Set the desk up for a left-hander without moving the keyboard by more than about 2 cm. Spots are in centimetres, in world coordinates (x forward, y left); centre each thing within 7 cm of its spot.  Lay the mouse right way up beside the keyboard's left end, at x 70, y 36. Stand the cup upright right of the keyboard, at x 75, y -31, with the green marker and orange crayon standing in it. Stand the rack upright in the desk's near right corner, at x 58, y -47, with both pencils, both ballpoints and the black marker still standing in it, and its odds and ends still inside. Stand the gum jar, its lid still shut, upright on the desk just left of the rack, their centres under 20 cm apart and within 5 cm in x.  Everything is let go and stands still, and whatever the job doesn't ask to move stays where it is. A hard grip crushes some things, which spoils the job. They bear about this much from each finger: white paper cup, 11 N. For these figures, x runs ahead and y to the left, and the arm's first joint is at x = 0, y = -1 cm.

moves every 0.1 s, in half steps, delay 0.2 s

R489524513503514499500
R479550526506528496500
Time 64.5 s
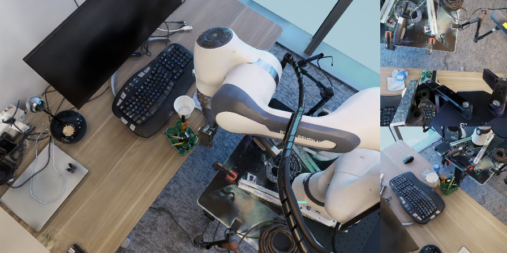C574 R517705306508595469452477416088e618638274

R479550526506528496500
R476564536508534497500
R473570543510540495500
R479554537510534497500
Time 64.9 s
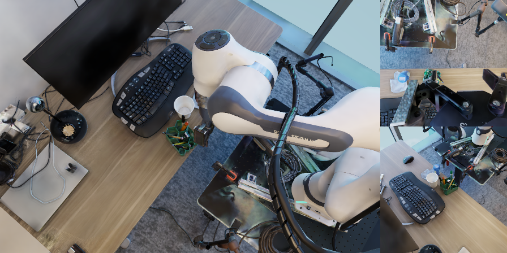C574 R514710308506595470444478420088e617638275

R479560539510536495500
R475566542511542494500
R481554533510534495500
R479562537511536494500
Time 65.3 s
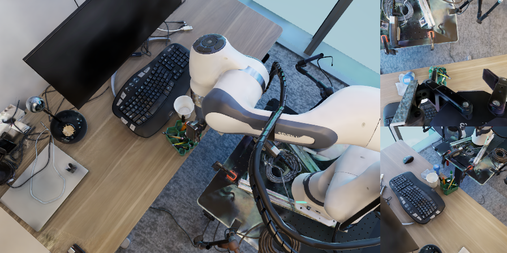C574 R510718313502596472430481431088e614638276

R475566542513540494500
R480552535510534495500
R479560537511536494500
R475566542511540494500
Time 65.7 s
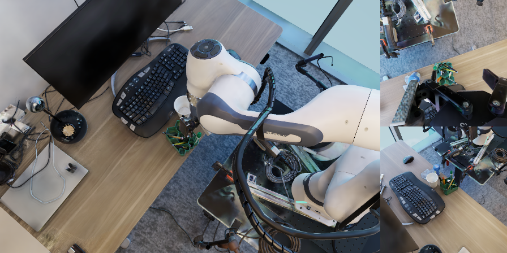C574 R507727317500597476419486444088e610638278

R480554535510532495500
R478562536511536494500
R475568542511540494500
R480554535510534495500
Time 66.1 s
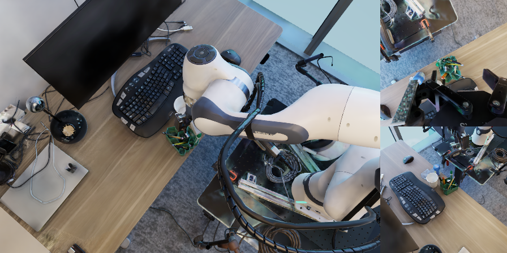C574 R503736322498598479410489458088e606639281

R477560538510536495500
R475566542511540494500
R481552533510532495500
R478562536510536495500
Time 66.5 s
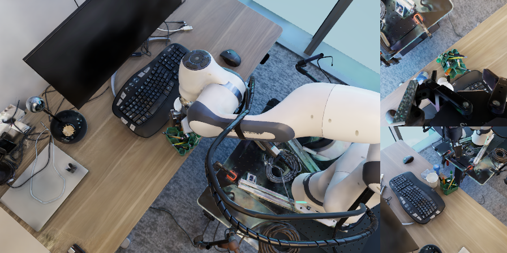C574 R499744327497599484404493474088e601640284

R474566541510540495500
R478552535508532495500
R475560538508536495500
R471566542510540495500
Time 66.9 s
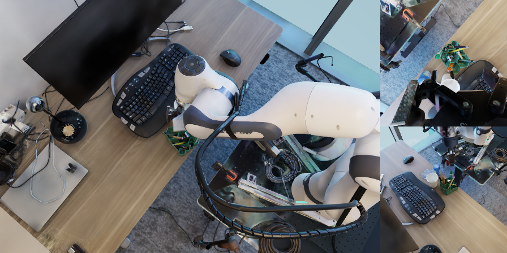C574 R496753331497599488401496491088e596642287

R473550537508532495500
R471554538508532495500
R470550540508532495500
R470550540510532497500
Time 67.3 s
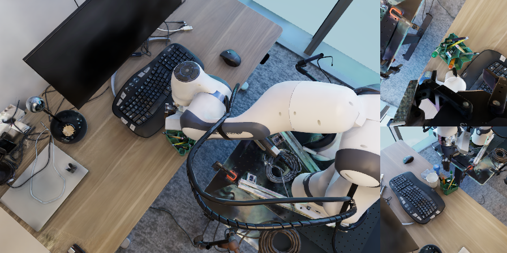C574 R493762335497600492400498507088e591644291

R475538531508524497500
R479532528506522496500
R480526524506520496500
R480524524507518498500
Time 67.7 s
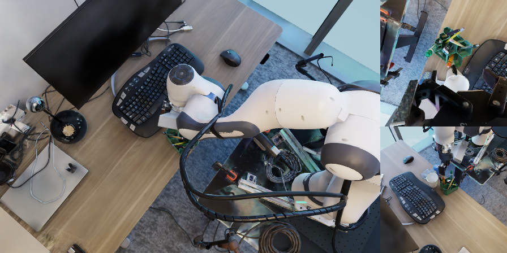C574 R491769339498600495402499521088e585647294

R483522523507516498500
R485522522505514498500
R486520520505512498500
R486518520505512498500
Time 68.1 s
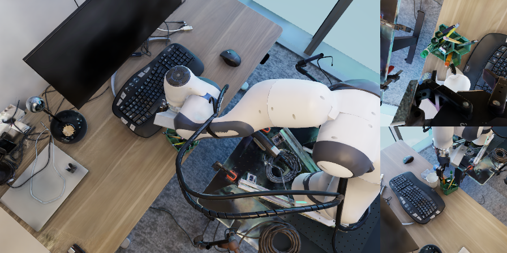C574 R489772341499600497404500529088e582649295

R486518520505512498500
R487514517505510498500
R491510514505506498500
R491506512504504500500
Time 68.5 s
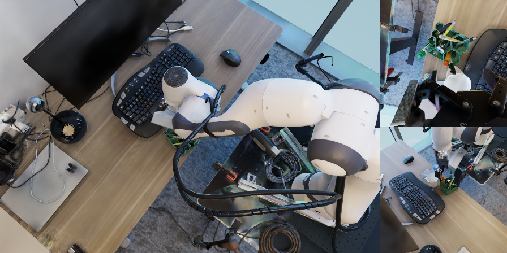C574 R488775342499600498406500534088e580651296

R494502510
R494500510
R496500509
R497502507
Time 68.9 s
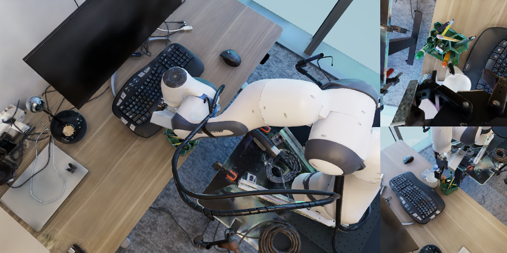C574 R487776343499600498406500535088e579651297

R496502505
R497502503
hold
hold
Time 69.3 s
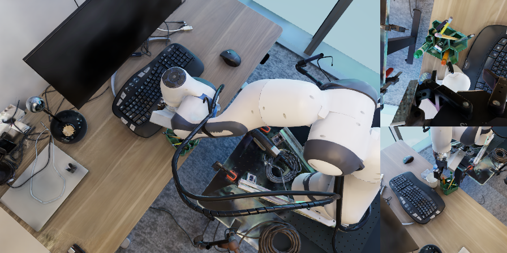C574 R487776344500600500407500536088e579651297

hold
hold
hold
R508528495500500500479
R514558492500500500479
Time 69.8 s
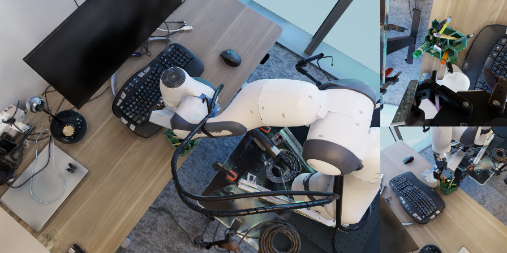C574 R486776344500600500407500536088e578652297

R516566491501500498481
R519582490501500498492
R517586489
R514574490
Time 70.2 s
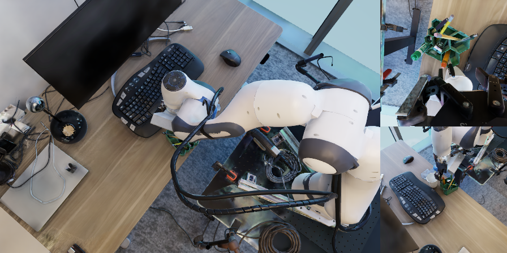C574 R487782344500600500407500536067e576653298

R512568492
R508558495
R508548497
R508540497
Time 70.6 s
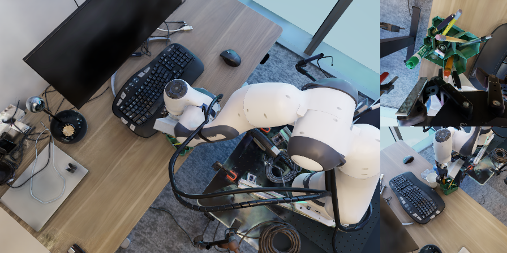C574 R488794343500600500407500536067e572657300

R507534498
R505526498
R505516498
R505514498
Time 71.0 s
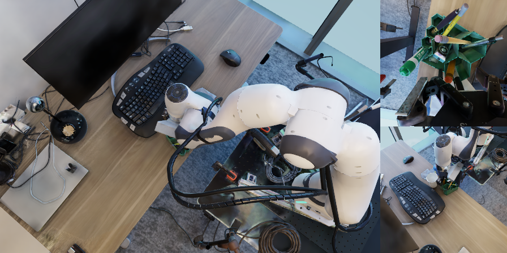C574 R489800343500600500407500536067e569660301

R503514497
R503514499
R503514499
R503512499
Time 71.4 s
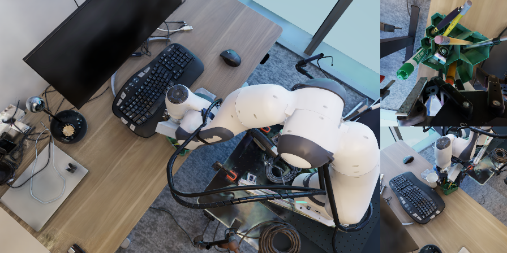C574 R489803343500600500407500536067e568661302

R503510499
R503508499
R503504499
hold
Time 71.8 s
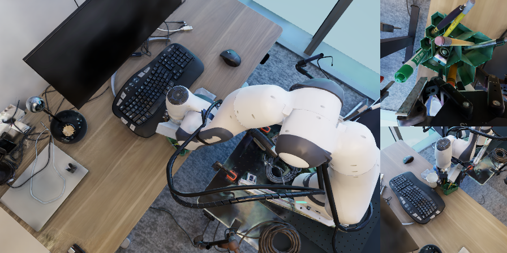C574 R489804343500600500407500536067e567662302

hold
hold
R502500501500500500460
R502500501500500500460
R503500499500500500460
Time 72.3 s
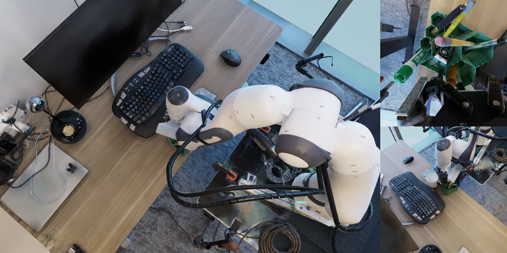C574 R489805343500600500407500536066e567662302

R503500499500500500460
R503500499500500500460
R503502499500500500460
hold
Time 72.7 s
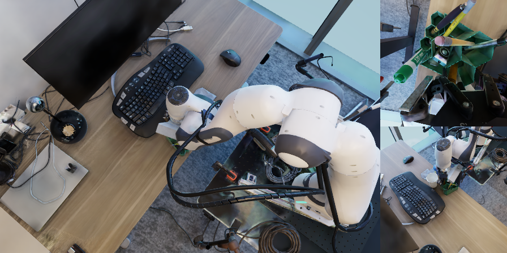C574 R489805343500600500407500536053e567662302

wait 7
R501472496
R501444492
R501396487
R500350483
R510314480
R515346482
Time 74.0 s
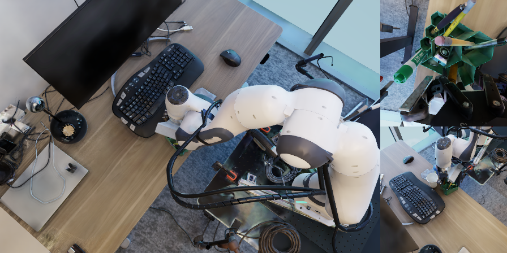C574 R488801343499600501407499536053e569660301

R522344481
R549370512497508497490
R570382542495516496490
R583412564495520496490
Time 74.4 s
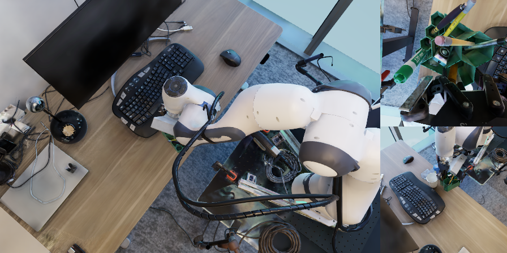C574 R487780342498600502407498536053e578652296

R585440569494520498490
R580462565494518500490
R559474542492512499490
R553476540492512499490
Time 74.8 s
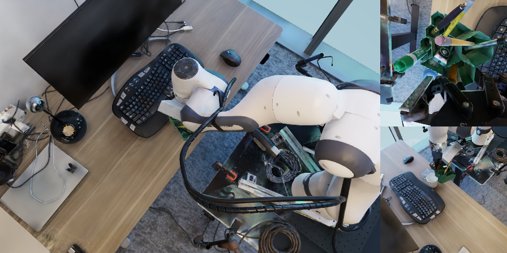C574 R497770353500600503410498545053e585648295

R552474543493510502490
R557474552493512502490
R549472540492510503490
R549472545492510503490
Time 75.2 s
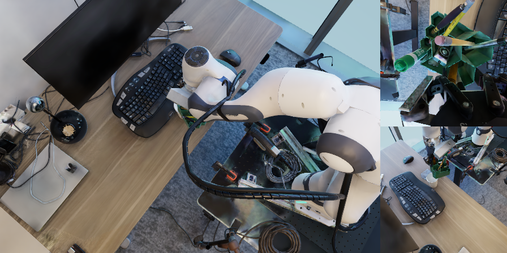C574 R505771362501600504414499552053e587647297

R549472546492510503490
R554470555492512503490
R544472542492508503490
R544472547492508503490
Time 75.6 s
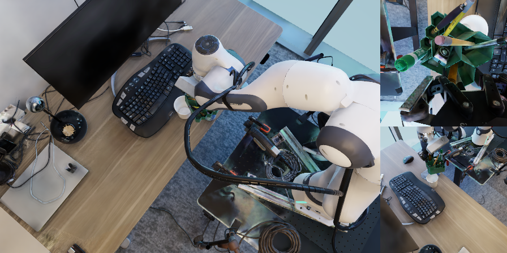C574 R513771371502600503419499558053e588647299

R543472551492508503490
R546474558492510503490
R536474550492508503490
R537478555492510503490
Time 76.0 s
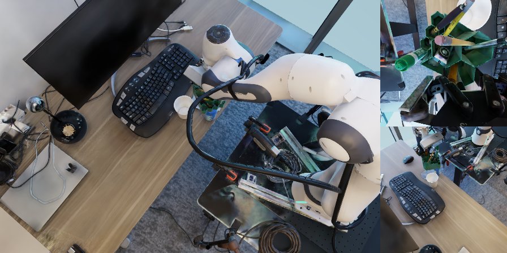C574 R522771380502600503423499564053e590647301

R537482559492510503490
R541486567492512503490
R532488555492508503490
R534490558490508503490
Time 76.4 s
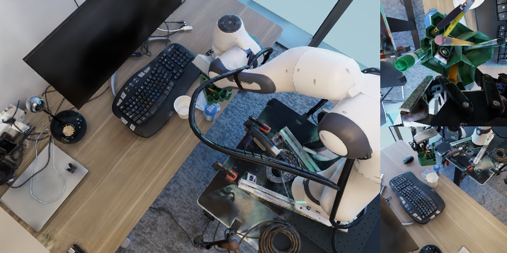C574 R530770389501600504428498569053e592648303

R534492562490510503490
R540492569492510503490
R529492558492508503490
R533494560492508503490
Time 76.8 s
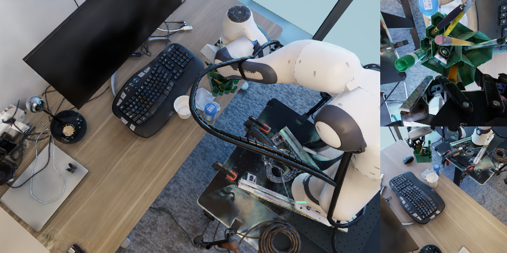C574 R537771398502600504433498574053e592649306

R534494562492510503490
R539496571492510505490
R529494558492508505490
R532496562490508505490
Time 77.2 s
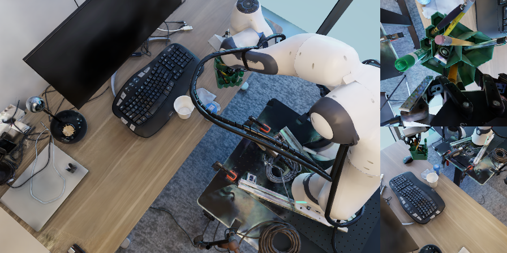C574 R545773407502600504439498579053e591652311

R534498562490510505490
R537500570492510505490
R527498559492508505490
R530498561492508505490
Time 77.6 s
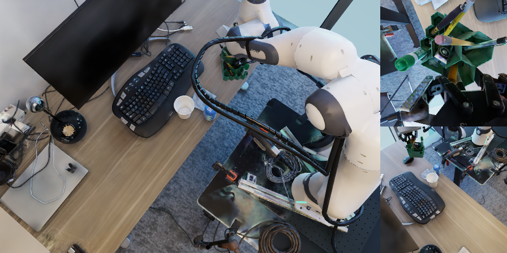C574 R553775416502600503445498583053e591655315

R531498563492508505490
R537500572492510505490
R528498560493508506490
R529500565493508506490
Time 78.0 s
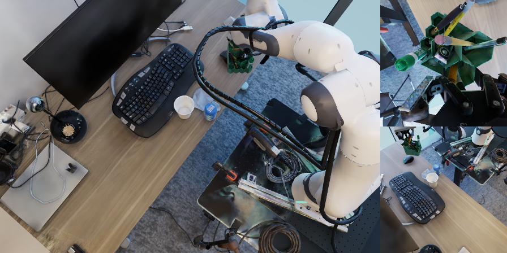C574 R560777425502600503451498587053e591658321

R531500565493508506490
R536502574492510505490
R526498561491508507490
R529500565493508508490
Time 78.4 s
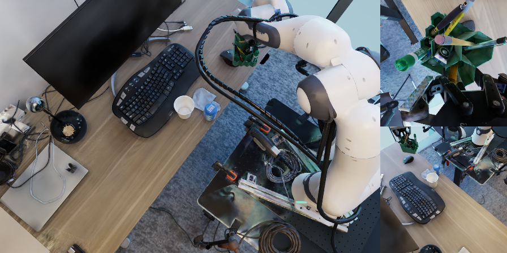C574 R568779434503600504457498590053e591663326

R529502569493508508490
R536504574493510508490
R527500564493508508490
R528502566493508508490
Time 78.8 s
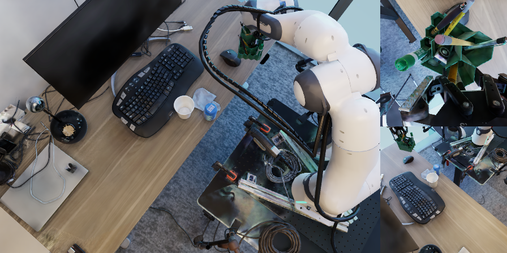C574 R576781443503600503464498593053e592669332

R529504569493510508490
R533506575493512508490
R525502563495510509490
R523518562495510509490
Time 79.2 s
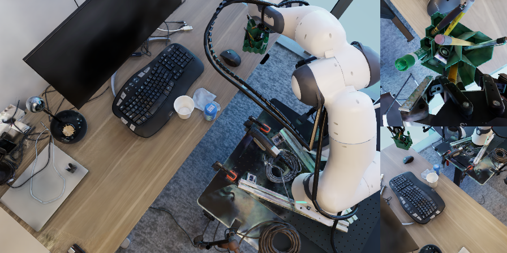C574 R583783452503600502470499595053e594676338

R521530562495512509490
R523542564495514509490
R514534553495510509490
R504544540495506509490
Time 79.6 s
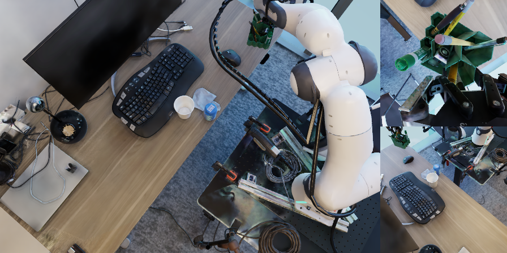C574 R590787460503600502475498597053e596685344

R492544527495502509490
R485544518495502509490
R482538513495500509490
R482530513494500510490
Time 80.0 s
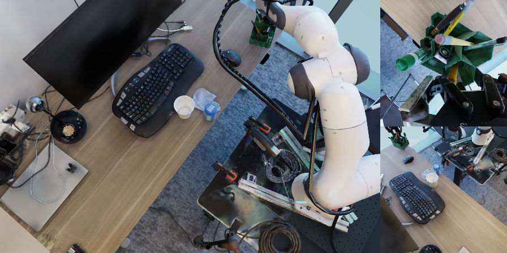C574 R595795466504600502479499598053e598695349

R483520511496500511490
R485512511496500511490
R485502507496500511490
R483500506496500511490
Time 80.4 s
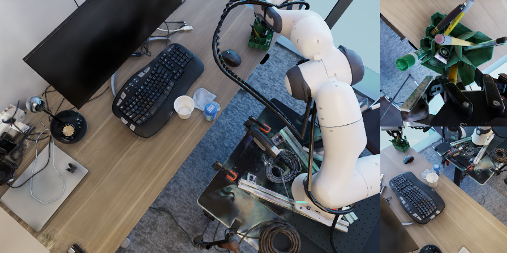C574 R595802467505600502479500598053e599701351

R481502504495502513490
R480506501495502513490
R480508501495502513490
R481506499496500511490
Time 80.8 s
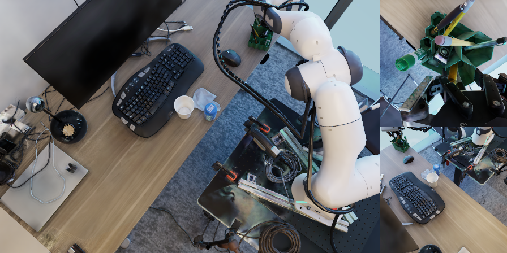C574 R595803468505600502479499598053e599703352

R478504500496500511490
R477502500496500511490
R477502500496500511490
R479504498496500511490
R484504498496500509490
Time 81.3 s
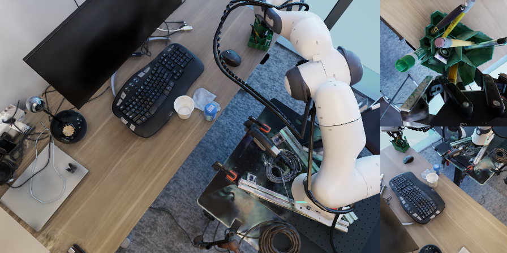C574 R595804468505600502479499598053e599704352

R490500498497500507516
R492502499497500507516
R490502498497498507516
R492500499496498505511
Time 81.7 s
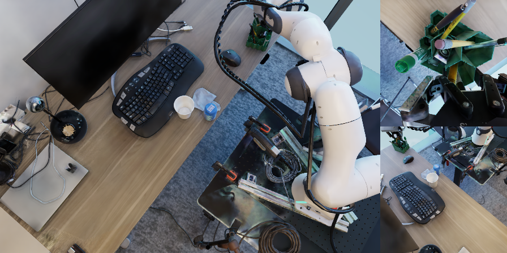C574 R594805468503600501480499598056e600705352

R494498498
R496496499
R498496499
hold
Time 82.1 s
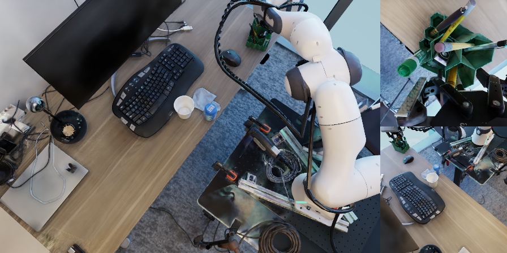C574 R593805468501600501480500598069e600705352

hold
hold
hold
hold
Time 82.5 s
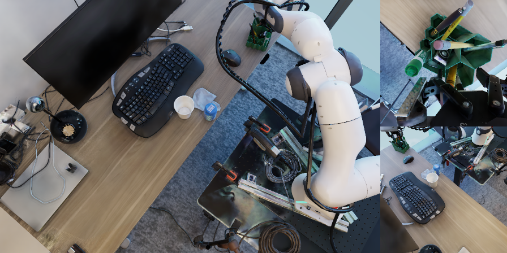C574 R593805468500600500480500598069e601706353

hold
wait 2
R500452500500500500505
R501404498500500500505
R498360495
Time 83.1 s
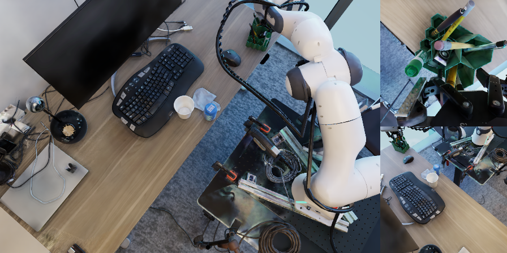C574 R593805468500600500479500598069e601706353

R501332487
R492352476501490498500
R484388464501478496500
R478438451503464493500
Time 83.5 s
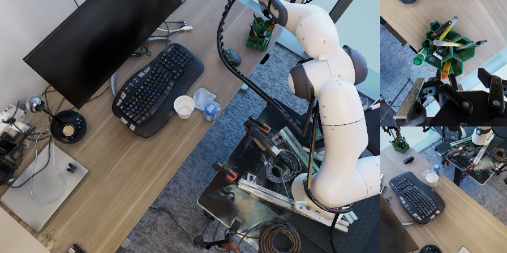C574 R591788470498600501478499598074e601700351

R478472445502456490500
R476492444504450491500
R476498446507448492500
R474500445509446493500
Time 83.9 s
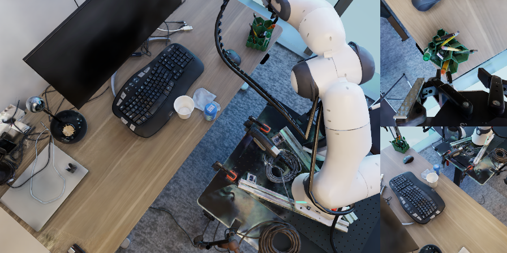C574 R586777467498600502461497592074e599690348

R471500442508446495500
R468498438508446495507
R466496438508446495507
R466496438508446495506
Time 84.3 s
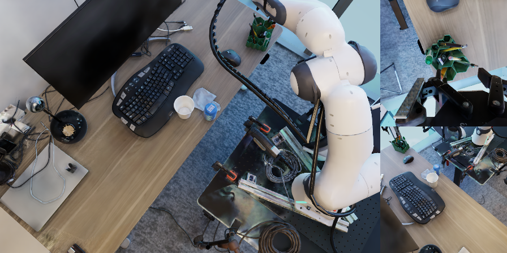C574 R580778462498600504438496578074e596683344

R466496438508444495500
R467498440510444495500
R469500441510444495500
R471502442510444495500
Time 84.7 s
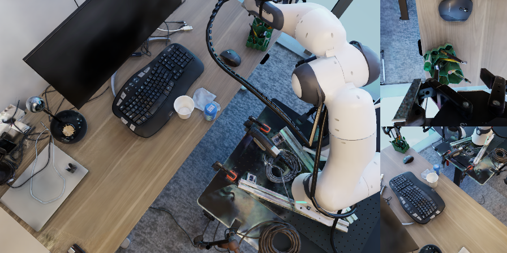C574 R573779457497600506419494558081e595677340

R473504442510444495500
R472506444510444495500
R473508447513444494500
R475512448513444494500
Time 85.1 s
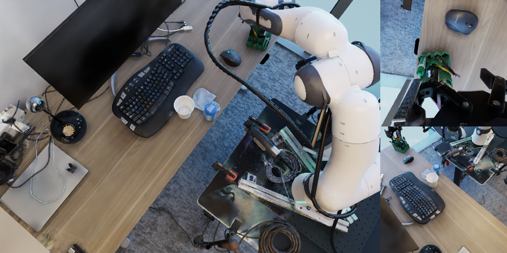C574 R567781451495600509406493534081e594673337

R476514450512444496500
R478516451510444495507
R479518454512444496507
R482520457512444496506
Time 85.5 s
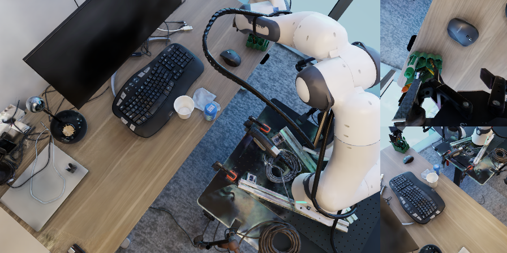C574 R561785447493599511400493506081e594671335

R484522458512444496500
R486524458512444496500
R485526460512442496500
R486528463512442496500
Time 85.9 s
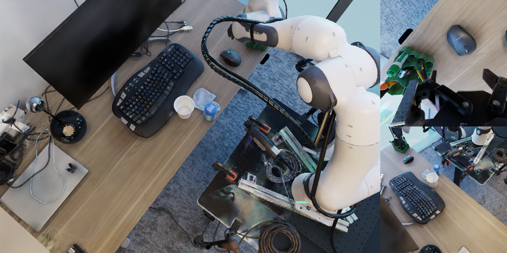C574 R556790442491599512403493479088e595670335

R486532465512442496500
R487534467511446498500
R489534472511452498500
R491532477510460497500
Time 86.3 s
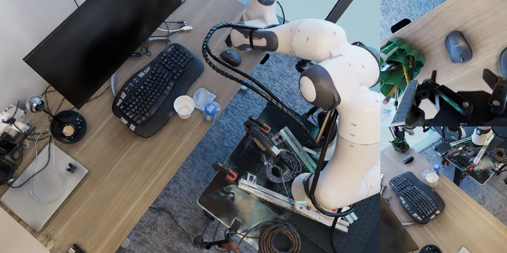C574 R553795438487598512412495452088e596671336

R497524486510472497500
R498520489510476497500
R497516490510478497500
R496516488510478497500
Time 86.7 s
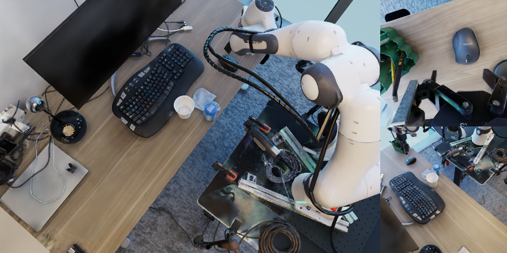C574 R551799436485598511423496437088e597672337

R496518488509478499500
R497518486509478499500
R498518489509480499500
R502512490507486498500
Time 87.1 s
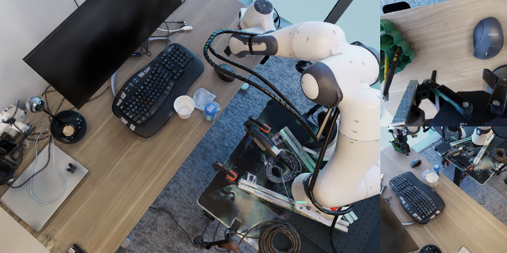C574 R549801435484598511429497429088e598673338

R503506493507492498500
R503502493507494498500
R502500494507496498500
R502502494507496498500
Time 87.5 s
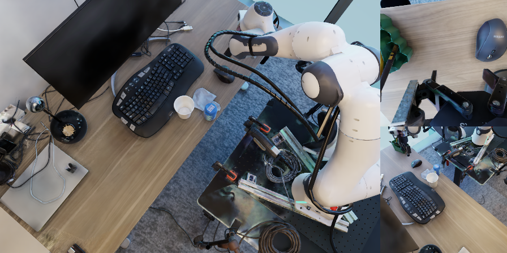C574 R549803434483598511433497426088e598674339

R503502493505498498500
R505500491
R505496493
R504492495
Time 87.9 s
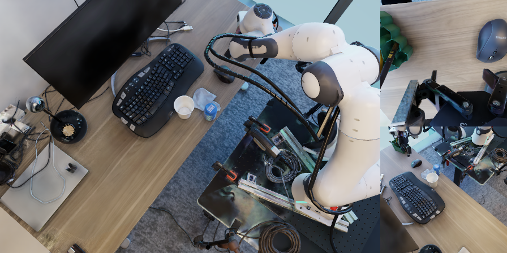C574 R549804434484598513435499424088e598674339

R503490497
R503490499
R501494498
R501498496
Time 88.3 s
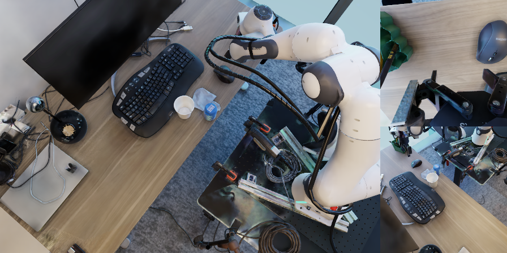C574 R549804434484598514435500424088e598673338

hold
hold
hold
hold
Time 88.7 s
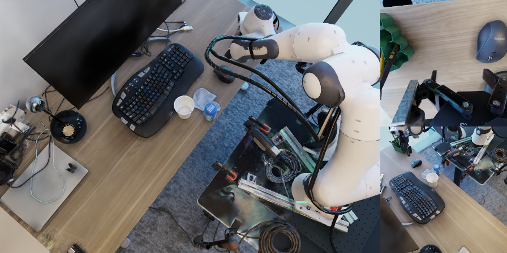C574 R549803433484598514434500425088e598672338

hold
R487502473
R475502448500498500500
R461502423
R464498433
R463500428502496501500
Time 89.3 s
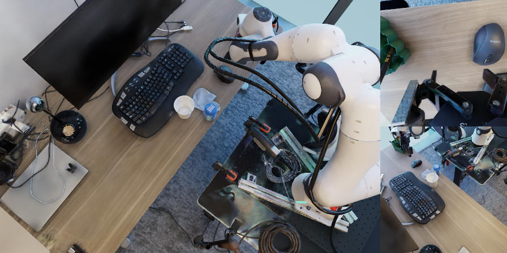C574 R548804430484598513434499424088e598671337

R467504425
R467510419
R474508439
R485526462
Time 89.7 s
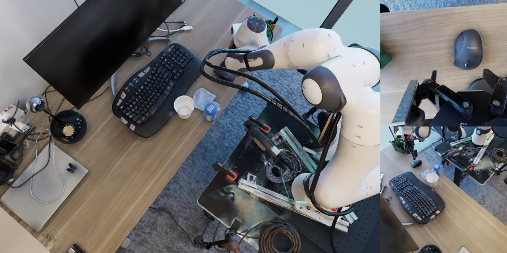C574 R542805419484598512436499423088e595668333

R494538487
R502548501
R501554509
R499554515
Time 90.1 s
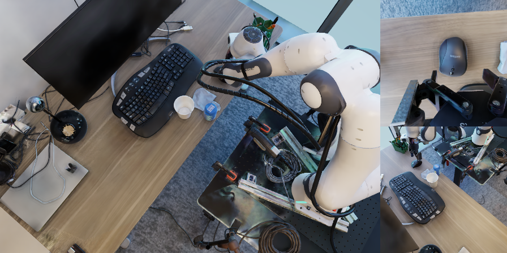C574 R539808411484598511436498423088e593667332

R496550516
R495544519
R492532521
R491528522
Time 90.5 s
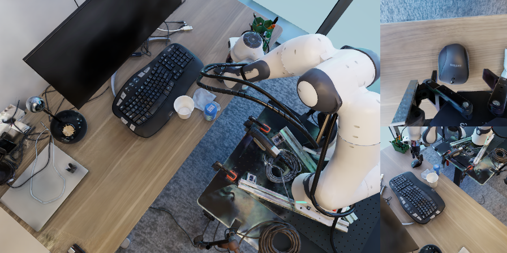C574 R540814410484598511436498423088e593670334

R491528524
R493526525
R493528525
R493528525
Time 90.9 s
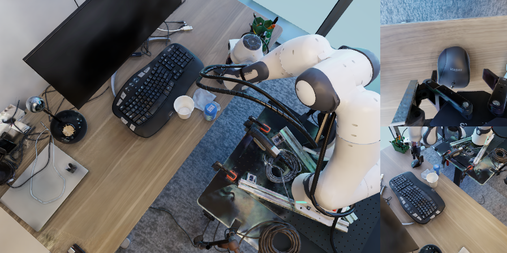C574 R540816409484598511436498423088e592671335

R491524524
R491522524
R491520524
R491518522
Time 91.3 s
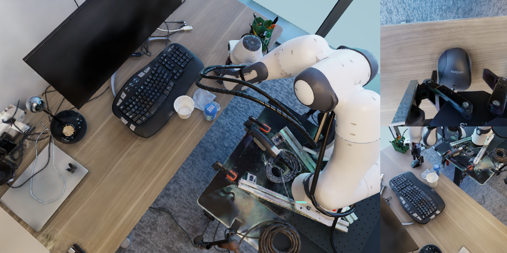C574 R540818410484598511436498423088e592673336

R491516522
R491516522
R491514522504498500460
R491514522504498500460
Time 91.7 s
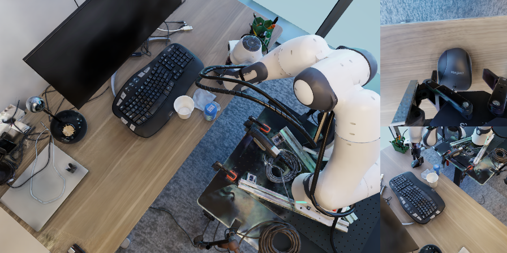C574 R540819410484598511436498423088e592673336

R493514519504498500460
R495512513503498499460
R497510507501498498460
R501510503500500500460
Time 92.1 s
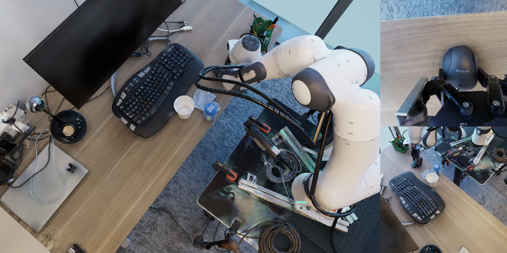C574 R540819412484598513436499423066e591674336

R503510499498500499460
R503510497
R503510497
R503510497
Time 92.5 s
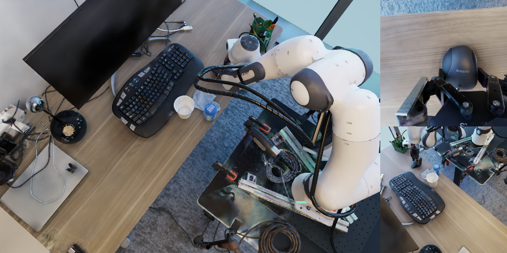C574 R539819413484598514436500423066e590674336

R504510495
R504510495
R504510495
R504510495
R504510495
R504510495
R504510495
R504510495
R504510495
R504510495
R504510495
R504510495
R504510495
R504510495
R504482495
R504456495
R501410492
R496364488
R479334466
R482356459
R471358435
R467390419494502498490
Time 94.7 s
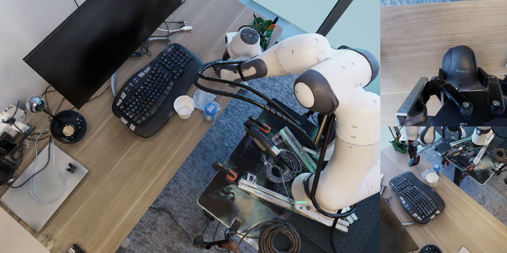C574 R536808415483597515437501422066e591670333

R457410411494502498490
R452424407
R474442424494502498490
R475454426
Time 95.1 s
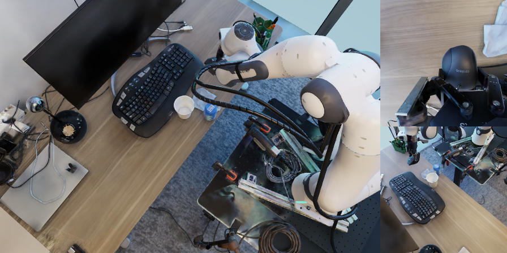C574 R527795409483597515437501422066e591662325

R474462428495502496490
R464464422497502497490
R473466432
R469466430
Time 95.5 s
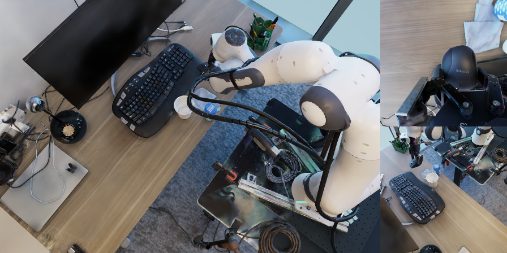C574 R519792401482597514438500422066e588659320

R467466430
R458466424
R473466436
R469466435
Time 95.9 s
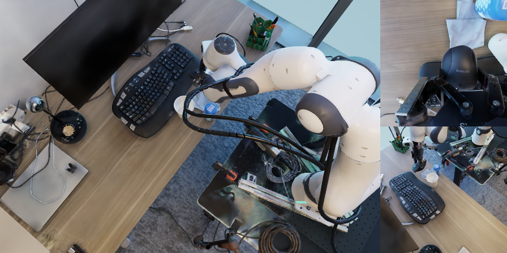C574 R510792393482597513438500421066e584659318

R467466436
R458466430
R470466444
R464466443
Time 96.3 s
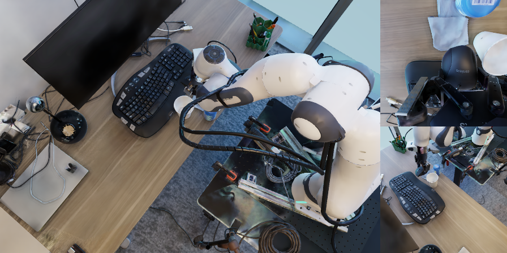C574 R501792384482598513438500421066e581659314

R459466444499502497490
R450466440
R463470452
R460474448
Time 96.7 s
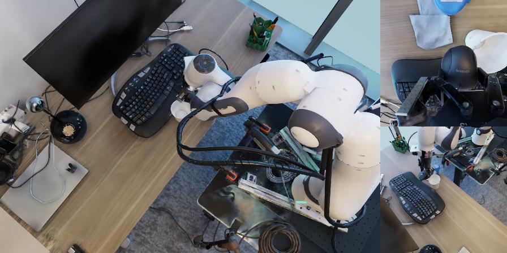C574 R493792376482597514439500421066e578659311

R457476449
R447480443
R460482455
R456482453
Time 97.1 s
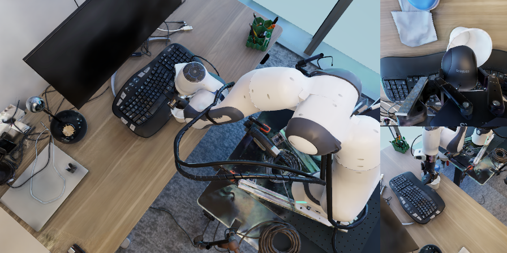C574 R485790368482597514439499421066e574659308

R452484452498502495490
R445482449
R458482458
R453482456
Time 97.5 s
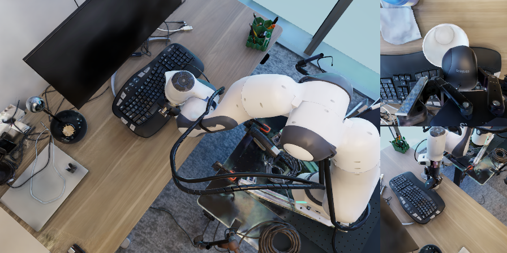C574 R476790360482597513439499421066e571661305

R451482454
R443482448
R456482459
R453482456
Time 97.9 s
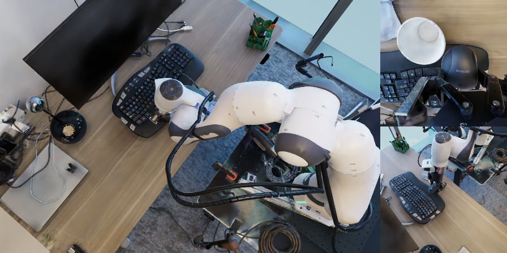C574 R467790353482597513440499420066e567663303

R451482455
R442482450500502496490
R455482461
R452482458
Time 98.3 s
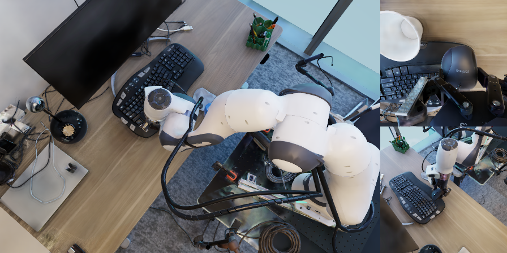C574 R458790345482597513440499420066e562666300

R448484457
R439482451
R453482461
R449486459
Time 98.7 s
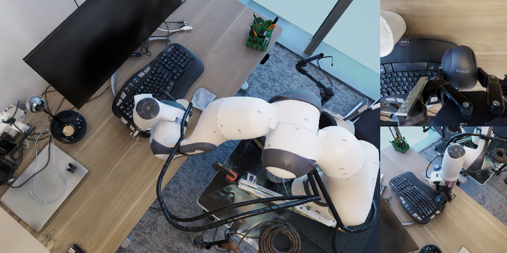C574 R449790338482597513440499420066e558669297

R447490458
R439494453500502496490
R452492464
R452504462
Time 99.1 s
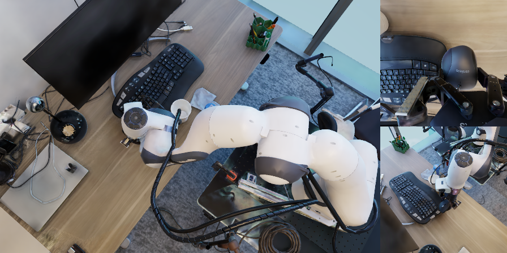C574 R441791330482597513441499420066e554674295

R450514464
R445522460500504496490
R456514470500504496490
R465530478
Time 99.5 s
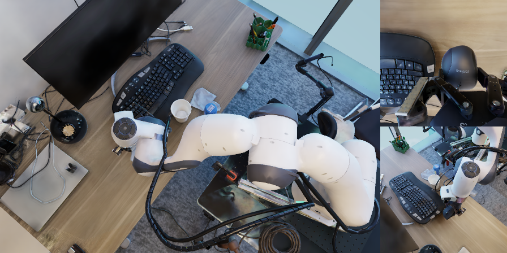C574 R433794323482597512441499419066e549680292

R475546486500504496490
R480560490499506497490
R486544497499506497490
R485542499
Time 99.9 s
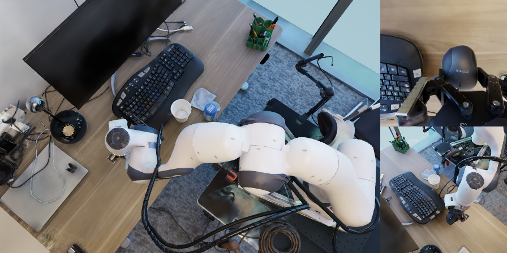C574 R427802318482598512442500419066e545689290

R487534501
R487530501
R487526501
R488520504
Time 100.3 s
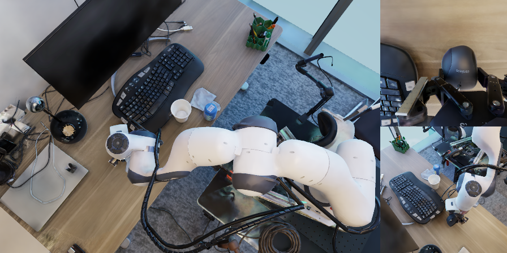C574 R427812317484598512441501419066e542697290

R488512504
R488504504
R490494505
R492494503
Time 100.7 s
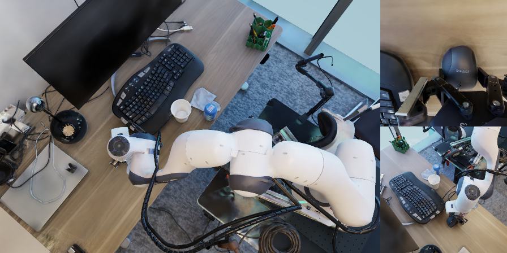C574 R426819316484598512441501419066e540702290

R496500505
R499500504
R500502504
R500506504
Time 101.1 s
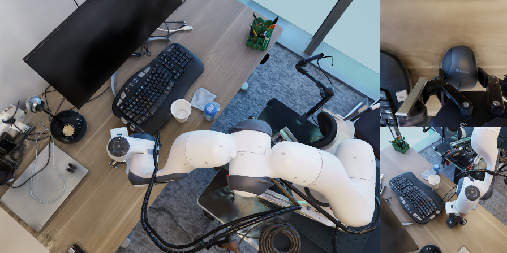C574 R425819316483598513441500419066e540703290

R500506504
R502506505
R503506503
R505506504
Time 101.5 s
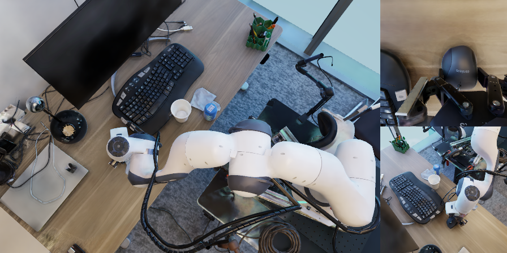C574 R425819317483598513441500419066e540703290

R505508504
R505510504
R505510504498504499522
R503512503498502499522
R503512503498502499522
R501506503498502499516
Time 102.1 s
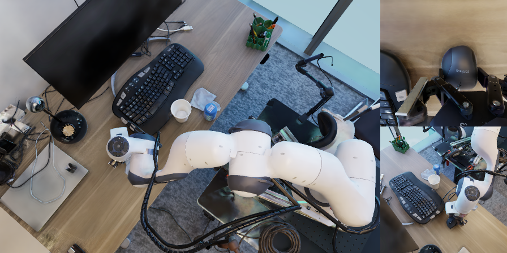C574 R425819317483598513440500420069e540704290

R497492503499502502506
R492480503
R495478502
R499482502
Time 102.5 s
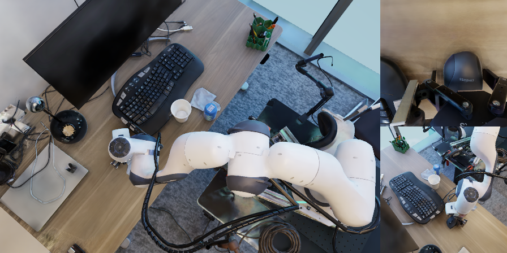C574 R425823317484598513440500420088e540706290

R504488500
R509492499
R509496499
R511498498
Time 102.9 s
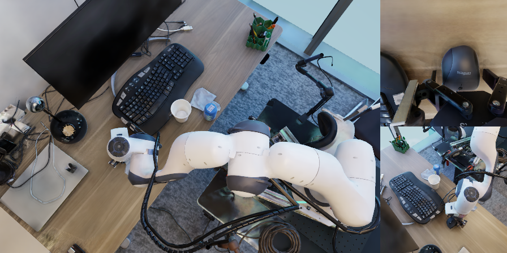C574 R424821317482598513440500420088e540706290

R511500498
R510500495
R508500497
R506498496
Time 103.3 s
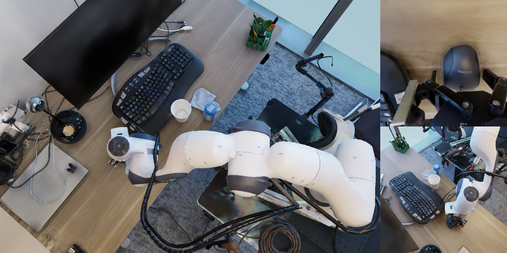C574 R424821317482598513440500420088e540705290

R503498497
hold
hold
hold
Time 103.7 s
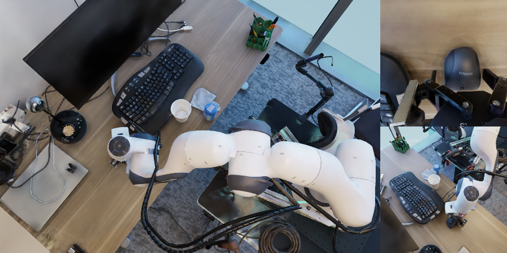C574 R425821317483598513440500420088e540704290

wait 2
R498454499499500497494
R498404499499500497494
R505360504500498494500
R515334506502496488500
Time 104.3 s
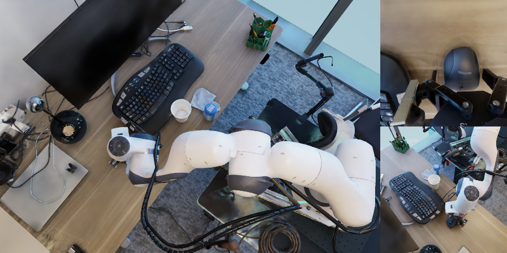C574 R425819317483598513440500420084e540702290

R549342519503492482500
R575358533504490478500
R592406544505490481489
R600446551505492482489
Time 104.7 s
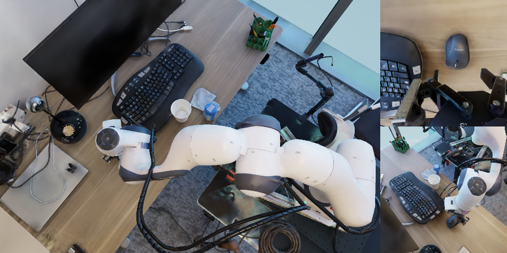C574 R426796319488598514440504420082e544690290

R603474556506492485491
R582492544504492489500
R579496545505492491491
R576496546505492491491
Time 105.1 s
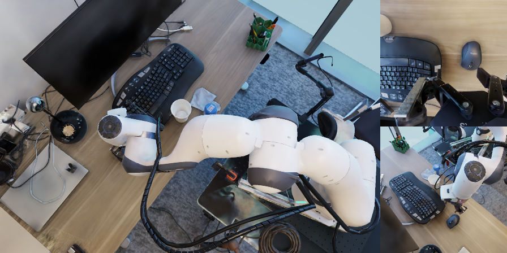C574 R439786325496599514442509419071e550678291

R581496552507492492491
R564496546506492496500
R563494548505492498490
R564494550505492498490
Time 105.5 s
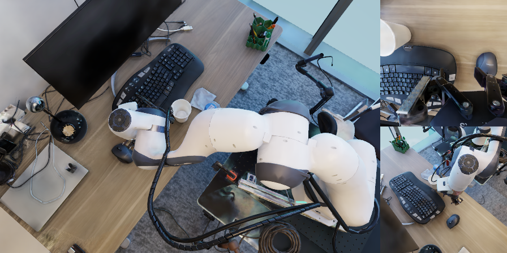C574 R451786331503599515444514418061e554672292

R572496558508492497492
R556496549507492498500
R558494550506492500491
R560494551506492500491
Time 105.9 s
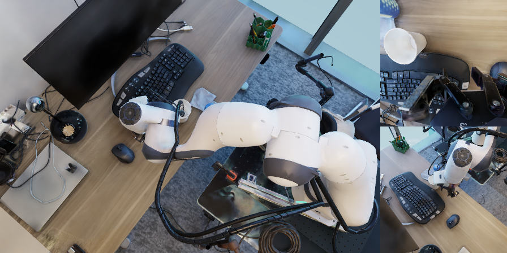C574 R462786337507598516445517418051e559667293

R565494555507490498490
R554494550506492500500
R546492548504492500491
R537492542504492501491
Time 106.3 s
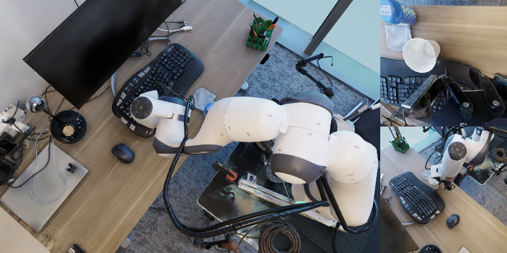C574 R473787343511598517447520418042e563663294

R530492539506492502491
R522492536506492502500
R515492534506492502500
R508492531505492504500
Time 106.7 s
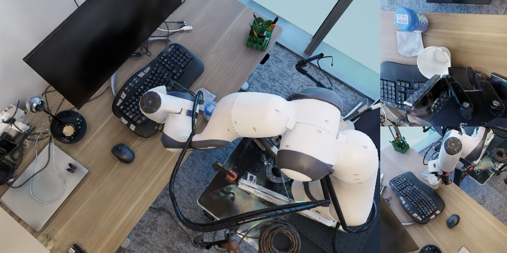C574 R481787347513598518449522417033e566660295

R504492529505494504500
R502492529505494504500
R501492530505494504500
R501492530505492504500
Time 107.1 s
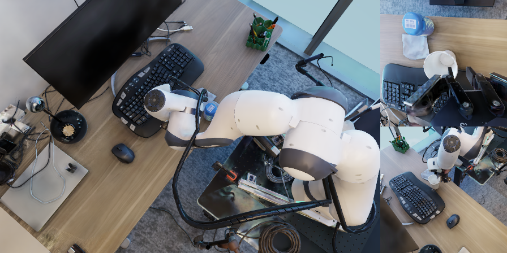C574 R485787349515597518449523417033e567659295

R497492529504492506500
R493492525504494506500
R487492523506494507500
R483492521506494507500
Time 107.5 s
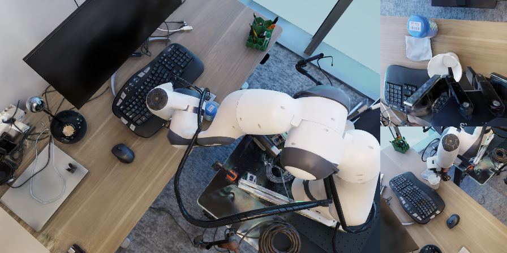C574 R488787350516597518450524417033e568658296

R481492521506494507500
R482492519504494506500
R485494516504496506500
R489496511
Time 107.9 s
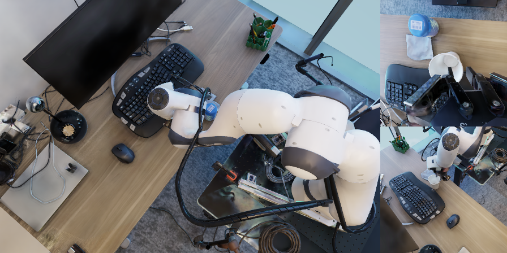C574 R487786351514597519451524416033e569658296

R493498506
hold
hold
hold
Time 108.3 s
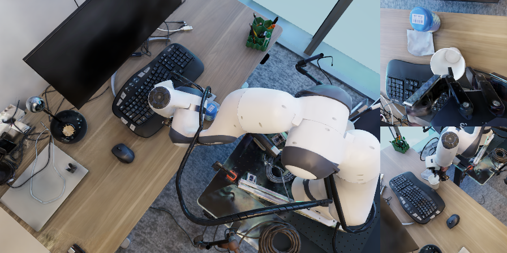C574 R486786353512597521451524416033e569658296

hold
hold
hold
hold
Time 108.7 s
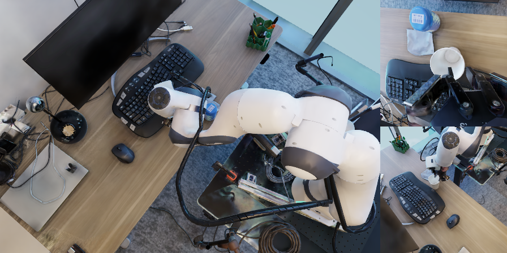C574 R486786353512597521452524416033e568658295

R491522490
R481540482
R479544481
R485554490
R489556500
R492554510
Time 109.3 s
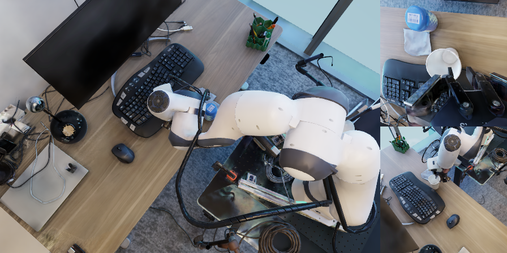C574 R485788350512597521453524415033e567659295

R493548512
R493540512
R491532512
R491528512
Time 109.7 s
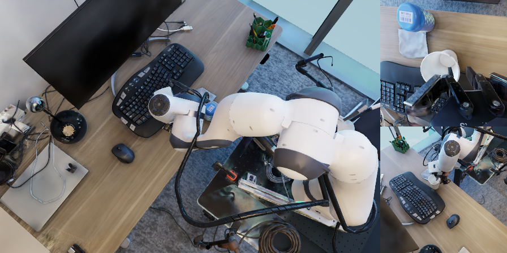C574 R485795350512597521453524415033e565662296

R491528512
R489524511
R489524511
R489524511
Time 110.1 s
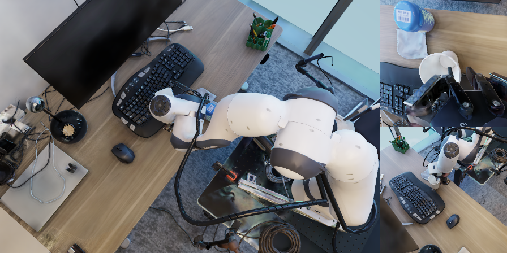C574 R486797351512597521453524415033e564663296

R489522511
R489520511
R490518509
R488516508
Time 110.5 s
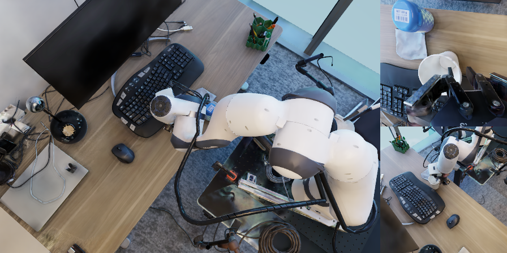C574 R486799351512597521453524415033e563664297

R488514508
R488514508
R488514508500504500475
R488512508500504500475
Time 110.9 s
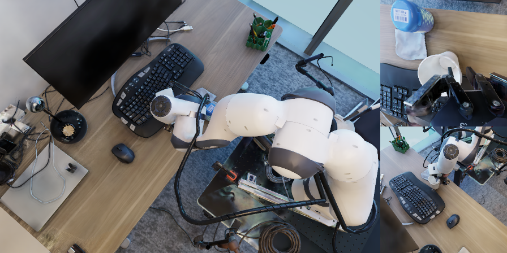C574 R486799351512597521453524415033e563664297

R491510507500502500477
R495506502500502500488
hold
R500498496
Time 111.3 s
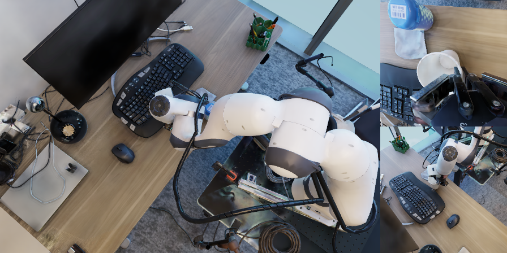C574 R485801353512597521452524416009e562666297

R500496496
R503496497
R503496497
R505496498
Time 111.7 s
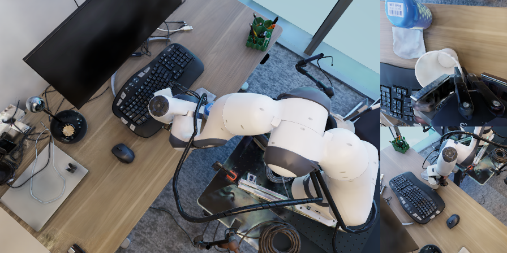C574 R484801353512597521451524416008e561666298

R505496498
R505496498
R505496498
R505496498
R505496498
R505496498
R505496498
R505496498
R503496499
R503498499
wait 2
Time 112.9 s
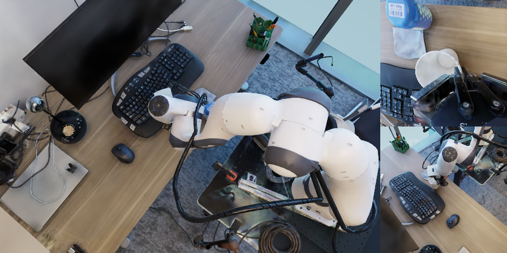C574 R484801352512597521451524416008e561666298

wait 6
R504498506511500494500
R508498514520500488500
R510498519527500485500
R509498523531502482500
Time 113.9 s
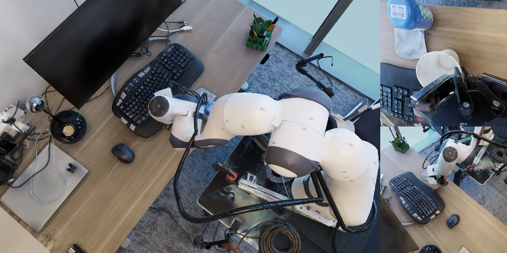C574 R485801353513596523452526416008e561666297

R505496526530502484500
R504496529530502484500
R500490534524500488500
R496484537518500492500
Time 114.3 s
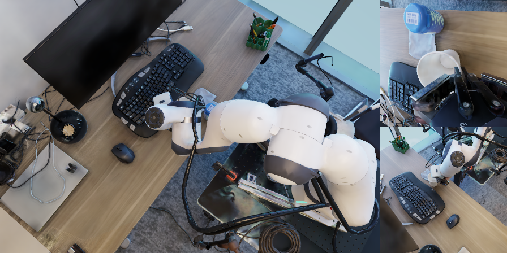C574 R488799354521591534455540420008e560666293

R495470536512502496500
R495458535510502497500
R497440531507502498500
R497426525
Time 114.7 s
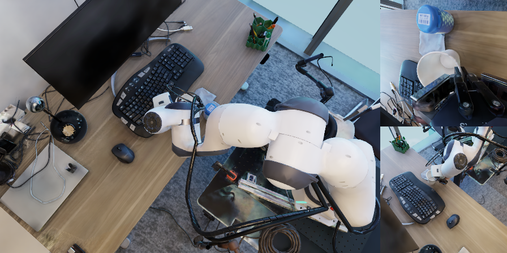C574 R490796358525588541457548423008e559665291

R496440516
R496460511
R496482505
R497498503
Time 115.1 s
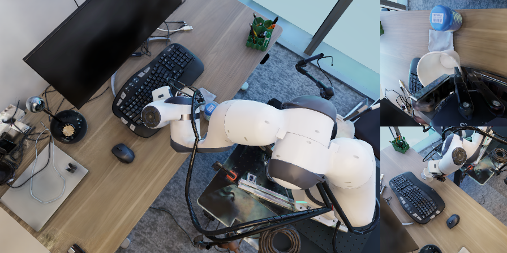C574 R490788361525587542455549425008e562663291

R497502503
R497502503
R497502503
R497502503
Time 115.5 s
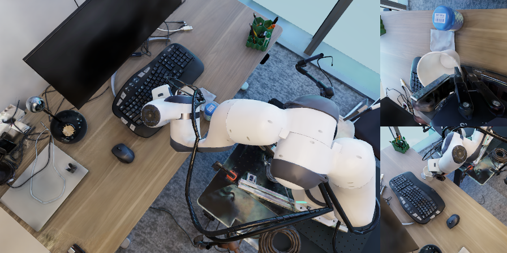C574 R490786361525587542455549425008e563662291

R497504501
R497506501
R497506501
R495504502
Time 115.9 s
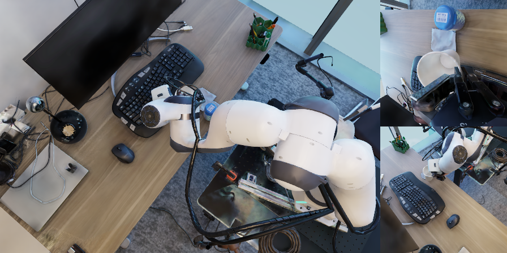C574 R490786361525587543457550425008e563662290

R495502502
R493500502
R493500502
R494500500
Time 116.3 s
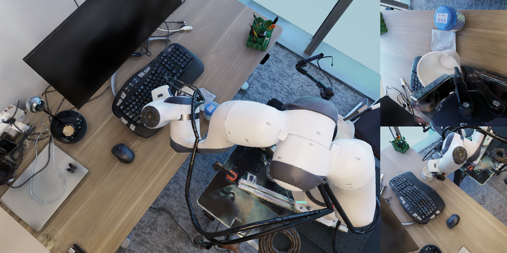C574 R491786361526586543457550425008e562662290

hold
hold
hold
hold
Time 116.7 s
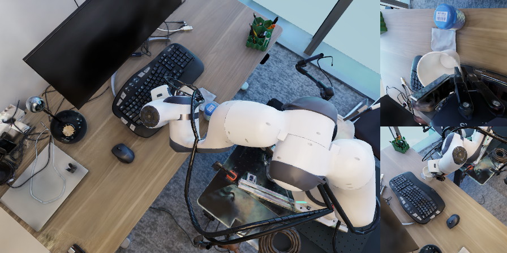C574 R490786362525586543457550425008e562662290

hold
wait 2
R511494528500496500500
R522490555
R531484580499494502500
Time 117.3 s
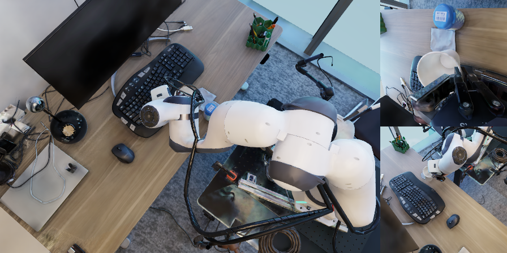C574 R490786362525587543457550425008e562663290

R526488568499494502500
R524488571499492504500
R524486571500490504500
R527484581500490504500
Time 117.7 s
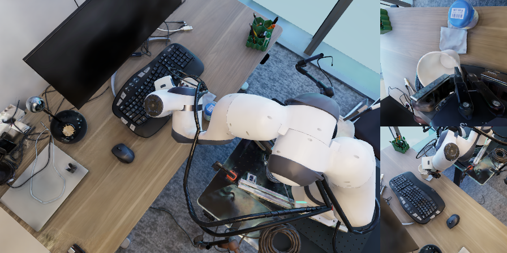C574 R494785371527586543459550424008e563663293

R519486563500492504500
R521486568500490504500
R522488572502490505500
R526488583502488505500
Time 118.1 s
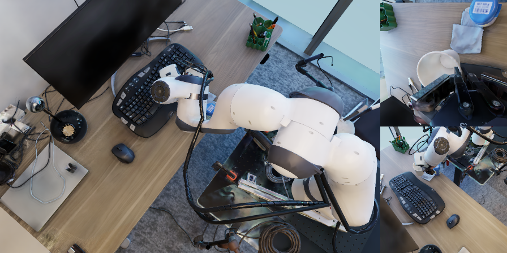C574 R498784381525587543460550423008e564663297

R520490565502490505500
R522492571503490503500
R523494575503490503500
R525494587503488503500
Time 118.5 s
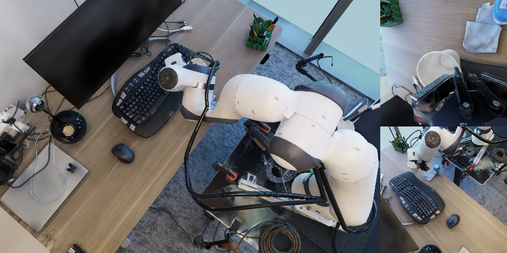C574 R503782391523587543462549421008e566663301

R517498568503490503500
R519502574503490503500
R518504577503490503500
R520504589503488503500
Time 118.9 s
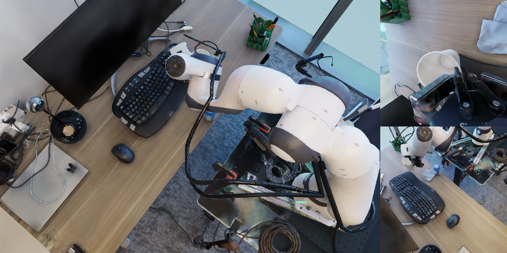C574 R507781402522587543464549420008e568663305

R514504570501490503500
R516506575500492504500
R516506577500492504500
R517508586500490506500
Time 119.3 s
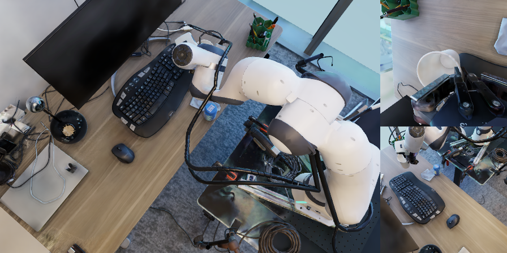C574 R512781412521587545468549419008e569665309

R509508566500492506500
R510514568500490506500
R511518573500490506500
R514522582500488506500
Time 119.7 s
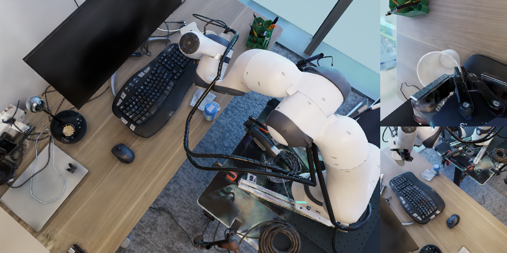C574 R516781423520587545470549418008e569668314

R507520565500490506500
R506538562495494509500
R503550555490496509500
R501558554488496510500
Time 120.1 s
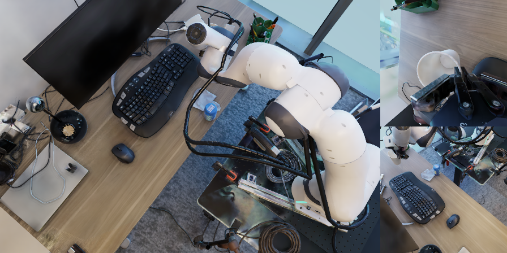C574 R520783433518587545473549417008e571672320

R499552549490498509500
R498550540488498508500
R492546527486498510500
R491540518486498510500
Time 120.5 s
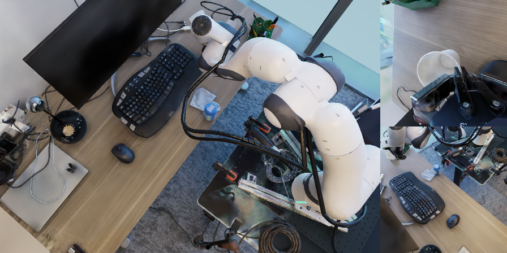C574 R523790440515590540472543414008e572678327

R492534514486500508500
R496528511487500506500
R495524509490500505500
R495518509492500505500
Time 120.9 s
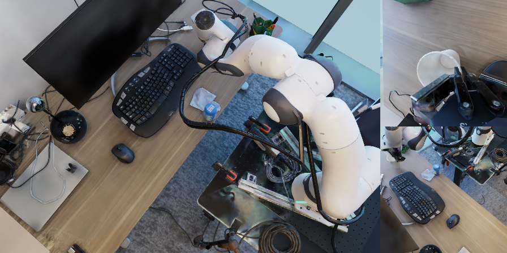C574 R522796442512593534472536411008e573683331

R495516507494500504500
R496514505
R497512503
R496510500
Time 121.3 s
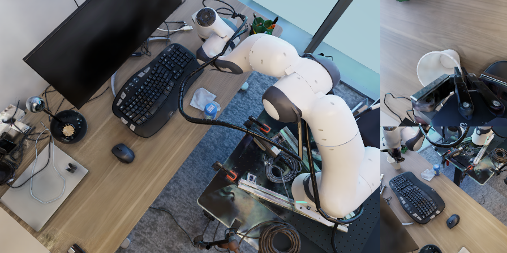C574 R522798443511594531472533410008e574686334

R496506500
R497502501
R497504501
R498504499
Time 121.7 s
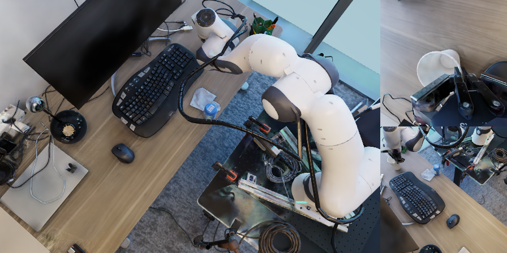C574 R522800443511594531472533410008e574687334

R500506500497502501525
R500506500497502501525
R500506500499502502522
R499504502499500502513
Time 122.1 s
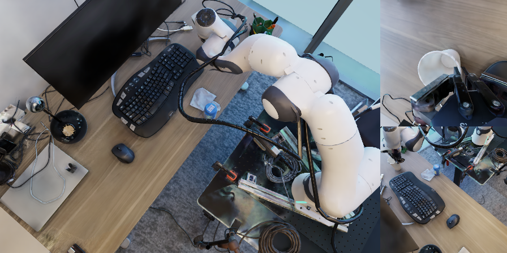C574 R522800443510595531471532410015e574687334

hold
hold
hold
hold
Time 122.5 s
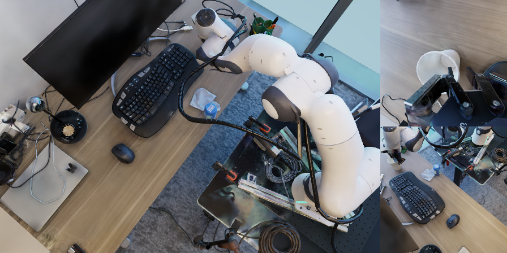C574 R522800443511595530471532410033e574687335

hold
hold
hold
hold
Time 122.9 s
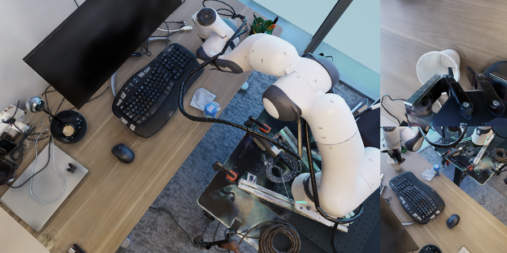C574 R522801443510595530471531410033e575687335

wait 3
R496458488
R491416473
R520386476497514503500
R557368475490526505500
R589386474487536506500
R605410476484540509500
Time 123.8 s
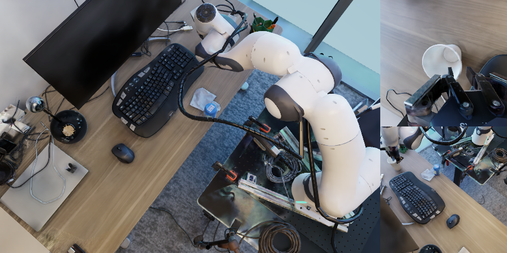C574 R521792444509595531469532410033e576684334

R606438474484538509500
R604464474484538509500
R602478473486538510500
R600484474486536508500
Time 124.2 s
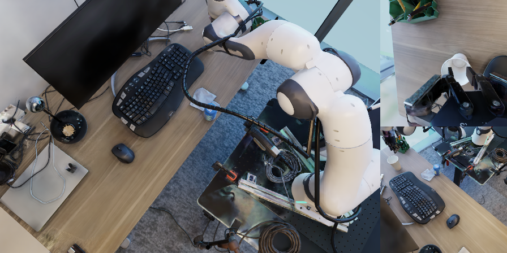C574 R534779446509597524454526415033e582675332

R602488475486536508500
R603490477486536508500
R603492477486536508500
R605494478488536508500
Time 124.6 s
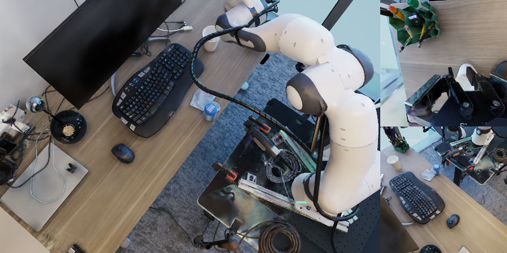C574 R548778447508598517441519421033e588672333

R605494478488536508500
R600494478488536508500
R600492478486536510500
R598492478486536510500
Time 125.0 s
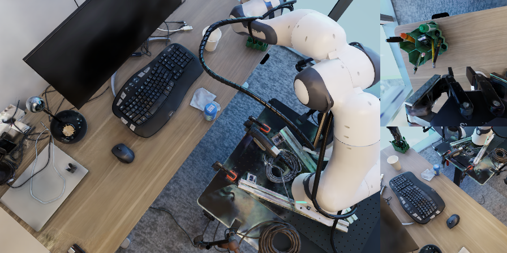C574 R563779449507599512430513430033e593671335

R591490479488534508500
R568488479492526505500
R555488478492524505500
R545488477492522505500
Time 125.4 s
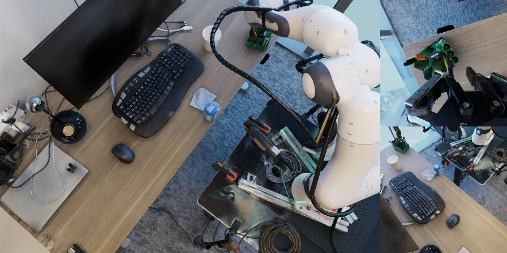C574 R577779450504600506420507440033e598670336

R542488475492522505500
R540488479492520503500
R536488479492518503500
R529486481493516502500
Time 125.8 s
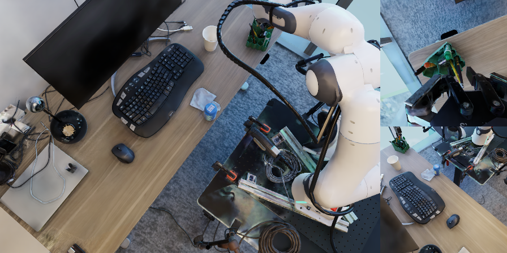C574 R584780450502600504416504446033e601670337

R524486481495516502500
R522486483495514502500
R521486484495514502500
R522486483495514502500
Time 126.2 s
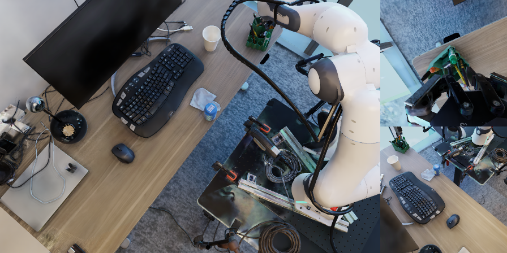C574 R588780450501600502414502450033e603670338

R516486485495512502500
R511486483495510502500
R506486483496510500500
R502486484496508500500
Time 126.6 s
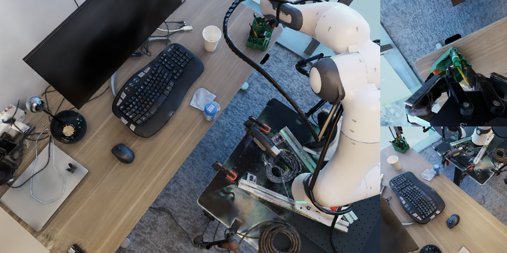C574 R591780450500600502412501452033e604670338

R502486484496508500500
R502486484496508500500
R503488486497508501500
R502490490
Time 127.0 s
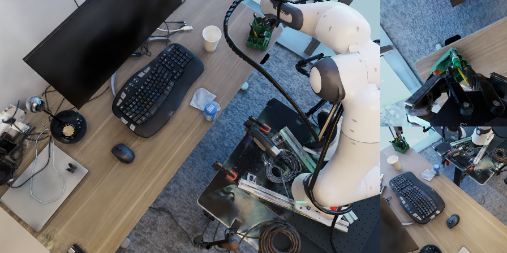C574 R591780449500600501412500453033e604670338

R501494492
R499500491
R498502493
R500504494
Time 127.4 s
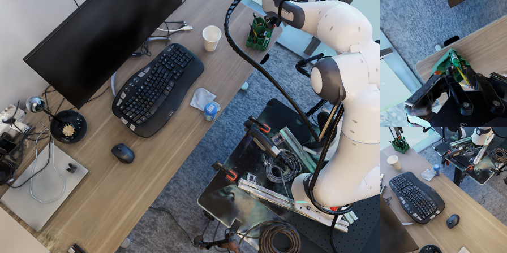C574 R591778449499600500410499456033e604670337

R501502496
hold
hold
hold
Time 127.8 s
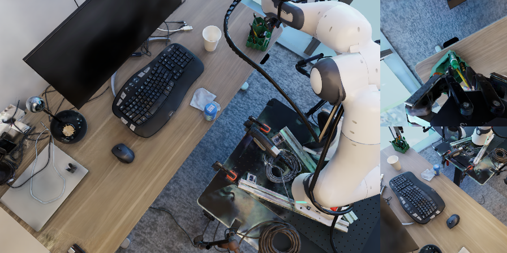C574 R591778447500600499410499456033e604669337

R499500504
R499502504
R499502504
R499502504
R499502504
R499502504
hold
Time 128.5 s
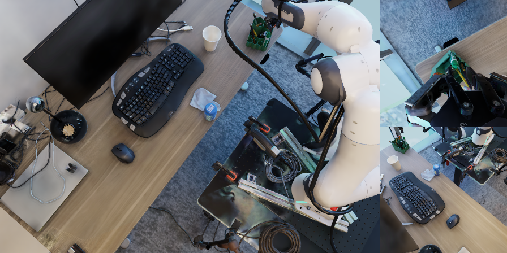C574 R591778447500600499410499456033e604669336

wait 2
R495528507494498498500
R492548510489500496500
R491554512489500496500
R492562514489500496500
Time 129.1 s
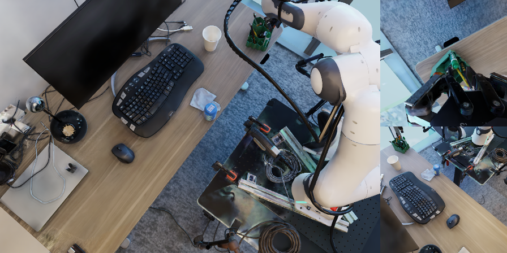C574 R591779447500600499410500456033e604669337

R494558515491500496500
R495550513493500497500
R495542513494502498500
R495534513
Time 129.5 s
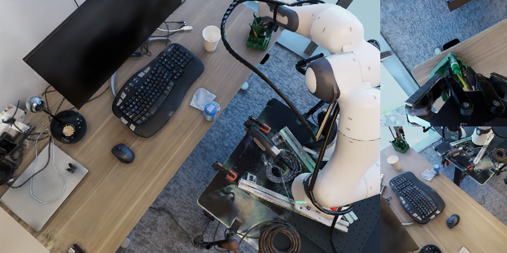C574 R590787447501600496411500455033e602674340

R495524513
R494522515
R494524515
R494522515
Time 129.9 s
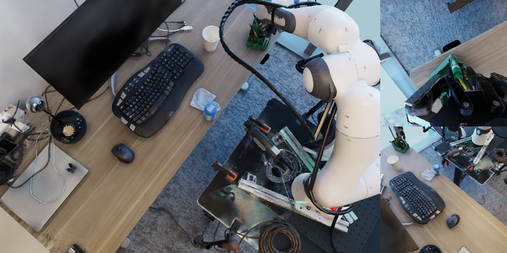C574 R590791447502600495411500455033e602676341

R496524516
R496522516
R496520516
R495518518
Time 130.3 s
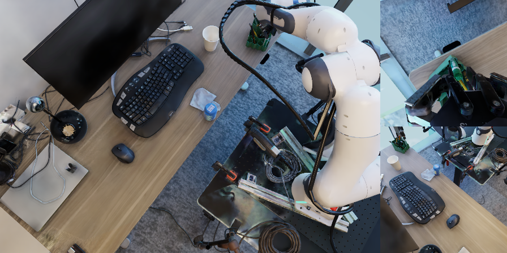C574 R590793447502600494411499455033e602677342

R495516518
R495514518
R495512518
R495512518
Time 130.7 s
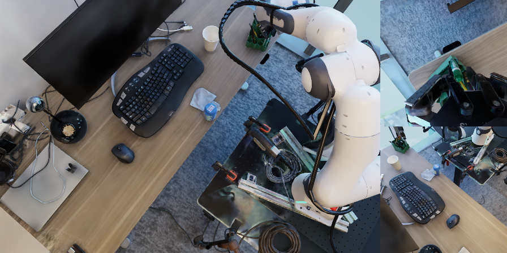C574 R591794447502600494411499455033e601678342

R497510514500502500467
R498508510498500499467
R499504504498500499470
R500500500497500501480
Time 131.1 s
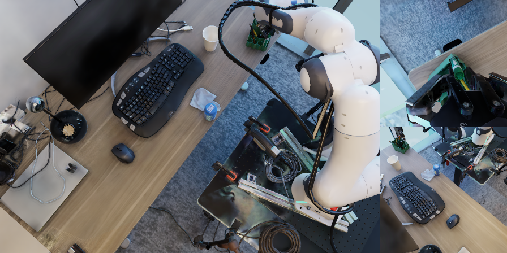C574 R590795448502600495410500456025e601679343

R502500494497500501481
R503500493497500501481
R503500493
R502500494
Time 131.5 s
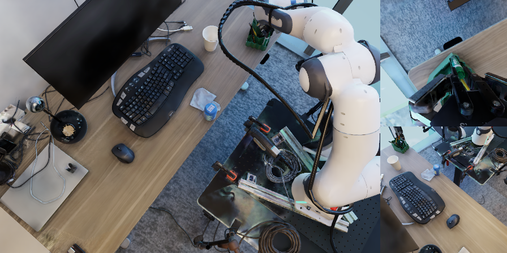C574 R590795450502600495410500456019e601681344

R500500494
R500500494
R502500494
R501500496
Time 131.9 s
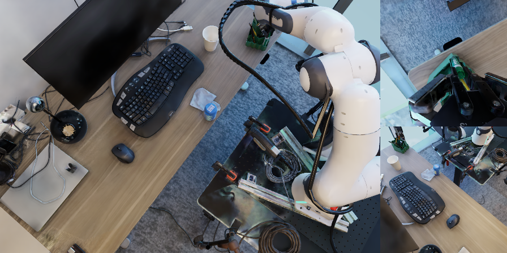C574 R590795449502600495410499456019e602681344

R501500496
R501500496
R501500496
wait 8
R501484498
R501470498
R501450498
R499430502
R500388504504498500490
R500356506506496502490
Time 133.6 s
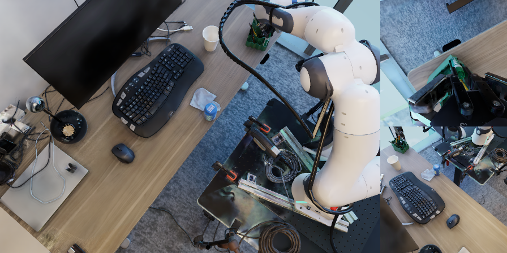C574 R590794448502600493410498456019e602679343

R491334507509492504490
R481326505512490507490
R456360503514488508490
R432400498514488508490
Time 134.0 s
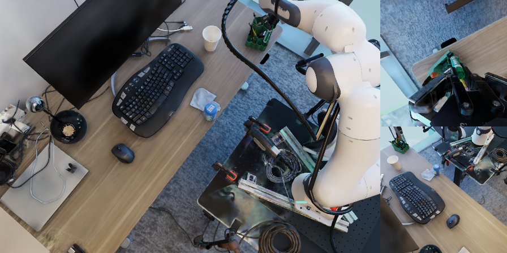C574 R589776449500600494411497454019e603673339

R413434492514488509490
R403468491512490509490
R400486494512492509490
R399494500514494508490
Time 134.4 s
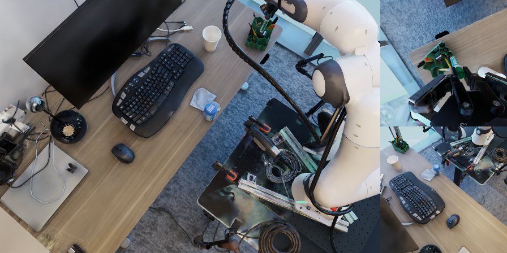C574 R580761448496600499415496448019e603666334

R427494506512498507490
R426496508512500507490
R421498511514500508490
R408502512515500510490
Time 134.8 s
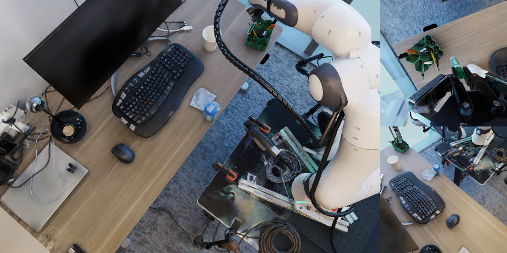C574 R566761446493600501418495443019e599665332

R424502514514502508490
R420506514514502508490
R416512517514502509490
R410514517514500509490
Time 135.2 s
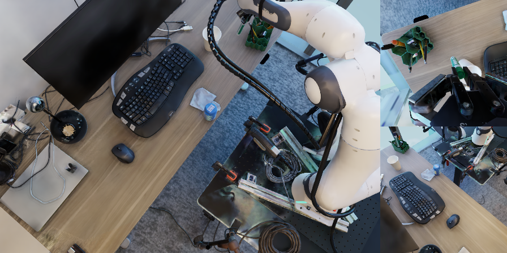C574 R556762445490599503420494440019e597666332

R425514518514502509490
R430512520512502507490
R438508521512504507490
R444506524512504507490
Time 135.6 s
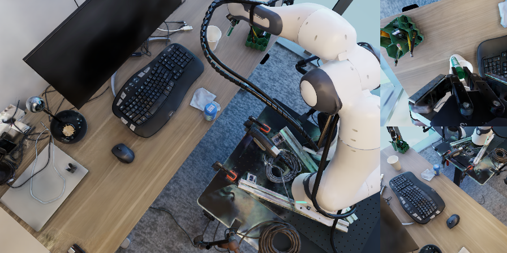C574 R545764443487599506423494437019e594667332

R448504525512504507490
R452502525510504508490
R458500525510504508490
R462500526510506506490
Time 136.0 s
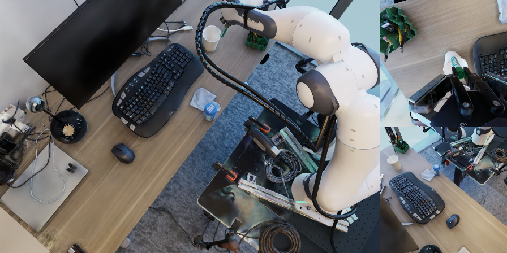C574 R539766443486599507424494435019e592668332

R463498529510506506490
R464498527509506505490
R462498526509504505490
R468496528509506505490
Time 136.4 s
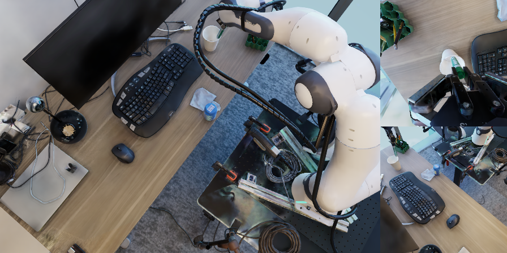C574 R535767442485598508424494435019e591669332

R471496530509506505490
R478494530509506505490
R480494531509506505490
R480492531509506505490
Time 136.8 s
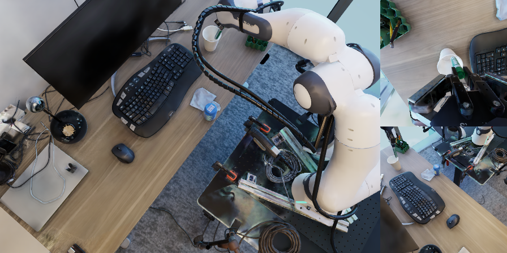C574 R534768442484598508425493434019e591669332

R480492529509506505490
R483494523507506505490
R488498515504504501490
R495500509
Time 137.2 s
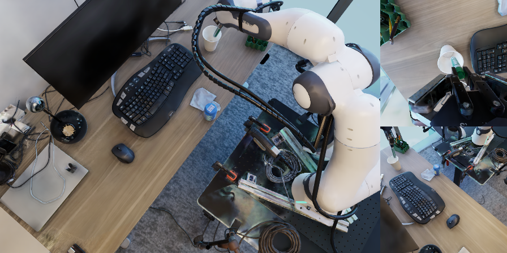C574 R532767444483598511424494435019e590670333

R500500504
R503500503
R506500500
R504498500
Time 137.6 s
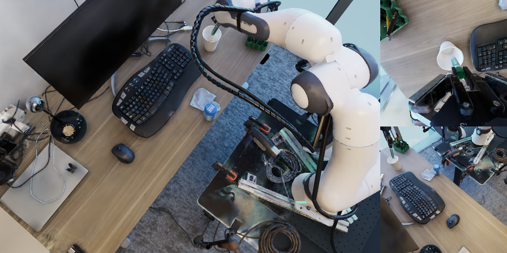C574 R530767446482598512423494436019e590671333

R503500497
hold
hold
hold
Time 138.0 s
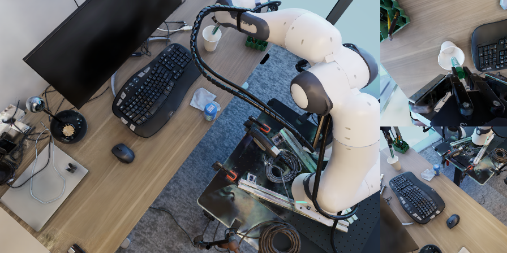C574 R531767446482598512423494436019e589671333

R503500497
R503500497
R498528499
R493558502
R490564503
R486580510
R482584514
R481572516
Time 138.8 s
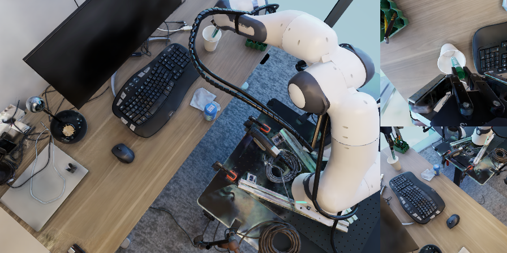C574 R531773446483598511423494436019e588674335

R480564518
R480554518
R480544518
R483538517
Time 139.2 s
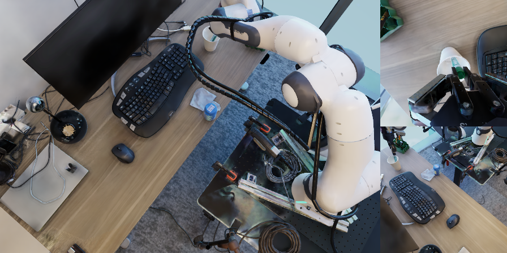C574 R529785446484598511423495436019e586679337

R484530515
R484526513
R487516512
R487514512
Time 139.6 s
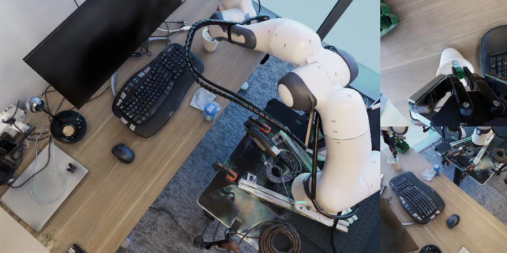C574 R528791447484598511423495436019e585683339

R487514512
R488514510
R488514510
R488512508
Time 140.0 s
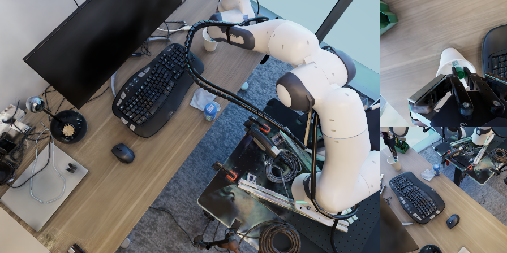C574 R528793448484598511423495436019e585685340

R488510508
R488508508
R488506508502500505514
R490504509502502505511
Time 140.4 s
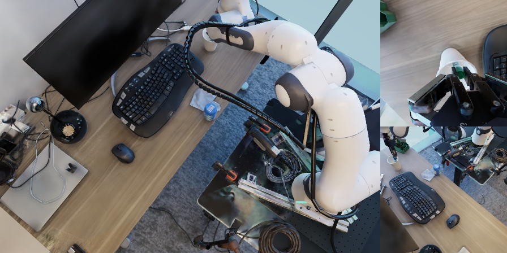C574 R527795448484598511423495436019e584686340

R491504507502500505511
R492502505
R492502505
R492504503
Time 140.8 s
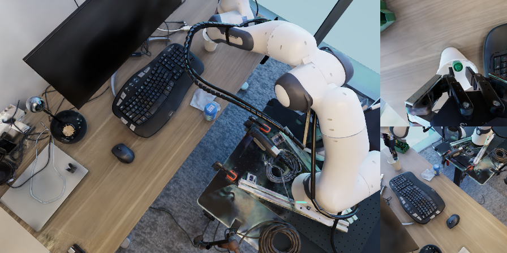C574 R527795449484598512423495436030e584687341

R495502502
R497502501
hold
hold
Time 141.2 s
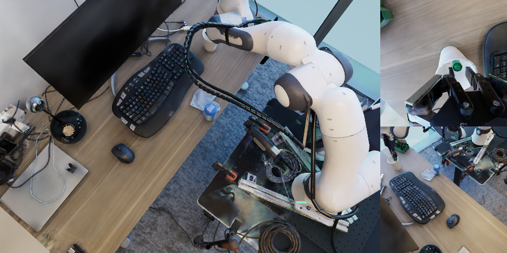C574 R526795449483598513423495436030e584687341

hold
hold
hold
hold
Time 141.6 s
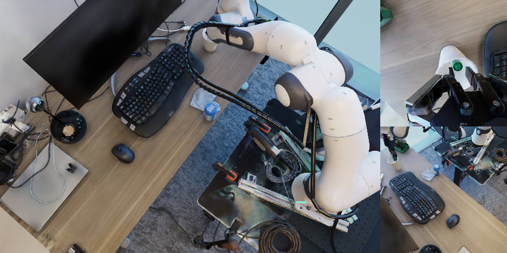C574 R526795449482598513423494436030e584687341

hold
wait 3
R503456499500502500500
R504412500500504500500
R530392501500520504500
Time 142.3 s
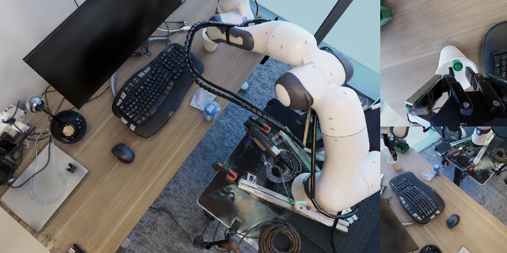C574 R526795449482598513423494436030e585687341

R558386494499534508500
R591410486496546509500
R611438478496552511500
R589466474497540507500
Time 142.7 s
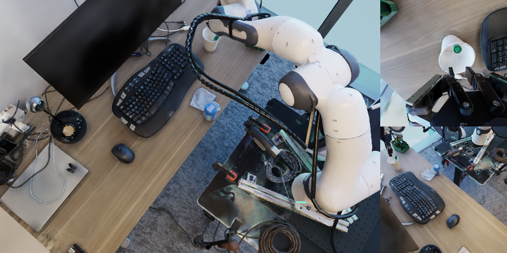C574 R527783453479596517419492442030e587682339

R588482472497538507500
R590490472499540508500
R580492475500536506500
R590490477500538506500
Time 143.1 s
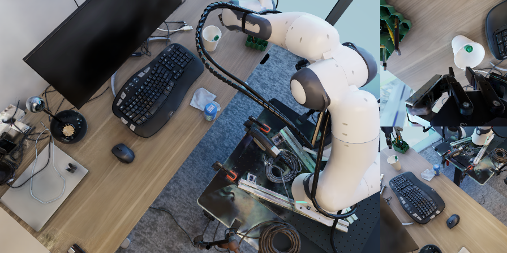C574 R540777454477595521410487458030e592674336

R597488477501540509500
R586486477501538509500
R592486477500538511500
R597486477500542511500
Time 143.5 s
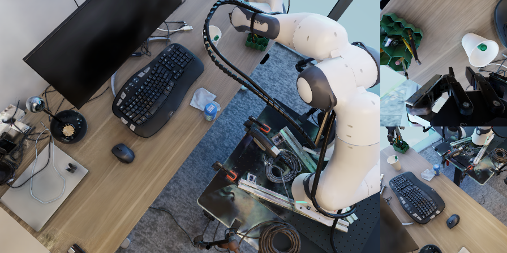C574 R551778455476594526405483474030e595670335

R586486477499536508500
R590486477498538510500
R591484479500540511500
R581484479500538511500
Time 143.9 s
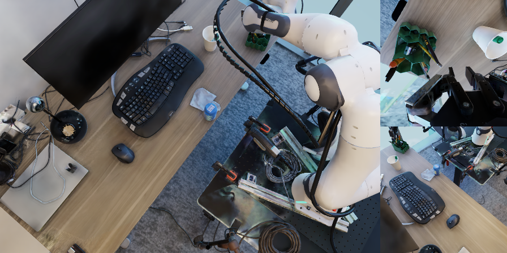C574 R564778456477592532403479490030e599667333

R587488480500540511500
R591488479500542511500
R579490479500536511500
R581496479500536511500
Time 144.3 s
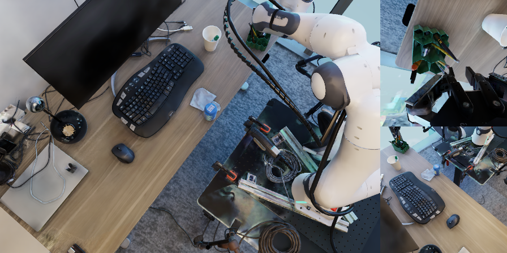C574 R576778457478590537404473507030e602665333

R576498480500536511500
R572500480500536511500
R548496480499526508500
R538498480499522508500
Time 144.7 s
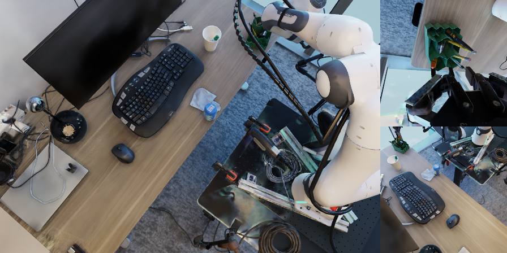C574 R588779458480589542408468523030e605664333

R531498482500520506500
R529502481502520507500
R528502483500518506500
R524502483500516506500
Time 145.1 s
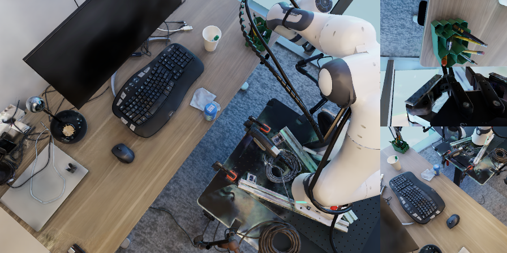C574 R594781458482588544411466531030e606664333

R523502485500514506500
R520502488500514506500
R518504487500514504500
R517504489500512504500
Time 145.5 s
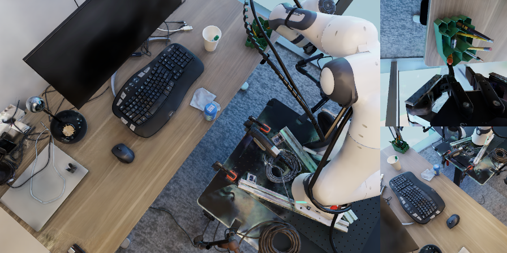C574 R598782457483587546414464537030e608664333

R511502489499510504500
R506502490499508502500
R504500491499506502500
R502500490499506502500
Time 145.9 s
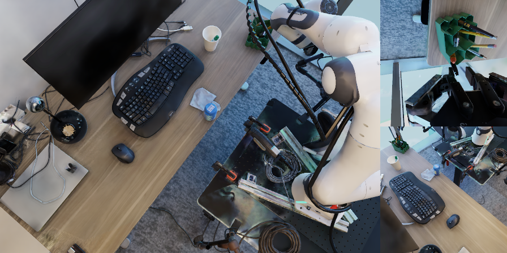C574 R600782457483587546416462540030e608664333

R502500490
R502500490
R502498490
R501498492
R502496494
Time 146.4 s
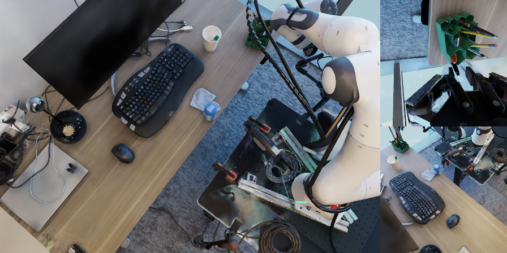C574 R600783457483587547417462541030e608664334

R501494496
R501492496
R500492496
R500494496
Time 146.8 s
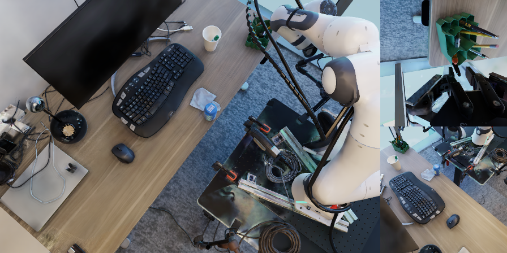C574 R601783456484587547418462542030e608664333

R500496496
hold
hold
hold
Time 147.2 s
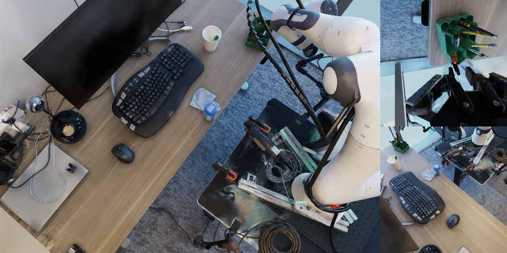C574 R601782456484587547418462542030e609664333

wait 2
R492526514
R487546523500502500500
R487554527
R488562538
R491560546
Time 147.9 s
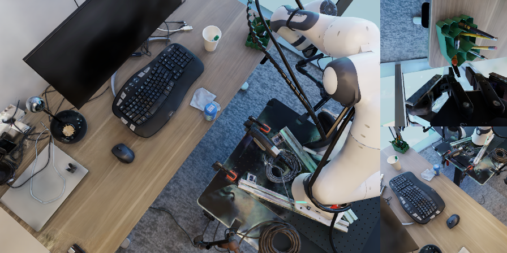C574 R600784455483587546418462542030e609664333

R493556551
R494548549504504500500
R496542545504504500500
R497534542504504500500
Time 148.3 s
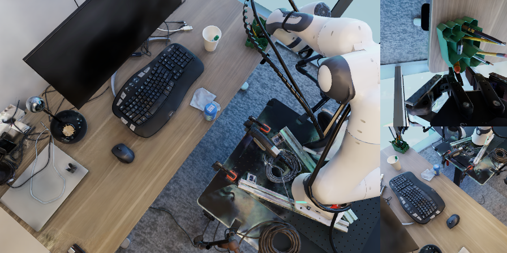C574 R598791457483588545418463542030e608669337

R496530537
R496530537
R498526533
R497526531
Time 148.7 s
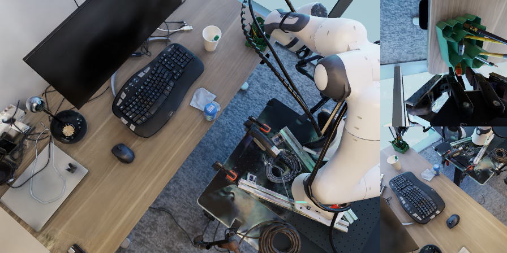C574 R598794459484588545418463543030e607672340

R497524531
R497522529
R498522527
R499520525
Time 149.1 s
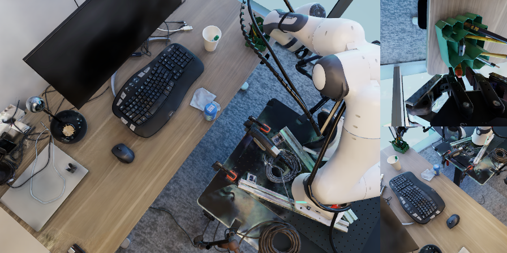C574 R597796460484588545418462543030e607674341

R500518523
R500516523
R500514523
R498514521502504501470
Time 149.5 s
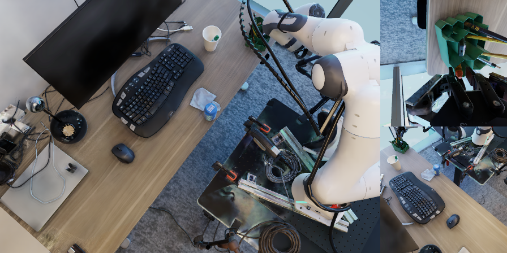C574 R597796461484587546418462543030e607675342

R499512515502502501470
R499506508502502501472
R500500504500500500483
R501500498500500500485
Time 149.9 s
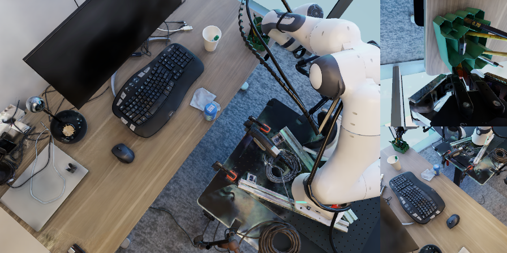C574 R597798464484587547418462543016e607677343

R500500496498500499485
R500500496498500499485
R500500496
R500500496
R500500496
R500500496
R500500496
R500500496
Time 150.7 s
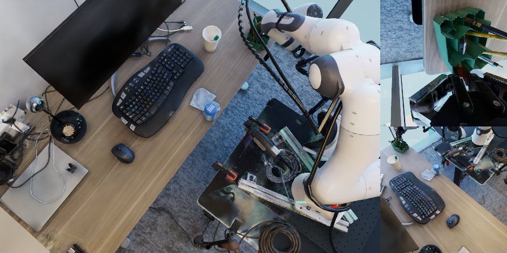C574 R597798464484587548419461544015e606678343

R501500496
R501500496
R501500496
R501500496
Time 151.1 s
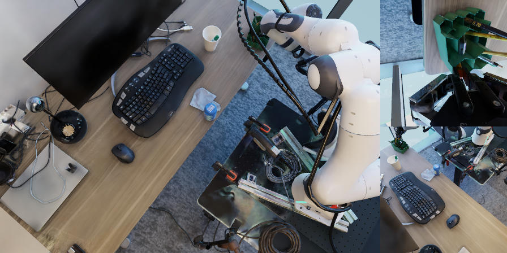C574 R597798464485587547419462544015e606678343

R501500496
R501500496
R501500496
R500500496
R500500496
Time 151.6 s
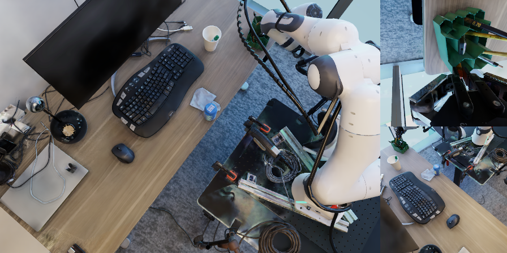C574 R597798464485587547419462544015e606678343

R500500496
R500500496
R502486494
R504470495
R507446494
R507424492
R510384491
R509352486
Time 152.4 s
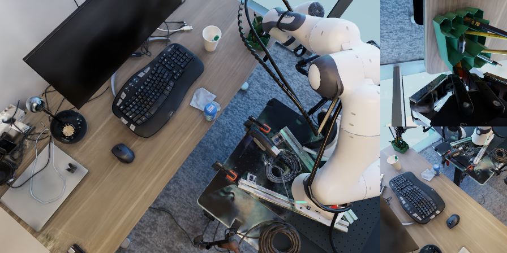C574 R598796464484587546419462544015e606676342

R502336484501484492490
R493332480501470485490
R461358485502460479490
R433386491503456475490
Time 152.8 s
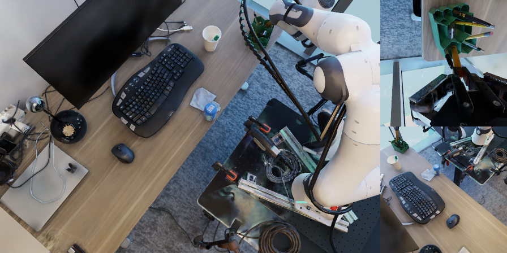C574 R600778464484588546416464541015e605667335

R409432502503458475490
R397464512504462478490
R396484525503466480490
R424490531504476484490
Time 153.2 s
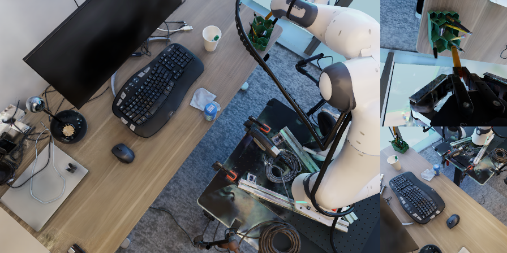C574 R591762462484590541407473523015e604660328

R426494538506476485490
R423496539506476485490
R408496540506472483490
R421496538507478488490
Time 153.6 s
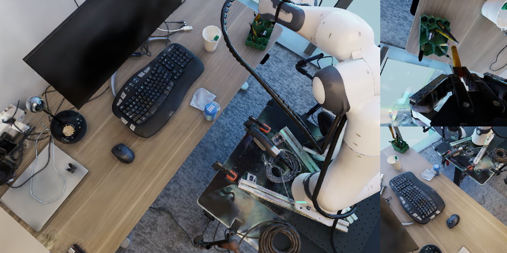C574 R579761461485591538403479511015e600661328

R414496534508476486490
R412496528506474485490
R403496525506470483490
R417494526508476486490
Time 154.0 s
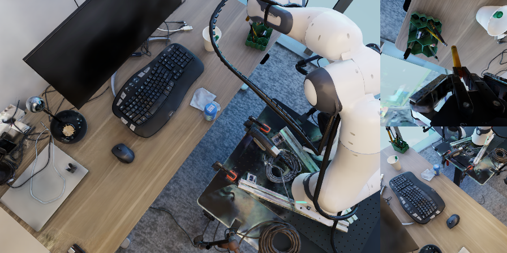C574 R567761462486592536401485500015e596664329

R413496520508474486490
R411498513506472485490
R402498510506468483490
R418496512507474488490
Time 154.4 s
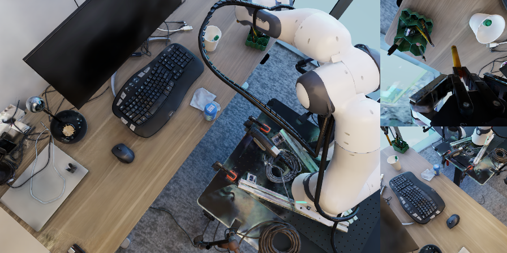C574 R556762461488593535401491489015e591666330

R414498508507472488490
R411498502508470486490
R406498498508468486490
R416498502507472488490
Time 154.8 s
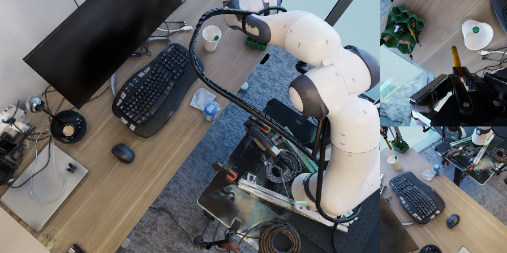C574 R545762459489594533403497478015e587668329

R420498502506474490490
R431498506506478490490
R437498508505478491490
R443496510507480492490
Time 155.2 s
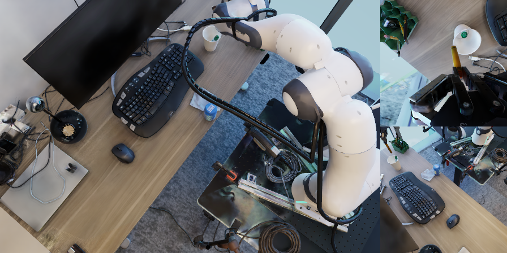C574 R534763455491594532405502467015e584670329

R446496512507482494490
R452496514507484494490
R456496513506486496490
R458496514506486496490
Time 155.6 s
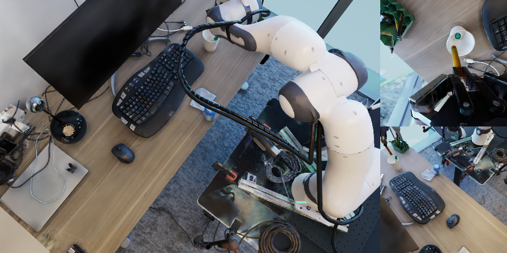C574 R529763453493595531408506462015e581671328

R458496514508486497490
R456496513508486497490
R461496513507486498490
R466496515507488498490
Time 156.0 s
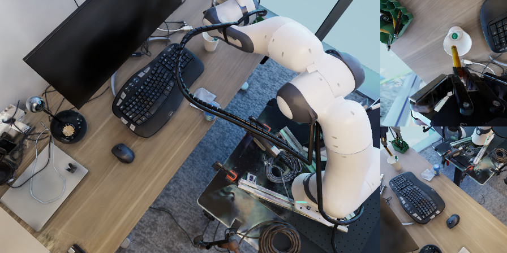C574 R526764452494595531409507459015e580672328

R472494517506490500490
R473494520506492500490
R475494520506492500490
R476494519506492500490
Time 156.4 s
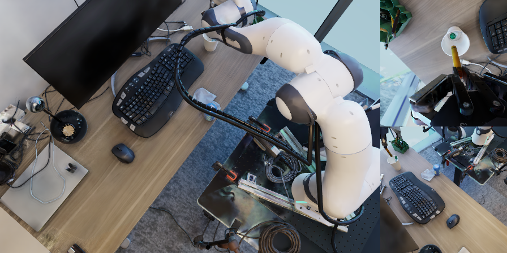C574 R525764452494595531410508458015e580672328

R476496517504492500490
R482498513504494501490
R488500508
R496500505
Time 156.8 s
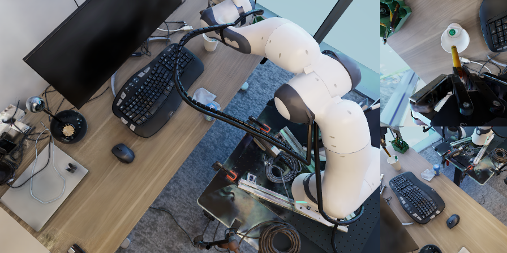C574 R523763453493594533411509455015e579673329

hold
hold
hold
hold
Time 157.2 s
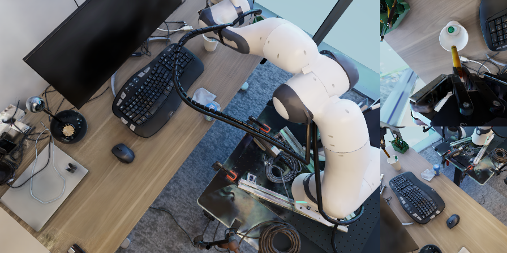C574 R521763454493594533412509454015e578674329

hold
hold
hold
R500500496
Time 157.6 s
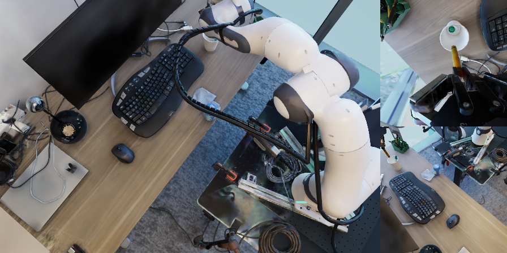C574 R522763455492594533412509454015e579674330

R501500496
R501500496
R502500494
R504530495499502497490
R507560494497502497490
R507576494
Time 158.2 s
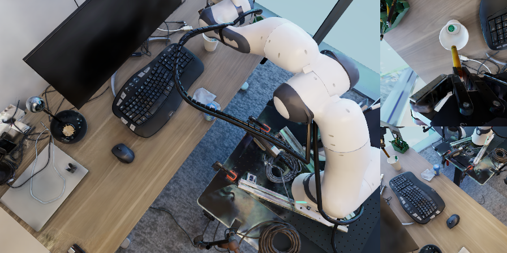C574 R521763455492594533412509454015e579675330

R504592500
R504600506
R503592508
R503584510
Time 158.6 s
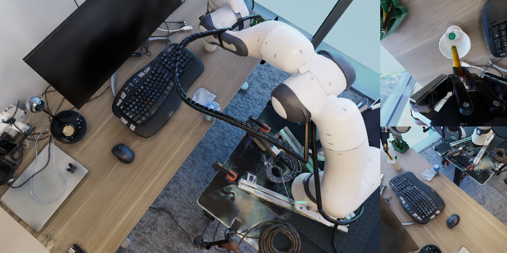C574 R523773453493594532412510454015e578677331

R502570511
R500558511
R498546510
R498538510
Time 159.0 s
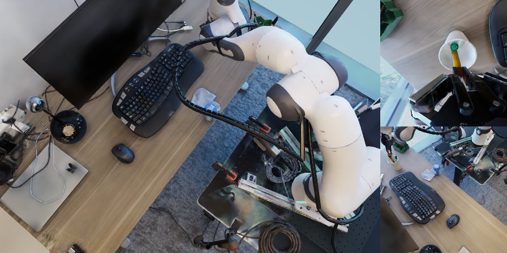C574 R524785453494594532412510454015e576682333

R496532511
R496524511
R494522510
R493520512
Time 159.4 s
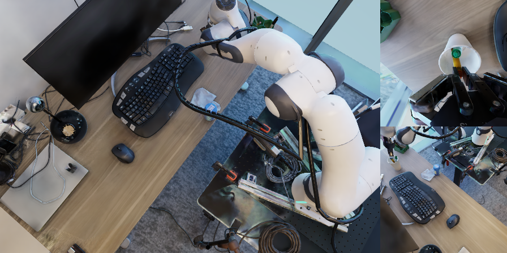C574 R525791453494594532412511454015e576685335

R493518512
R493518512
R493516512
R493514512
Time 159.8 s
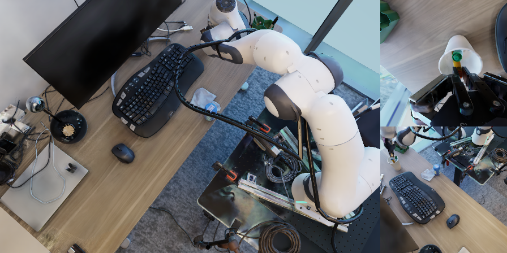C574 R525793453494594532412511454015e576686335

R493512512
R491510512499504504515
R491510512499504504515
R491508512499504504515
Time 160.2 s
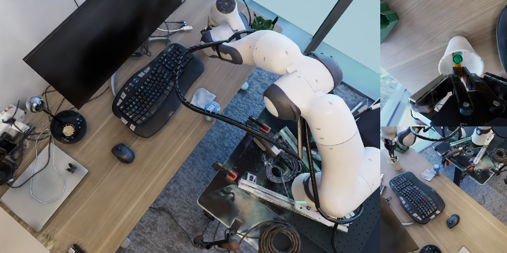C574 R525794453494594532412511454015e576687335

R493508512499504504508
R494508510
R492508510
R493508508
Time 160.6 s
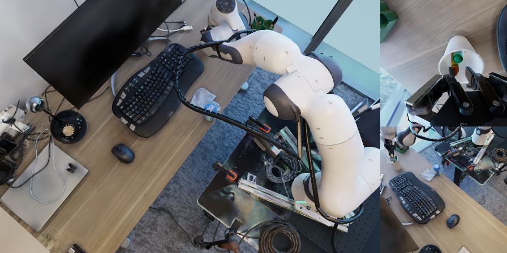C574 R525794454494594532412510454030e576687336

R494506504
R497504503
hold
hold
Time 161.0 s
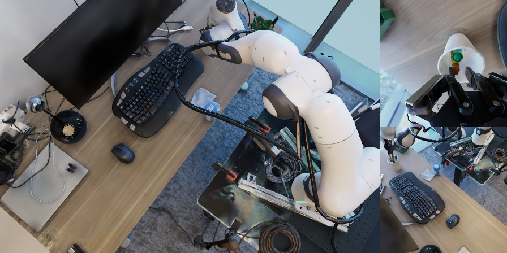C574 R524796455493594533411509455030e575689336

R503498497
R504498495
R504498495
R501498496
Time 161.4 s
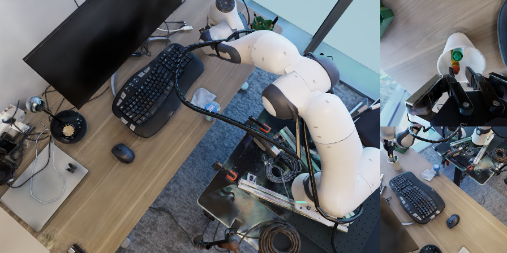C574 R524796455493594532411509455030e575690337

R501498496
R501498496
R501498496
R502456490
R501414485
R501412453496504499500
R502424422492508499500
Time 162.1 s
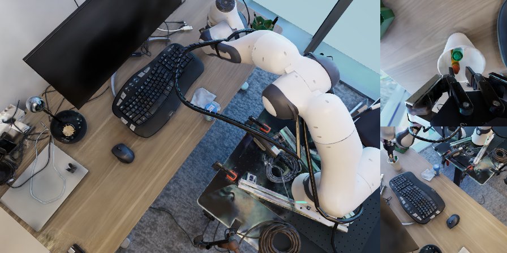C574 R524794456493594532411509455030e576689336

R507450393489510496500
R512476406491508495500
R518490402491510495510
R523498402491512495510
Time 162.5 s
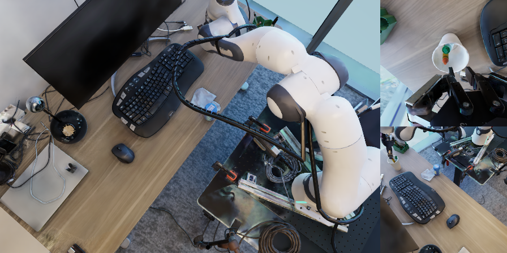C574 R521784449492595529410506457030e576680332

R524498393491512496508
R522494414495510496500
R522494410495510496508
R520494407494510498508
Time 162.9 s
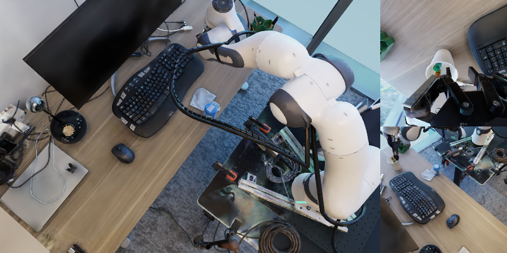C574 R521785436495597524408504461040e576673326

R518498398494512498506
R518494419496508499500
R517494417498508499508
R518494413498510499508
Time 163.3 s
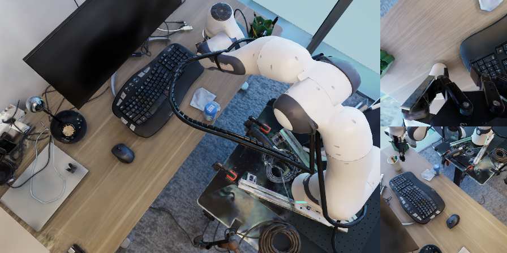C574 R521786424496598519406503466048e576668321

R517496404496512499508
R514494424500510500500
R513494421500508500508
R514494418498510499508
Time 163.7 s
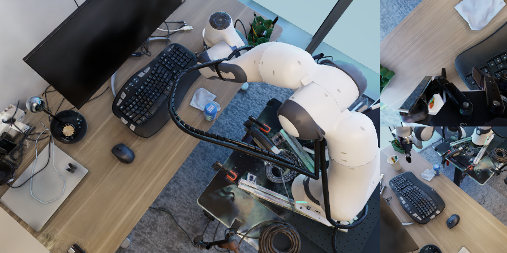C574 R521787411498599514405502470056e577663316

R516496408498512499508
R514494428500508500500
R514494424500508500508
R514494420499510502508
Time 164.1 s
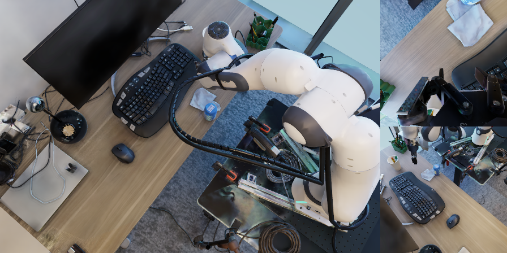C574 R521788399499599510403502474064e577659311

R515496411497512501508
R514494430499510502500
R511494425499510502507
R511494421499510502507
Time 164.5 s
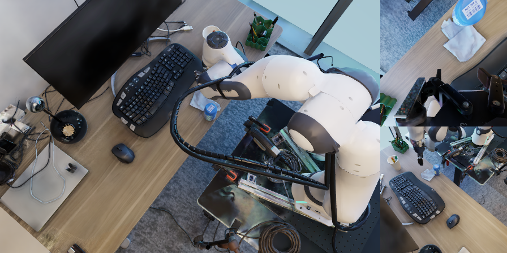C574 R521789388501600506402502478072e579656307

R509496414499510504508
R508494428500510504500
R507492436500508504508
R506492445500508504508
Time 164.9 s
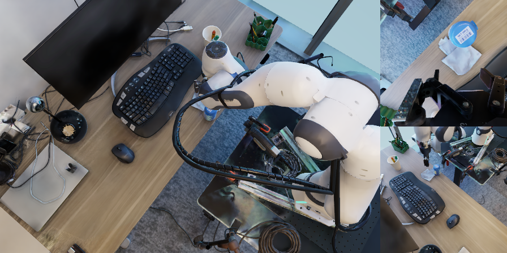C574 R521790376502600503402503482080e580653303

R506492451500508504508
R504494456500508504500
R502494462500506506500
R501492468502506507500
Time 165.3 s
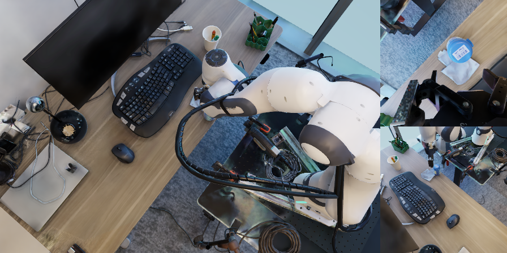C574 R522791368503600501401503485088e581651300

R502492473502506505500
R501492475502506505500
R500492477502504505500
R500492477502504505500
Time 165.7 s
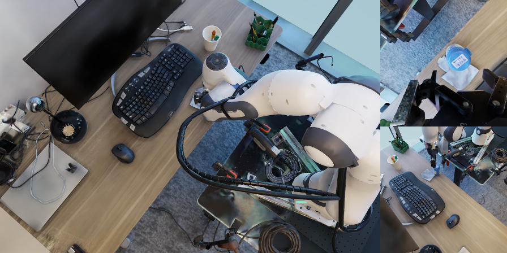C574 R522791364503600499401503487088e582650299

R500492483504504506500
R501490487504504506500
R501490492504504506500
R500490496504502506500
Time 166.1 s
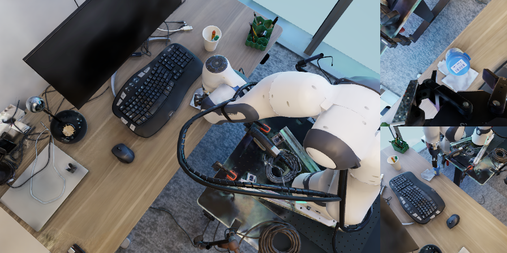C574 R522791361503600498401503488088e583650298

R500490496504502506500
R499492497504502506500
R500492496504502506500
R501494496
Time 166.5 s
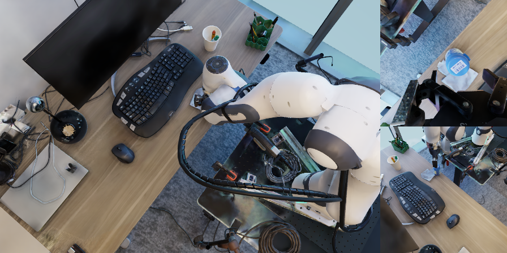C574 R522791361502600498401502489088e583650298

R501496498
hold
hold
R500502504
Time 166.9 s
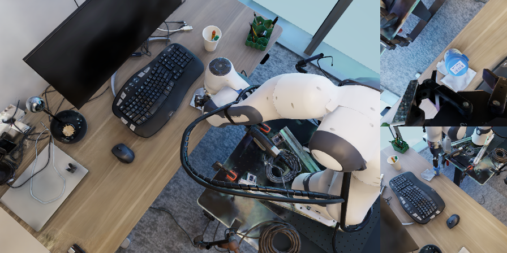C574 R522790360500600500401500489088e585649297

R500502504
R500502504
R500502504
hold
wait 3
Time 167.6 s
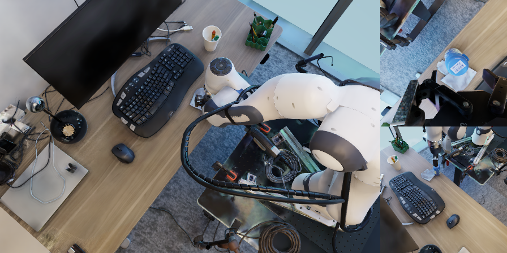C574 R522790360500600500401500490088e584649297

R498532499501504498500
R496554499501506498500
R496562499501508498500
R496568499
R496564500
R493556502
R491546501
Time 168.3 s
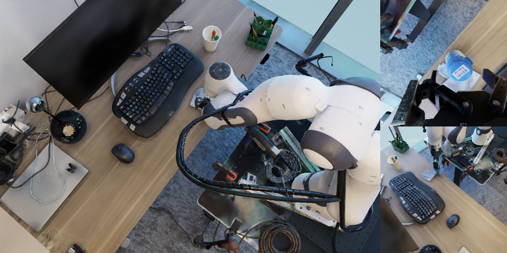C574 R522797360500600500400500493088e581651299

R489538502
R488530504
R488528504
R490526505
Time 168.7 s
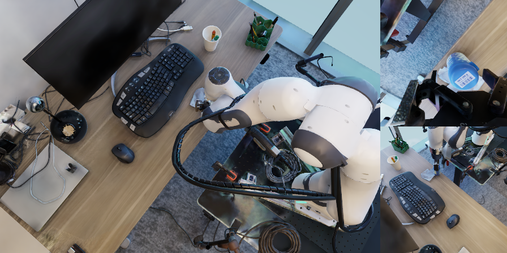C574 R523803359501600501400501494088e577654300

R490524505
R490522505
R490522505
R492520505
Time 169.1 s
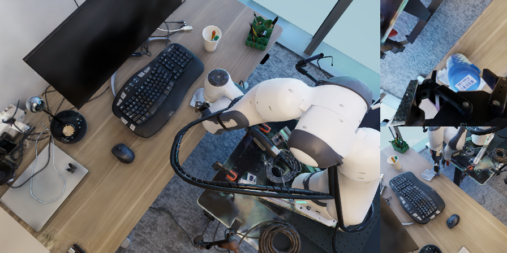C574 R522805359501600501400501494088e575655301

R492518505
R492514505
R492512505
R492510505
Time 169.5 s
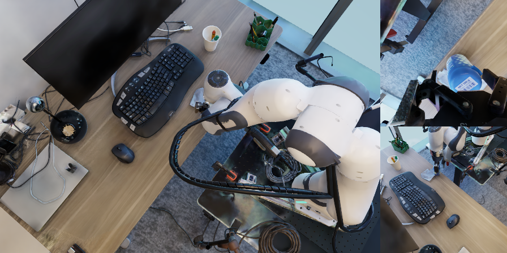C574 R522807359501600501400501494088e574656301

R492510505
R493508506497496501460
R496506505497498501460
R497504501497498501460
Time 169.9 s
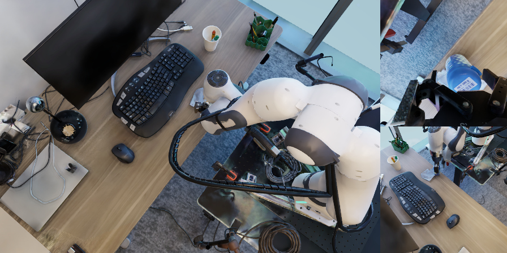C574 R522807360501600501400501494087e574657302

R498502499498500499460
R499500497500500500460
R501498496500500500460
R501498496500500500460
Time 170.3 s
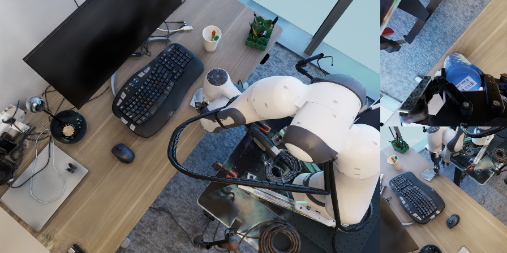C574 R521808360500600500400500493057e574658303

R501498496500500500460
R501498496
R501498496
R501498496
R501498496
R501498496
R501498496
R501498496
R501498496
R501498496
R501498496
R501498496
R503498497
R503498499
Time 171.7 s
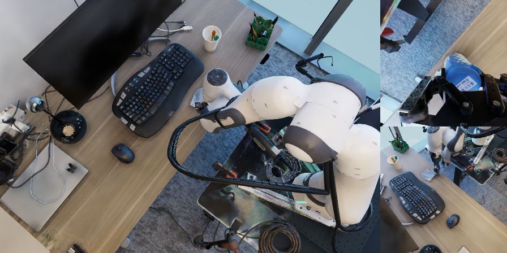C574 R521808360500600500400500493057e574658303

R504498500
R504498501
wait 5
R501474503
R500448504
R512436526
R527430542
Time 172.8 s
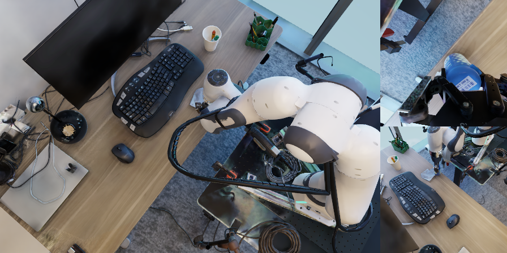C574 R521808360500600500400500493057e574657303

R539436555
R548456570498496495490
R551476579498496495490
R550490588498496495490
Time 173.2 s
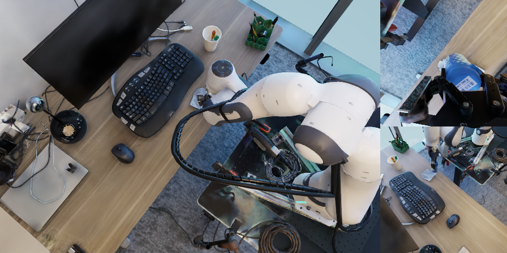C574 R524799366498600501400498495057e579653302

R536496569498496495490
R534500573498494495490
R532504579498494495490
R536508591498494495490
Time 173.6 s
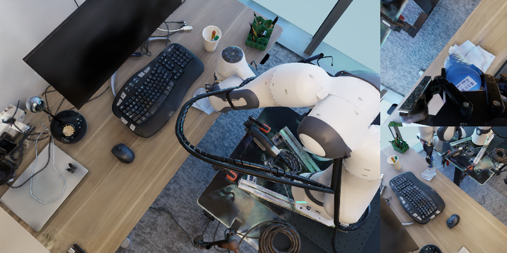C574 R532796376498600501400498495057e582653305

R528510577498496495490
R531512582498496495490
R530514584497496497490
R533514592497496497490
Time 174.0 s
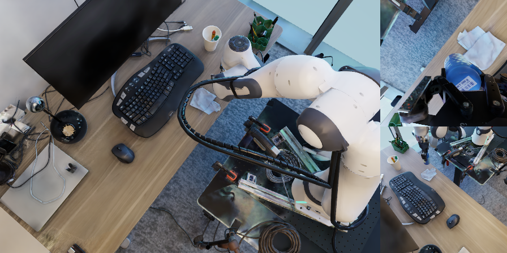C574 R538795386498600501400499495057e584654308

R526514578495496496490
R527514581495498496490
R527514585
R531514593
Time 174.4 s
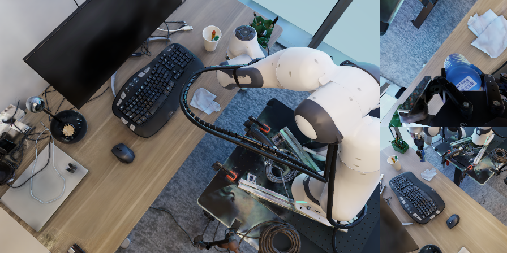C574 R544795396499600502400499494057e584656313

R524514578
R527514581
R530516584
R535516593
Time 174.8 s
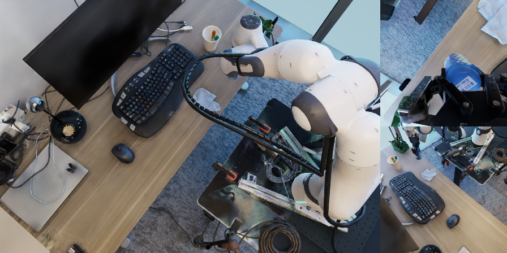C574 R549795406499600501400499495057e584659318

R526516576
R529518582
R530518584
R531518591
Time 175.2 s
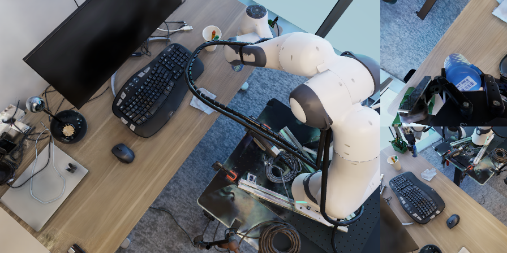C574 R555795416500600501400500495057e585663323

R526518578
R521536568
R513550554
R506558545
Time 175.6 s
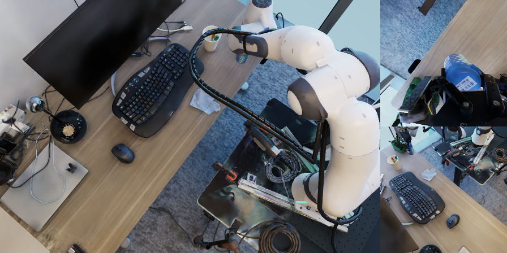C574 R560795427500600502400500495057e586667328

R505560538496496499490
R502554535
R500546532
R497536529
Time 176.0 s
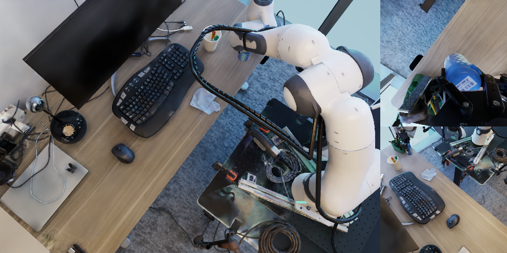C574 R563800431501600501400501495057e586672332

R495534524
R493534519
R490534515
R491534514
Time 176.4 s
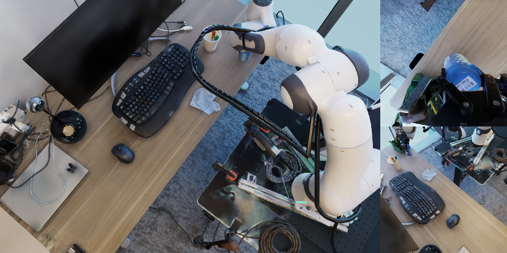C574 R564803434501600501400501494057e585675334

R491530514
R491524514
R491522514
R491520514
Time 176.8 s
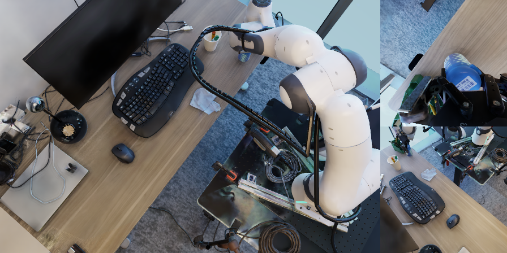C574 R564805434501600501400501494057e585677335

R493520512
R496518509
R499512504497500501519
R500506500498500499519
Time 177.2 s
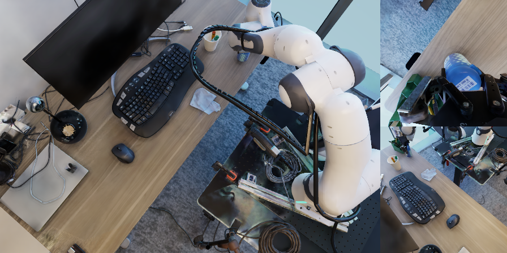C574 R563807435500600500400500493057e585678336

R499500497498500499519
R498498495498500499513
R498498493
R499498491
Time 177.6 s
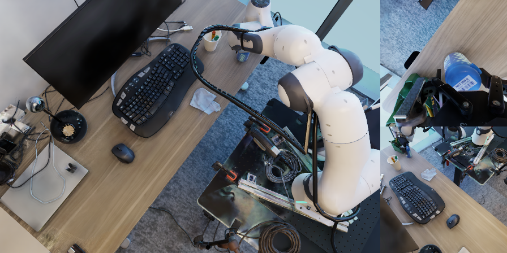C574 R563808436500600501400500493074e585680338

R501498492
R500498494
R500498496
R501496496
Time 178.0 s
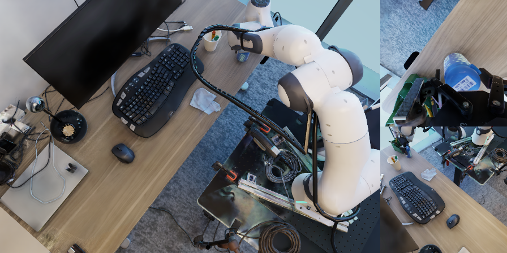C574 R563809436500600500400500493076e585680338

R501496498
R501496498
R501496498
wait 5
R501460498
R501422498
R502388494
R503368493
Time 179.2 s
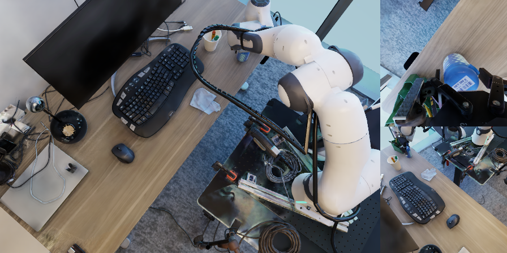C574 R562807436500600499400500493076e585679337

R507364481501500498512
R509370471501500498512
R511378461501502496510
R512382457
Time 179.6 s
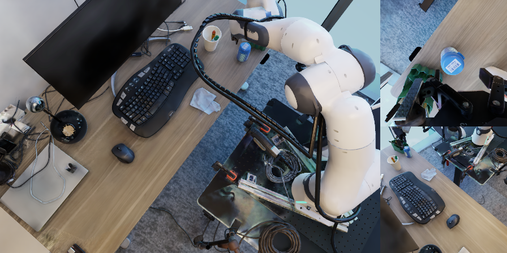C574 R561788436498600500400498492083e587671332

R512420464
R513458473
R513490482
R514508490
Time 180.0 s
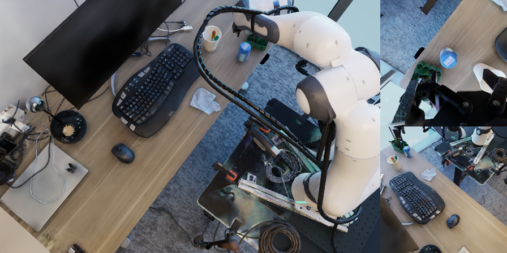C574 R561771433498600500400498492088e590662325

R513512494
R511510498
R508506501
R503502503
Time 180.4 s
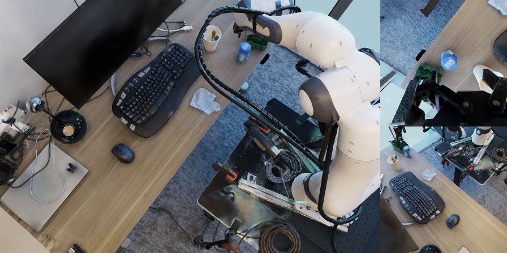C574 R562770431499600499400499493088e591660323

R500500506
R500498506
R500500506
hold
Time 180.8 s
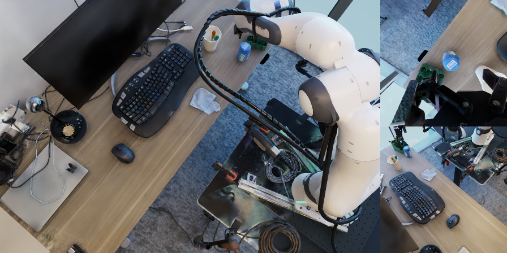C574 R562771430501600499400501493088e591660323

hold
hold
hold
hold
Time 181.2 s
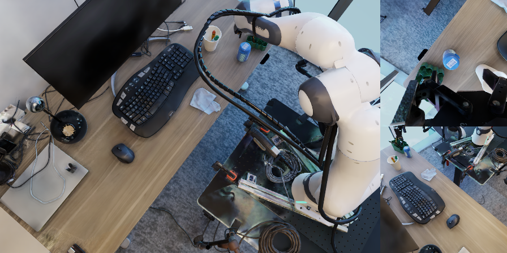C574 R562771431500600500400501493088e591660323

hold
hold
hold
hold
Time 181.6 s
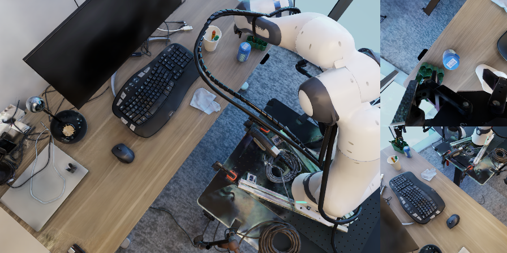C574 R562771431500600500400501493088e591660323

hold
hold
hold
hold
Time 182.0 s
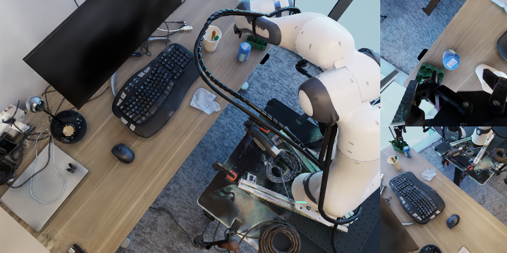C574 R562771431500600500400501493088e591660323

hold
hold
hold
hold
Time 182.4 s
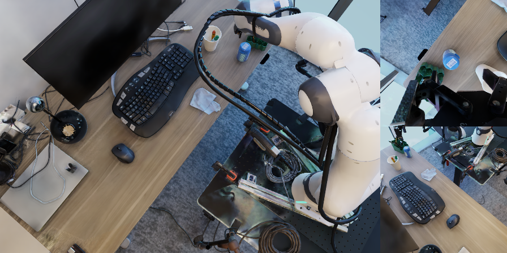C574 R562771431500600500400501493088e591660323

done
